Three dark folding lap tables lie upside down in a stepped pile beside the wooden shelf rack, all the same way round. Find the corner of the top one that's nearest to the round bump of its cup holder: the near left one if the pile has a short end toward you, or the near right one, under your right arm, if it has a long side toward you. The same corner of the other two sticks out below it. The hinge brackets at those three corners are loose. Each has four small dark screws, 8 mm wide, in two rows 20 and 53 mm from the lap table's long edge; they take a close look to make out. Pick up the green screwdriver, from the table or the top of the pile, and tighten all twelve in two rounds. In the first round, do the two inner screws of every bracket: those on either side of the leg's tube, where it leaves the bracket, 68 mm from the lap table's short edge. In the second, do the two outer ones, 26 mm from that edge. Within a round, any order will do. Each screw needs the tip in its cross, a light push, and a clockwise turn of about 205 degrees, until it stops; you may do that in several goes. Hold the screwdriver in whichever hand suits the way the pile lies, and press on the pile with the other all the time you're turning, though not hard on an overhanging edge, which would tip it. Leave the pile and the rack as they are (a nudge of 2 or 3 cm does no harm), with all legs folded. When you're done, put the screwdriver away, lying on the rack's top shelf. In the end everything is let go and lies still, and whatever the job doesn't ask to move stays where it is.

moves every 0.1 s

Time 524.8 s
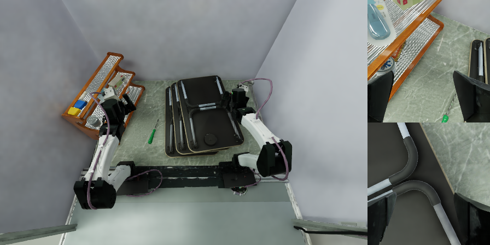C560 R573692394515556582596512475087 L415671378474530592592479533087

R486497506499498502460 L500500500500500500460
R473495511498496504460 L500500500500500500460
R449491520495493507463 L500500500500500500467
R430484527494491511491 L500500500500500500495
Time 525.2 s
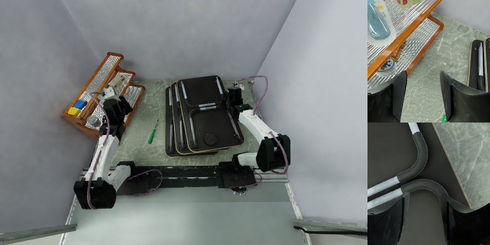C560 R565693397509560579597513479043 L415671378474530592592479533046

R419483526493492513494
R417488519490493514500
R417496509488495514500 L500498499
R417501503486496513500 L500497498501500499500
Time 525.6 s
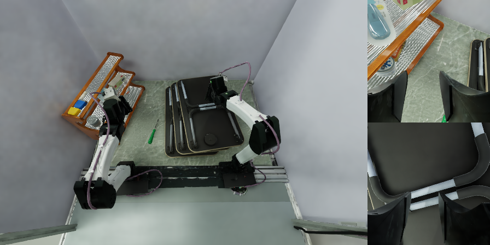C560 R542690404496566575597521487041 L415671378474530592592479533045

R417505496485497512500 L500494497503500497500
R416507491485497511500 L501491496504500496500
R418509484485497509500 L501488495505500494500
R419510480484498508500 L501488495505500494500
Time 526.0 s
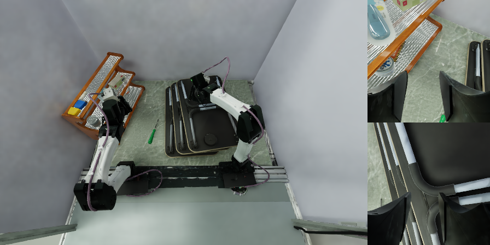C560 R516693404485575565595529489041 L415670377475529592592476532045

R420508474484499507500 L501489495505500493500
R421507470484499506500 L502489495505500493500
R424505463485499505500 L502488495505500493500
R427504458484499504500 L502488495505500493500
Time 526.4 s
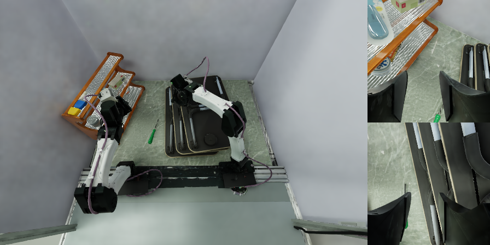C560 R487695396476582552593534489041 L416667376476526593590470532045

R435510452484500501500 L501489495505500493500
R441517448483501499500 L501488495505500492500
R452532442483502496500 L501488496505501493500
R458541439483502494500 L502489496505501493500
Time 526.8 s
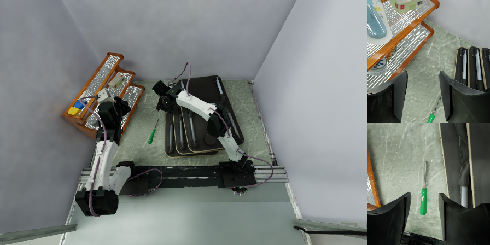C560 R466701382474588540593533487041 L416665375477524594588464531045

R466544442484502494500 L503490497504501494500
R467539449487503496500 L503491497504501494500
R474529460490504498500 L502493498503501496500
R478520469492504499500 L501494499503501497500
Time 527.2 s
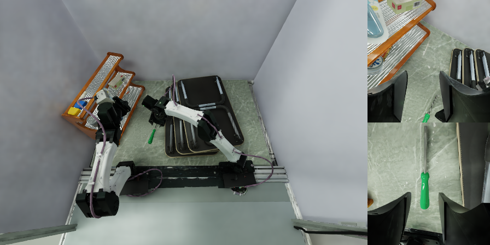C560 R456714367479594528595527483041 L417664374478523595586459529045

R487509481495504500500 L500495499
R493501489497503500500 L500495499
R499499493 L500496499
R500498495 L500496500
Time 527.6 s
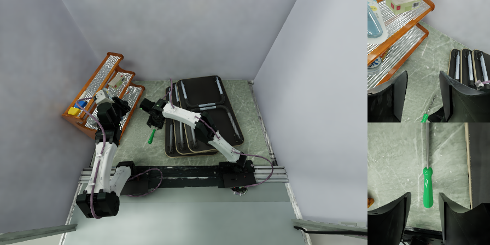C560 R454716365479594526594527480041 L417663374479522595586458529045

R500498495 L500497500
R500498495
R500498495
R499499496
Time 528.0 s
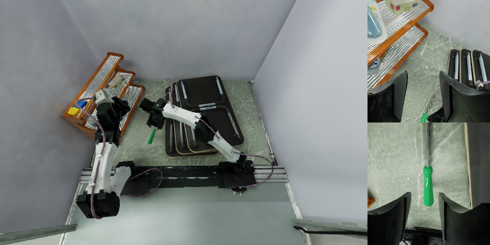C560 R454715364479594526594527479040 L417663374479522595586457528045

R499501497
R500502498
R500502500
R501502501
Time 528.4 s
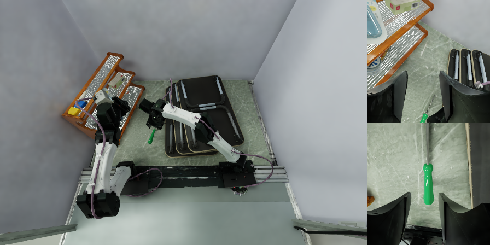C560 R454715363479595525594526479040 L417663374479521595586457528045

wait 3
R500507501
R499514500500500499500
R497525501
R495533502500500498500
R492535504
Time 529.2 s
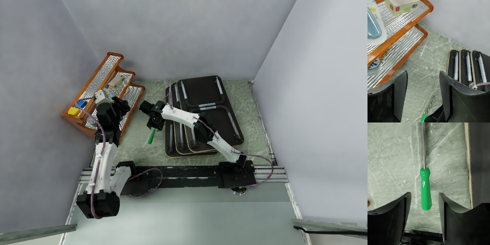C560 R454721364481595524595524479040 L417663374479521596586457528045

R490533505501500500500
R490526506
R489516508502500504500
R490510507502500504500
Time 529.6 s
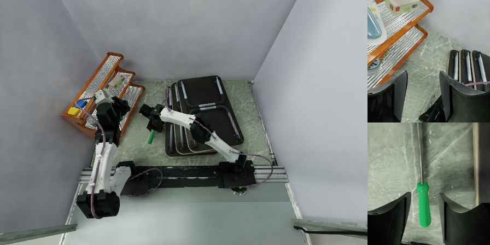C560 R452729364482595524595523479040 L417663374479521596586457528045

R493511506502500503500
R496510505
R498509504
R499506503
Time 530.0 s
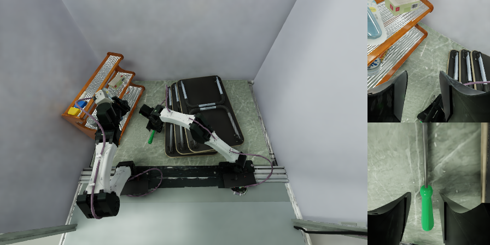C560 R450730365480595525594526479040 L417663374479521596586457528045

R499507503
R499506503
R499506503
R499506503
R499506503
R499506503
R499506503
R499506503
R499506503
R500506502
R501506502
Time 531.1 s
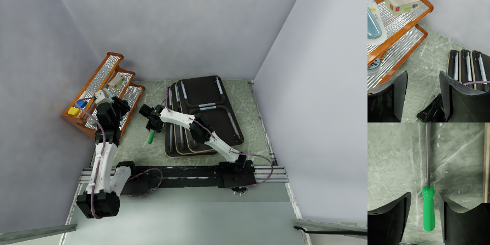C560 R450730365479594526594527479040 L417663374479521596586457528045

R502506501
R502506502500501499460
R502507502500501499460
R502505501500501499473
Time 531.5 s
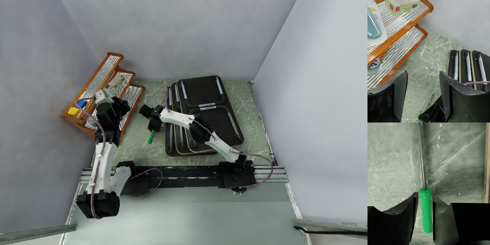C560 R450730366479594526594527479018 L417663374479521596586457528045

R502503501500500499483
R502504501500500499483
R502504501500500499483
R502503501
R502503501
R502503501
R502503501
R502504501
R502504501
R502503501
R502503501
R502503501
R503504501
R503504501
R503504501
R503503501
R503497499
R504491498
R505483496
R507475495
R509471493
R511467492
R511467492
R510468492
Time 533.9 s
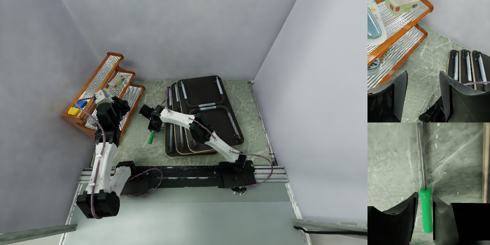C560 R450730365479594525594526479018 L417663374479521596586457528045

R509467493
R507467494
R507467494
R506467494
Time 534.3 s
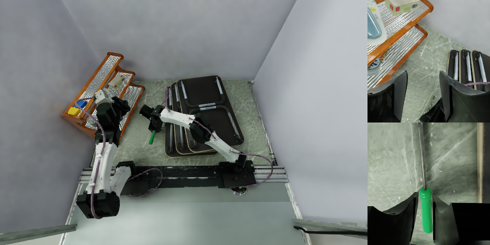C560 R452730364482595524595524478018 L417663374479521596586457528045

R504468495
R500470497502500503490
R497478499502500503490
R496490500
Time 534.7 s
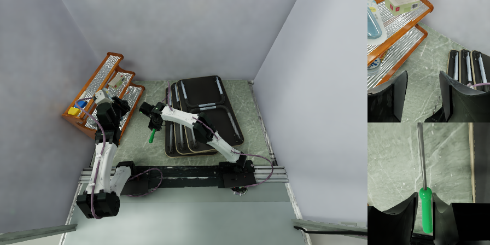C560 R453721363480595525594526479018 L417663374479521596586457528045

R497501501
R498506502
R497506502
R497507502
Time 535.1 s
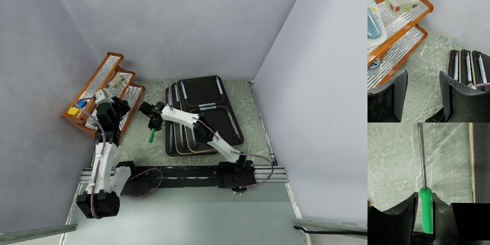C560 R453720363480594526594526479018 L417663374479521596586457528045

R498507502
R498508502
R500510501
R500510501
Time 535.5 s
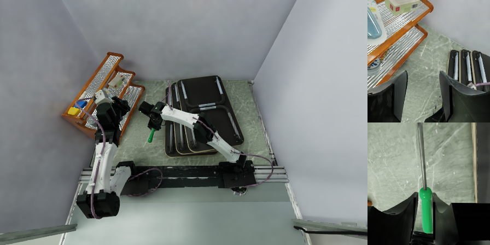C560 R452720363479594526594527479018 L417663374479521596586457528045

R500508501
R500504501
hold
hold
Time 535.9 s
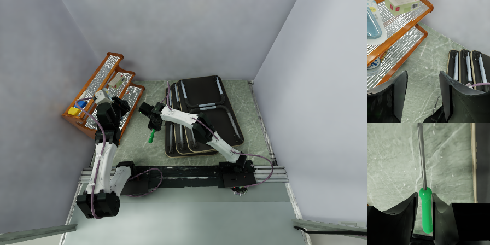C560 R452722363480595525594525479018 L417663374479521596586457528045

hold
hold
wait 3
R502490498
R502480496500500501490
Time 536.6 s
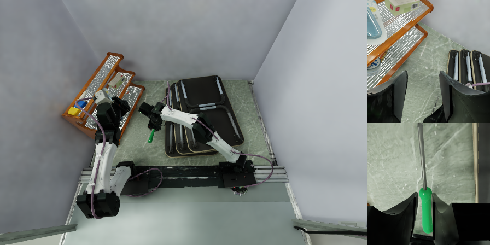C560 R452722364480595526594526479018 L417663374479521596586457528045

R504462493501500502490
R506444489501500503490
R513438493500502505490 L513501501498504497500
R520435498498504508490 L526501501497508495500
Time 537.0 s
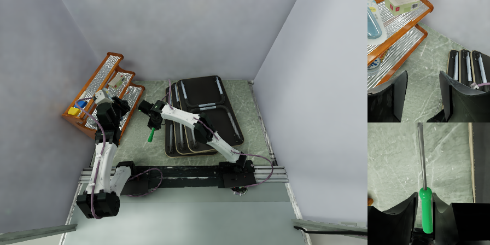C560 R453715363479594526594526478018 L418663374480521596586457528045

R525431513494510515490 L549503498494515490500
R527432528490514520490 L567504495491520486500
R529441544483519525490 L576502488489522482500
R530450551479521527490 L578503482486522481500
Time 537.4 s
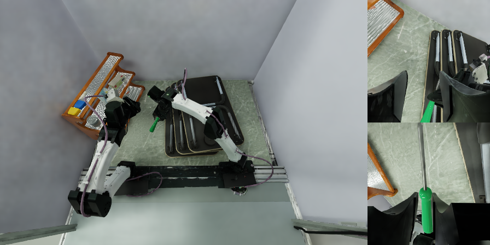C560 R462699373469592522584538461018 L437665373502530595585449514045

R528455538477518527490 L571506476484520481500
R521452524477514527490 L564507472482518482500
R511449507481509526490 L549508473483513485500
R501446495485504526490 L540507474484510487500
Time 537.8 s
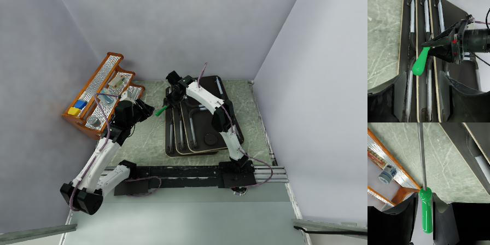C560 R472692387456589513566542438018 L455668367524541588578438508045

R496455488490500520490 L524503482488506491500
R494464488494499515490 L513500489492503494500
R494474490497498510490 L506496494496501497500
R496479491498498508490 L505495496498501498500
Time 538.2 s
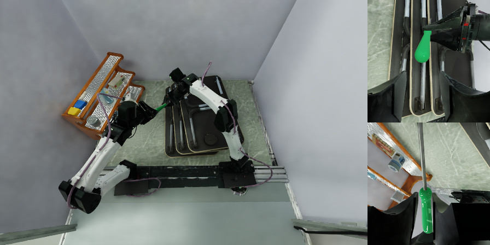C560 R472687386448585509561544434018 L459670363528547584575434511045

R497480492499498507490 L504494497
R497481492499498506490 L504493498
R498481494500498505490 L503493498
R499485496501499504490 L503496499
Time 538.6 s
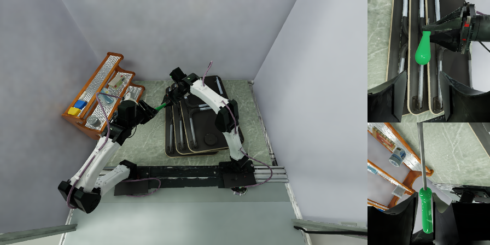C560 R471684384444583507560546434018 L460668363529546584574434511045

R500490498 L502500499
R500496500
hold
R500506501
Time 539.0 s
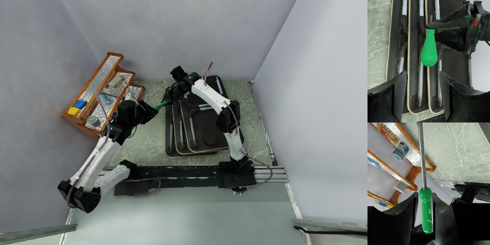C560 R471681384442581508559548435018 L460668363529547583574434511045

R500506501
R500506501
R500506501
R500506501
R500505501
R500504501
R500503502
R500503502
R500503502 L500502507
R500503501 L501504514499501499500
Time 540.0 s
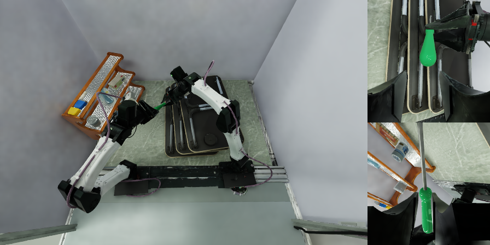C560 R471681383442581507559548435018 L460669363530547583574434511045

R500503501 L507511524
R500503501 L511514531499502499500
R500503501 L513511535502502499500
R499502501 L512508535504501499500
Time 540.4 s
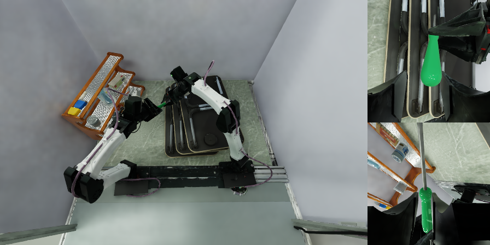C560 R471681384442581508559548435018 L464676370532553579574435514045

R499502501 L509500532507500498500
R499502501 L506494528509499498500
L503491520509500498500
L500491514507500499500
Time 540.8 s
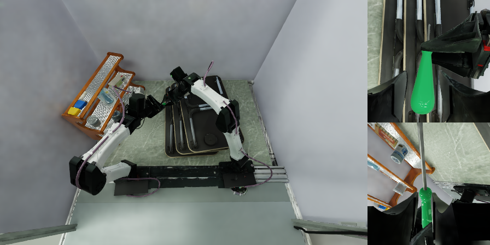C560 R471683384443582507559547435018 L467677377533549581573433511045

L499493509505500500500
R500497500 L497496506504499500500
R500497500 L497497506503499501500
R500498500 L496497505503499501500
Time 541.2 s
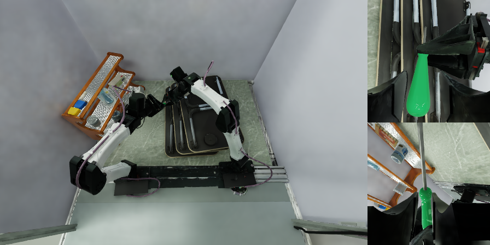C560 R471682384443582508559547435018 L467675378533547582573432510045

L496499504
L496500503
L497501502
L498502501
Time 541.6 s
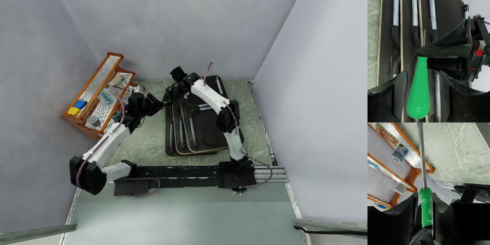C560 R471682384443582508559548435018 L467675379533546583573432508045

L499503500
L499503500
L500503499
L500503499
L500503499
L500503499
L500502499
L500502499
L500502499499500500460
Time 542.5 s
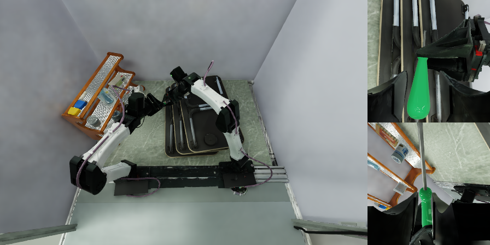C560 R471682384443582508559548435018 L467675379533546583573432508039

L500502499499500500460
L500502499499500500467
L501501499500501499480
L501501499500500499480
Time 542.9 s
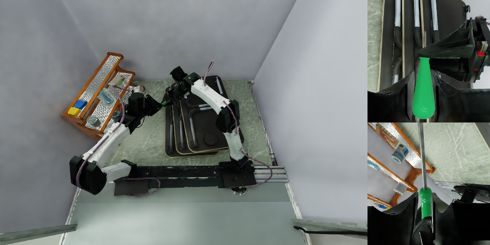C560 R471682384443582508559548435018 L466675379532546583573433509022

L501501499500500499480
hold
hold
hold
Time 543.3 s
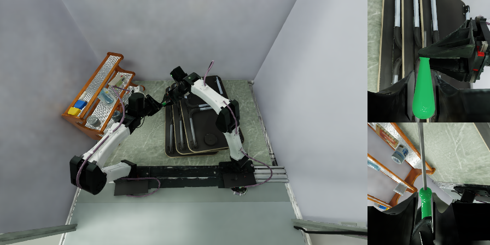C560 R471682384443582508559547435018 L466675379532546583573433509022

hold
hold
R499499498
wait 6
R499499499499499501519
R499499499499499501519
R499499499499499501517
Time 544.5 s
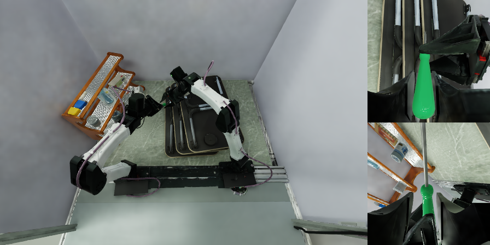C560 R471682383442581506559547435035 L466676378532547583573433510022

L500498500
R501501503 L501495501
R502501503 L500495502
R502501503 L500495502
R508490504502501499500 L500495502
R515478504502502500500 L501495501
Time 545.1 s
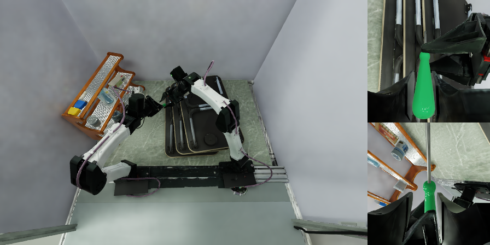C560 R471680383441581506559548435036 L466677378532547582573433510022

R530475512506500498500 L501496501
R543477517510498496500 L500496502
R556492530517493491500 L509492500498501499490
R562505536523488487500 L518490498495503498490
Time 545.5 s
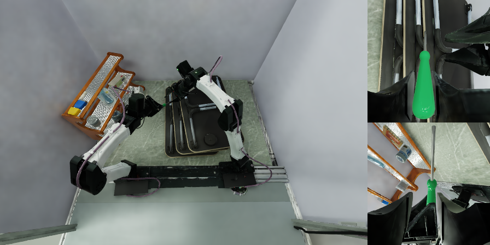C560 R480677390443581511561551439036 L467676378532547582573432510022

R563513541529483483500 L531487493489504497490
R563518543532480481500 L541489490483504497490
R566521544533478478500 L544498483476503498490
R567523545533477476500 L542505476472501500490
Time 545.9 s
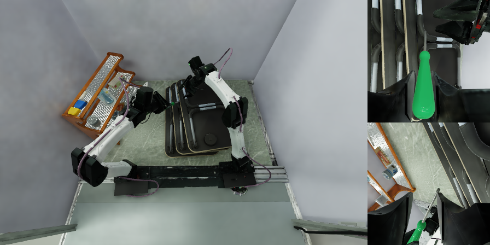C560 R496682403452584523574554459036 L479670376540552575571430511022

R569519546532477475500 L536511470470499503490
R570515546531477474500 L532513465469497505490
R573512544529477473500 L528512461469496507490
R575512542527477471500 L524512459470495509490
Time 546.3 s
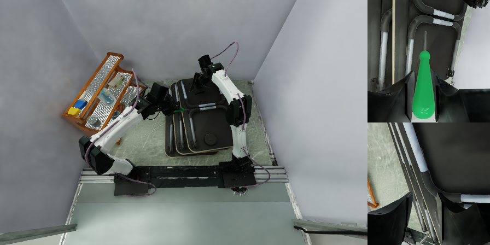C560 R518690417465586537591540491036 L494668367542571557571436528022

R578511540525478469500 L520511456471494512490
R579509538523478468500 L516510453472494514490
R567521528519480471500 L511511450473493516490
R556533518514482474500 L506512448474493518490
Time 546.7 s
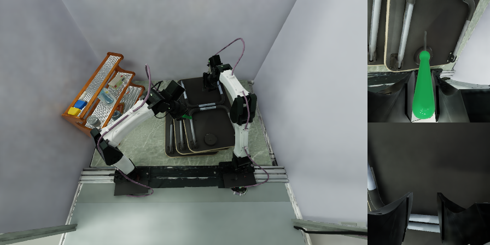C560 R539698426480587546598516513036 L504667354536584540575448542022

R536539511511487480500 L498515449476492521490
R519536512511490487500 L493517451479492522490
R509518517512494493500 L485518458482491522490
R505504519513496496500 L479518463484491522490
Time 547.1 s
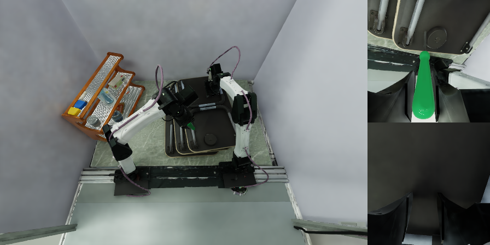C560 R545710427485587548597504523036 L508668341524594525578466552022

R504501517511498497500 L478514477488492518490
R505503511508499497500 L480511487492494514490
R505503506505500497500 L483510493495496511490
R506503502503500497500 L486509495497498509490
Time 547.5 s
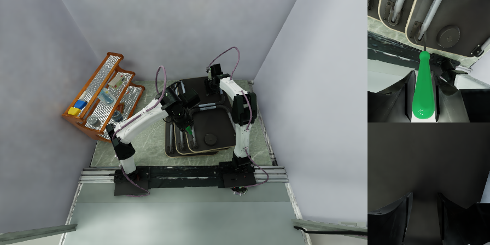C560 R545710431484583553597503525036 L505669337516597520578475558022

R506503500502501497500 L489508497498498508490
R506503499 L490508497498499507490
R506503499 L491507497498499507490
R506503498 L494506497498500505490
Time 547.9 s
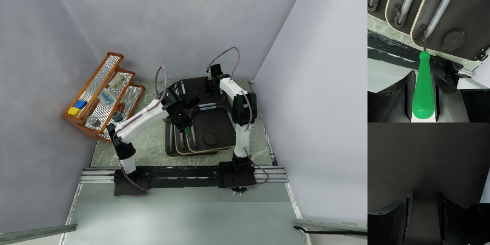C560 R545710432484582554597502525036 L503671337511598518578480560022

R506503498 L497503498499500503490
R505503498
R504503497
R503503497
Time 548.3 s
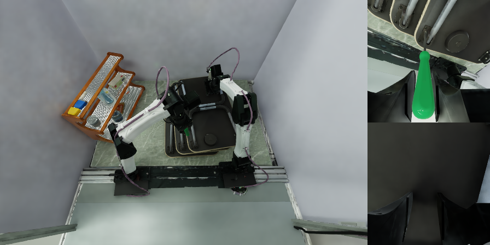C560 R546710432486582556597500525036 L502671336509598518578482560022

R503503497
R502503497
R501502497
R501502497
R501502497
R501502497
R501502497
R501502497
R501502497
R501502497
R501502497
R501504497 L501499497500501499490
R501505497 L502498493501502499490
R501506497 L502497490
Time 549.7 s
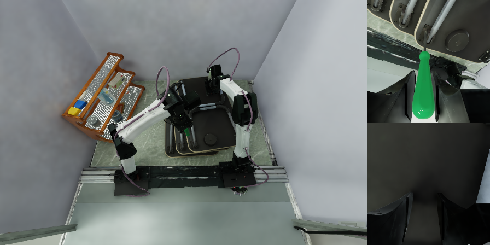C560 R546710432486582556597500524036 L503671336509598518579482559022

R501508497 L502497489
R501508497 L501500494500501500490
R501509497 L500504498499500502490
R501508497 L501508503
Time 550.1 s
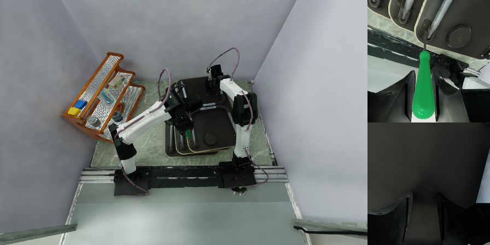C560 R546710432486582556597500524036 L504671333510598517580482557022

R501509497 L503512505498499504490
R501508497 L505515507498499504490
R501508497 L506516509498498505490
R501508498 L504514508498498504490
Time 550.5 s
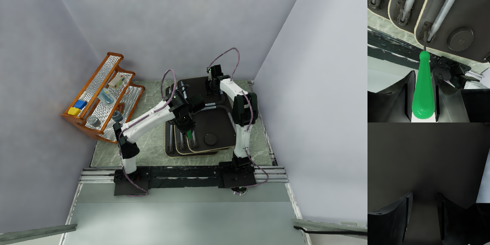C560 R546710432486581556597500524036 L506675334507599516580486558022

R501508498 L503509507499498503490
R501508498 L501506505
R501508498 L499504504
R501508498 L498504503
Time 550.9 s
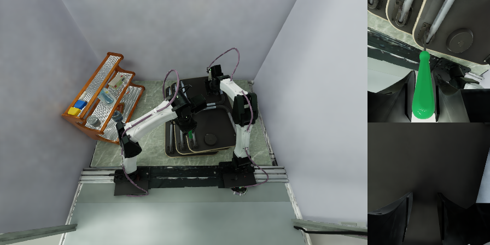C560 R546710432486581557597500524036 L507676335506599515580486558022

R500508498 L498504503
R501508498 L498504503
R501508498 L498504503
R501508498 L498504503
R500508498 L498503503
R500508498 L498502502
R500508498 L498501502
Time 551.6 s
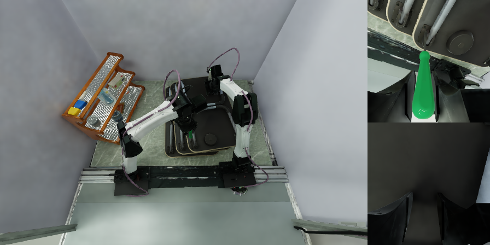C560 R546710432486581557597500524036 L507677336504599515580487559022

R501508498 L498500501
R501508498 L498500501
R501508498
R500508498
R500508498
R501508498
R501508498 L498500500
R501508498 L498500500500501500490
R501508498 L498500500
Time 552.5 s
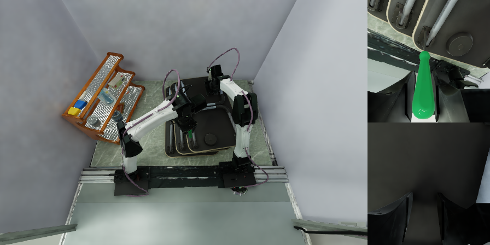C560 R546710432486581557597500524036 L506677336504599515579487559022

R501508498 L498500500
R501508498 L499502499499502501490
R500508498 L500504500
R500508498 L500506500499502502490
R501508498 L501509500498502502490
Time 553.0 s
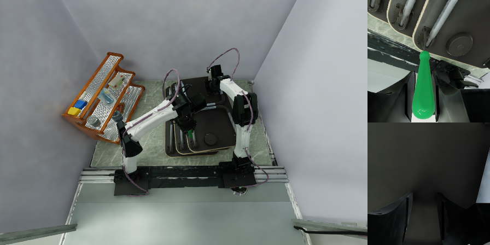C560 R546710432486581557597500524036 L506677337504599515580487559022

R501508498 L502511500498501503490
R501508498 L502513500497501503490
R500508498 L502511500498501503490
R501508498 L501508500498501502490
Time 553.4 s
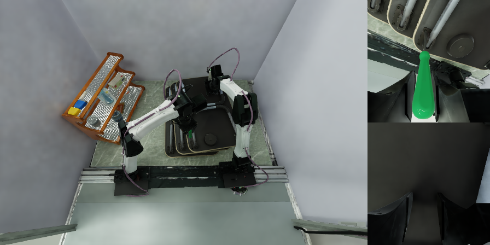C560 R546710432486581557597500524036 L507678337503599514580489559022

R501508498 L501508500498501502490
R500508498 L501508500498501502490
R500508498 L501508500498501502490
R501508498 L501508500498501502490
R500508498 L501508499498501502490
R500508498 L501507499
R501508498 L501507499
R501508498 L501507499
R501508498 L501506499
R501508498 L501506499
R501508498 L501506499
R500508498 L501506499
R500508498 L501506499
R500509498 L501506499
R501509498 L501506499
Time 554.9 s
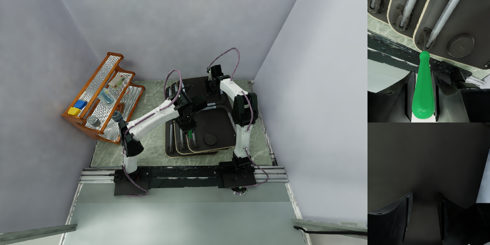C560 R546710432486581557597500524036 L507678337503599514580489559022

R501509498 L501506499
R500509498 L501506499
R500508498 L501506501500508502490
R500508498 L502505503500516502490
R501508498 L503505504502534502490
R501509498 L503505504503548503490
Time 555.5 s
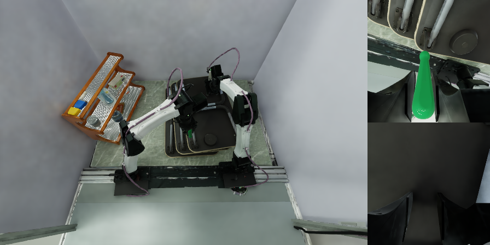C560 R546710432486581557597500524036 L507678337504599514586490549022

R500508498 L503505503506562503490
R501508498 L504505502507571503490
R501508498 L504505500508577502490
R501508498 L504505499509580503490
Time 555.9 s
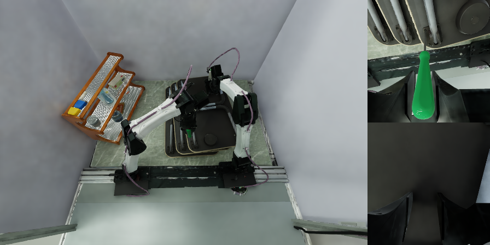C560 R546710432486581557597500524036 L507678339513598513598489484022

R500508498 L504505497510581503490
R500509498 L505505496510582503490
R501508498 L505505495511583504490
R501509498 L504505494511583504490
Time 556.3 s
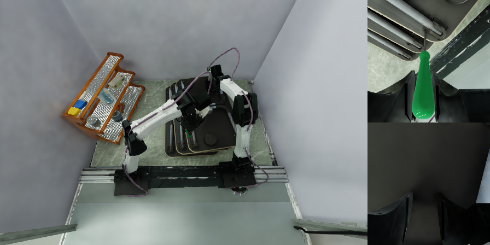C560 R546710432486581557597500524036 L508678338521597509561494421022

R501508498 L504506494511583505490
R501508498 L503506493510583506490
R500509498 L502506493510583506490
R500509498 L501506493510583507490
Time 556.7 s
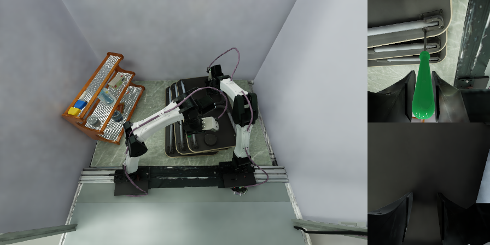C560 R546710432486581557597500524036 L509678337522597503499503400022

R501509498 L499506493510582507490
R501509498 L497506493509582507490
R500509498 L496506494509579507490
R501509498 L495506494508576507490
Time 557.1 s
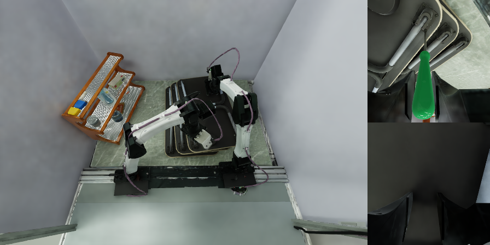C560 R546710432486581557597500524036 L510678335516599496425510435022

R500509498 L494506495508568506490
R501509498 L495506495508562506490
R501508498 L496506495505544505490
R501509498 L497506495503528504490
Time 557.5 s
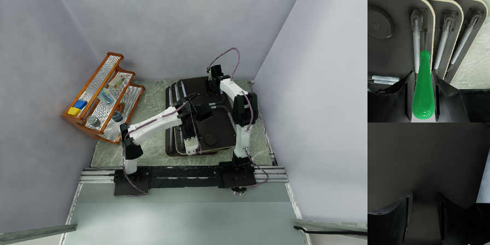C560 R546710432486581557597500524036 L509678335512599495402511482022

R500509498 L497506495502515503490
R501508498 L497506495501508503490
R501508498 L497506495500504503490
R501509498 L497506496500503503490
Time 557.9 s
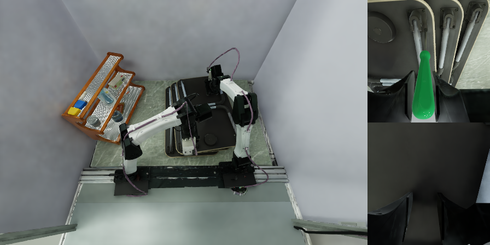C560 R546710432486581557597500524036 L509678334511599495401511490022

R501508498 L498506496500502503490
R500508498 L498506495500502503490
R500508498 L498506496500501503490
R500508498 L497506496500501503490
R501508498 L497506496
R500508498 L497506496
R500508498 L498506495500501503490
R500508498 L497497496501501500490
R500508498 L496489497502501497490
R500508498 L493481496503501495490
R501508498 L491474494504501493490
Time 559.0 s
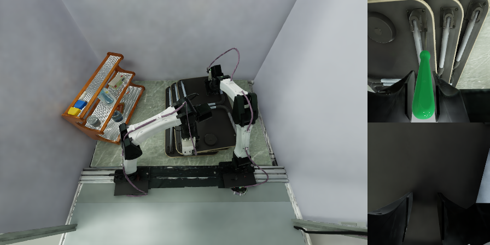C560 R546710432486581557597500524036 L509678334511599495401511491022

R501508498 L489468493505501491490
R500507498 L487463492506500489490
R500507498 L489463490504493488490
R500507498 L493466490502485489490
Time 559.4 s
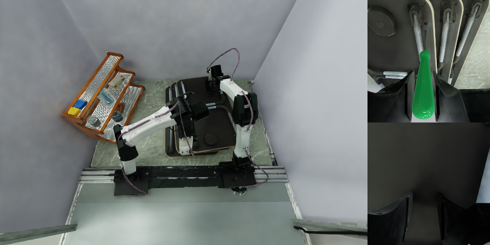C560 R546710432486581557597500524036 L506673334515599499402515490022

R501507498 L497472493497467488490
R501507498 L501474496493451487490
R500507498 L505474497490437485490
R500507498 L508476498487429484490
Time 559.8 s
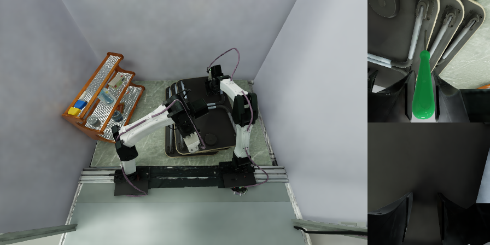C560 R546710432486581557597500524036 L506669335521598502411520458022

R500507498 L510482498484424485490
R501507498 L511485498482422485490
R501507498 L511485496482421484490
R500507498 L507486496482420484490
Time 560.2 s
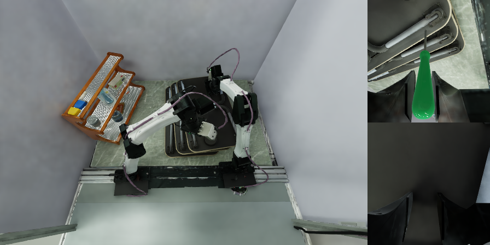C560 R546710432486581557597500524036 L509669336525597506468514406022

R500507498 L506485497482419483490
R500507498 L510483499483419482490
R501507498 L513482500484419481490
R501507498 L515483500485419480490
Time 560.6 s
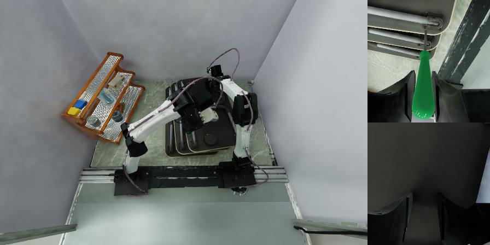C560 R546710432486581557597500524036 L509669336525596511540500408022

R500507498 L515483500485419481490
R500507498 L515483501485419481490
R501507498 L511483500484418483490
R501507498 L508484500484418484490
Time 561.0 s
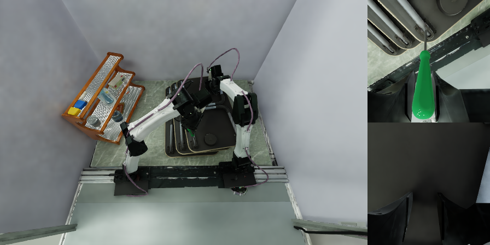C560 R546710432486581557597500524036 L511670336523596516590485459022

R501507498 L506484499485420485490
R500507498 L503485499485422486490
R500507498 L500483498488432487490
R500507498 L496482498491440488490
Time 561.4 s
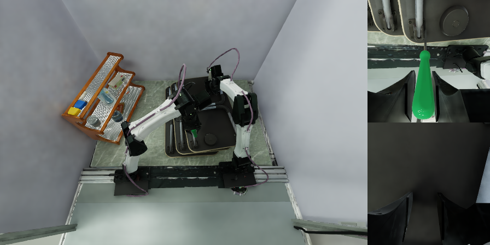C560 R546710432486581557597500524036 L513673336515598516594481527022

R501507498 L498482500495456491490
R500507498 L501484502498468493490
R500507498 L502485503500480494490
R501507498 L501487502501487496490
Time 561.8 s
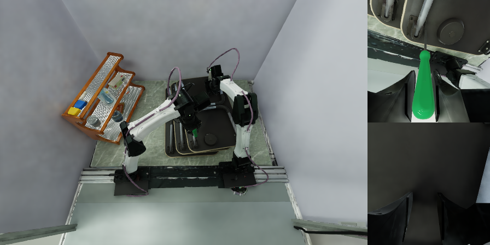C560 R546710432486581557597500524036 L513673336512598515583481553022

R501507498 L501487501501492496490
R501507498 L501488501502495497490
R500507498 L501488501502496496490
R500507498 L501487501503497496490
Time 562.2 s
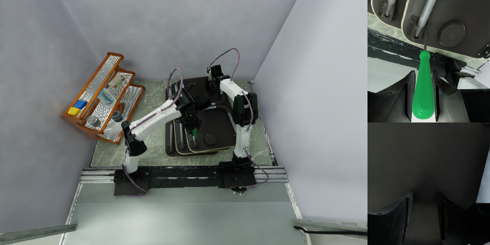C560 R546710432486581557597500524036 L513674336511598514581483556022

R500507498 L502490501502497497490
R501507498 L503493502502497498490
R501507498 L502497503501496499490
R500507498 L501497504501496499490
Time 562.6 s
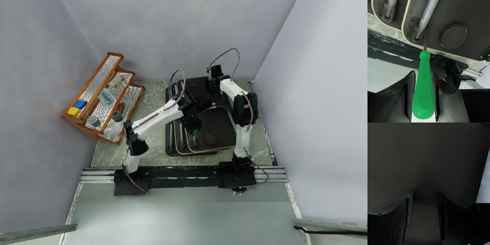C560 R546710432486581557597500524036 L514677336508599513581486556022

R500507498 L500495504501496499490
R501507498 L498495504501496499490
R501507498 L498495504501496499490
R500507498 L498495503501496499490
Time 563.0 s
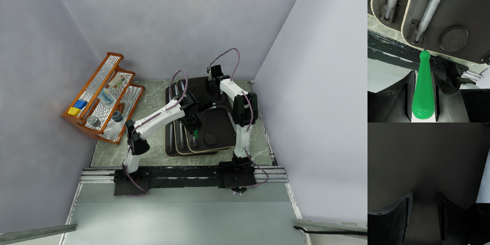C560 R546710432486581557597500524036 L514679337507599512581488557022

R500507498 L498493502502497499490
R500507498 L497493502502497499490
R500507498 L498493502502497499490
R501507498 L498493502502497499490
R500507498 L498493502502497499490
R500507498 L498493502502497499490
R500507498 L498493502502497499490
R500507498 L498493502502497499490
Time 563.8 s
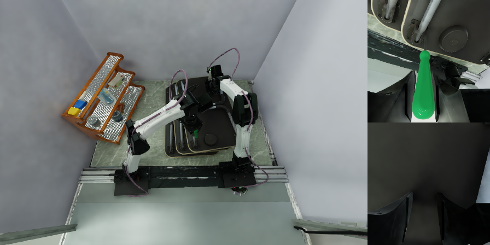C560 R546710432486581557597500524036 L514679337507599512580488558022

R500507498 L498493502502498499490
R501507498 L499494502
R501507498 L499494502
R500507498 L499495502
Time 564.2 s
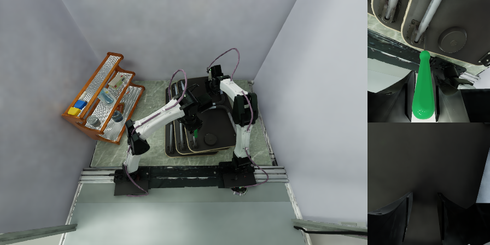C560 R546710432486581557597500524036 L514678337506599513579487560022

R500507498 L499496501
R501507498 L499497500
R500507498 L499497500
R500507498 L499497500
R500507498 L499497500
R500507498 L500497500
R500507498 L500497500
R500507498 L500497500
R500507498 L500497500
R500507498 L500497499
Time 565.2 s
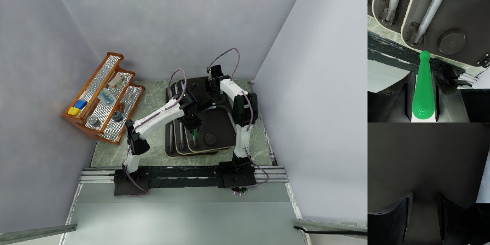C560 R546710432486581557597500524036 L513678338506599514579487560022

R500507498 L501498497
R500507498 L501498496
R500507498 L502499496
R500507498 L502500496
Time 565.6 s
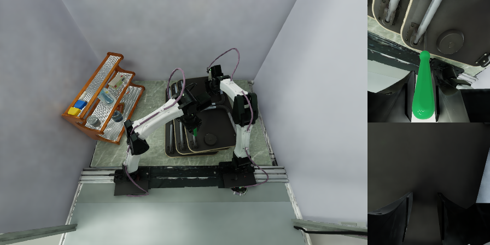C560 R546710432486581557597500524036 L513677339507599515579486560022

R500507498 L502501496
R500507498 L502501496
R501507498 L503501494
R500507498 L504501493499502499490
R500507498 L504501494
R500507498 L504501494
R500507498 L503501495
R500507498 L503501496
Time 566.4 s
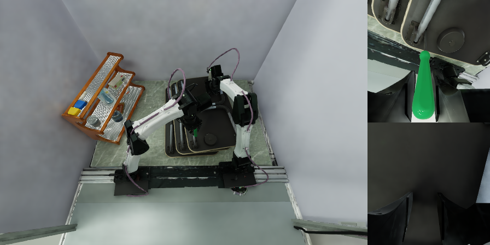C560 R546710432486581557597500524036 L513677338507599514579486560022

R500507498 L502502497
R500507498 L502501497
R500507498 L502502497
R500507498 L502502498
R500507498 L502504499
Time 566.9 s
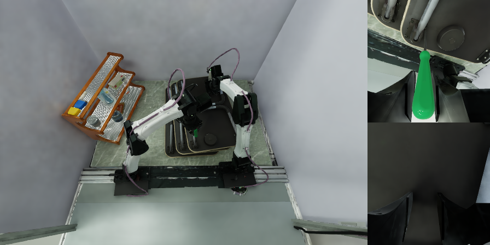C560 R546710432486581557597500524036 L514676337508599514579485559022

R500507498 L501504500
R500507498 L501504501
R500507498 L500502501
R500507498
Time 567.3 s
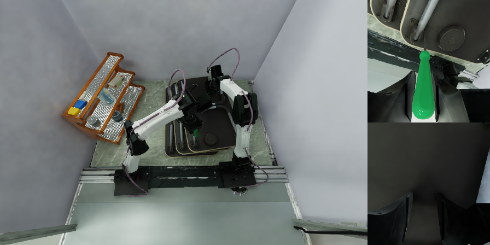C560 R546710432486581557597500524036 L514677337508599514579485559022

R500507498
R501507498
R500507498 L499501502
R500507498 L498501503500499501490
R500507498 L497501504
R500507498 L497501504
R500507498 L497501504
R500506498 L497501504
R500506498 L497501504
R500507498 L497501504
R500507498 L497501504
R500507498 L497501504
R500507498 L498501504
R501507498 L499501502
R501507498
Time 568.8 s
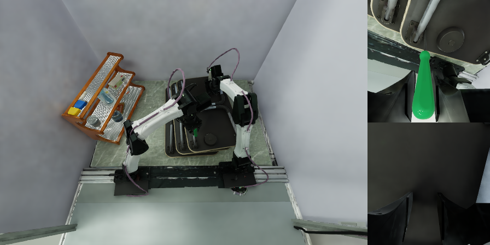C560 R546710432486581557597500524036 L513677338508599514579485559022

R500507498
R500507498
R500507498
R500506498
R500507498
R500507498
R500507498 L500501501
R500507498 L500501502
R501507498 L500502502
R500507498 L501504502499499501490
R500507498 L501506502
R500507498 L501507503499499502490
R500507498 L502508503
R500507498 L502509503499499502490
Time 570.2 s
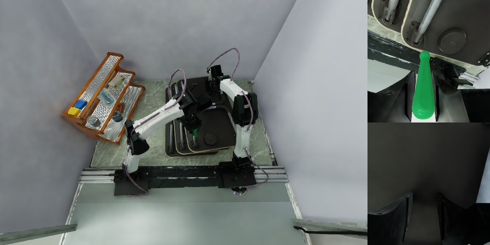C560 R546710432486581557597500524036 L513678338507599513579487559022

R500507498 L501507503
R501507498 L501507503
R500507498 L501507503
R500507498 L501507503
R500507498 L501507503
R500507498 L501507503
R500507498 L501506503
R501507498 L501506503
R500507498 L501506502
R500507498 L501506502
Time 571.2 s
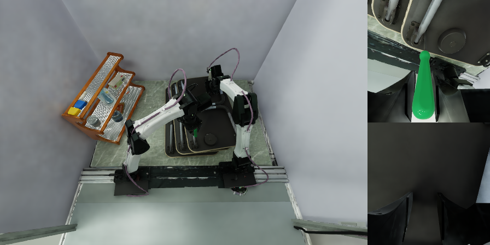C560 R546710432486581557597500524036 L513678338507599513579487560022

R500507498 L501506502
R500507498 L501506502
R500507498 L501505502
R500507498 L501505502
R500507498 L501505502
R500507498 L501505502
R501507498 L501505502
R500507498 L501505502
R500507498 L501505501
R500507498 L502505502501508502490
R500507498 L504505502503517502490
R500507498 L504505502505535503490
R500507498 L505505503507549503490
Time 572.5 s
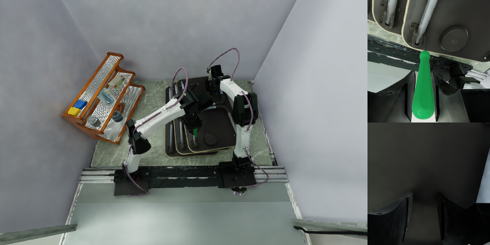C560 R546710432486581557597500524036 L514678339507599513588487546022

R500507498 L505505502509563503490
R501507498 L505505501510572503490
R500507498 L505505500511578503490
R500507498 L505505498512581504490
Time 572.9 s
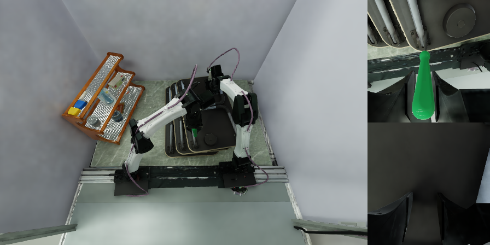C560 R546710432486581557597500524036 L514678340515598513598487486022

R500507498 L506505497513583504490
R500507498 L506505496514584504490
R500507498 L505505494514585505490
R500507498 L505505493513585505490
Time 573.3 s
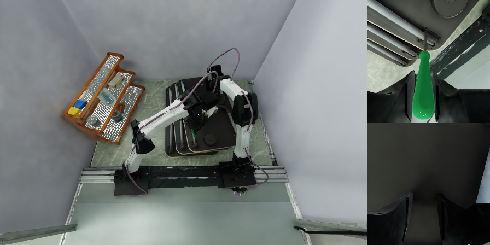C560 R546710432486581557597500524036 L516678339522597511563495422022

R500507498 L504506493513585506490
R500507498 L503506492512585506490
R500507498 L502506491511585507490
R500507498 L500506491511585508490
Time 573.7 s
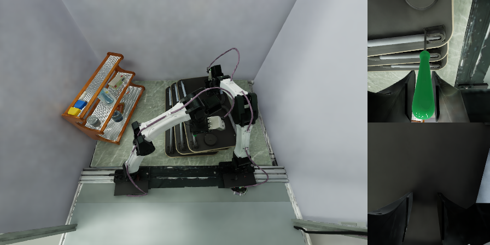C560 R546710432486581557597500524036 L517678338524597505502505400022

R500507498 L498506491511584508490
R500507498 L496507491511584508490
R500507498 L494507491510581508490
R500507498 L493506492510578508490
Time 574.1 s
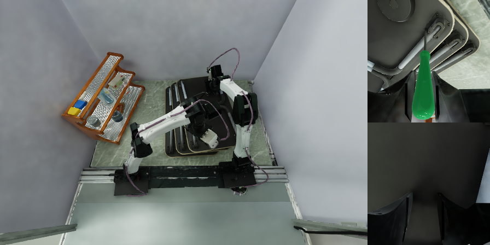C560 R546710432486581557597500524036 L517678336519598500426514434022

R500507498 L495506493509570508490
R500507498 L496506493508564508490
R500507498 L497506492505546507490
R500507498 L497505491502530505490
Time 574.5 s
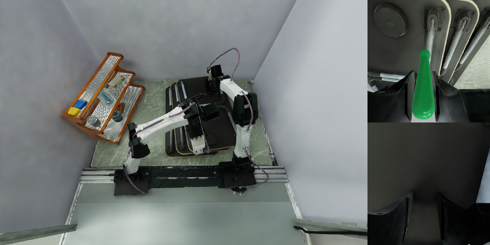C560 R546710432486581557597500524036 L516678336514599498403514481022

R500507498 L497505491500517504490
R500507498 L496506491499510503490
R500507498 L496505491499507503490
R501507498 L496505491498505503490
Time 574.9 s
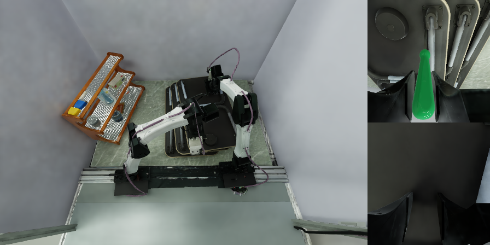C560 R546710432486581557597500524036 L517678336513599498401513490022

R501507498 L496505491498504503490
R500507498 L496505491498503503490
R500507498 L496505491498503503490
R500507498 L496505492498503503490
R500507498 L496505491498503503490
R500507498 L496505491498503503490
R500507498 L496505491498503503490
R500507498 L496497495499502500490
R500507498 L495488498501501497490
R500507498 L493480497502501495490
R500507498 L491473495503501493490
R500507498 L489467494503501491490
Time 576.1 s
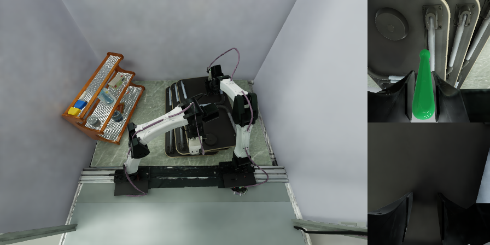C560 R546710432486581557597500524036 L516678336513599498401513491022

R500507498 L487461493504501489490
R500507498 L489461490504493489490
R500507498 L492462485503486489490
R500507498 L493467489498466488490
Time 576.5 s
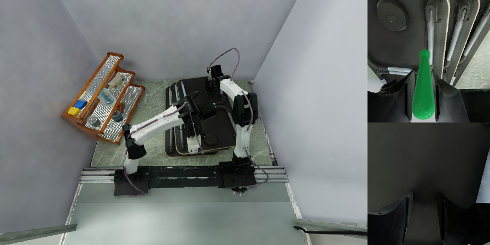C560 R546710432486581557597500524036 L514673337517599503403517483022

R500507498 L495469494493449486490
R500507498 L489469496489433484490
R500507498 L482475496484424485490
R500507498 L473486493479418486490
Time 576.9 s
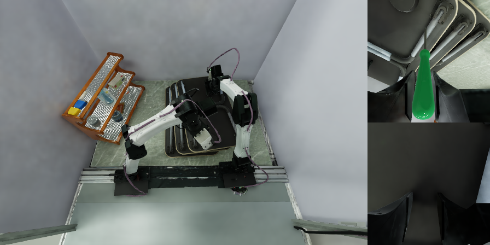C560 R546710432486581557597500524036 L512668337524597508430523433022

R501507498 L468489494478414486490
R500507498 L466489492478412484490
R500507498 L466486489480412482490
R500507498 L469480487483412479490
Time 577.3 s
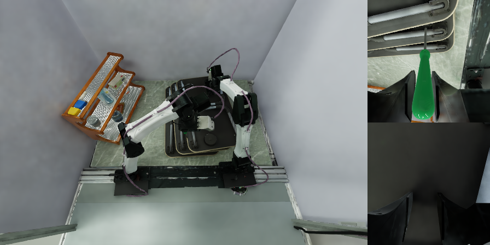C560 R546710432486581557597500524036 L501671338519598509504509400022

R500507498 L473476487486413476490
R500507498 L480477487486413476490
R500507498 L486481488486414476490
R500507498 L495483490486415476490
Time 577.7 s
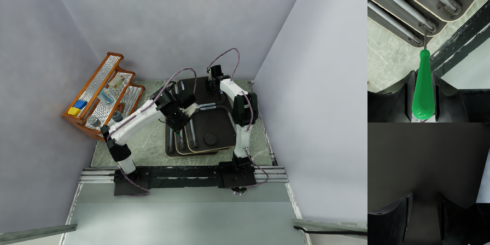C560 R546710432486581557597500524036 L493670336522597514569495428022

R500507498 L500486492485416477490
R500507498 L505488494486418478490
R500507498 L508489496486421480490
R500507498 L510494499488431484490
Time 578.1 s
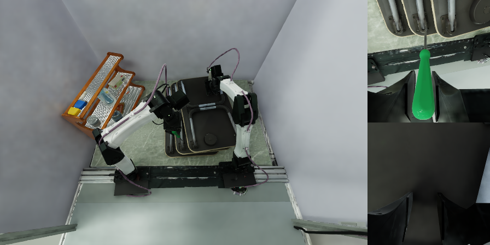C560 R546710432486581557597500524036 L491671333519597518598480506022

R500507498 L511497502489440487490
R500507498 L511499504492456490490
R500507498 L510500505495469493490
R501507498 L509502505497481496490
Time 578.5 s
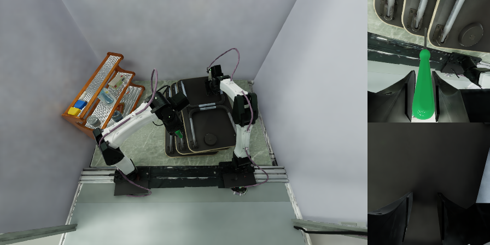C560 R546710432486581557597500524036 L494673334515598516586479547022

R501507498 L508506505498489498490
R500507498 L508508504498494499490
R500507498 L507508503499496500490
R500507498 L505504502
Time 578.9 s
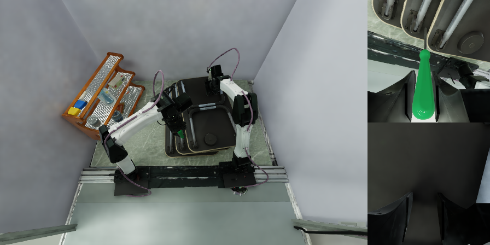C560 R546710432486581557597500524036 L496678335511599513583484553022

R500507498 L504501501
R500507498 L503498500501499498490
R500507498 L502496500
R501507498 L502497500
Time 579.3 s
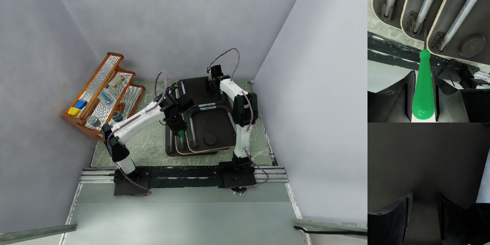C560 R546710432486581557597500524036 L496680336509599512583486554022

R500507498 L502497500501499498490
R500507498 L503499500501499498490
R500507498 L503502501500499499490
R501507498 L503504502499499500490
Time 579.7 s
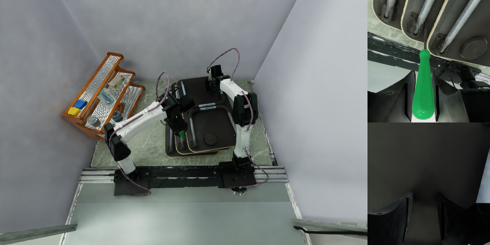C560 R546710432486581557597500524036 L497681336508599511583487554022

R500507498 L502505503499498500490
R500507498 L502504503499498500490
R500507498 L501502503500498499490
R500507498 L501500502500498499490
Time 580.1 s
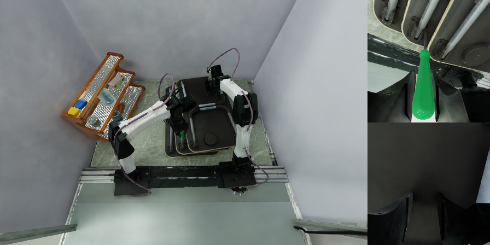C560 R546710432486581557597500524036 L497686338504600508583492555022

R500507498 L501499501
R500507498 L500497500
R500507498 L500495499
R501507498 L500494498
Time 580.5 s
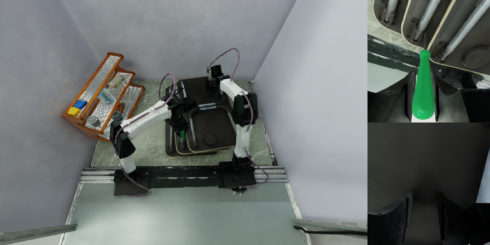C560 R546710432486581557597500524036 L497687338503600507583493555022

R500507498 L500494498
R500507498 L500494498
R500507498 L500494498
R500507498 L500494498
R501507498 L499494498
R501507498 L500494498
R500507498 L500494499
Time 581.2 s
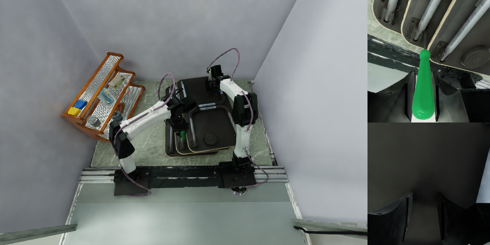C560 R546710432486581557597500524036 L497687338504600508582493556022

R500507498 L500494499
R500507498 L500495499
R500507498 L500496499
R500507498 L500498499
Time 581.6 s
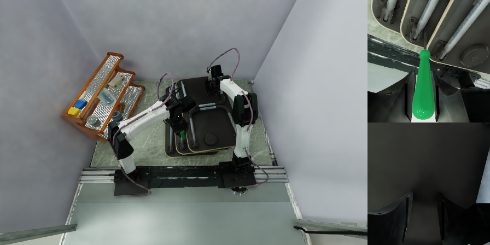C560 R546710432486581557597500524036 L497685338505599509582491556022

R500507498
R500507498
R500507498
R500507498 L500499500
R500507498 L500500501499499500490
R500507498 L500501501
R500507498 L501503502499498501490
R500507498 L501505502498498502490
R500506498 L501507502498498502490
R500507498 L501508502497499503490
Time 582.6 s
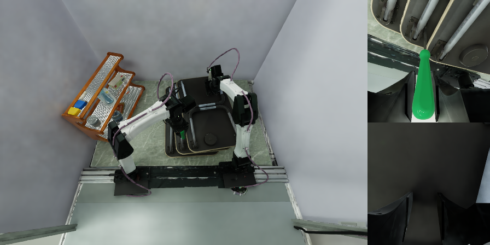C560 R546710432486581557597500524036 L497685338505599509582491557022

R500507498 L502510502497499503490
R500507498 L502510502497499503490
R500507498 L501510502497499503490
R500506498 L501509502497499503490
R500507498 L501509502497499503490
R500507498 L501509502497499503490
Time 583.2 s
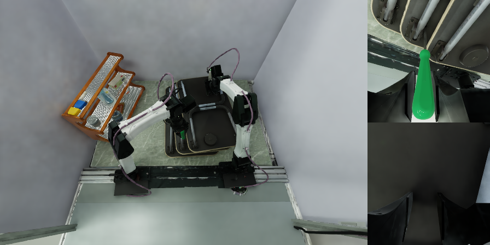C560 R546710432486581557597500524036 L497686338504600508582491557022

R500506498 L501509502497499503490
R500507498 L501507502498499502490
R500507498 L500504501
R501507498 L500504501
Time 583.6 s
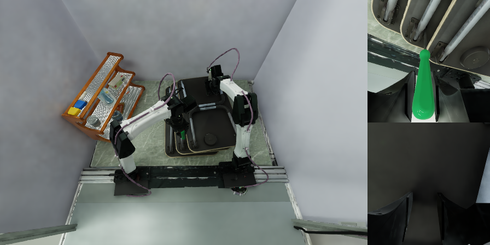C560 R546710432486581557597500524036 L498687339503600507581493558022

R501507498 L500504501
R500507498 L500504501
R500507498 L500504501
R500507498 L500503500
R500507498 L500504500
R500507498 L500503500
R500507498 L500503501
R500507498 L500503500
R500507498 L501504502500508501490
R500507498 L502504503501517501490
R500507498 L504504505502535502490
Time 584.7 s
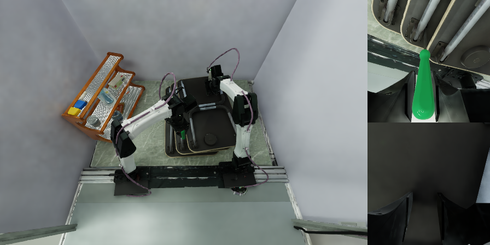C560 R546710432486581557597500524036 L498687339503600506585494553022

R500507498 L505504506503551502490
R500507498 L506504506504566502490
R500507498 L507504505505575501490
R500507498 L507504504506581500490
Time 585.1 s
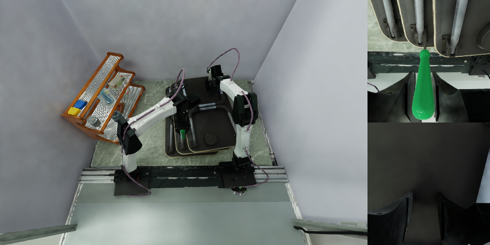C560 R546710432486581557597500524036 L499687340504600505599495511022

R500507498 L508504503506584500490
R500507498 L509504501507586500490
R500507498 L509504500507587501490
R500507498 L508504498506587501490
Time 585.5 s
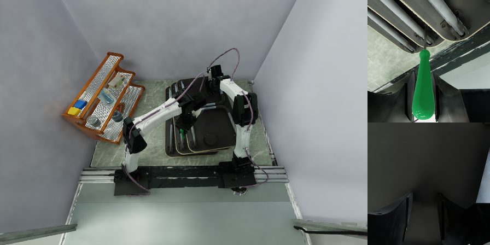C560 R546710432486581557597500524036 L500687341508600503575496434022

R500507498 L508504497505587501490
R500507498 L506504497505587502490
R500507498 L505504496504587502490
R500507498 L503505495504587503490
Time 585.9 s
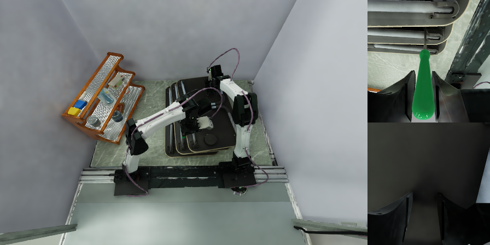C560 R546710432486581557597500524036 L502687340508600501508500400022

R500507498 L501505495503586503490
R500507498 L499505494503586503490
R501507498 L497505494503586503490
R501507498 L497505494502583503490
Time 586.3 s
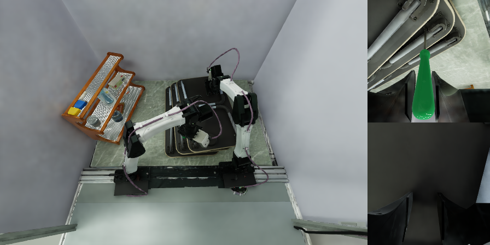C560 R546710432486581557597500524036 L503687338505600499436503423022

R500507498 L496505494502580504490
R500507498 L498504495502573504490
R500507498 L499504495502566504490
R500507498 L499504495501548503490
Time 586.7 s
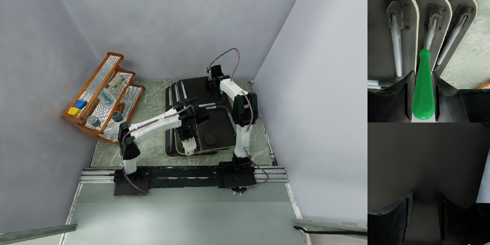C560 R546710432486581557597500524036 L502687337503600498405502469022

R501507498 L499504495501532502490
R500507498 L499504496500519502490
R500507498 L498504496500512501490
R500507498 L498504496500508501490
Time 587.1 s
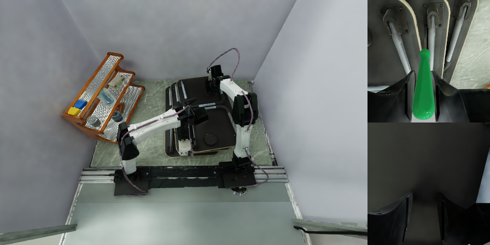C560 R546710432486581557597500524036 L502687337501600498400501491022

R500507498 L498504496500506501490
R500507498 L498504496500505501490
R501507498 L498504496500505501490
R500507498 L498504496500505501490
R500507498 L498504496500505501490
R500507498 L498504496500505501490
R500507498 L498504496500505501490
R500507498 L498504496500505501490
R500507498 L496496497501504498490
R500507498 L495488497503504496490
R500507498 L492480495504504493490
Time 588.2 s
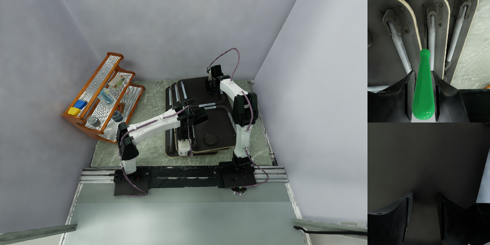C560 R546710432486581557597500524036 L502687337502600498400501492022

R500507498 L489472494505504491490
R500507498 L488466493506504490490
R500507498 L488461493507504488490
R500507498 L489465492506496489490
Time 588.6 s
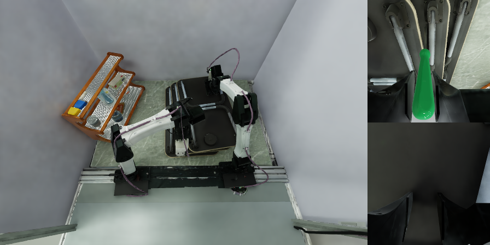C560 R546710432486581557597500524036 L500681336508600502401508493022

R500507498 L491472490504488490490
R500507498 L493478494500469490490
R500507498 L495480498497453489490
R500507498 L494479498494439487490
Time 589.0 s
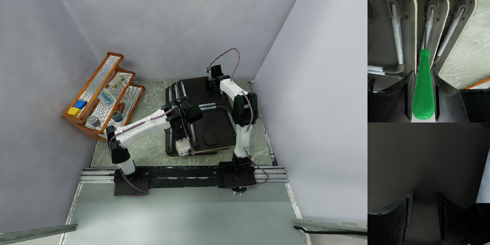C560 R546710432486581557597500524036 L498678336511599505407512465022

R500507498 L494478499493430486490
R500507498 L490482498490425487490
R500507498 L486486497489422487490
R501507498 L482487497488419487490
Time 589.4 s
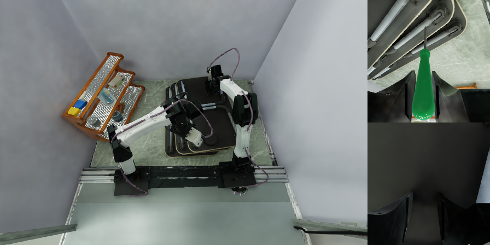C560 R546710432486581557597500524036 L495676337515599507452514414022

R500507498 L480488495488419487490
R500507498 L482487492488419486490
R500507498 L482487491489419485490
R500507498 L482487488490420484490
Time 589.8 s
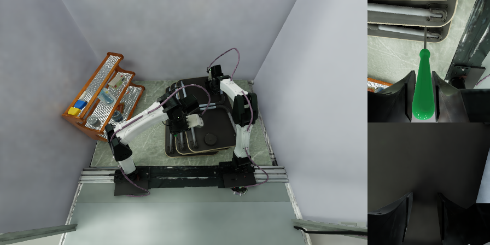C560 R546710432486581557597500524036 L489677337514599508527504404022

R500507498 L483486487491420484490
R500507498 L487485488492421483490
R501507498 L492485490493421483490
R500507498 L496488491492421483490
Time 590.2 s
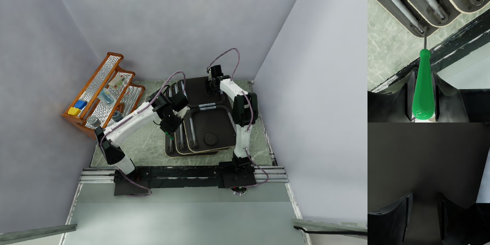C560 R546710432486581557597500524036 L483677334514598510586493449022

R500507498 L500489492492421483490
R500507498 L502490495492424483490
R500507498 L504490497493426484490
R500507498 L505491500495436486490
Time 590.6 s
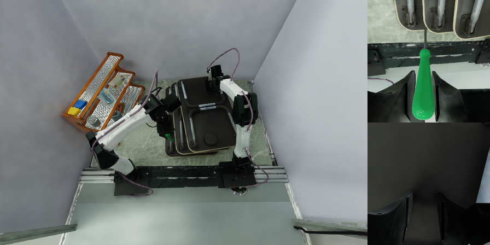C560 R546710432486581557597500524036 L482677331514598511597484518022

R500507498 L506492501496444488490
R500507498 L508495505497460492490
R500507498 L508499507498471495490
R500507498 L507499506500483497490
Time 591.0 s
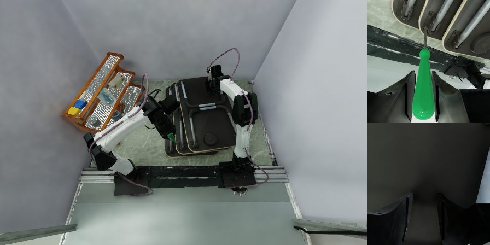C560 R546710432486581557597500524036 L484678331513599511581483555022

R500507498 L505500506501490498490
R500507498 L503499504502495498490
R501507498 L502497503503498498490
R500506498 L502497503503500498490
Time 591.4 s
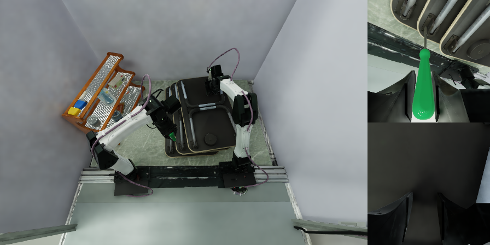C560 R546710432486581557597500524036 L485680332511599510578485561022

R500507498 L502498503
R500507498 L503502504501501500490
R500507498 L505504505501501500490
R500507498 L507506507500501501490
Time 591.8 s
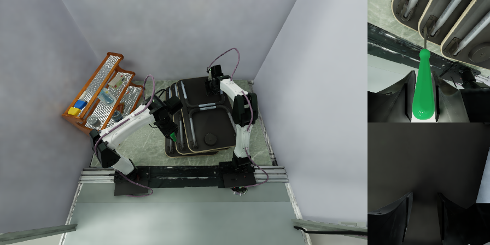C560 R546710432486581557597500524036 L486682333508599508578489561022

R500507498 L508505509500500501490
R500507498 L509502510
R500507498 L509499512502500499490
R500507498 L509494512503500497490
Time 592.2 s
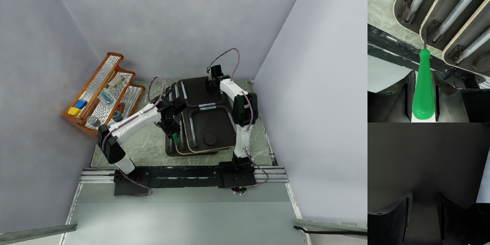C560 R546710432486581557597500524036 L487688334503600503578496562022

R500507498 L508492512504499497490
R500507498 L505490509504500496490
R500507498 L503488506504500496490
R500507498 L503488506505500496490
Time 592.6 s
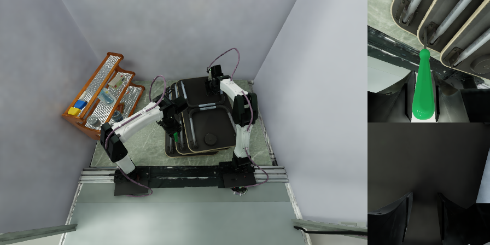C560 R546710432486581557597500524036 L488688336502600502578497562022

R501507498 L503488506505500496490
R500507498 L503488506505500496490
R500507498 L503488506505500496490
R500507498 L503489505504500496490
R500507498 L501491503504501497490
R501507498 L500493501503501498490
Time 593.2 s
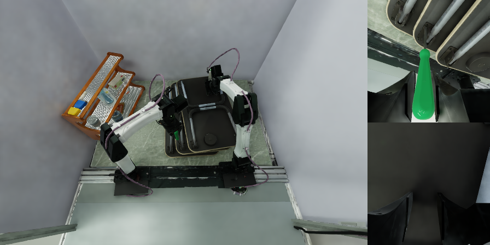C560 R546710432486581557597500524036 L489687337504600505578494563022

R501506498 L499495500
R500507498 L499495499
R500507498 L499496498
R501507498 L499498498
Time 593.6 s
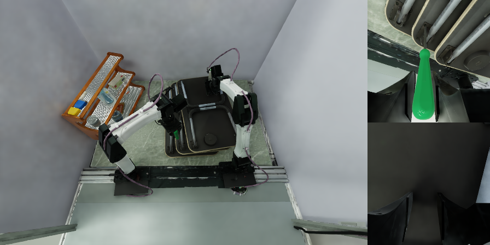C560 R546710432486581557597500524036 L489685337506600507577491563022

R500507498
R500507498 L500502499
R500507498 L500502499
R501507498 L500502499
R500507498 L500502499
R500507498 L500502499
R500507498 L500502499
R500507498 L500502499
R500507498 L500502499
R500507498 L500502499
R500507498 L500502499
R501507498 L500504499498501501490
R500507498 L500507500498501502490
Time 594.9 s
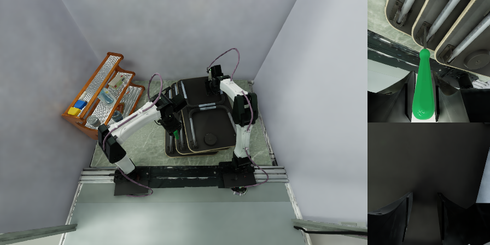C560 R546710432486581557597500524036 L489685337506600507578491562022

R500507498 L501509500497501503490
R500507498 L502511500496501503490
R500507498 L501510500497500503490
R500507498 L501507500498500502490
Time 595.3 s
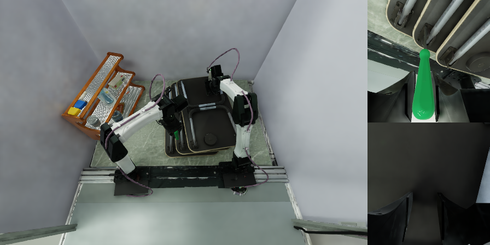C560 R546710432486581557597500524036 L489687338504600505579493561022

R500507498 L501504500
R500507498 L500503500
R500507498 L500504500
R500507498 L500504500
R500507498 L501504499
R500507498 L500503500
R500507498 L500503500
R500507498 L500503500
R500507498 L500503499
R500507498 L500503499
R501507498 L500503500
R500507498 L501503501499508501490
R500507498 L502504503500516501490
R500507498 L504504505501534502490
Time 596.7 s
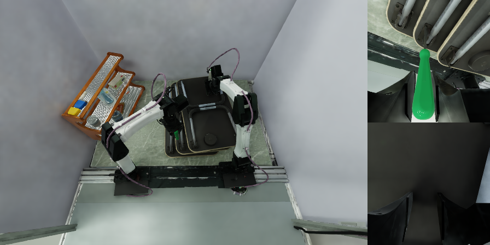C560 R546710432486581557597500524036 L489687338504600505583494555022

R500507498 L505504507502549501490
R500507498 L506504507503563502490
R500507498 L506504506504572501490
R500507498 L507504505505577501490
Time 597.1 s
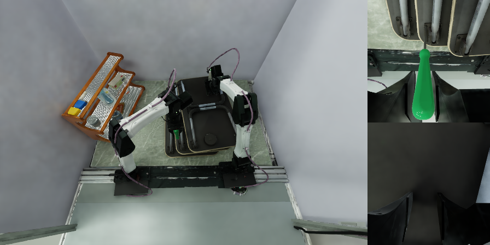C560 R546710432486581557597500524036 L491687340504600503600496504022

R500507498 L507504504506580500490
R500507498 L508504502505582501490
R500507498 L508504501505582501490
R500507498 L508504500504582501490
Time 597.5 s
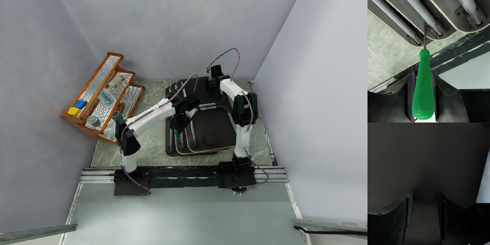C560 R546710432486581557597500524036 L492687340505600503576498435022

R501507498 L507504499504582501490
R500507498 L505504499504582502490
R500507498 L504504498503582502490
R500507498 L503504497503582503490
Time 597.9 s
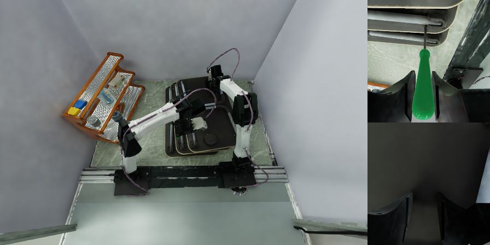C560 R546710432486581557597500524036 L494687339505600502510501400022

R500507498 L501504496502582503490
R500507498 L499504496502582503490
R500507498 L497504495502581503490
R500507498 L496504496502578503490
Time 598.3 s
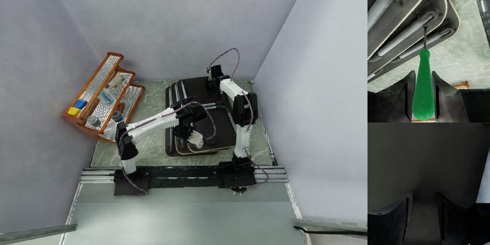C560 R546710432486581557597500524036 L495687337503600500439502421022

R500507498 L495504496502575503490
R500507498 L496504497502568503490
R500507498 L498504498502562503490
R500507498 L499504499501544502490
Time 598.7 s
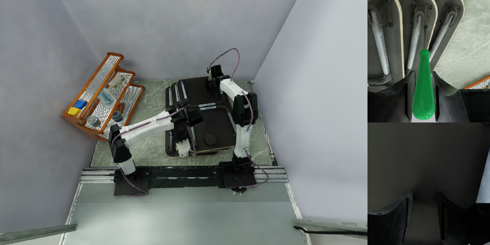C560 R546710432486581557597500524036 L494687335502600500404501471022

R500507498 L499504499501528501490
R500507498 L499504499500515501490
R500507498 L499504500500508500490
R500507498 L499504500500504500490
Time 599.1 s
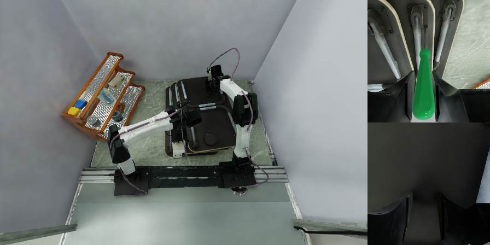C560 R546710432486581557597500524036 L494687335500600500401500488022

R500507498 L499504500
R500507498 L499504500
R500507498 L499504500
R500507498 L499504500
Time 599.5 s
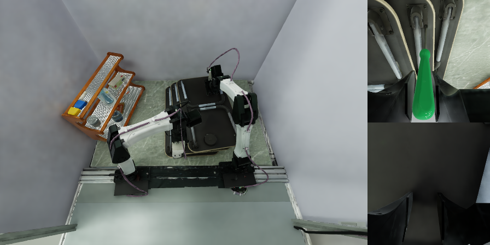C560 R546710432486581557597500524036 L494687335500600500401500490022

R500507498 L499504500
R500507498 L499504500
R500507498 L499504500
R501507498 L499504500
R500507498 L496496499501499497490
R500507498 L493488498502499494490
R500507498 L491480496504499492490
R500507498 L488473495505499490490
R500507498 L487467495506499488490
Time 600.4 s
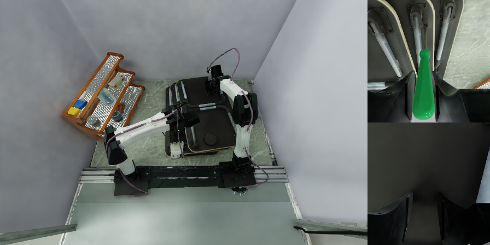C560 R546710432486581557597500524036 L493685335504600502401504490022

R500507498 L486464494506499487490
R501507498 L489469495504490488490
R500507498 L492475497502482490490
R500507498 L493482500497462489490
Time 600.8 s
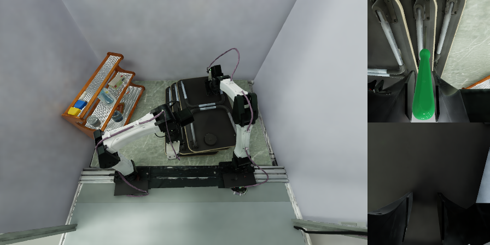C560 R546710432486581557597500524036 L491679334512599506402513484022

R500507498 L494482502494445487490
R500507498 L493480503491429485490
R500507498 L492480504489418482490
R500507498 L488484503487412482490
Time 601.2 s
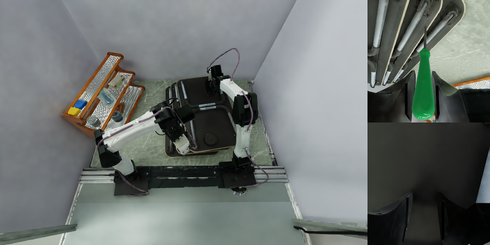C560 R546710432486581557597500524036 L488677335515598509429517432022

R500507498 L484487500485410481490
R500507498 L484488496485409480490
R501507498 L486487494486409478490
R500506498 L486488491487409476490
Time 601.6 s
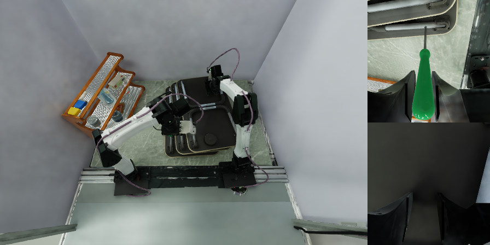C560 R546710432486581557597500524036 L482678337517598512504512401022

R500507498 L485488487487409475490
R500507498 L485489486487410474490
R501507498 L489489487487411473490
R500507498 L494491488486412472490
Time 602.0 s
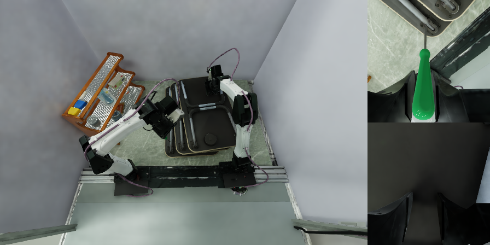C560 R546710432486581557597500524036 L475678333520596518577496436022

R500507498 L498492489486412472490
R500507498 L502492491485413471490
R500507498 L505492493485413471490
R500507498 L508493497484416472490
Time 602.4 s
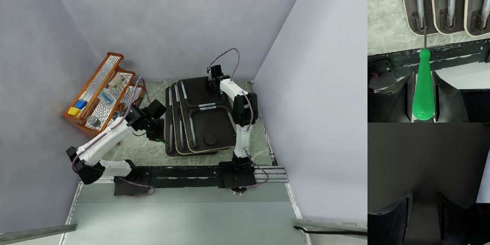C560 R546710432486581557597500524036 L472680328522595522596475510022

R500507498 L510495500484419474490
R500507498 L512498506484428479490
R500507498 L513500510485437483490
R500507498 L513501513489453489490
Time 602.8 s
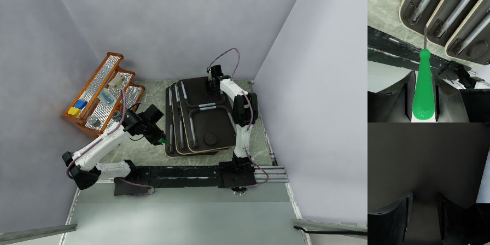C560 R546710432486581557597500524036 L474682327521595522566470568022

R500507498 L512503514492466493490
R500507498 L510506514494479498490
R500507498 L509507512496487500490
R500507498 L508506510497492501490
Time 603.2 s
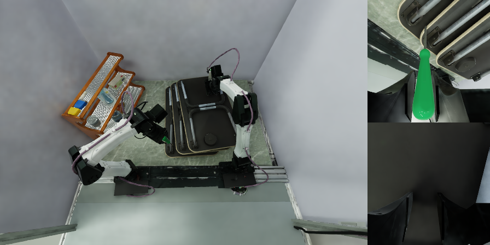C560 R546710432486581557597500524036 L476686329516597516552478582022

R500507498 L508504510498494501490
R500507498 L507500509500495500490
R500507498 L506497508501496499490
R500507498 L506492507503496497490
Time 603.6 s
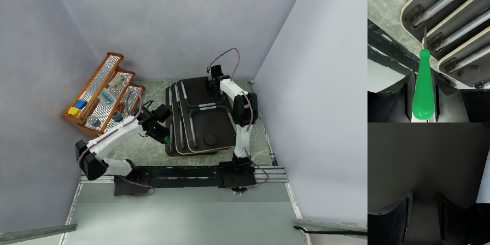C560 R546710432486581557597500524036 L477690330511599512552484584022

R500507498 L505491507503496497490
R500507498 L505491506503497497490
R500507498 L505492507503497498490
R500507498 L506495508502497499490
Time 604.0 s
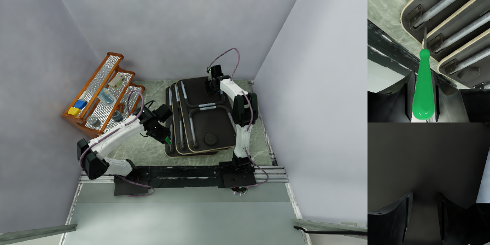C560 R546710432486581557597500524036 L478691331510599511552486584022

R500507498 L507497509501497500490
R500507498 L507498511500496500490
R500507498 L506499511500496501490
R500507498 L505498511500496500490
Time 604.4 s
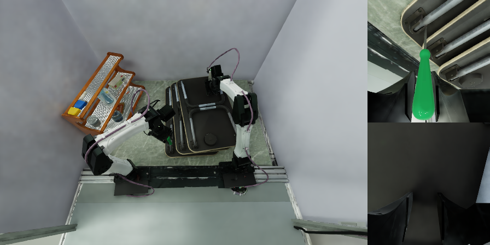C560 R546710432486581557597500524036 L479695332506600507552491585022

R500507498 L504496510501496500490
R500507498 L503494510501496500490
R500507498 L503493510502495499490
R501507498 L502490509502495499490
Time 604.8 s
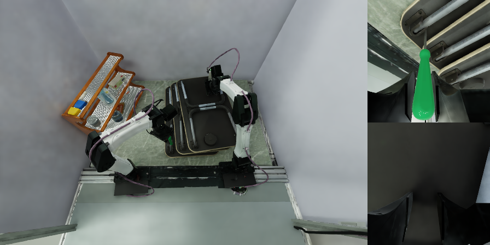C560 R546710432486581557597500524036 L480697333504600504552494585022

R500507498 L501490508503495498490
R500507498 L501490508503495498490
R500507498 L501490508503495498490
R500507498 L501490508503495498490
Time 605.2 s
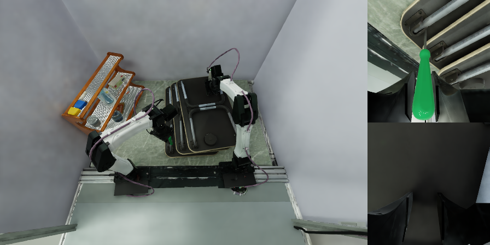C560 R546710432486581557597500524036 L480697333504600504552494585022

R500507498 L501490508503495498490
R500507498 L501490507503496498490
R500507498 L501491505503498498490
R501507498 L500494502
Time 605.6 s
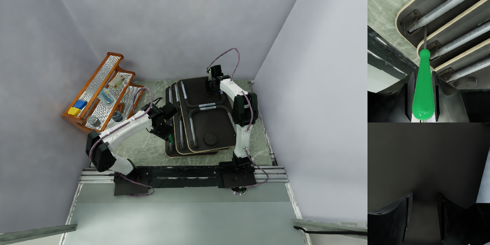C560 R546710432486581557597500524036 L480695335505600507549492587022

R500507498 L499497500
R500506498 L499497499
R500507498 L499497499
R500507498 L499497498
R500507498 L499498499
R500507498 L499499499
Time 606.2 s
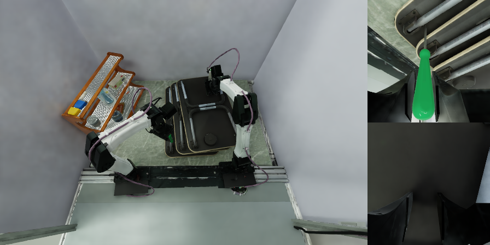C560 R546710432486581557597500524036 L480694335506600508548490587022

R500507498
R500507498
R500507498
R500507498
R500507498
R500507498
R500507498
R500507498
R500507498
R500507498 L498501498500505501490
R500506498 L496501498500511502490
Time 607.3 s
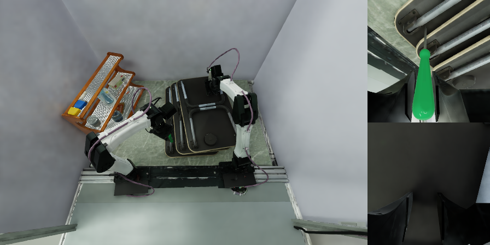C560 R546710432486581557597500524036 L480694335506600508550490586022

R500507498 L496501498500511502490
R500507498 L497501498500508501490
R500507498 L499501498500505501490
R501507498
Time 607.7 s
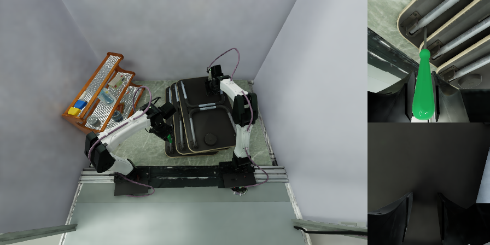C560 R546710432486581557597500524036 L479694335506600508555490583022

R500507498
R500507498
R500507498
R500507498
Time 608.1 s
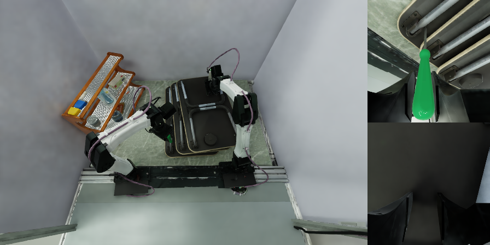C560 R546710432486581557597500524036 L479694335506600508556490582022

R500506498
R500507498
R500507498
R500507498
R500507498
R500507498 L500500501500498500490
R500507498 L500500502499495500490
R500507498 L500500502499495499490
R500507498 L501500502499495499490
R500507498 L501502502499495500490
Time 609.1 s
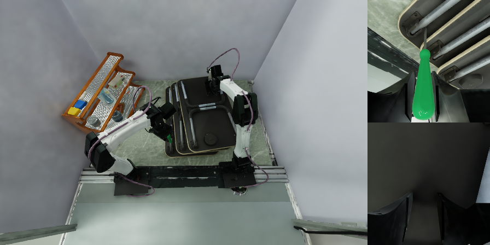C560 R546710432486581557597500524036 L479694335505600508556491583022

R500507498 L502504502498496501490
R500507498 L502506502498496501490
R500506498 L502507502497497502490
R500507498 L502507502498497502490
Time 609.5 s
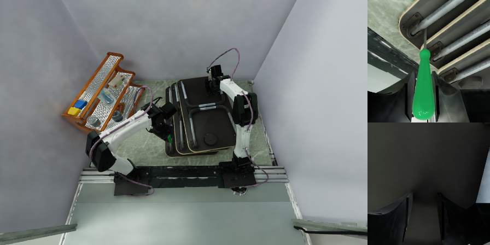C560 R546710432486581557597500524036 L479695335504600506555493583022

R500507498 L501507502498497502490
R500507498 L502505502498497501490
R500507498 L501503502
R500506498 L501503502
R500507498 L502503502
R500507498 L502503502
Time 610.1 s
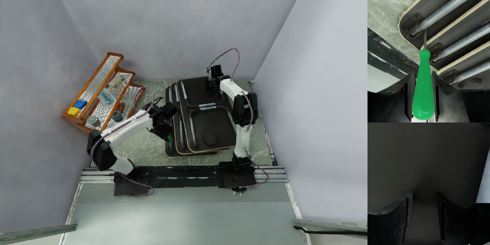C560 R546710432486581557597500524036 L479696335503600505554494584022

R500507498 L501503502
R500507498 L501503501
R500507498 L500503500
R500507498 L500503500
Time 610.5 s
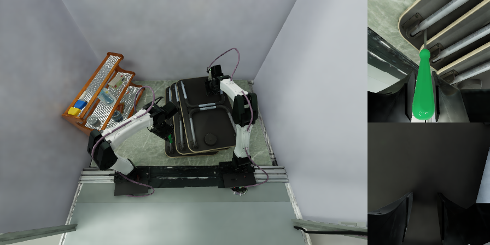C560 R546710432486581557597500524036 L479696335503600505553494585022

R500507498 L500503500
R500507498 L500503500
R500507498 L500503500
R500507498 L500503500
R500507498 L500503500
R500507498 L500503500
R500507498 L500503500
R500507498 L501503501500508501490
R500507498 L502504502501516501490
R500507498 L503504505502534502490
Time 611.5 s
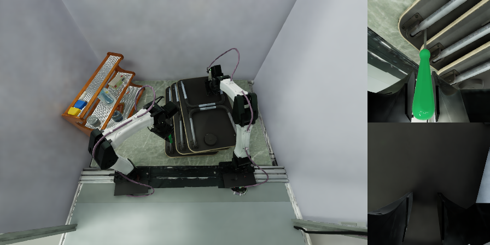C560 R546710432486581557597500524036 L480696336502600504557495582022

R500507498 L504504507503550502490
R501507498 L504504508504565502490
R500507498 L505504507504574501490
R500507498 L505504506505579501490
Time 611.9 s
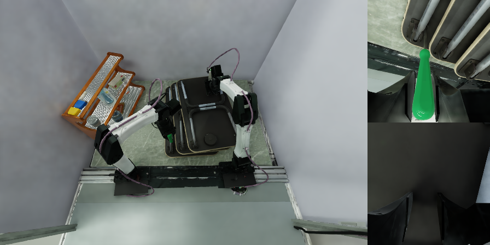C560 R546710432486581557597500524036 L481696338503600503591496542022

R500507498 L506504506505582501490
R501506498 L507504504505584500490
R500507498 L507504503506586501490
R500507498 L508504502506586501490
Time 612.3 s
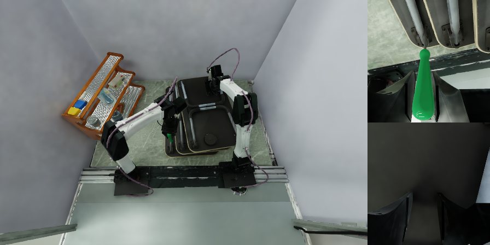C560 R546710432486581557597500524036 L482696339505600503596496471022

R501507498 L507504500505586501490
R501507498 L507504499504586501490
R500507498 L506504498504586501490
R500507498 L505504498504586502490
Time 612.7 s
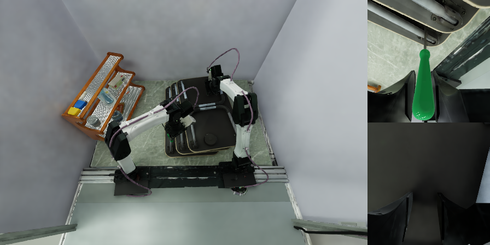C560 R546710432486581557597500524036 L484696338506600502549499413022

R500507498 L503504497504585502490
R500507498 L502504496503585503490
R500506498 L500505496503584503490
R500507498 L498505495503582503490
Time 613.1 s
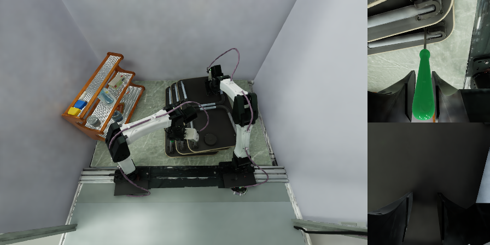C560 R546710432486581557597500524036 L486696337505600500485501401022

R500507498 L497505496503579502490
R500507498 L497505497503571503490
R500506498 L498504498502565503490
R500507498 L499504499502546502490
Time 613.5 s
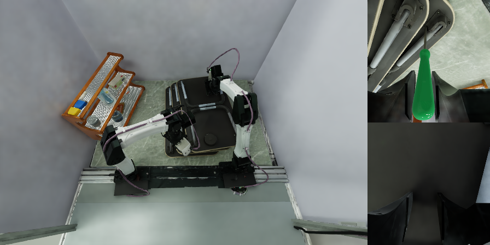C560 R546710432486581557597500524036 L486696335503600499424502435022

R500507498 L500504499501531502490
R501507498 L499505499501518501490
R500507498 L499505499501512501490
R500507498 L500504498501509500490
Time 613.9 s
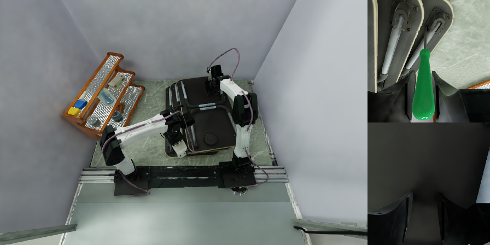C560 R546710432486581557597500524036 L486696335502600498415501447022

R500507498 L499504498501507500490
R500507498 L499504498501506500490
R500507498 L499505498501505500490
R500507498 L499504498501505500490
R500507498 L499504498501505500490
R501507498 L499504498501505500490
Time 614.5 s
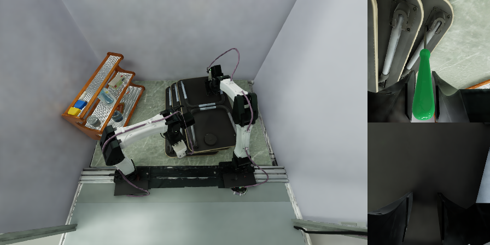C560 R546710432486581557597500524036 L486696335502600498414501449022

R500506498 L499505498501505500490
R500507498 L499504499501504500490
R500507498 L500504499501504501490
R500507498 L500504499500504501490
R501507498 L500504499500504501490
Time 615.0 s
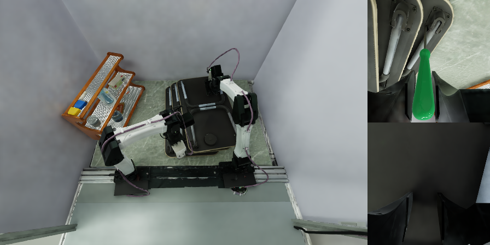C560 R546710432486581557597500524036 L485696335503600498414501450022

R501507498 L496496498502503498490
R500507498 L493488496504503495490
R500506498 L490481494506502492490
R500507498 L488473493507502489490
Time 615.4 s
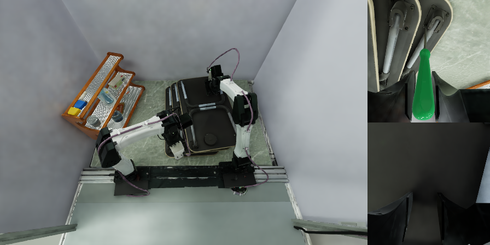C560 R546710432486581557597500524036 L483695334505600501413505451022

R500507498 L489467493508501487490
R500507498 L491465493508501487490
R500507498 L495470495505493488490
R500507498 L497478496502484490490
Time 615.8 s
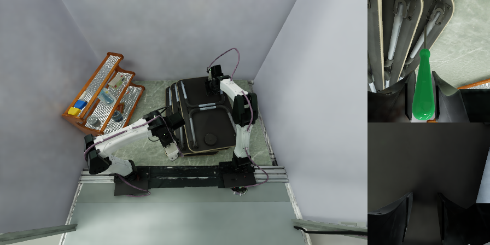C560 R546710432486581557597500524036 L481688333514599508415516450022

R500507498 L497483498497464489490
R500507498 L496482500493447487490
R500507498 L493480501491431484490
R500507498 L491479501489421482490
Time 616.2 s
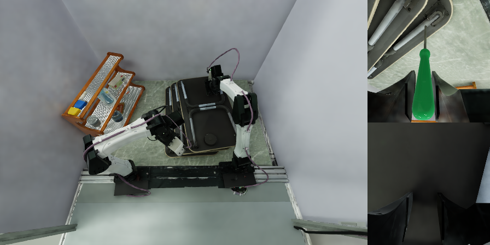C560 R546710432486581557597500524036 L478687333516598509438517424022

R500507498 L488482499488414481490
R500507498 L487485496487411480490
R500507498 L487485493488410479490
R500507498 L486485492489410477490
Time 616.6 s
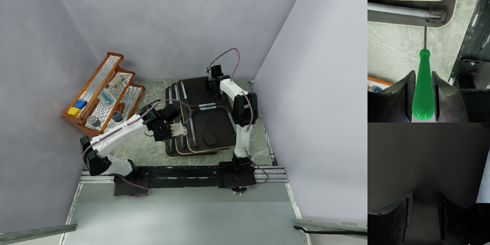C560 R546710432486581557597500524036 L472686333517598513525509403022

R500507498 L486487489489410477490
R500507498 L486491488488411477490
R500507498 L491492488488412476490
R500507498 L494493489488413476490
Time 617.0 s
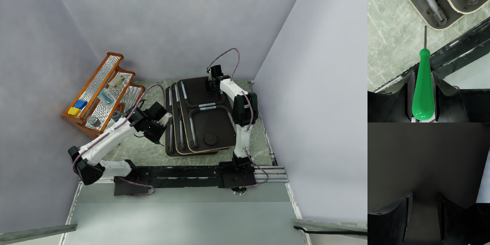C560 R546710432486581557597500524036 L464686329519596519588492454022

R500507498 L500492491489413475490
R500507498 L504491494489414474490
R500507498 L507492497488417475490
R500507498 L508493500487420477490
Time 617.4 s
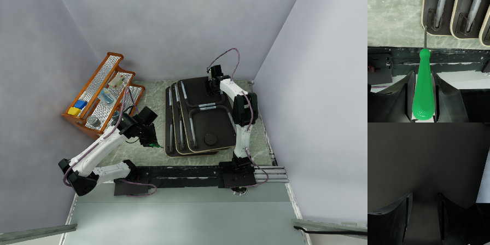C560 R546710432486581557597500524036 L463686324519595523595476521022

R500507498 L509494504488429480490
R500507498 L508495506488438483490
R500507498 L506499508490454489490
R500507498 L506501508492467494490
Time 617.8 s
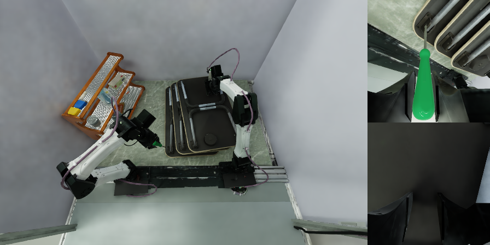C560 R546710432486581557597500524036 L465687325518596523559471575022

R500507498 L505501507495480497490
R500507498 L504501506496488499490
R500507498 L503499505499493499490
R500507498 L502497504500495499490
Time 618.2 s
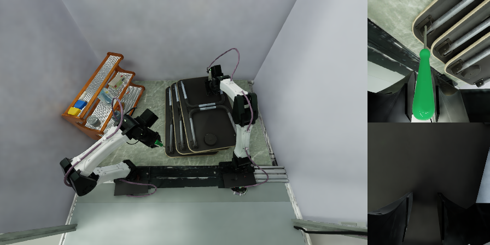C560 R546710432486581557597500524036 L466689326515597519550476583022

R500507498 L502497504500497499490
R500507498 L503497504500497500490
R500506498 L505500506499498501490
R500507498 L506501508498498502490
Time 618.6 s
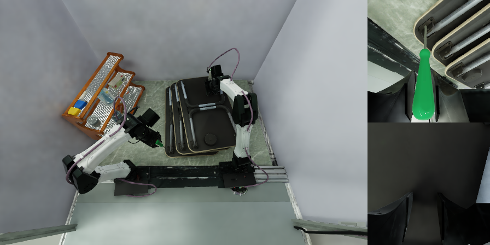C560 R546710432486581557597500524036 L466691327512598516550480585022

R500507498 L509502512497498503490
R500507498 L512501516496498503490
R500507498 L514497519498498502490
R500507498 L515493521499498500490
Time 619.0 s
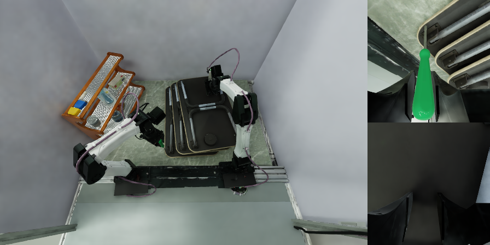C560 R546710432486581557597500524036 L468696329504600507551492586022

R500507498 L513491519501498499490
R500507498 L511490517502497498490
R500507498 L508488513503497497490
R500507498 L506487511504497497490
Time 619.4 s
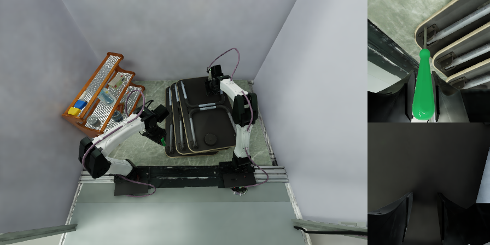C560 R546710432486581557597500524036 L470697331502600504551496586022

R500507498 L506487511504497496490
R500507498 L506487511504497496490
R500507498 L506487511504497496490
R500507498 L506487510505497496490
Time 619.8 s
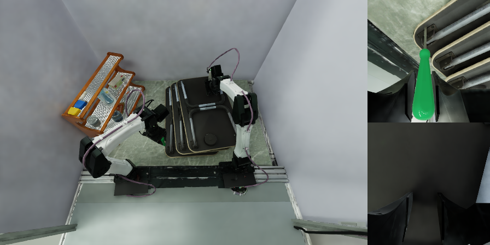C560 R546710432486581557597500524036 L470697332502600504550495586022

R500507498 L505489509504498497490
R500507498 L503492505503499498490
R500507498 L500496502
R500507498 L499498500
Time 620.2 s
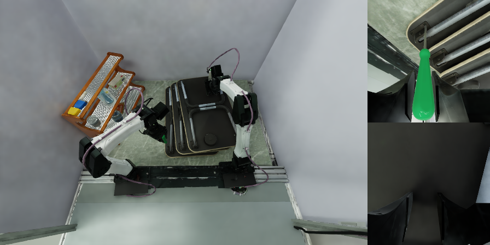C560 R546710432486581557597500524036 L472695334504600507549492587022

R500507498
R500507498
R500507498
R500507498
R500507498
R500507498
R500507498
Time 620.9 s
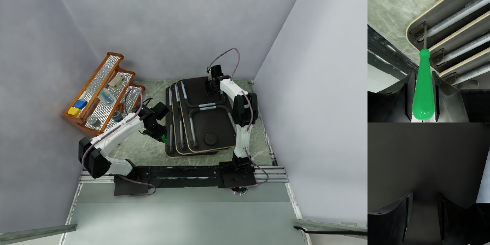C560 R546710432486581557597500524036 L472694334505600508548491587022

R500507498
R500507498
R500507498
R501507498
R500507498 L499501499
R500507498 L499503499498501501490
R500507498 L499506500497501502490
R500507498 L499508500496501503490
R501507498 L500510500496501503490
R500507498 L500510500496501503490
R500507498 L500508500497501502490
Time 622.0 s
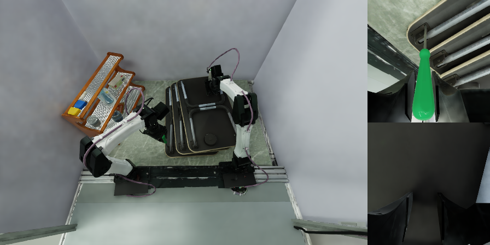C560 R546710432486581557597500524036 L472695334503600507549492587022

R500507498 L499506500497501502490
R500507498 L499506500497501502490
R500507498 L500506500497501502490
R500507498 L500505499498501502490
R500507498 L500504499
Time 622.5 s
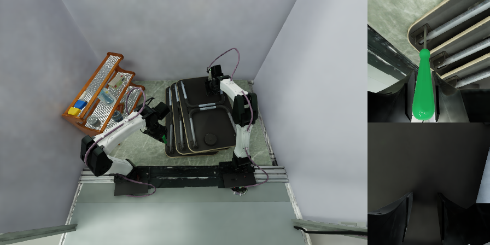C560 R546710432486581557597500524036 L472696334503600506548494587022

R500507498 L499503499
R500507498 L499503499
R500507498 L499503499
R501507498 L500502499
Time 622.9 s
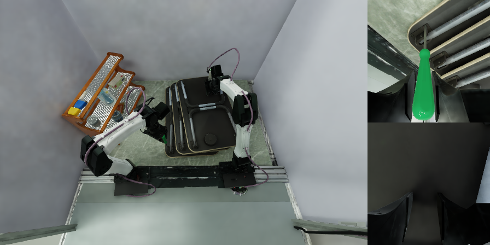C560 R546710432486581557597500524036 L472696334503600506549494587022

R500507498 L499502499
R500507498 L499502499
R500507498 L499502499
R500507498 L499502499
R500507498 L499502499
R500507498 L499502499
R500507498 L499503501499508501490
R500507498 L499504503500515501490
R500507498 L501504506501533501490
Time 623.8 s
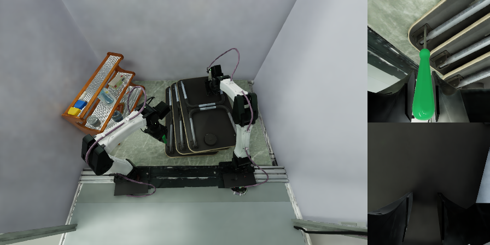C560 R546710432486581557597500524036 L472696335503600505556494583022

R500507498 L502504508501547502490
R500507498 L503504508502562502490
R500507498 L504504507503571502490
R500507498 L504504506504577501490
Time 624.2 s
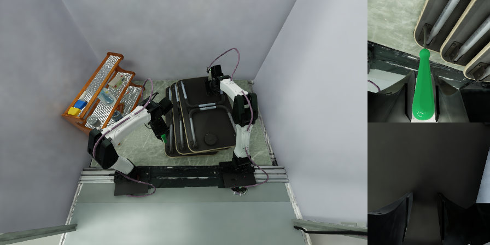C560 R546710432486581557597500524036 L472696337503600503590496543022

R500507498 L505504505504580501490
R500507498 L506504504505582501490
R500507498 L506504503505583501490
R500506498 L506504502505583501490
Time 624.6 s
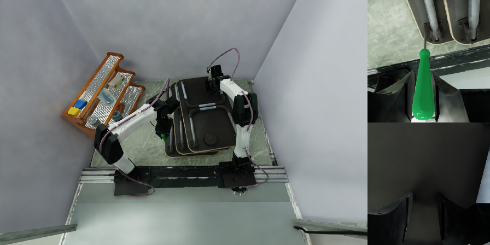C560 R546710432486581557597500524036 L474696338505600502595496470022

R500507498 L506504501504583501490
R500507498 L506504499504583501490
R500507498 L506504498503582502490
R500507498 L505504497503582502490
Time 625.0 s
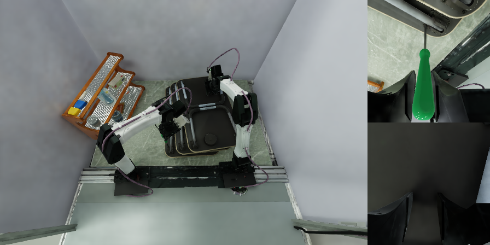C560 R546710432486581557597500524036 L476696338505600502555499417022

R500507498 L504504497502581503490
R500507498 L502504496502581503490
R500507498 L500504495502581503490
R500507498 L498505495502579502490
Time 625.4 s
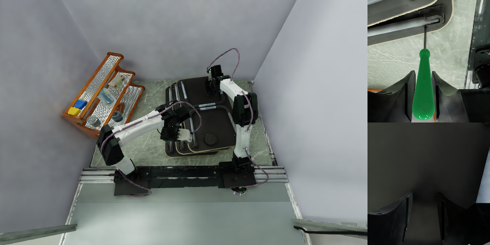C560 R546710432486581557597500524036 L477696336503600500474501403022

R500507498 L497505495502576502490
R500507498 L498504496502568503490
R500507498 L499504497502561503490
R500507498 L500504498501543503490
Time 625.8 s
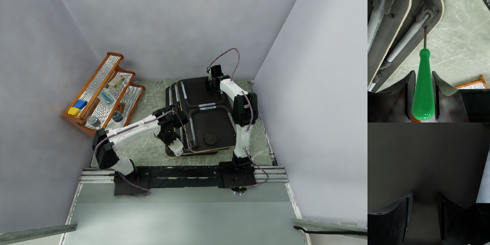C560 R546710432486581557597500524036 L477696335502600499422501437022

R500507498 L499504499501527502490
R500507498 L499504499501514501490
R500507498 L499504498501508500490
R500507498 L499504498500504500490
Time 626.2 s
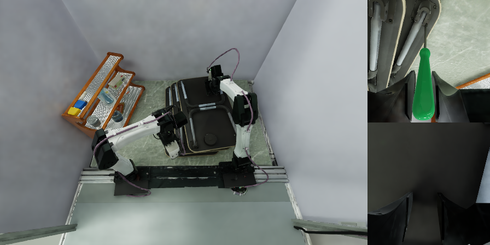C560 R546710432486581557597500524036 L477696335501600499414500450022

R500507498 L499504497
R500507498 L499504497
R500507498 L500504497
R500507498 L499504497
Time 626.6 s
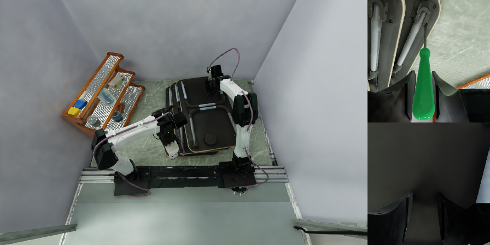C560 R546710432486581557597500524036 L477696335501600499413500451022

R500507498 L499504497
R500507498 L499504497
R500507498 L499504497
R500507498 L499504497
R500507498 L496496496502500496490
R500507498 L492488496504500493490
R500507498 L488481493506500490490
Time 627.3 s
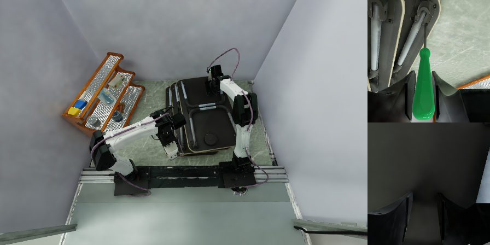C560 R546710432486581557597500524036 L477696335502600501413502451022

R500507498 L488473492508500487490
R500506498 L491468494508490486490
R500507498 L494467497508481486490
R500507498 L495477508501458489490
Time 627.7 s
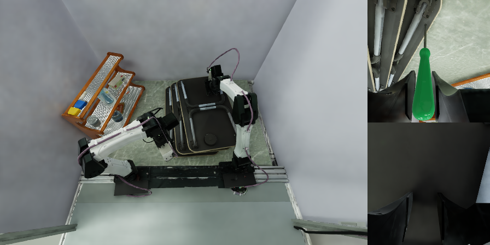C560 R546710432486581557597500524036 L472689333511599509417514446022

R500507498 L497484517496439491490
R501507498 L499488523492425490490
R500506498 L500493525491418490490
R500507498 L500497517491425491490
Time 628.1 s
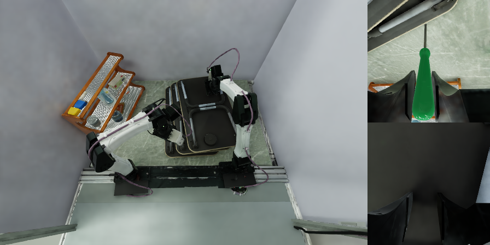C560 R546710432486581557597500524036 L471689340508599509457512410022

R500507498 L502496511493434492490
R500507498 L506499506494453495490
R501507498 L510502504495467497490
R500507498 L511504503495480499490
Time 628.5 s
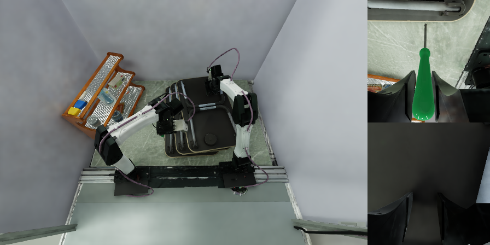C560 R546710432486581557597500524036 L471693344502600505508505400022

R500507498 L511505504496487499490
R500507498 L510500504498492498490
R500507498 L509496504499494497490
R500507498 L513492504501496495490
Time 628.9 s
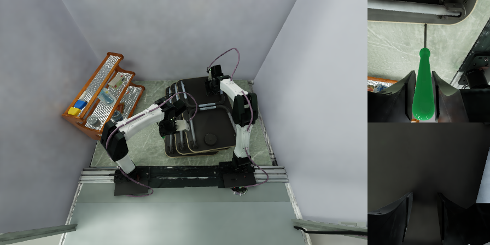C560 R546710432486581557597500524036 L472697344498600501513501401021

R500507498 L517490504501497495490
R500507498 L520490503502499494490
R500506498 L523490503502500494490
R500507498 L525490502503501493490
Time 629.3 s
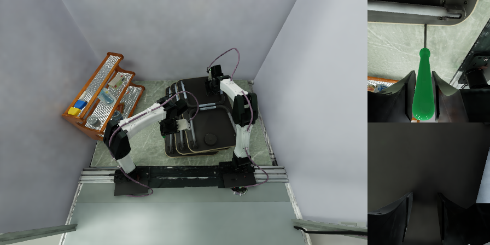C560 R546710432486581557597500524036 L473697345496600500513500401022

R500507498 L528490503503501492490
R500507498 L528490503503501492490
R500507498 L528490503503501492490
R500507498 L528490503503501492490
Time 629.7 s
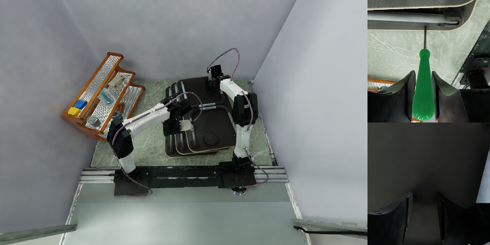C560 R546710432486581557597500524036 L477697345496600500509501400022

R501507498 L529490503503501492490
R500507498 L529490503503501491490
R500507498 L529490503503501491490
R500507498 L524490502503500491490
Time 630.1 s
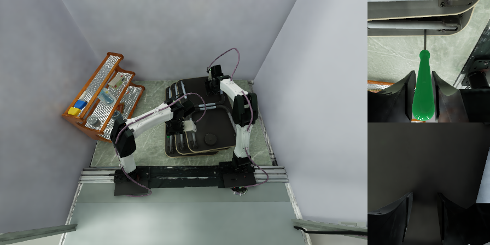C560 R546710432486581557597500524036 L481698345496600501506501400021

R500507498 L522490503502499491490
R500507498 L513489502502497492490
R501507498 L506489502502496492490
R500507498 L500490502502494492490
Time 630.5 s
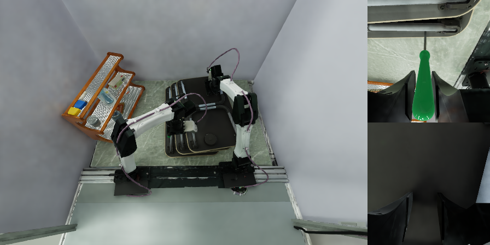C560 R546710432486581557597500524036 L482698345496600501506501400021

R500507498 L495490501501493493490
R500507498 L490486499502492492490
R501507498 L485482497503492491490
R500507498 L484472493506494489490
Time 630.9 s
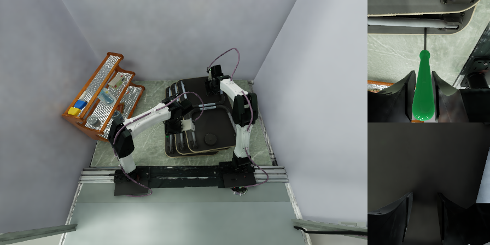C560 R546710432486581557597500524036 L478697345498600501509501400021

R500507498 L487462490509495485490
R500507498 L491455489512496483490
R500507498 L491454488512497482490
R500507498 L495459492509489483490
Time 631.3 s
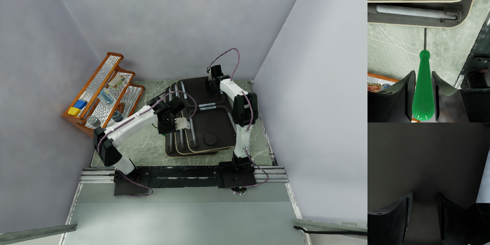C560 R546710432486581557597500524036 L474686342510599512511511401021

R500506498 L498464495506481485490
R500507498 L502467499500464485490
R500507498 L505465502496451483490
R500507498 L507461502494438480490
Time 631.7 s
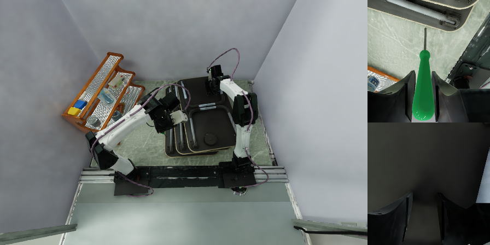C560 R546710432486581557597500524036 L473679343515597518540510409021

R500507498 L508464499491431478490
R500507498 L509469494488428478490
R500507498 L511471493486426478490
R500507498 L515476496485425479490
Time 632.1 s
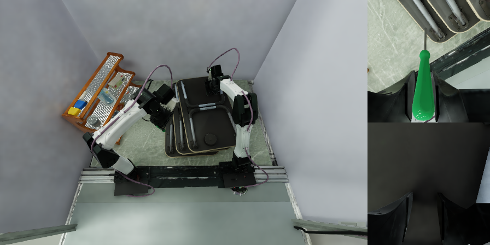C560 R546710432486581557597500524036 L473673343517596521587496451021

R500507498 L518481498483424480490
R500507498 L519485500483426482490
R500507498 L520486501484427483490
R500507498 L519484502487434485490
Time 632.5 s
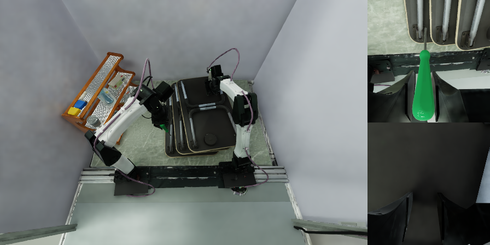C560 R546710432486581557597500524036 L476672342513598517597484516021

R500507498 L517483502489439486490
R500506498 L513483503493457488490
R500506498 L509484502497472490490
R500507498 L507485502499484492490
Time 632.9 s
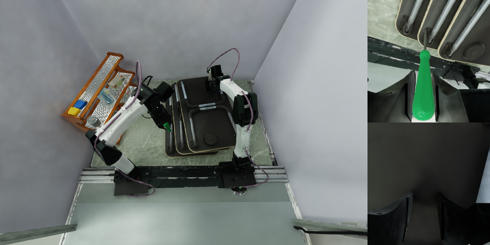C560 R546710432486581557597500524036 L479672342512598515584482551021

R500507498 L506485502501490493490
R500507498 L505485501501493493490
R500507498 L505485501501495494490
R500507498 L504487501502496494490
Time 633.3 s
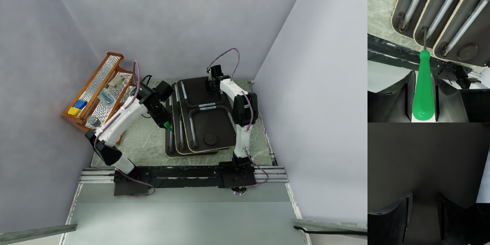C560 R546710432486581557597500524036 L480670343514598516579480558021

R501507498 L502490500501498496490
R500507498 L500495499
R500507498 L499496499
R500507498 L499497499
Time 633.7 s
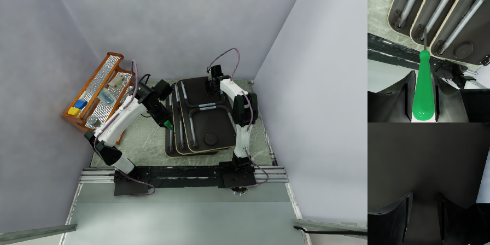C560 R546710432486581557597500524036 L480669343516598515577478559021

R500506498 L499497499
R500507498 L499498499
R500507498
R500507498
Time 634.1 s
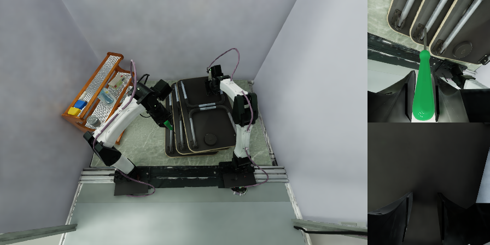C560 R546710432486581557597500524036 L480668343516597516577477559021

R500507498
R500507498
R500507498
R501507498 L510497492503503501490
R500507498 L521494482505506500490
R500507498 L536492476505506499490
R500507498 L548491474504505498490
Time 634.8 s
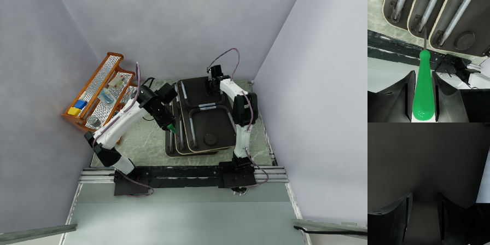C560 R546710432486581557597500524036 L487666336519597517581475552021

R500507498 L554493478501500498490
R500507498 L559500481498497500490
R500507498 L557510482495495502490
R500507498 L552514482495493503490
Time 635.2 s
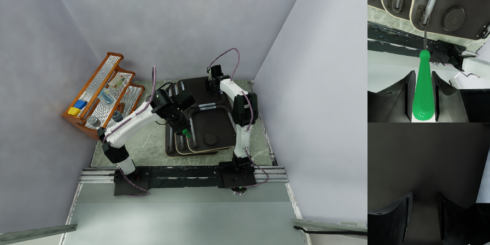C560 R546710432486581557597500524036 L505664329524596516582472550021

R500507498 L538514486496492503490
R500507498 L527512491497492503490
R500507498 L517514498498492504490
R500507498 L513515503498494506490
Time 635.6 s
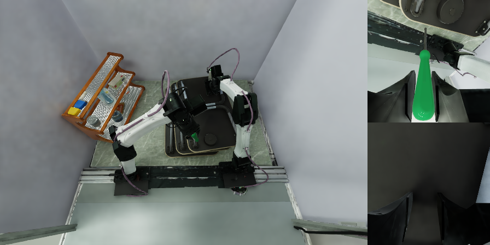C560 R546710432486581557597500524036 L513666326523596513579474555021

R500507498 L509516504498496506490
R500507498 L506516502499497506490
R500507498 L503515500499498506490
R500507498 L502513500500499505490
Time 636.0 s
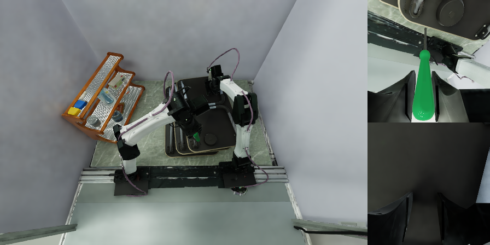C560 R546710432486581557597500524036 L514667327521597512579476557021

R500507498 L502514500500499506490
R500507498 L503515500500499506490
R500507498 L504519501499499507490
R500507498 L505521501499499507490
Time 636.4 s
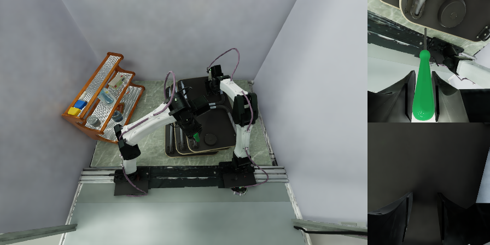C560 R546710432486581557597500524036 L514668327519597512579478557021

R500507498 L504523502498499508490
R500507498 L503524502498499508490
R500507498 L502524503498499509490
R500507498 L500524503498499509490
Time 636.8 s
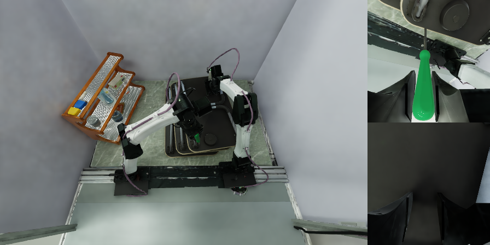C560 R546710432486581557597500524036 L515672327516598510579481558021

R500507498 L500522502498499508490
R500507498 L500520502499499507490
R500507498 L499518501499499507490
R501507498 L499517501499499506490
R500507498 L499517501499499506490
R500507498 L499517501499499506490
R500507498 L499517501499499506490
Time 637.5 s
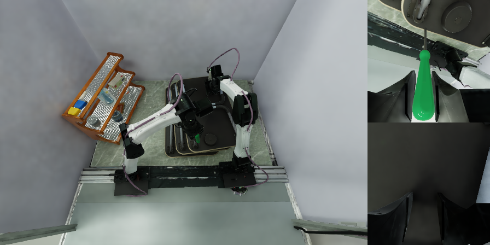C560 R546710432486581557597500524036 L516673327514599509580483558021

R500507498 L499517501499499506490
R500507498 L499516501499499506490
R500507498 L499511501500499504490
R500507498 L500505501
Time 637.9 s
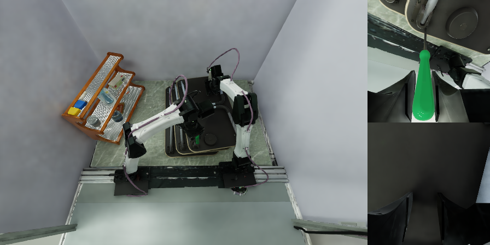C560 R546710432486581557597500524036 L515677328509599508580488559021

R500507498
R500507498 L500497500
R500507498 L500497500
R500506498 L500497500
R500507498 L500497500
R500507498 L500497499
R500507498 L500497499
R500507498 L500497500
R500507498 L500498500
R500507498 L500497500
R500507498 L502498499500498499490
R500507498 L503498498500496499490
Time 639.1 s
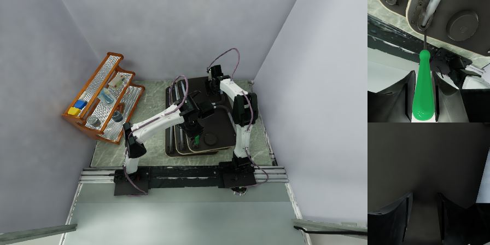C560 R546710432486581557597500524036 L515678328508599509579488560021

R501507498 L503498498500496499490
R500507498 L503498498500496499490
R500507498 L502499499
R500507498 L502501499499499500490
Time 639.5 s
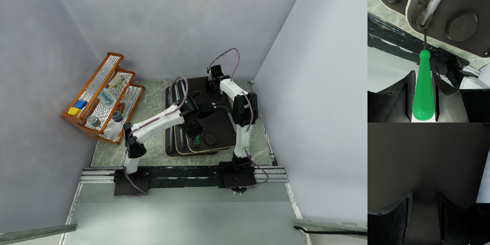C560 R546710432486581557597500524036 L516678328508599509577488563021

R500507498 L502503500499499501490
R500507498 L503505500
R500507498 L503506500499500502490
R500507498 L503508500
R500507498 L503508500
R500507498 L503508500
R500507498 L503508500
R500507498 L503508500
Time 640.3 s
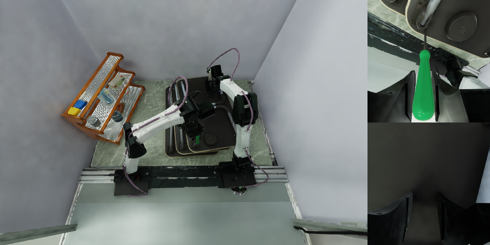C560 R546710432486581557597500524036 L516678328508599509577488563021

R500507498 L503508500
R500507498 L503507500
R500507498 L503506500
R500507498 L502505500
R500507498 L502505500
R500507498 L502505500
R500507498 L502504500
R500507498 L502504500
R500507498 L502504500
R501507498 L502504500
R500507498 L502504500
R500507498 L502504500
R500507498 L502504500
R500507498 L502504500
R500507498 L502504500
R500507498 L501505502500508501490
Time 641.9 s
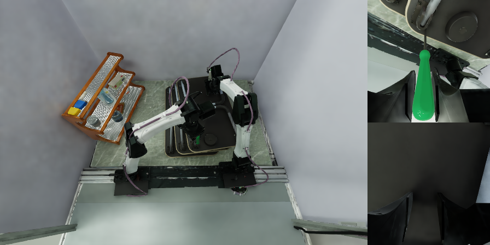C560 R546710432486581557597500524036 L516679328508599508577489563021

R500507498 L500505503501516501490
R500507498 L503505505503534501490
R501507498 L505505508505549501490
R500507498 L505505507507564502490
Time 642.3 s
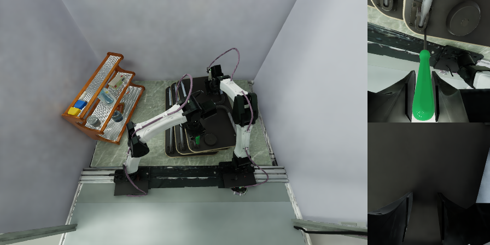C560 R546710432486581557597500525036 L517679328509599509592488538021

R501507498 L504505506508573501490
R501507498 L502505504509579500490
R501507498 L501505503510582500490
R501507498 L504505502512583500490
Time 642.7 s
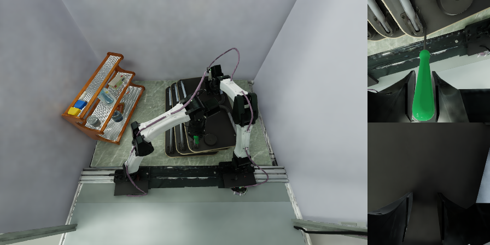C560 R546710432486581557597500525036 L517679329515599508595488470021

R501507498 L506505502513584500490
R500507498 L507505500514585502490
R501507498 L507505500513585503490
R501507498 L508505500513585504490
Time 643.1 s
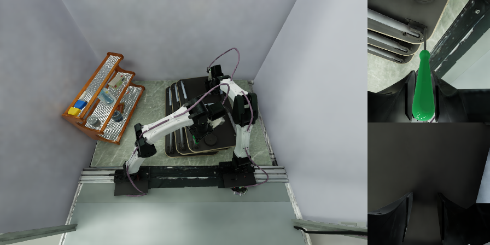C560 R546710432486581557597500525036 L518678328518598507547498412021

R501507498 L507505500512584505490
R501507498 L506505499511584506490
R501507498 L505505499510584506490
R501507498 L503505498509584507490
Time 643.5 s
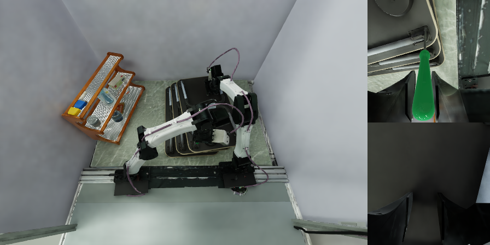C560 R546710432486581557597500525036 L520678327516599504473509404021

R501507498 L501505498509584508490
R501507498 L499506498508581507490
R501507498 L497506498507578507490
R501507498 L499505500506570506490
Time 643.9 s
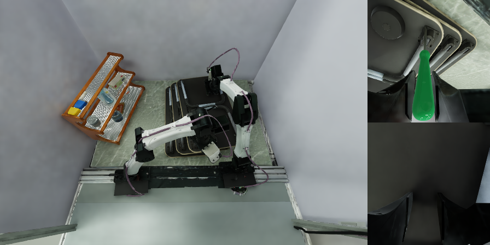C560 R546710432486581557597500525036 L520679325512599502415511448021

R501507498 L501505500506564506490
R501507498 L501505500503545504490
R501507498 L501505501501529503490
R501507498 L501505501500516502490
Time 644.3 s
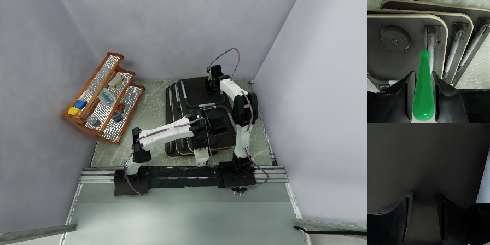C560 R546710432486581557597500525036 L520679325509600501401509487021

R501507498 L501505501499509501490
R501507498 L501505501499506501490
R501507498 L501505501499504500490
R501507498 L501505501499504500490
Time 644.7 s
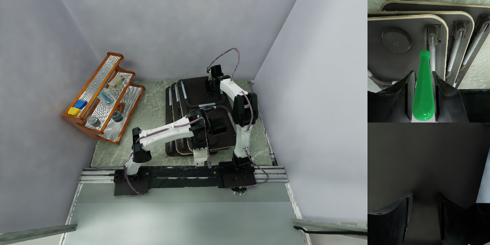C560 R546710432486581557597500525036 L520679325508600501401508490021

R501507498 L501505501499504500490
R501507498 L501505501499503500490
R501507498 L501505501499503500490
R501507498 L501504501499503500490
R501507498 L501505501499503500490
R501507498 L501505501499503500490
R501507498 L498496501499503498490
R501507498 L495489501500502496490
R501507498 L492481500501502493490
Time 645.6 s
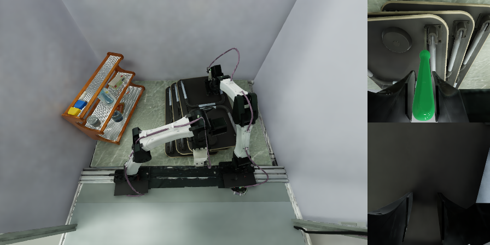C560 R546710432486581557597500525036 L520679325508600501401509491021

R501507498 L490473499501502491490
R501507498 L488467499502502490490
R501507498 L487462499502502489490
R500507498 L488462499501494488490
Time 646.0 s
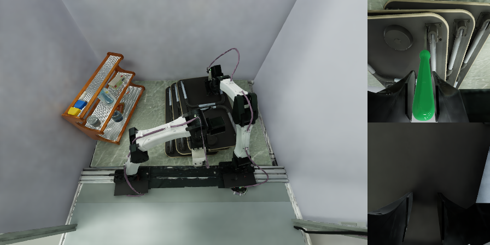C560 R546710432486581557597500525036 L519676325512599502401512492021

R501507498 L489463499499486487490
R501507498 L490466501495468486490
R501507498 L490467503492452484490
R501507498 L488467503488438483490
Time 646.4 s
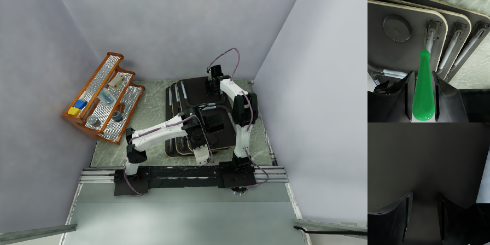C560 R546710432486581557597500525036 L518672325518598504408518466021

R500507498 L484472504484429484490
R501507498 L482476504482424485490
R501507498 L480481503480421486490
R501507498 L480484499479421487490
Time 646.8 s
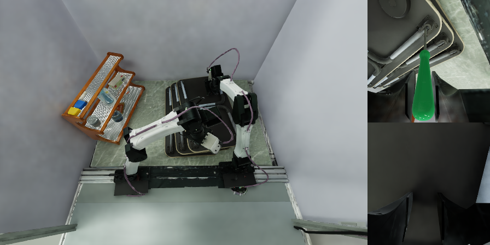C560 R546710432486581557597500525036 L514669327523597507452518414021

R501507498 L481486497479421488490
R501507498 L481485496480420488490
R501507498 L480484495480420488490
R501507498 L479484494481420488490
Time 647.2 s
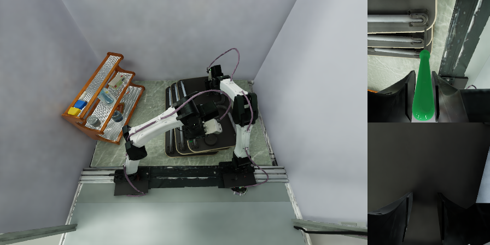C560 R546710432486581557597500525036 L509670326521597508524503403021

R501507498 L479481494483420487490
R501507498 L482479493485420486490
R501507498 L486478493486420486490
R501507498 L491480495486419486490
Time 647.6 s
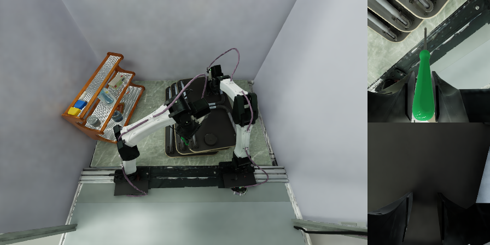C560 R546710432486581557597500525036 L504670324519598509582489444021

R501507498 L494482497486419486490
R501507498 L497485499487421487490
R501507498 L499485500488424488490
R501507498 L501485502490433489490
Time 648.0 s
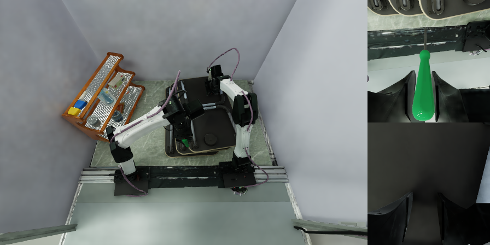C560 R546710432486581557597500525036 L503670322516598510598483513021

R501507498 L501486504492442490490
R501507498 L501490506494457493490
R501507498 L502493507496470495490
R501507498 L500493506499481497490
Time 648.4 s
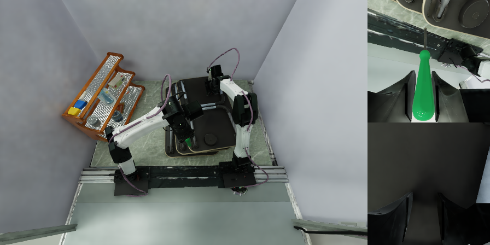C560 R546710432486581557597500525036 L505671322514599510585483551021

R501507498 L498494505499489498490
R501507498 L497495504500493499490
R500507498 L497496503500496499490
R501507498 L497495503500497499490
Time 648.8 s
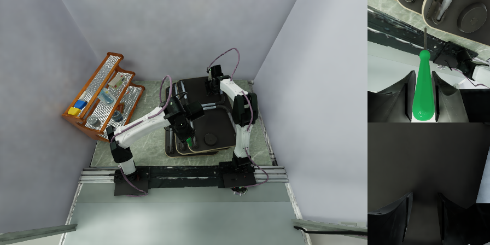C560 R546710432486581557597500525036 L506672323512599510581484556021

R501507498 L496495503
R501506498 L498498504500498500490
R500507498 L499501504500498501490
R501507498 L501504506499498502490
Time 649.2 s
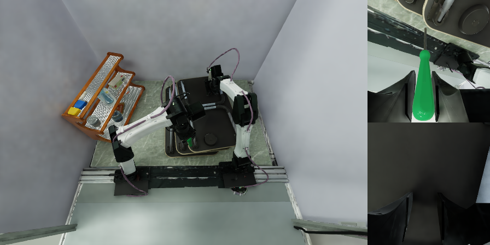C560 R546710432486581557597500525036 L506674323510599509581487556021

R501507498 L503504507
R501507498 L503502508500498501490
R501507498 L503499509
R501507498 L502495509501498499490
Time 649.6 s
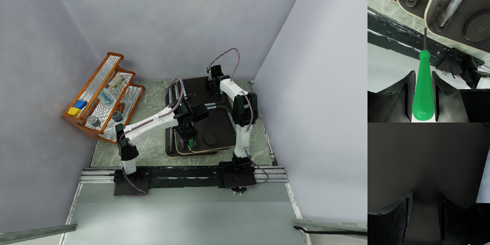C560 R546710432486581557597500525036 L508679324505600506582493557021

R501507498 L501493510501497498490
R501507498 L500489509502497497490
R501507498 L499488508502497496490
R501507498 L499488508502497496490
R501507498 L499488508502497496490
R501507498 L499488508502497496490
R501507498 L499489508502497496490
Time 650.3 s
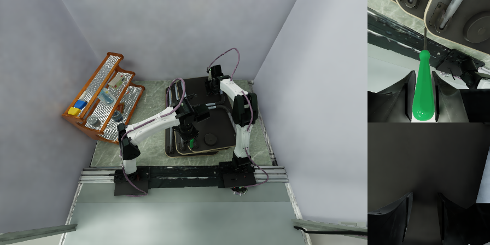C560 R546710432486581557597500525036 L508679324504600506582493557021

R501507498 L499489508502498496490
R501507498 L499490505502499497490
R501507498 L499492501
R501507498 L499493500
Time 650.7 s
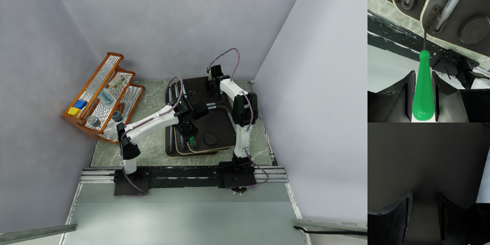C560 R546710432486581557597500525036 L509678326506600507580491559021

R501507498 L498495499
R501507498 L498497499
R501507498 L498498498
R501507498 L498498498
R501506498 L498498498
R501507498 L498499498
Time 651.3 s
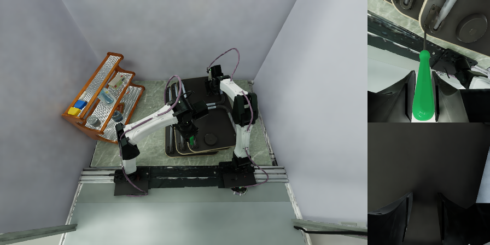C560 R546710432486581557597500525036 L508677326507599508580490559021

R501507498 L499500499
R501507498 L499502499
R501507498 L499503499
R501507498 L499503499
R501507498 L499503499
R501507498 L499503500
R501507498 L498503501
R501507498 L498503501
R501507498 L498503501
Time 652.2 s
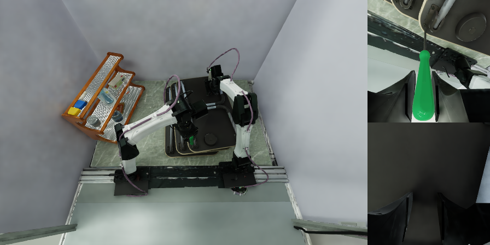C560 R546710432486581557597500525036 L508676326508599508580489559021

R501507498 L499505501
R501507498 L499506501499500502490
R501507498 L500508501
R501507498 L501508502498500502490
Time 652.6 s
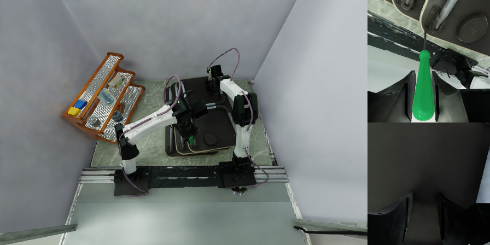C560 R546710432486581557597500525036 L508677326507599508580490559021

R501507498 L502509502498500503490
R501507498 L503510502498500503490
R501507498 L503510501498500503490
R501507498 L503509501498500503490
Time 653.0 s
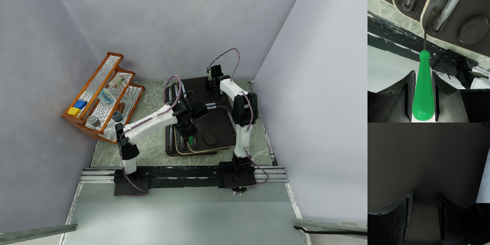C560 R546710432486581557597500525036 L508677327506600508580490559021

R501507498 L503508501
R500507498 L503508501
R501507498 L503508501
R501507498 L503507501
R501507498 L502506501
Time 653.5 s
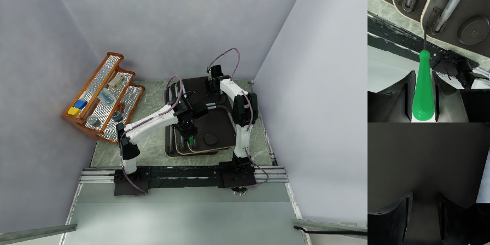C560 R546710432486581557597500525036 L508678327505600507580491559021

R501507498 L502505501
R501507498 L502505500
R501507498 L502505500
R501507498 L501505500
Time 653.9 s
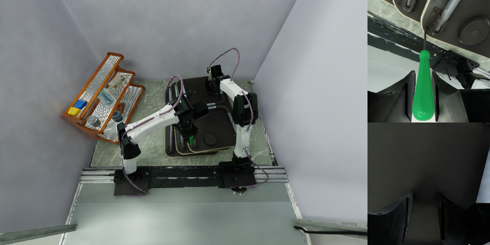C560 R546710432486581557597500525036 L508678327505600507581492559021

R501507498 L501504500
R501507498 L501504500
R501507498 L501504500
R501507498 L501504500
R501507498 L501504500
R501507498 L501504500
R500507498 L501504500
R501507498 L501504500
R501507498 L501504500
R501507498 L500500499500500499490
R501507498 L499496499501500498490
R501507498 L500497500501498498490
R501507498 L501497501500495498490
R501507498 L501497501500494498490
R501507498 L501497501500494498490
R501507498 L502499501500494498490
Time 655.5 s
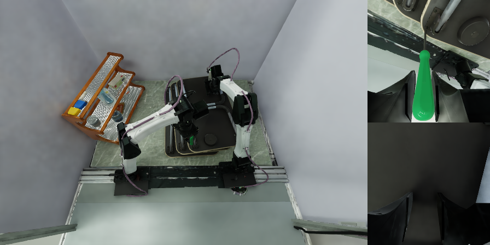C560 R546710432486581557597500525036 L508678327505600506580492560021

R501507498 L502501501500495499490
R501507498 L502502502500496500490
R501507498 L503504502500496500490
R501507498 L503504502500496500490
R501507498 L503504502500496500490
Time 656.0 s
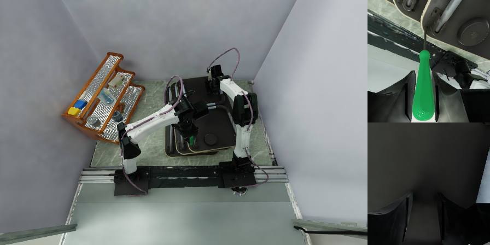C560 R546710432486581557597500525036 L508678327505600506579493561021

R501507498 L503504502500496500490
R500507498 L503504502500497500490
R501507498 L503504502500497500490
R501507498 L503504502500497500490
R501507498 L503504502500497500490
R501507498 L503504502500497500490
R501507498 L503504502500497500490
R501507498 L503504502500497500490
R501507498 L503504502500497500490
R501507498 L503504502500497500490
R501507498 L503504502500497500490
R501507498 L502500501500497499490
R501507498 L501496501501497498490
R501507498 L500494501501497497490
R501507498 L500492500502497496490
R501507498 L500493500502497497490
R501507498 L500495500501497497490
R501507498 L500495501501497497490
R501507498 L500494500501497497490
R501507498 L500494500501497497490
R501507498 L501495500501497497490
R501507498 L501494500502497497490
R501507498 L501495500502497497490
R501507498 L500495500502498497490
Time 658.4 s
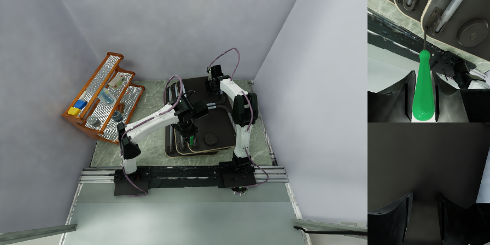C560 R546710432486581557597500525036 L508678327505600506577492563021

R501507498 L501495500502499498490
R501507498 L501495501
R501507498 L501496501
R501507498 L501496501
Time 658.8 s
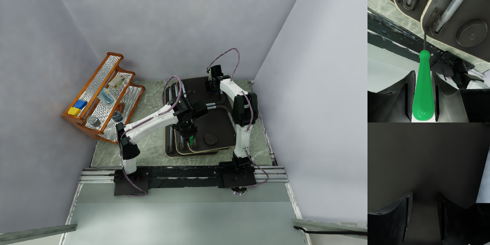C560 R546710432486581557597500525036 L508678327505600506576492564021

R500506498 L501496501
R501506498 L501496500
R501506498 L498496499
R500506499 L498496498
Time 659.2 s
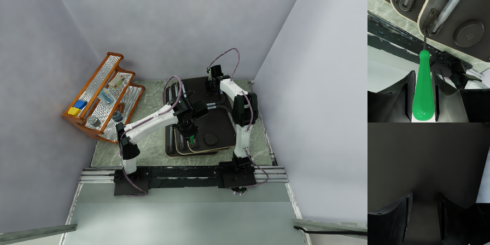C560 R546710432486581557597500525036 L509678328506599508576490564021

R500506498 L498496499
R500506498 L498496498
R500506498 L497497498
R501506498 L497499498
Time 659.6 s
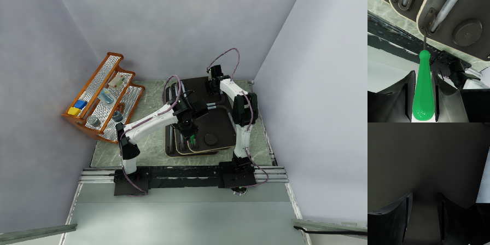C560 R546710432486581557597500525036 L509677328507599508576489564021

R501506498 L497500498
R500506498 L498500499
R501506498
R500506498
R500506498
R500506498 L500500498500502500490
R501506498 L500500497500503500490
R500506498 L499500497500505500490
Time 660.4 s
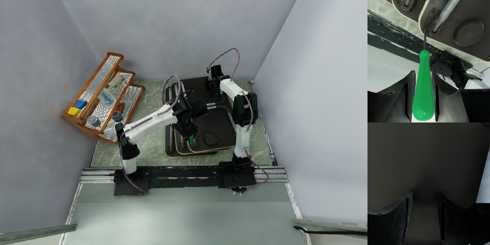C560 R546710432486581557597500525036 L508677328506599508577490563021

R500506498 L499501497500506500490
R500506498 L499501497500506500490
R501506498 L500502497500505500490
R500506498 L500503498499503501490
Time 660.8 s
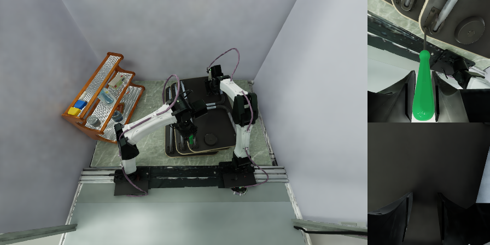C560 R546710432486581557597500525036 L508676327507599508579489560021

R500506498 L501503498
R501506498 L501503498
R501506498 L501503498
R501506498 L501503498
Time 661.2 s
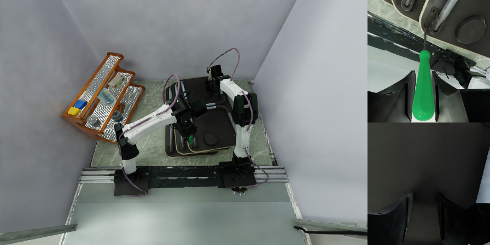C560 R546710432486581557597500525036 L507676327507599508580489560021

R500506498 L502503499
R500506498 L502503499
R500506498 L502503499
R500506498 L501503499
R501506498 L502503500
R500506498 L501503500
R500506498 L501503500
R501506498 L501502500
R500506498
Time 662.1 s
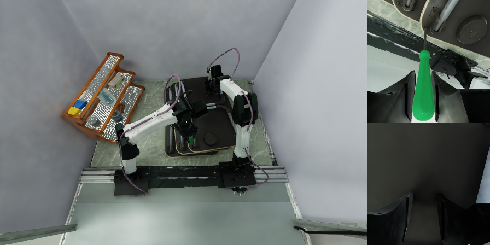C560 R546710432486581557597500525036 L508677327506600508580490559021

R500506498
R500506498
R501506498
R500506498
R500506498 L501500500500498499490
R500506498 L502500500500497499490
R500506498 L502501501500496500490
R501506498 L502503501499496500490
R501506498 L503505501499497501490
R500506498 L503506502
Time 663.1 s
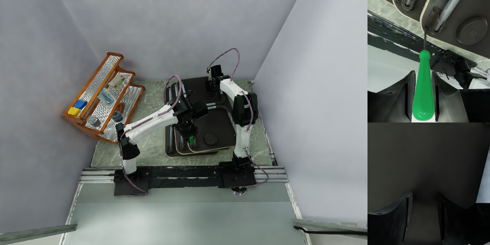C560 R546710432486581557597500525036 L508678327506600507579491560021

R500506498 L503507502
R501506498 L503507502499498501490
R500506498 L502506502
R500506498 L502505502
R501506498 L502505502
R501506498 L502505502
R500506498 L502506502
R500506498 L502505502
R501506498 L502505502
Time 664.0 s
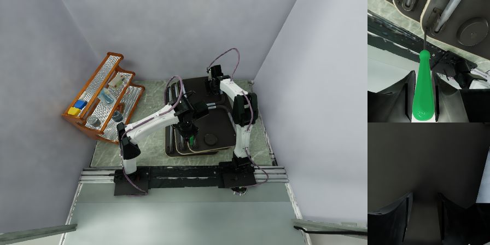C560 R546710432486581557597500525036 L508678327505600507579492561021

R501506498 L502505501
R500506498 L502505501
R500507498 L502505501
R500507498 L502504501
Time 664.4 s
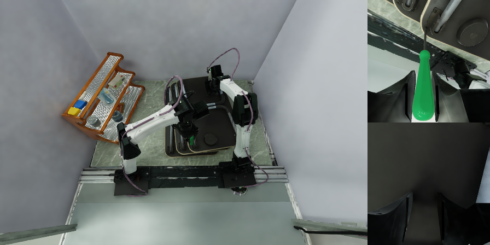C560 R546710432486581557597500525036 L508678327505600507578492562021

R501507498 L502504501
R501507498 L502504500
R501507498 L502504501
R501507498 L502504501
R501507498 L502504501
R500507498 L502504501
R501507498 L502504501
R501507498 L502504501
R500507498 L502504501501508501490
R501507498 L503504502502517501490
R501507498 L504504505504535501490
R501507498 L506504507505551501490
R501507498 L506504507506566501490
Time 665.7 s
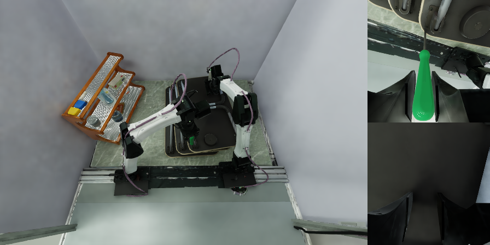C560 R546710432486581557597500525036 L509678327505600507592493538021

R501507498 L507504507507575500490
R501507498 L507504506508580500490
R501507498 L508504505508583499490
R500507498 L507504503509585499490
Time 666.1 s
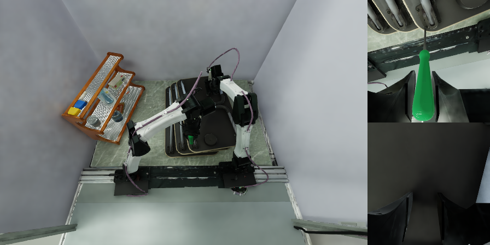C560 R546710432486581557597500525036 L510678329509599505595493470021

R501507498 L507504501509586499490
R501507498 L508504499510587499490
R501507498 L508504498510587500490
R501507498 L507504497509587501490
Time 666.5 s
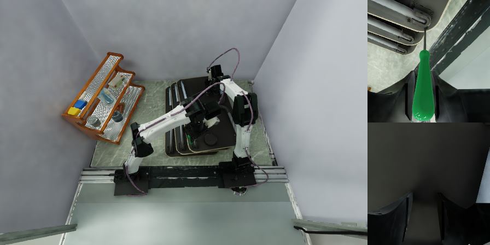C560 R546710432486581557597500525036 L511678328513599504548498412021

R501507498 L505504495509587502490
R501507498 L504504495508587503490
R501507498 L503504495507586503490
R501507498 L501505494507586504490
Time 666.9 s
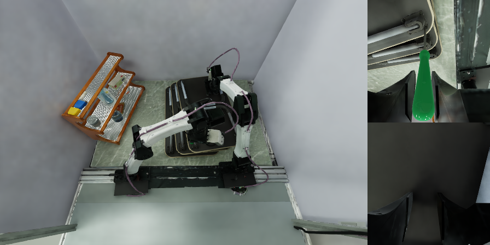C560 R546710432486581557597500525036 L513678327512599503482505402021

R501507498 L499505494506586504490
R501507498 L499504495506583505490
R501507498 L499504496506580506490
R501507498 L500504497505572505490
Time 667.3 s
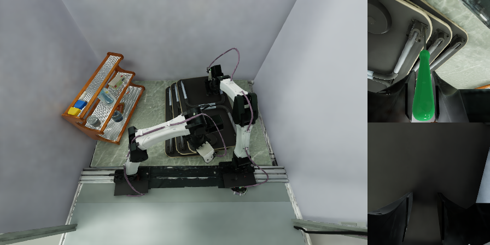C560 R546710432486581557597500525036 L513678325509600500416508447021

R501507498 L500504497505566505490
R501507498 L500504498503547503490
R501507498 L500504498502531503490
R501507498 L500504499501518502490
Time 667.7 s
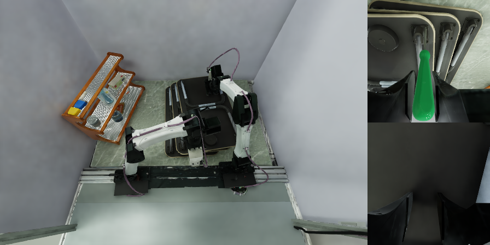C560 R546710432486581557597500525036 L513678324506600500401506485021

R501507498 L500504499500511501490
R501507498 L499504499500508501490
R501507498 L499504499500507501490
R501507498 L500504498500506501490
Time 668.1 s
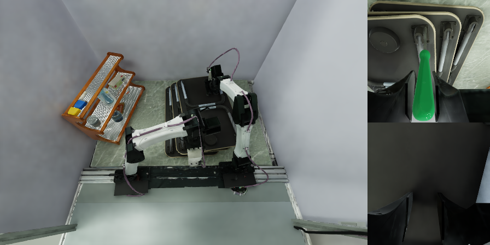C560 R546710432486581557597500525036 L513678324506600500401506489021

R501507498 L500504499500506501490
R501507498 L499504499500505501490
R501507498 L499504499500505501490
R501507498 L499504499500505501490
R501507498 L499504499500505501490
R501507498 L499504499500505501490
R501507498 L497496499501505498490
R501507498 L494488500501504496490
R501507498 L492481499502504494490
R501507498 L490473497503504491490
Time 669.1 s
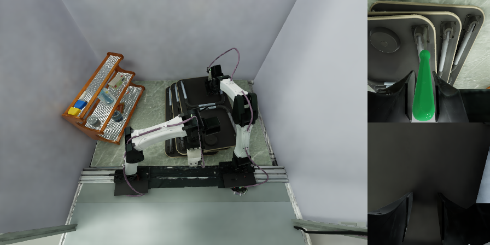C560 R546710432486581557597500525036 L513678324507600500401507489021

R501507498 L488468496503505490490
R501506498 L486462496504504488490
R501506498 L487462496503496488490
R501506498 L489465497501487488490
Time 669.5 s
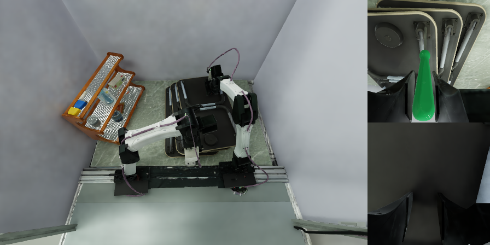C560 R546710432486581557597500525036 L511673324513599501401513488021

R501506498 L491470500496467488490
R501506498 L492471503493450487490
R501506498 L488472504489434486490
R501506498 L483479505485424487490
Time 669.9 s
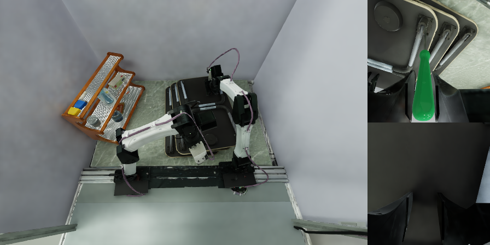C560 R546710432486581557597500525036 L510668325520598504417519447021

R501506498 L476486505482418488490
R500506498 L475488504481415487490
R501506498 L476487501482414486490
R501506498 L474487499482413484490
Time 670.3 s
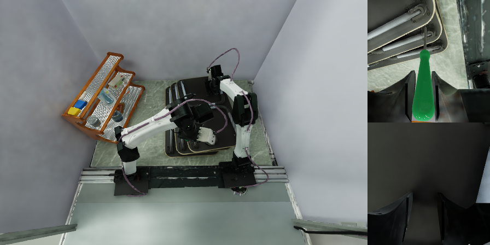C560 R546710432486581557597500525036 L504670327521598506482510402021

R501506498 L473484496483413483490
R501506498 L474482495485413481490
R501506498 L479480494486414480490
R501506498 L483483495486414480490
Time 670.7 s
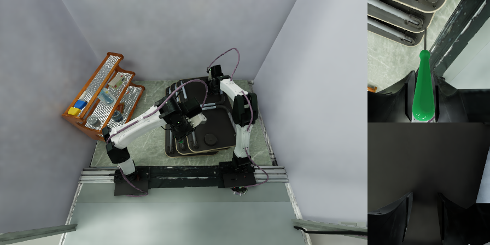C560 R546710432486581557597500525036 L496670326523597510559494420021

R501506498 L489485496485415480490
R501506498 L493487498485415481490
R501506498 L497489500485418482490
R501506498 L500490501485421484490
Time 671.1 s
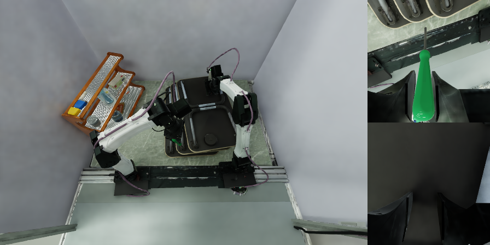C560 R546710432486581557597500525036 L493671323524596513597478487021

R500506498 L503495504487431488490
R500506498 L505498507489440491490
R501506498 L505500510493456494490
R501506498 L505502510496469497490
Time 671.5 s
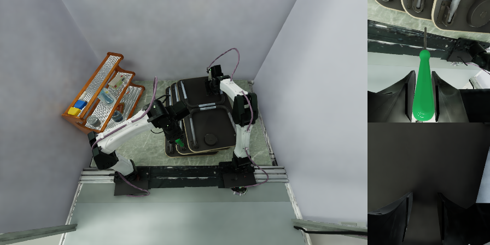C560 R546710432486581557597500525036 L495673323520597512588476541021

R501506498 L504503510499482499490
R501506498 L503507510500489502490
R501506498 L502509510501494503490
R501506498 L501509509501497504490
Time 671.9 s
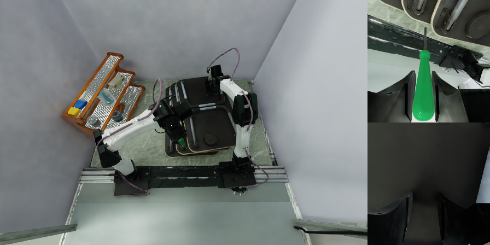C560 R546710432486581557597500525036 L498677324516598510583481552021

R501506498 L499505507502499502490
R501506498 L497502506502499501490
R501506498 L496498506503499500490
R501506498 L495497505503500500490
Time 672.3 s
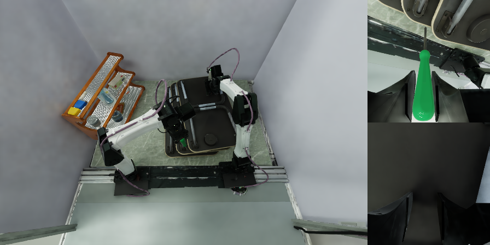C560 R546710432486581557597500525036 L499680325514599509583483553021

R501506498 L495498505503500501490
R501506498 L496499505503500501490
R501506498 L496501506502500502490
R501506498 L497503506502500502490
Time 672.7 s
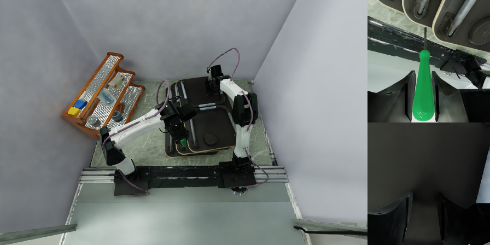C560 R546710432486581557597500525036 L499682325512599508584486553021

R501506498 L496504507502499503490
R501506498 L496505508502499503490
R501506498 L494504508502499503490
R501506498 L494504509502499503490
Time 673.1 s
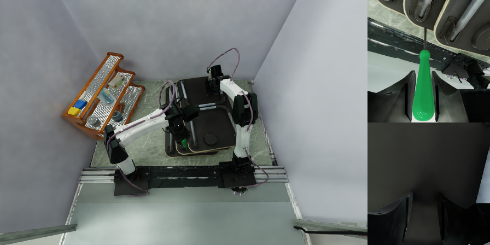C560 R546710432486581557597500525036 L500685326508600506584490554021

R501506498 L493502509502498502490
R501506498 L493501508502499502490
R500506498 L493498507
R501506498 L492497505
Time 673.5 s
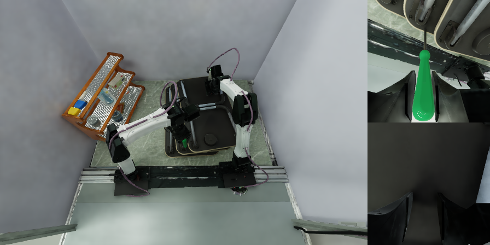C560 R546710432486581557597500525036 L500687327506600505583492555021

R501506498 L492495505
R501506498 L492494505503500500490
R501506498 L492494505
R501506498 L492494504503500500490
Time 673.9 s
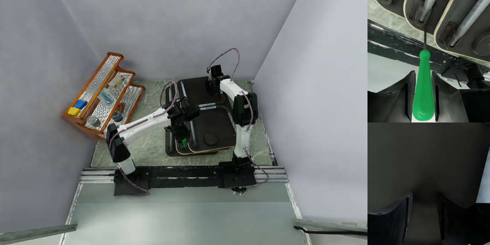C560 R546710432486581557597500525036 L500687327506600505583493555021

R501506498 L493495503
R500506498 L494495501
R501506498 L494495501
R501506498 L494495501
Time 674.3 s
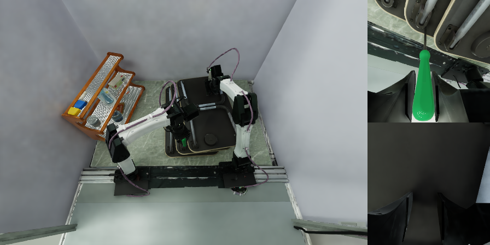C560 R546710432486581557597500525036 L499687328506600506583492555021

R501506498 L496495500
R501506498 L498497498
R501506498 L500499497
R501506498 L500500497
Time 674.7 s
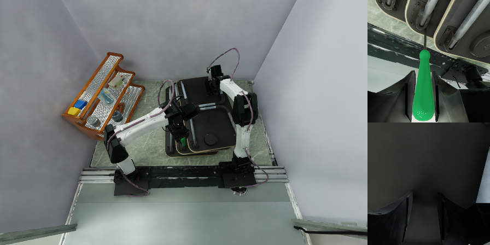C560 R546710432486581557597500525036 L498686329506599508583491555021

R501506498 L500500498
R501506498 L501500498
R501506498 L501500498
R501506498 L502500499
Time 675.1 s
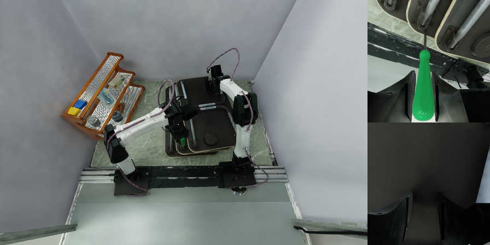C560 R546710432486581557597500525036 L498686328505600508583491555021

R501506498 L502500499
R501506498 L502500499
R501506498 L502500499
R501506498 L502500499
R501507498 L504500498499497500490
R500507498 L505500498499494499490
R501508498 L505500498499493500490
R501509498 L504500499499494499490
R501509498 L504500499499496500490
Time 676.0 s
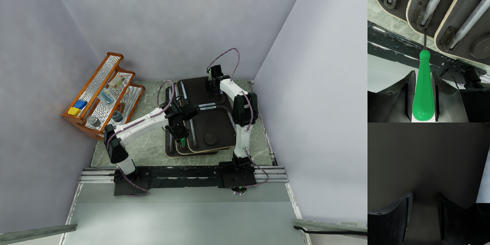C560 R546710432486581557597500525036 L498686328505600508581491558021

R501509498 L504500500500497500490
R501509498 L503500500
R501509498 L503500500
R501509498 L503500500
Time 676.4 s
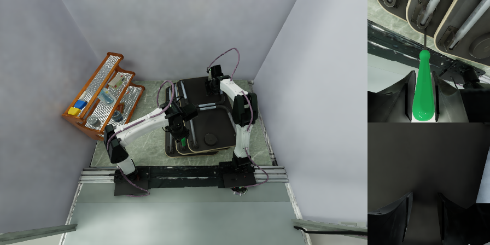C560 R546710432486581557597500525036 L498686328505600508580491559021

R501509498 L503500501
R501510498 L502500501
R501509498 L502500501
R501509498
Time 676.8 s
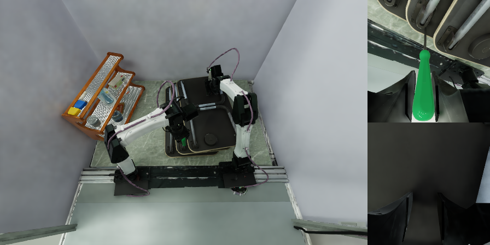C560 R546710432486581557597500525036 L499686328505600507580491560021

R501510498
R501509498
R501510498
R501509498
R501509498
R501510498
R501509498 L500500501
R501509498 L499500501
R501510498 L500503502499500500490
R501509498 L500505502499500501490
R501509498 L500507502498500502490
R501510498 L501509502498500503490
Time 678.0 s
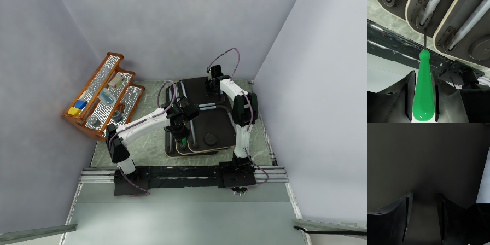C560 R546710432486581557597500525036 L499687328504600507580493560021

R501509498 L500507502
R501509498 L500504501
R501509498 L499504501
R501509498 L499504501
R501509498 L499504501
R501509498 L499504501
R501509498 L499504501
R501509498 L499503501
R501509498 L499503501
R501509498 L499503501
R501510498 L499503500
R501509498 L499503500
R501509498 L499503500
R501509498 L500503502501508501490
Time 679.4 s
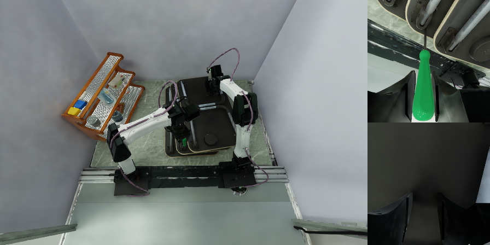C560 R546710432486581557597500525036 L499687328503600506580494560021

R501509498 L501504503501517501490
R501509498 L503504505502535501490
R501509498 L505504507503550502490
R501509498 L507504507504564502490
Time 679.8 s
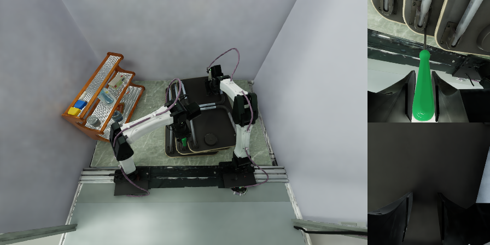C560 R546710432486581557597500525036 L500687329504600505594495533021

R501510498 L507504506505573501490
R501510498 L508504505506579500490
R501509498 L508503504506582500490
R501509498 L509503503507583500490
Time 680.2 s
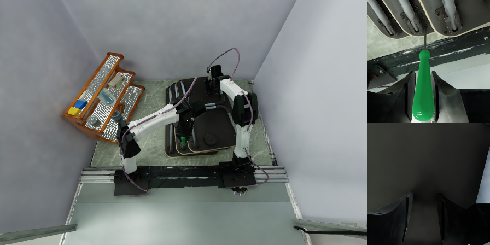C560 R546710432486581557597500525036 L501687331507600502594495465021

R501510498 L510503501507584500490
R501510498 L509503500507585500490
R501510498 L509503499506585500490
R501510498 L508504498506585501490
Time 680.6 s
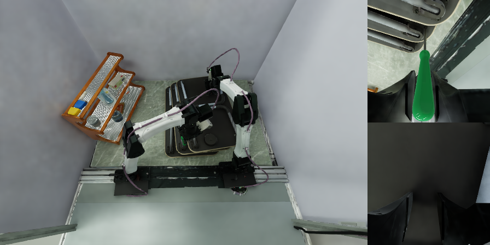C560 R546710432486581557597500525036 L503687330508600501542498409021

R501509498 L507504498505584501490
R501509498 L505504497505584501490
R501510498 L504504496504584502490
R501510498 L502504496504584502490
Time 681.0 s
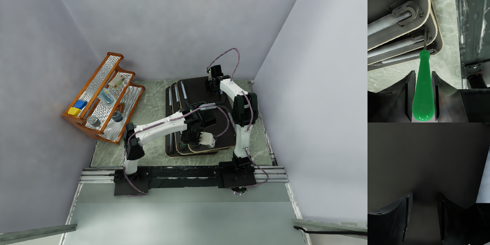C560 R546710432486581557597500525036 L504687328506600498466500406021

R501510498 L500504495504584502490
R501510498 L498504496503581502490
R501510498 L498504496503578502490
R501510498 L499504497503570502490
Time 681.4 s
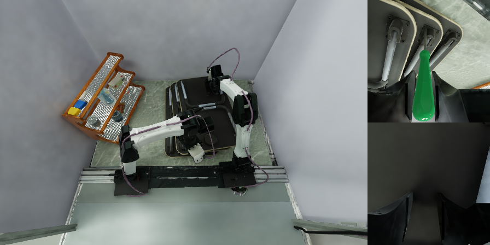C560 R546710432486581557597500525036 L504687327503600497416502446021

R501510498 L501504497503564502490
R501509498 L501504498502545502490
R501510498 L501504498502529501490
R501510498 L501503498501515501490
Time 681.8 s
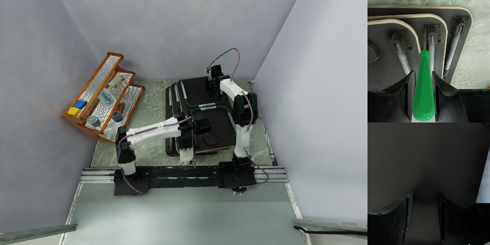C560 R546710432486581557597500525036 L504687326501600497400500493021

R501510498 L501504498501509500490
R501510498 L501504499501505500490
R501510498 L501504499501504500490
R501510498 L501504498501503500490
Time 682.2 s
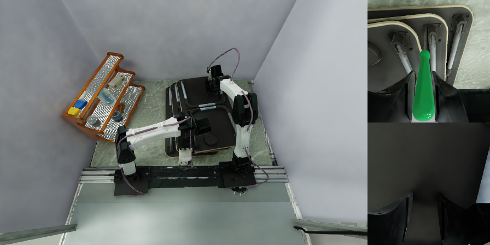C560 R546710432486581557597500525036 L504687326500600497400500496021

R501510498 L501504498
R501510498 L501504498
R501510498 L501504499
R501510498 L501504499
R501510498 L501504499
R501510498 L501504499
R501510498 L497496499502502497490
R501510498 L494488498503502495490
R501510498 L491480497504502492490
R501510498 L489473495504502490490
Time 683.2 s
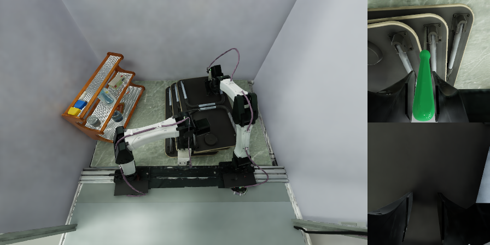C560 R546710432486581557597500525036 L503687326502600498400502498021

R501509498 L488467494505501488490
R501509498 L488462494505501487490
R501509498 L490466495504492488490
R501509498 L493473496502483489490
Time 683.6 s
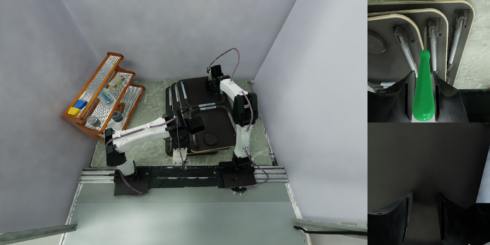C560 R546710432486581557597500525036 L500680325510599501401510496021

R501509498 L494478498498463490490
R501509498 L495478502495445488490
R501509498 L493476502492429487490
R501510498 L491476503490420486490
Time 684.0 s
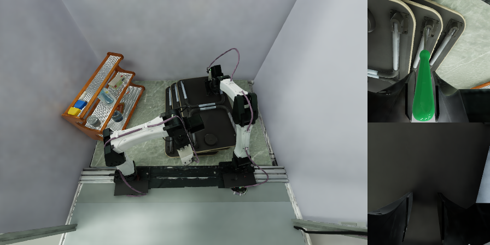C560 R546710432486581557597500525036 L499677325515599502413514453021

R501509498 L487482501487414486490
R501509498 L483487501485410487490
R501509498 L482488498485409486490
R501509498 L483488496485409485490
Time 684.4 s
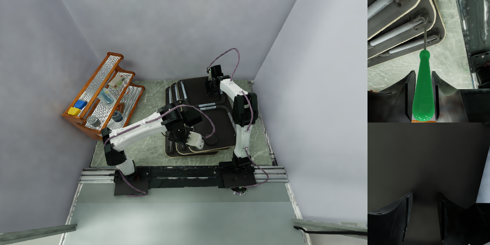C560 R546710432486581557597500525036 L494677327517598504465510407021

R501509498 L483488493486409484490
R501509498 L481488491486409484490
R501509498 L484487490487409483490
R501510498 L488487491488410483490
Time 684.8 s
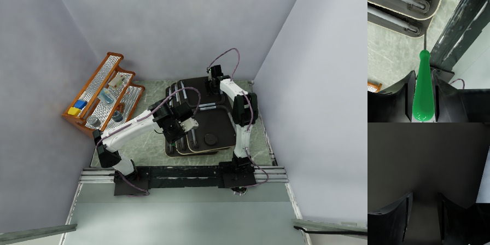C560 R546710432486581557597500525036 L486677325519598508555496417021

R501509498 L494488492488410483490
R501509498 L498489494487411483490
R501509498 L502491496487413484490
R501510498 L504492498488416485490
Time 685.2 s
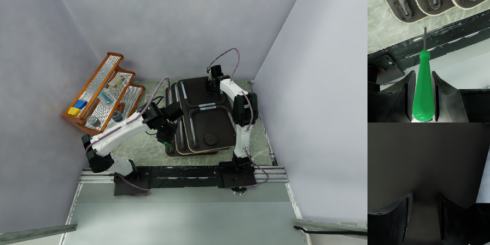C560 R546710432486581557597500525036 L483677321519598511597483483021

R501509498 L507493501490426487490
R501509498 L508493504492435489490
R501509498 L509496507495452492490
R501509498 L509499509497465495490
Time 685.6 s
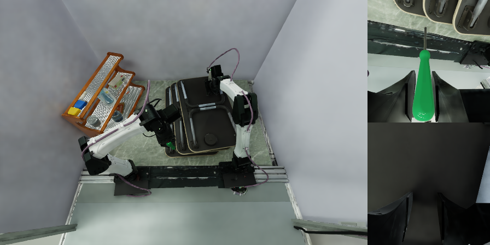C560 R546710432486581557597500525036 L484678320517598511592481535021

R501509498 L507500508499478497490
R501509498 L506500508500486498490
R501509498 L505500507501492499490
R501509498 L504499506502495499490
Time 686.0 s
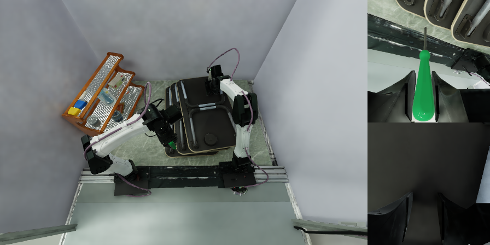C560 R546710432486581557597500525036 L486680321514599510585483550021

R501509498 L503498506503496498490
R501509498 L503497506503496498490
R501509498 L504500507502497499490
R501509498 L506504507501497501490
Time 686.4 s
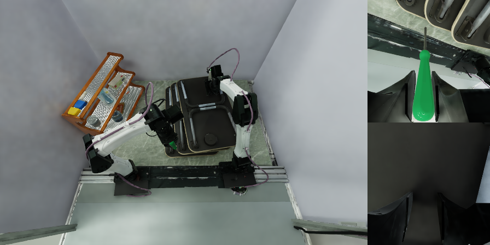C560 R546710432486581557597500525036 L486681322512599509585485551021

R501510498 L509506510501497502490
R501509498 L510506512501497502490
R501510497 L511503513502496501490
R501509498 L511499514502496500490
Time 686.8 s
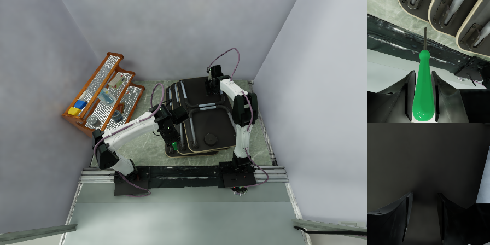C560 R546710432486581557597500525036 L488687323505600504586494551021

R501509498 L511495514503496498490
R501509498 L509492514504496497490
R501509498 L506490511505496496490
R501510498 L505488510505497496490
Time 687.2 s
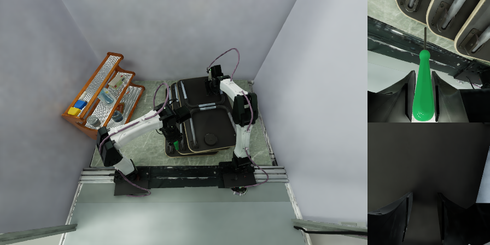C560 R546710432486581557597500525036 L489689324502600502585497552021

R501509498 L505487509505497495490
R501509498 L504487508505497495490
R501509498 L504487508505497496490
R501509498 L504487507505497496490
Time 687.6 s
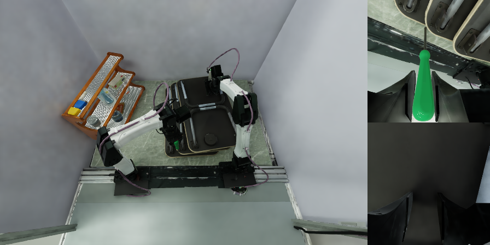C560 R546710432486581557597500525036 L490688325503600503585495552021

R501509498 L503488507505497496490
R501509498 L501492505503498497490
R501509498 L499495502502499498490
R501509498 L499495501
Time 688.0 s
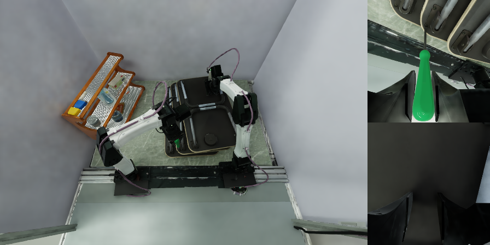C560 R546710432486581557597500525036 L491687327505600506584493554021

R501509498 L500495499
R501509498 L500497499
R501509498
R501509498
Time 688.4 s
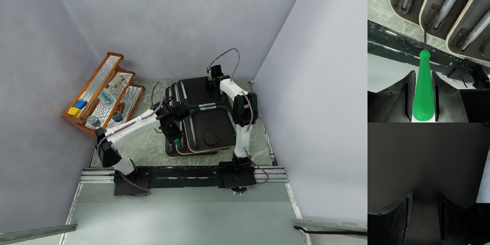C560 R546710432486581557597500525036 L490686327506600507583491554021

R501509498
R501509498
R501509498 L501501501500498500490
R501509498 L501501502500497500490
R501509498 L500501502499496500490
R501509498 L500501502499497500490
R501509498 L500503502499497501490
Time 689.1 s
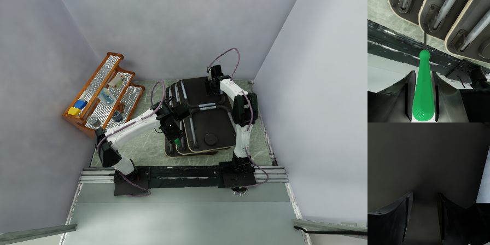C560 R546710432486581557597500525036 L491686327507600507582490556021

R501509498 L501506502498498502490
R501509498 L501508502498499503490
R501509498 L501510502497499504490
R501509498 L501510502497499504490
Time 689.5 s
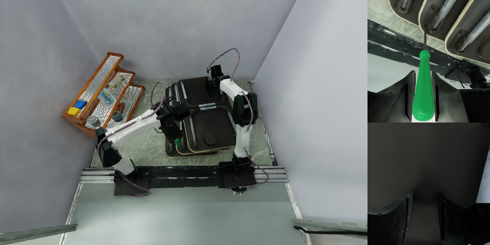C560 R546710432486581557597500525036 L491686327506600507582491557021

R501509498 L501509502498499504490
R501510498 L500507501498499503490
R501509498 L500506501
R501509498 L500506501
R501509498 L500506501
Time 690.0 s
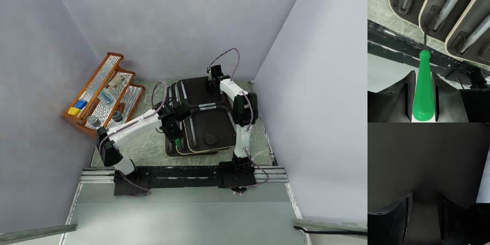C560 R546710432486581557597500525036 L491687327505600506582492557021

R501509498 L500505501
R501509498 L500504501
R501509498 L499504500
R501510498 L499503500
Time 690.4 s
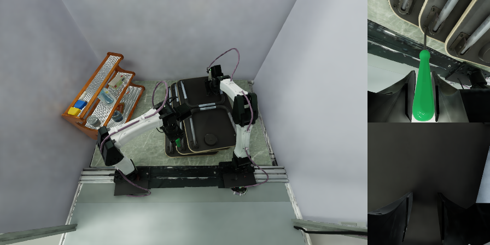C560 R546710432486581557597500525036 L491687328504600506582493557021

R501509498 L499504500
R501509498 L499503500
R501509498 L499503500
R501509498 L499503500
R501509498 L499503500
R501510498 L499503500
R501509498 L499503499
R501509498 L500503501500508501490
R501509498 L500504502501517501490
R501509498 L503504504502535502490
R501509498 L505504506503551502490
R501510498 L506504506504566502490
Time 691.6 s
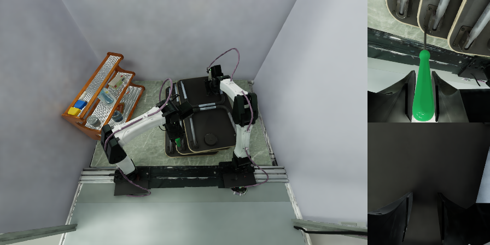C560 R546710432486581557597500525036 L492687329504600504594495533021

R501509498 L506504505505576501490
R501509498 L506504504506581500490
R501510498 L507504503507585500490
R501510498 L508504502507587500490
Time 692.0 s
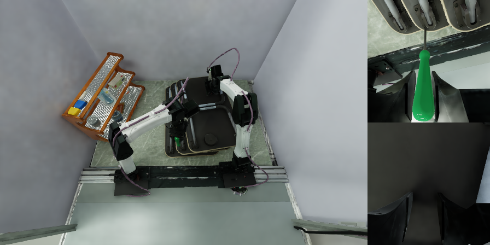C560 R546710432486581557597500525036 L493687330506600501594495466021

R501510498 L508503502507587500490
R501510498 L508504501506587500490
R501509498 L507504499506587500490
R501509498 L507504498506588500490
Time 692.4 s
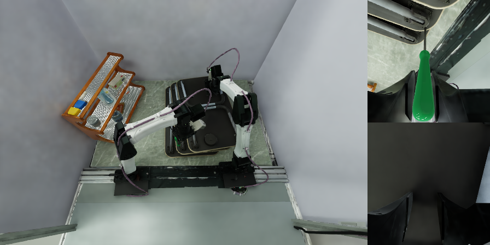C560 R546710432486581557597500525036 L495687329507600500543497410021

R501510498 L506504497505588501490
R501510498 L505504497505587501490
R501510498 L504504497504587501490
R501510498 L502504496504586501490
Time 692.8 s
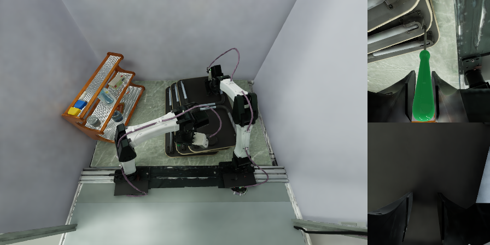C560 R546710432486581557597500525036 L496687327504600498468500405021

R501510498 L500504495503587501490
R501510498 L500504495503584501490
R501510498 L499504495503581502490
R501510498 L500504496503573502490
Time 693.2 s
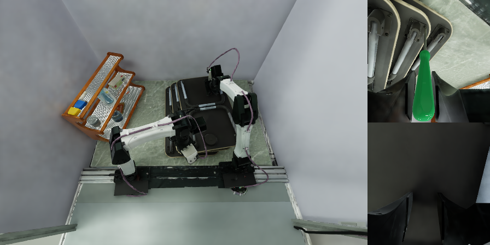C560 R546710432486581557597500525036 L496687326502600497413501451021

R501510498 L501504497503567502490
R501510498 L502504497502548501490
R501510498 L502504497502532501490
R501510498 L502504498502519500490
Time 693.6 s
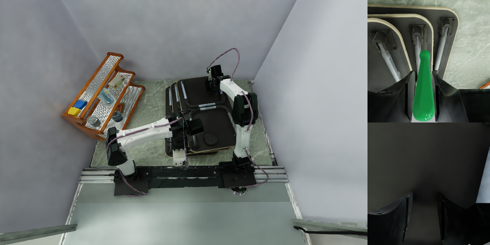C560 R546710432486581557597500525036 L495687325500600497401500489021

R501510498 L502504498501512500490
R501510498 L502504498501509499490
R501510498 L502504498501508499490
R501510498 L502504498501507499490
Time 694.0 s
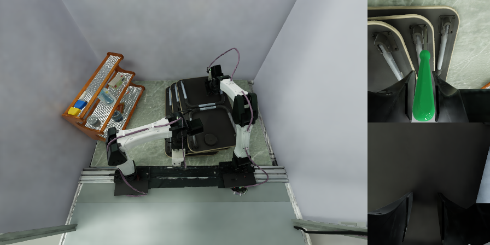C560 R546710432486581557597500525036 L495687325500600497400500494021

R501510498 L502504497501506499490
R501510498 L502504497501506499490
R501510498 L502504497501505499490
R501510498 L502504497501505499490
R501510498 L502504497501505499490
R501510498 L502504497501505499490
R501510498 L497496497502505496490
R501510498 L493488497503504493490
R501510498 L490481496504504490490
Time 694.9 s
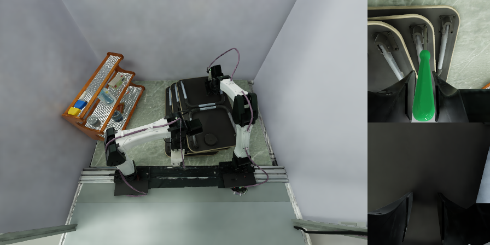C560 R546710432486581557597500525036 L495687325501600499400501495021

R501509498 L488473495505504488490
R501509498 L487468494505504487490
R501509497 L487467493505504487490
R501509498 L488474493503495488490
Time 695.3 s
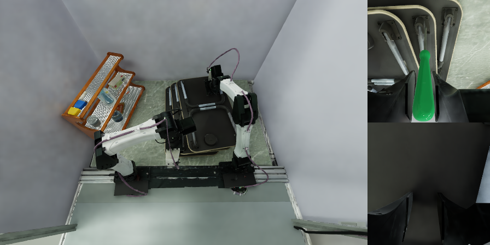C560 R546710432486581557597500525036 L492680325511599504401511495021

R501510498 L490481493500486490490
R501509498 L492486495495466489490
R501509498 L493487497492450488490
R501509498 L491487497488435485490
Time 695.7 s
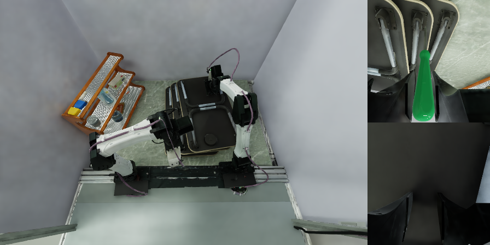C560 R546710432486581557597500525036 L489678325515599506407516466021

R501509498 L489485498486425483490
R501509498 L487485497485419481490
R501509498 L487486494484416479490
R501509498 L486487490484416477490
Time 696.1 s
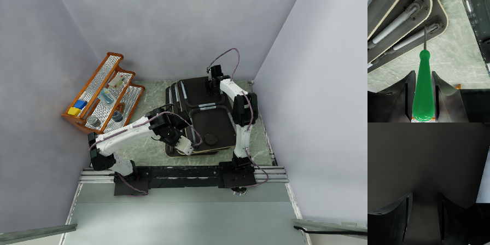C560 R546710432486581557597500525036 L485677327519598509459516410021

R501510498 L484487488484416476490
R501509498 L482491485483417476490
R501509498 L484494484482417476490
R501509498 L488496484482418475490
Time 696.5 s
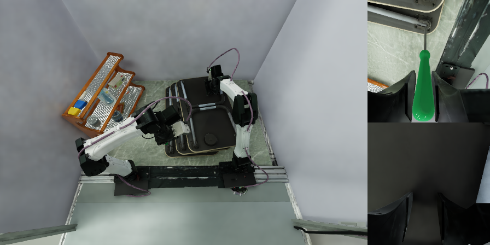C560 R546710432486581557597500525036 L477677325525596515539505408021

R501509498 L492497485482418474490
R501509498 L496496486482419473490
R501509498 L500496488481420472490
R501509498 L505498491481423474490
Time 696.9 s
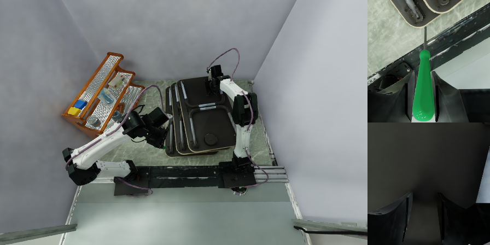C560 R546710432486581557597500525036 L472678320529593521591481463021

R501509498 L508500495480426476490
R501509498 L512503499482435481490
R501510498 L514505503483443485490
R501509498 L516506507488459491490
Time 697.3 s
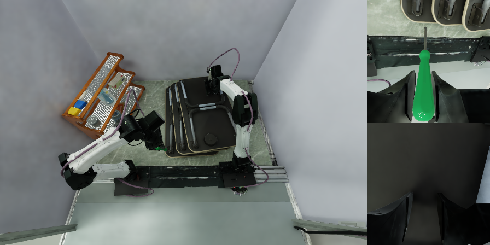C560 R546710432486581557597500525036 L473681318526594522591469526021

R501509498 L516506509491472495490
R501509498 L515508509494484499490
R501510498 L513509508495491500490
R501509498 L512507507497496501490
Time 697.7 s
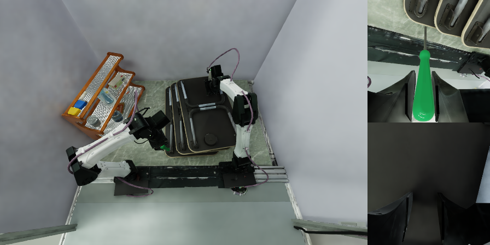C560 R546710432486581557597500525036 L476685320519597517586475545021

R501509498 L511506507498498501490
R501509498 L510502505
R501509498 L509498505501500498490
R501509498 L507493504502501496490
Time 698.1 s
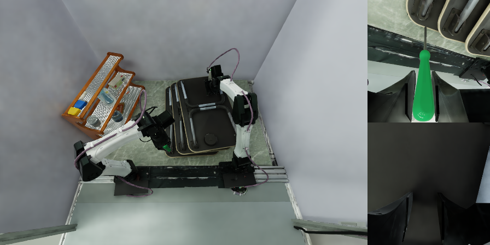C560 R546710432486581557597500525036 L478690321513598513586482548021

R501509498 L507492503502501496490
R501509498 L507493503502501497490
R501509498 L508493503502501497490
R501509498 L509495504501501498490
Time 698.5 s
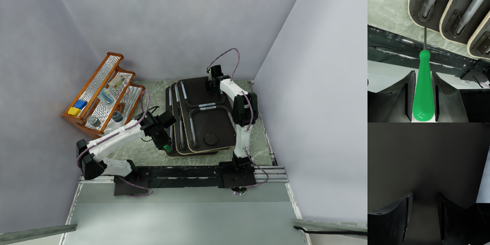C560 R546710432486581557597500525036 L478692322511599511586485549021

R501509498 L510496505501501498490
R501509498 L509498506500501499490
R501509498 L508499507500500499490
R501509498 L507499507500500499490
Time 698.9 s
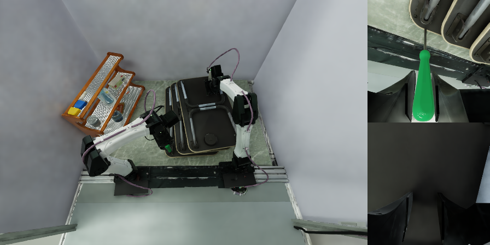C560 R546710432486581557597500525036 L479695323506600507586491549021

R501509498 L506498507500500499490
R501509498 L506496507
R501509498 L507495506501500497490
R501509498 L506492504502501496490
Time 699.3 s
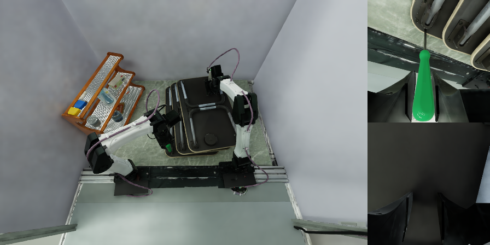C560 R546710432486581557597500525036 L479697324503600505586495551021

R501509498 L506490503502501496490
R501509498 L506489502503501496490
R501509498 L506489502503501495490
R501509498 L505489502503501495490
R501509498 L506489502503501495490
R501509498 L505489502503501495490
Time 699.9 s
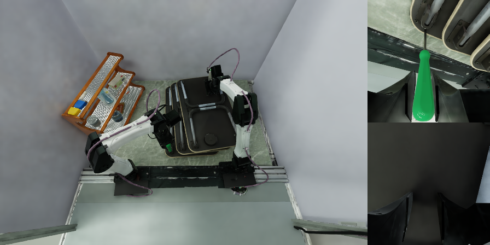C560 R546710432486581557597500525036 L480697325503600505586494551021

R501509498 L505490502503501496490
R501509498 L502493500502501497490
R501509498 L500496498
R501509498 L500499498
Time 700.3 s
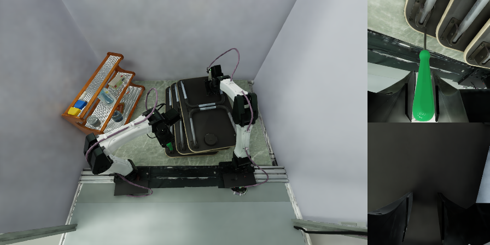C560 R546710432486581557597500525036 L481694325507599508586490551021

R501509498 L500501498
R501509498 L500502498
R501509498 L500502498
R501509498 L500502499
R501509498 L499502499
R501509498
R501509498 L499502499
R501509498 L500502499
R501509498 L499502499
R501509498 L499502501499498501490
R501509498 L499502503499495500490
R501509498 L499502502499494500490
R501509498 L500502502499494500490
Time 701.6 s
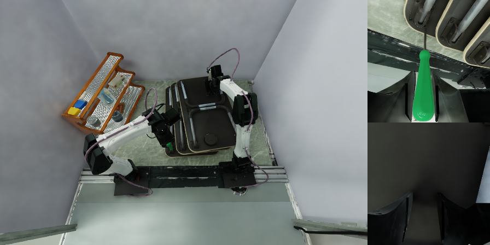C560 R546710432486581557597500525036 L481694325507599508585490552021

R501509498 L500504502498495502490
R501509498 L499507502497496503490
R501509498 L499509502497496503490
R501509498 L500511502496496504490
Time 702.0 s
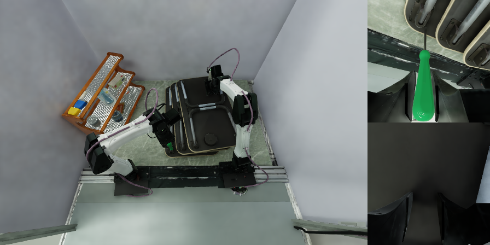C560 R546710432486581557597500525036 L481695326506600507584491553021

R501509498 L499508502497497503490
R501509498 L499507502498497503490
R501509498 L499505502498497502490
R501509498 L499504502499497502490
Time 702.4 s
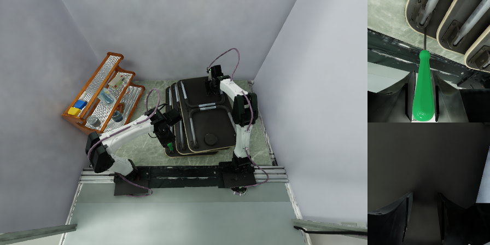C560 R546710432486581557597500525036 L481696326505600506584493553021

R501509498 L499504502499497502490
R501509498 L499504502499497502490
R501509498 L499503502499497501490
R501509498 L499503501
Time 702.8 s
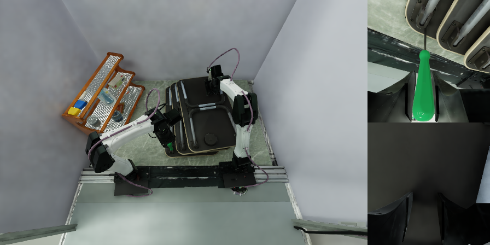C560 R546710432486581557597500525036 L481696326505600506584493554021

R501509498 L499503501
R501509498 L499503500
R501509498 L500503500
R501509498 L500503500
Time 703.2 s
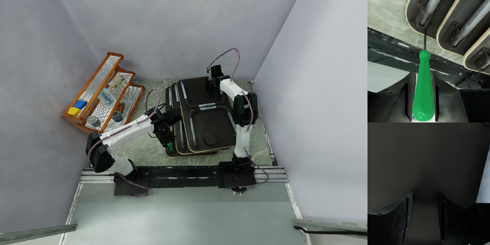C560 R546710432486581557597500525036 L481696326505600505583493556021

R501509498 L499503500
R501509498 L499502500
R501509498 L499502500
R501509498 L499502500
R501509498 L499502500
R501509498 L500503501500509501490
R501509498 L502503502501518502490
R501510498 L504504505502537502490
R501509498 L506504507503552502490
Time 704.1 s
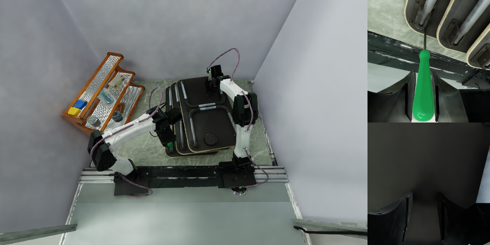C560 R546710432486581557597500525036 L481696326504600504588494548021

R501509498 L506504506504567502490
R501509498 L507504506505576501490
R501509498 L507504504506582500490
R501509498 L508504503507586500490
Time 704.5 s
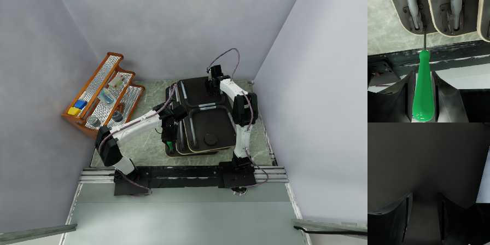C560 R546710432486581557597500525036 L483696328505600502598495481021

R501509498 L509504502507587500490
R501509498 L509504501506588500490
R501509498 L509504500505588500490
R501509498 L508504500505588500490
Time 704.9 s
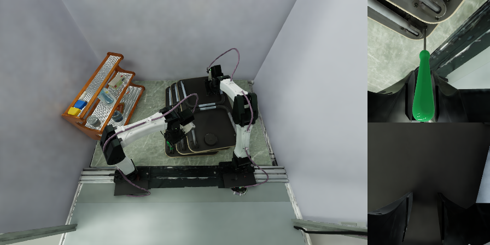C560 R546710432486581557597500525036 L485696328506600501556498417021

R501509498 L507504499505587501490
R501509498 L506504498504587501490
R501509498 L505504498504587501490
R501509498 L503504497504587501490
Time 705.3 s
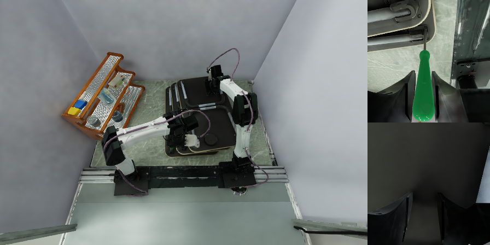C560 R546710432486581557597500525036 L486696326505600499482500402021

R501509498 L501504496503587501490
R501509498 L499504496504587501490
R501509498 L499504496503584502490
R501509498 L498504497503581502490
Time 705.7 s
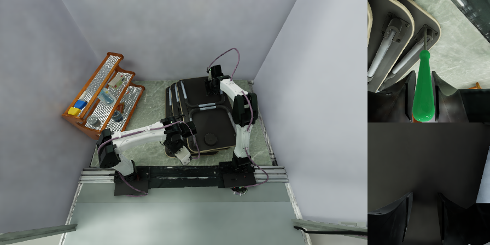C560 R546710432486581557597500525036 L486696325503600498420501440021

R501509498 L499504497503574502490
R501509498 L500504498503567502490
R501509498 L501504497503549502490
R501509498 L502504498502533502490
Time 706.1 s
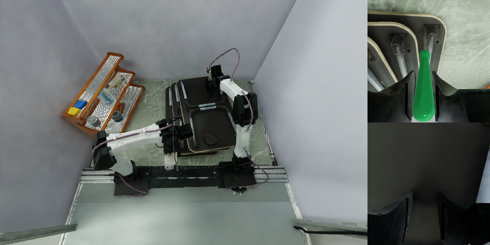C560 R546710432486581557597500525036 L485696324501600498401501490021

R501509498 L502504498501519501490
R501509498 L501504498501512500490
R501509498 L501504498501509500490
R501510498 L501504498501508500490
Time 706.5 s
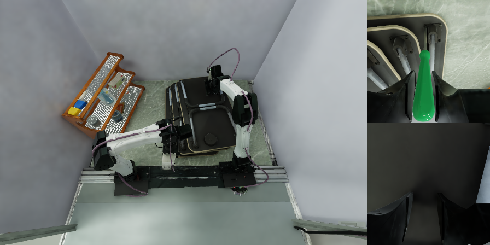C560 R546710432486581557597500525036 L485696324500600498400500498021

R501509498 L501504498501507500490
R501509498 L501504498501506500490
R501509498 L501504498501506500490
R501509498 L501504498501506500490
R501509498 L501504498501506500490
R501509498 L501504497501506500490
R501509498 L501504497500506500490
R501509498 L496496497502505496490
R501509498 L492489497504504493490
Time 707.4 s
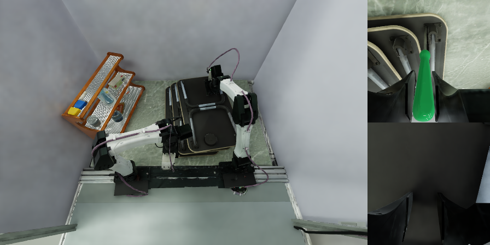C560 R546710432486581557597500525036 L485696324501600498400501499021

R501509498 L488481495505505489490
R501509498 L486473494507504487490
R501509498 L486469493507504486490
R501509498 L486469493507504486490
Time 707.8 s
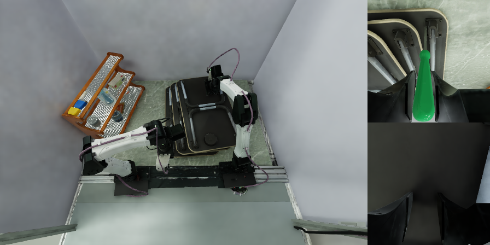C560 R546710432486581557597500525036 L482690323512599504401512500021

R501509498 L488477494504496489490
R501509498 L491484494502488491490
R501509498 L494487497497470491490
R501509498 L495488499492454490490
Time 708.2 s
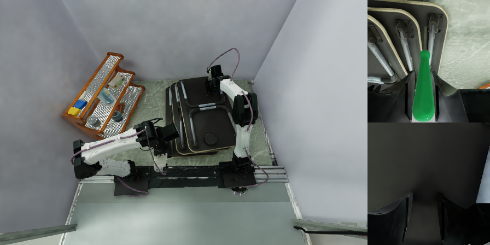C560 R546710432486581557597500525036 L479687322518598507403519485021

R501509498 L494487500488439487490
R501509498 L494484501486430485490
R501509498 L494483500485424484490
R501509498 L492483500485421483490
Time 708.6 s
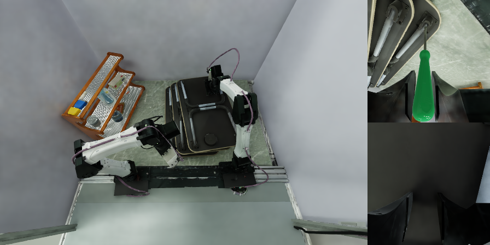C560 R546710432486581557597500525036 L476686323520598509433520429021

R501509498 L490486498484420483490
R501509498 L489488496484420482490
R501509498 L489488494484420481490
R501509498 L489488492485420479490
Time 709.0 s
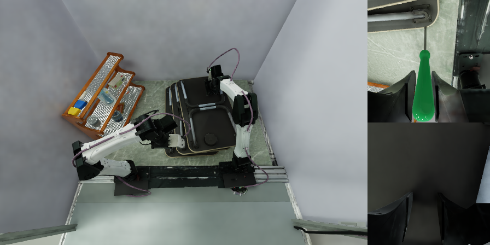C560 R546710432486581557597500525036 L471686324521597512505512401021

R501509498 L488489489486421478490
R501509498 L487492487485421478490
R501509498 L489495486484422478490
R501509498 L492496487484422478490
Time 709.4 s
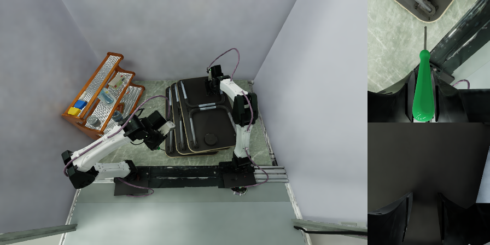C560 R546710432486581557597500525036 L466685322525595519567497426021

R501509498 L496497487484424477490
R501509498 L498496488484424477490
R501509498 L501496490484425476490
R501510498 L503496492483425476490
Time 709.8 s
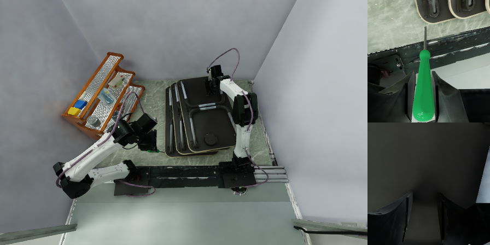C560 R546710432486581557597500525036 L463686318526594524597475491021

R501509498 L504498494482428478490
R501509498 L504498496481430479490
R501509498 L503499500482438483490
R501509498 L502500501483446486490
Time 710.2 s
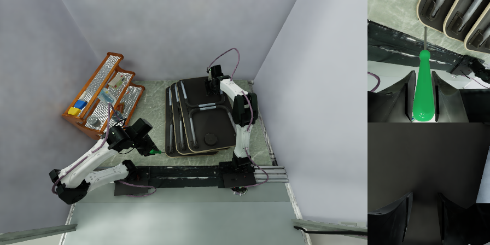C560 R546710432486581557597500525036 L464687316527593525570463561021

R501509498 L502502503487461492490
R501509498 L502505503491473497490
R501509498 L501505503494485500490
R501509498 L500504502496492501490
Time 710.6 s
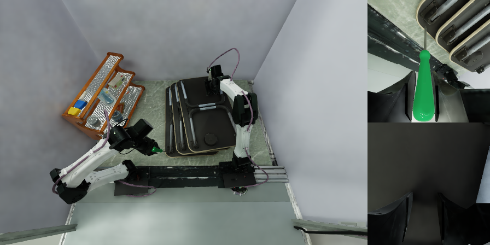C560 R546710432486581557597500525036 L466688317524594523548468581021

R501509498 L500504501498497502490
R501509498 L500502499499499502490
R501509498 L500501500
R501509498 L500500500500500501490
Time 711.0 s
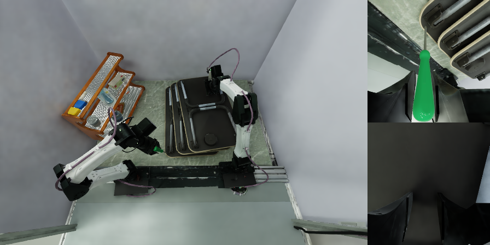C560 R546710432486581557597500525036 L466690318520596519547473584021

R501509498 L502502502499501503490
R501509498 L505504504497502505490
R501509498 L509505508496502507490
R501509498 L513502512496501507490
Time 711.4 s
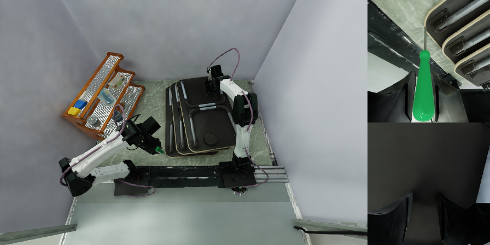C560 R546710432486581557597500525036 L467694319512599512548484586021

R501509498 L515498514497501505490
R501509498 L514495515499501504490
R501509498 L511492513501501501490
R501509498 L509492511501501500490
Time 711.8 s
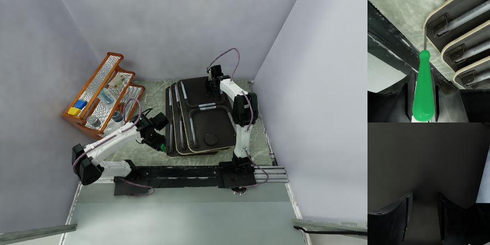C560 R546710432486581557597500525036 L471697322505600505549494587021

R501509498 L505491507
R501509498 L504489505503501498490
R501509498 L503488504504501497490
R501509498 L502488504504501497490
R501509498 L502488504504501497490
R501509498 L502488503504501497490
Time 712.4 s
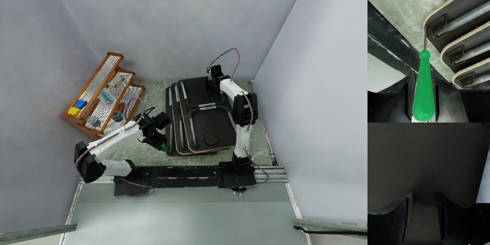C560 R546710432486581557597500525036 L472697323504600504549495587021

R501509498 L502489503504501497490
R501509498 L502490503504501498490
R501509498 L502493503503501498490
R501509498 L500496501
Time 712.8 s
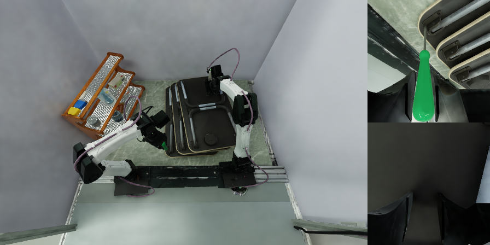C560 R546710432486581557597500525036 L473694324506600507548491587021

R501509498
R501509498 L498503498
R501509498 L498503498
R501509498 L498503498
R501509498 L499503498
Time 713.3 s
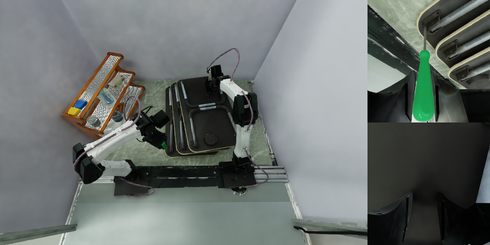C560 R546710432486581557597500525036 L473694324507599508549490587021

R501509498 L499503498
R501509498 L499503498
R501509498 L499503498
R501509498 L499502498
R501509498 L498502499
R501509498 L497502499500502501490
R501509498 L497502499
R501509498 L497502499
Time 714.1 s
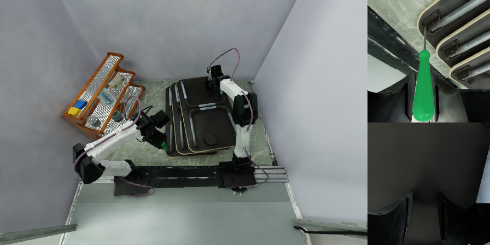C560 R546710432486581557597500525036 L472694324506599508550490586021

R501509498 L497505500499501502490
R501509498 L498507500498501503490
R501509498 L498509500497501504490
R501509498 L499510501496500504490
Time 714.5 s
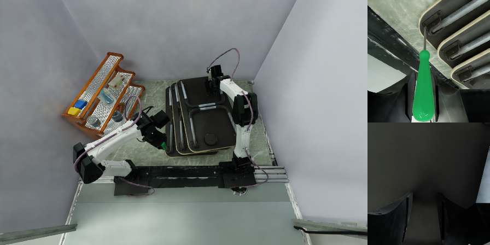C560 R546710432486581557597500525036 L472695324505600507552491585021

R501509498 L499509501496500504490
R501509498 L499507501497499503490
R501509498 L499505501
R501509498 L499503501
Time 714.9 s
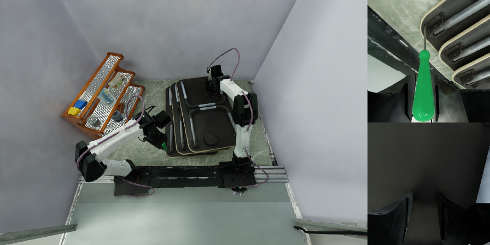C560 R546710432486581557597500525036 L472696324504600505552494585021

R501509498 L499503501
R501509498 L499503501
R501509498 L499503500
R501509498 L499503500
R501509498 L499503500
R501509498 L499503500
R501509498 L499503500
R501509498 L499502500
R501509498 L499502500
R501509498 L500503500500508501490
R501509498 L500504501501516502490
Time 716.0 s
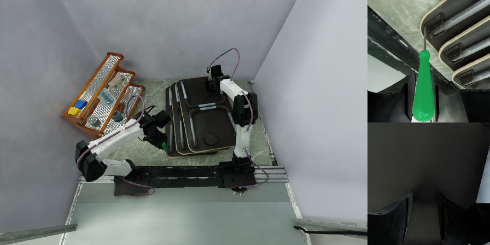C560 R546710432486581557597500525036 L472696324504600505553494584021

R501509498 L501504505502534502490
R501509498 L503504508502548503490
R501509498 L504504508503563503490
R501510498 L504504508504572502490
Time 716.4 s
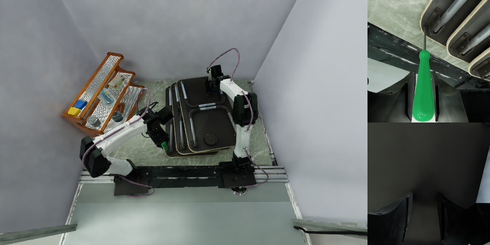C560 R546710432486581557597500525036 L473696326503600503583495556021

R501509498 L504504506505578501490
R501510498 L505504506505581500490
R501509498 L506504505506583500490
R501509498 L507504504506584501490
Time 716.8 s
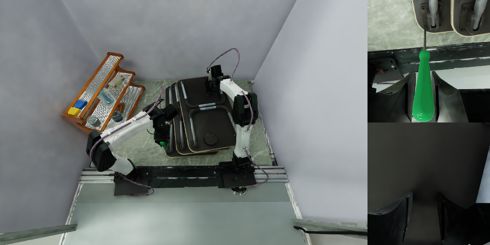C560 R546710432486581557597500525036 L474696328506600501599494488021

R501509498 L508504503506585501490
R501509498 L508504502506585501490
R501509498 L508504501505584501490
R501509498 L507504500504584501490
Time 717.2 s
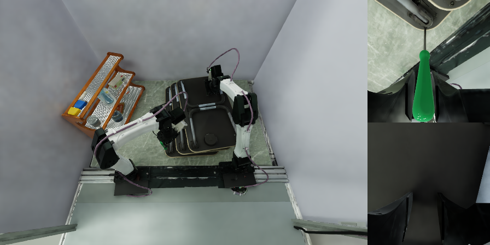C560 R546710432486581557597500525036 L476696327506600500563496422021

R501509498 L507504499504583501490
R501509498 L506504498503583501490
R501509498 L505504497503583502490
R501509498 L504504496503583502490
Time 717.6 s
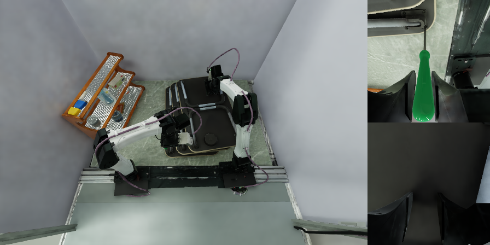C560 R546710432486581557597500525036 L477696326504600498492499400021

R501509498 L502504496503580502490
R501509498 L500504496503577501490
R501509498 L500504497503569502490
R501509498 L501504498502562502490
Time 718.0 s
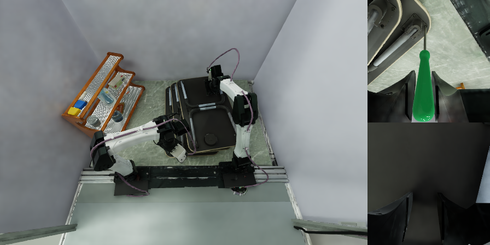C560 R546710432486581557597500525036 L478696325503600497431500428021

R501509498 L501504499502544502490
R501509498 L501504499501528501490
R501509498 L501504499501516501490
R501509498 L501504499501510500490
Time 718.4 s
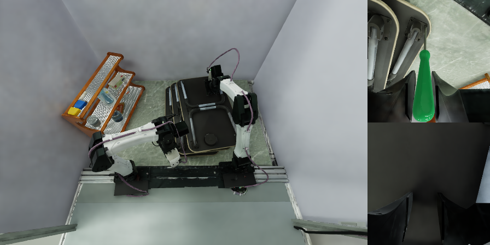C560 R546710432486581557597500525036 L478696325501600497414499448021

R501509498 L501504499501507500490
R501509498 L501504499501505500490
R501509498 L501504498501504500490
R501509498 L501504498501504500490
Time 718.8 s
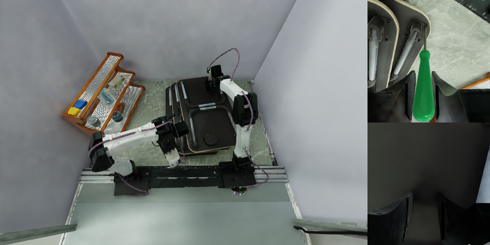C560 R546710432486581557597500525036 L478696325501600497413499450021

R501509498 L501504498501503500490
R501509498 L501504499501503500490
R501509498 L501504499501503500490
R501510498 L501504499501503500490
R501509498 L501504499501503500490
R501509498 L496496497503502496490
R501509498 L491489495505502492490
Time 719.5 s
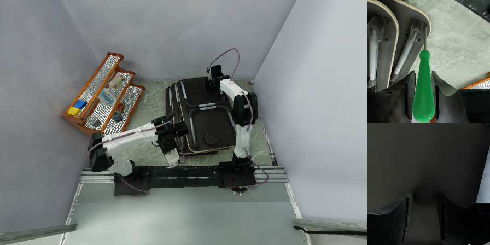C560 R546710432486581557597500525036 L477696325502600497413500451021

R501509498 L487481493507502488490
R501509498 L485474492509502485490
R501509498 L487470491508502483490
R501509498 L488471490507502484490
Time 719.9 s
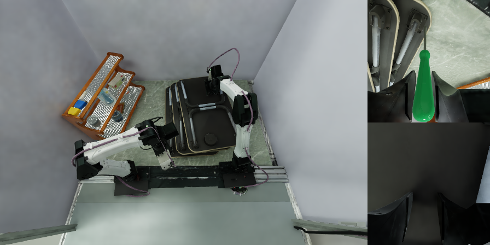C560 R546710432486581557597500525036 L472690323514599507414516452021

R501509498 L490476490506502486490
R501509498 L490480491505501487490
R501509498 L493487492503501491490
R501509498 L497491494501501494490
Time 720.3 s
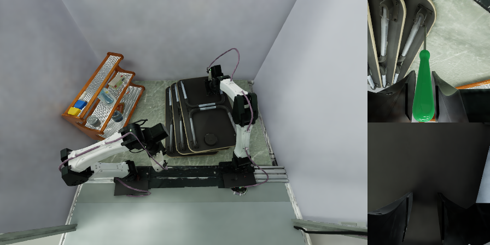C560 R546710432486581557597500525036 L469685322525596512416528454021

R501509498 L501494495500501497490
R501509498 L502497496
R501509498 L502497496
R501509498 L502496496
R501509498 L502496496
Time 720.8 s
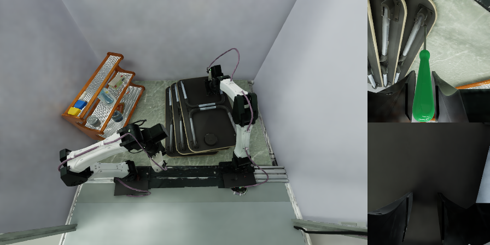C560 R546710432486581557597500525036 L469685321525596513416528454021

R501509498 L501496497
R501509498 L502496498
R501509498 L502496498
R501509498 L502496498
R501509498 L502496499
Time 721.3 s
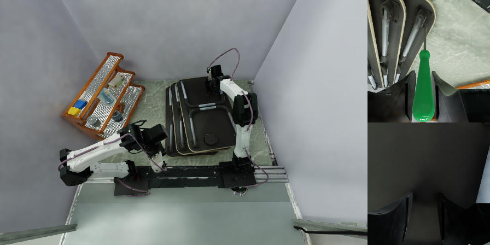C560 R546710432486581557597500525036 L469685321525596512415528455021

R501510498 L502496499
R501509498 L501497500
R501509498 L501498500
R501509498
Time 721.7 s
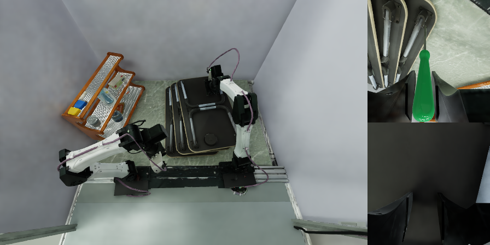C560 R546710432486581557597500525036 L469684321526596512416529455021

R501509498
R501509498
R501509498
R500498500498500500500 L495492498503500494490
R500487502500500500500 L489483496505500488490
R499471504 L489477507505492483490
R499456505502500501500 L491477519503485482490
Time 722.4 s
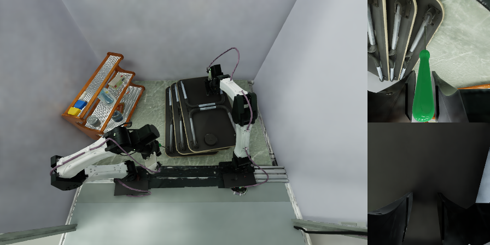C560 R546710431487583554597499525036 L466678320539590518422543454021

R499443506503500501500 L502482536498477484490
R497429510507499503500 L515483546496474484490
R495427513510499504500 L526481551495473481490
R495431512511500505500 L531478553495472479490
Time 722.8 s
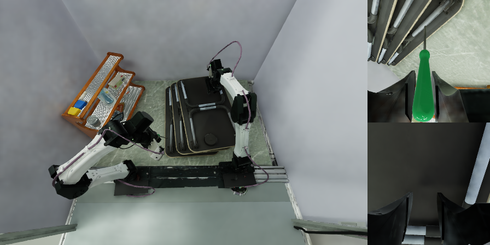C560 R547703428489588546597498525036 L466673332544586525444548433021

R494446511511500505500 L528475555496471476490
R494455513511500505500 L526473558496469475490
R493459517513500505500 L518470563497468473490
R493458522515500506500 L514469567498468473490
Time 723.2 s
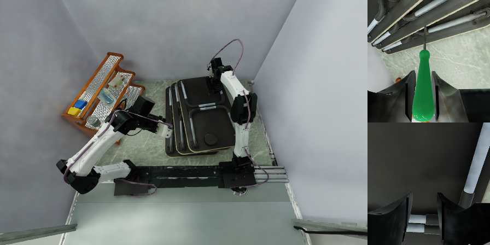C560 R548702425491590542597498525036 L470668346549580534473551418021

R492456524517500506500 L507468573499468472490
R491454526518500507500 L503467576500469471490
R491457525517500506500 L499464579501470470490
R492463521515500506500 L497463581502471470490
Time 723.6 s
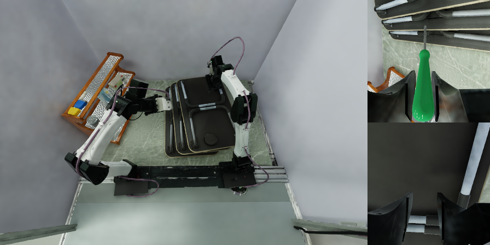C560 R547697428489588547597498525036 L468660369552569551519549415021

R494471514512500505500 L492462580503472470490
R496479508508500504500 L487462579504473471490
R497485504505500503500 L477461576505474471490
R498493501 L470461575507475472490
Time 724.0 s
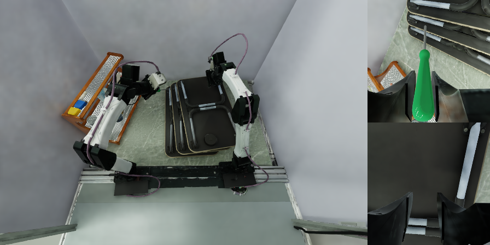C560 R546690431487582555597499525036 L461653390550557565553539425021

L463462572508476473490
R500504499 L459462570509478474490
R500504499 L455463566510479475490
R500504499 L451464563510481476490
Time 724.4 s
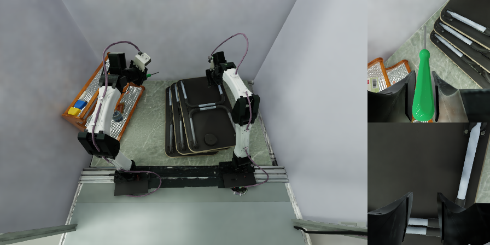C560 R546690432486582555597500525036 L446646409543544579578526443021

R500504499 L445468556511481478490
R501504499 L441471551511482479490
R501504499 L434476544511483481490
R501504499 L430478540512484482490
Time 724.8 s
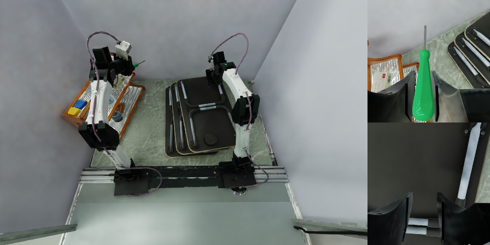C560 R546690432486582555597500525036 L427642422532534588592511462021

R500504499 L427480533513485485490
R500504499 L425482527513485487490
R500504499 L426484516513486490490
R501503499 L425485508512487492490
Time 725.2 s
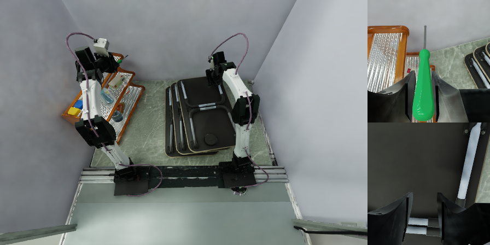C560 R546690431486582555597500525036 L406642427521527594597501478021

R501503499 L430488500511489495490
R500503499 L435494495509490498490
R500503500 L449500496508494500490
R500503500 L461505498506496500490
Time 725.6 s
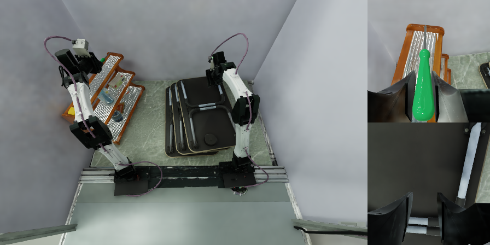C560 R546690431486582555597500525036 L384638423509519598600497491021

R501503500 L477507502505499501490
R500503500 L487505504504500501490
R500503500 L493505506504500502490
R500503500 L494506506503500501490
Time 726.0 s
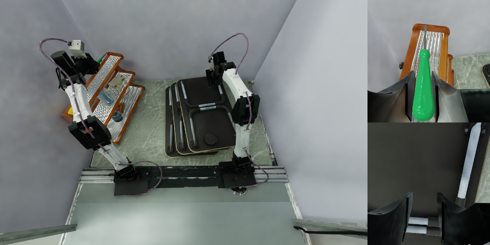C560 R546690431486582555597500525036 L381638423509518598600497491021

R500502500 L493506506
R500503500 L493506506
R500502500 L493505505
L494504504
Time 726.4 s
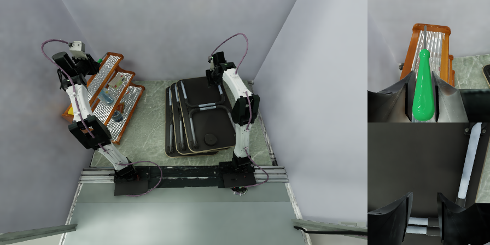C560 R546690431486583555597500525036 L381640424509517598600497491021

L495501502
L497497501
L499496500
L500498500
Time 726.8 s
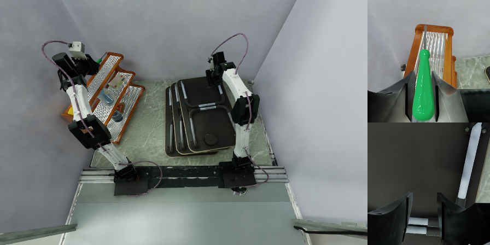C560 R546690431486583554597500525036 L380640424509515598600498492021

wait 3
L501506501
L503513502498500500490
L504524505
L505532506498500499490
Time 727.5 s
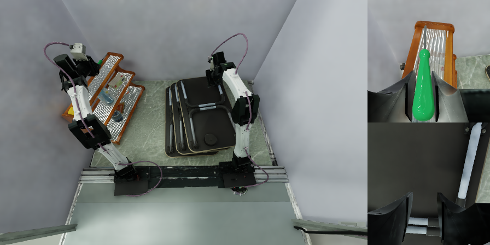C560 R546690431486583554597500525036 L380644425509517598600497492021

L505529507
L503521507
L503508506503499502490
L503509505
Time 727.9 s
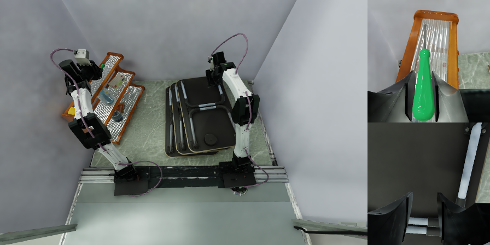C560 R546690431486583554597500525036 L379651426509517598600497492021

L504508504
L504508503501499501490
L504507502
L504506502
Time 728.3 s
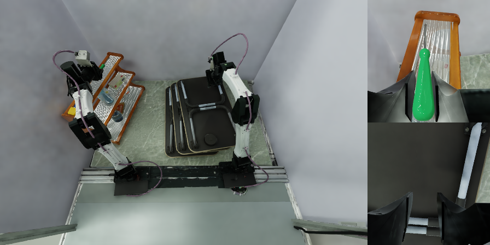C560 R546690431486583554597500525036 L379652426509514599600498492021

L505505501
L505504501
L505505500
L504504499
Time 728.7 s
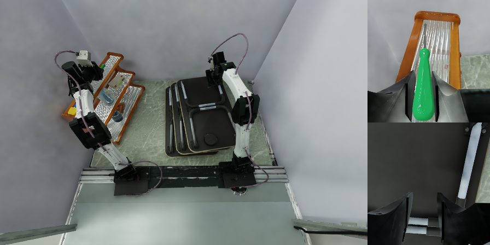C560 R546690431486583554597500525036 L379652427508514599600499492021

L503503499
L502502498
L502502498
L502502497
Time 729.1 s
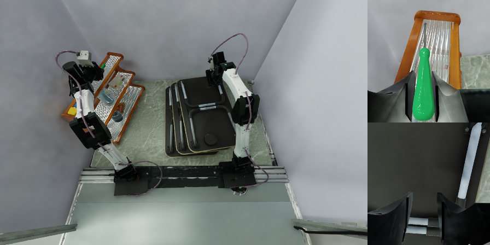C560 R546690431486583554597500525036 L380653427507514599600499493021

L502501497
L502502497
L502502498
L501501498
L501501498
L501501498
hold
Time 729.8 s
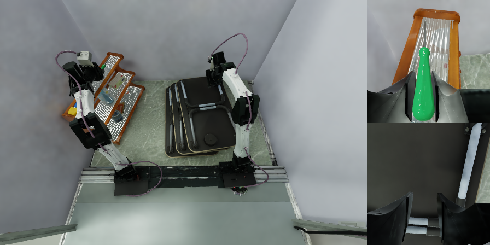C560 R546690431486583554597500525036 L380653427507515599600498493021

hold
hold
hold
L500499500500501500518
L500499500500501500518
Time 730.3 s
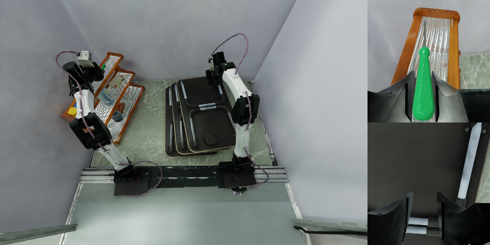C560 R546690431486583554597500525036 L380654426508517598600497493028

L500499500500501500517
L499495502
L498494502
L498495502
L498495502
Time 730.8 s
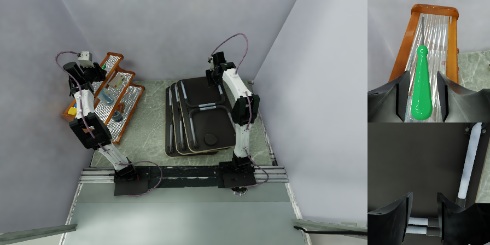C560 R546691431486583554597500525036 L381654426509517598600497492038

L499495502
L499495502
L498495502
L498495502
L498483501503500502500
L498471500504500502500
L496455494504499503500
L496446487503499502500
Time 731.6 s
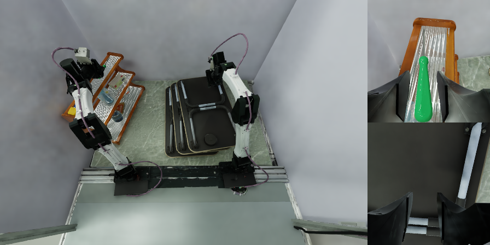C560 R546691431486583554597500525036 L380645427508513599600500491038

L497453479
L496462472
L497475470495499498500
L498482472494500497500
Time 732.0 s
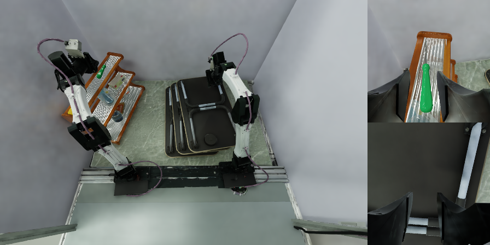C560 R546691431486583554597500525036 L379634422508512599600500492038

L500488480495500498500
L501495486496500498500
L501499490496500499500
L500499492
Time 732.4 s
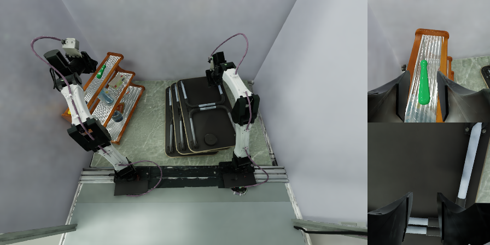C560 R546691431486583554597500525036 L380633419509515598600497491038

L499496492
L498494493
L498494494
L498495495
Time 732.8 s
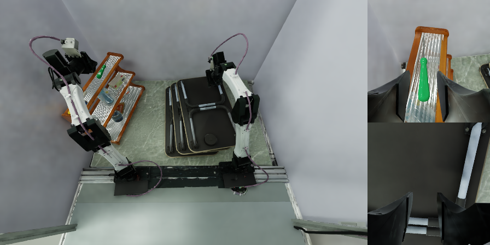C560 R546691431486583554597500525036 L380633418509517598600497491038

L500496497
L501497498
hold
hold
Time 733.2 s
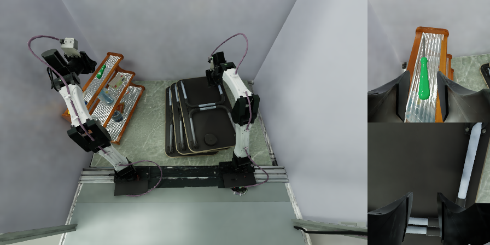C560 R546691431486583554597500525036 L380632417509516598600498492038

hold
hold
hold
hold
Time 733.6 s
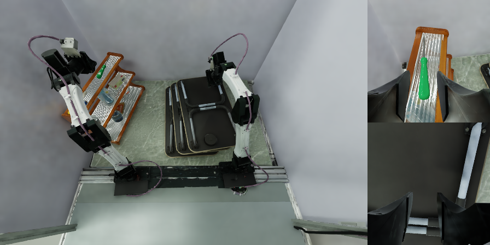C560 R546691431486583554597500525036 L380632417509516598600498492038

hold
hold
hold
hold
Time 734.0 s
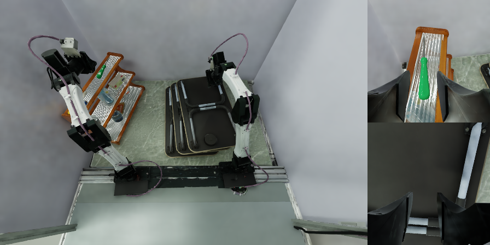C560 R546691431486583554597500525036 L380632417509516598600498492038

hold
hold
hold
hold
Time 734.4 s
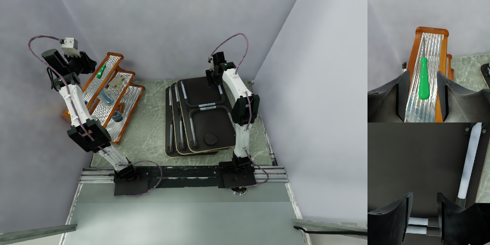C560 R546691431486583554597500525036 L380632417509516598600498491038

done
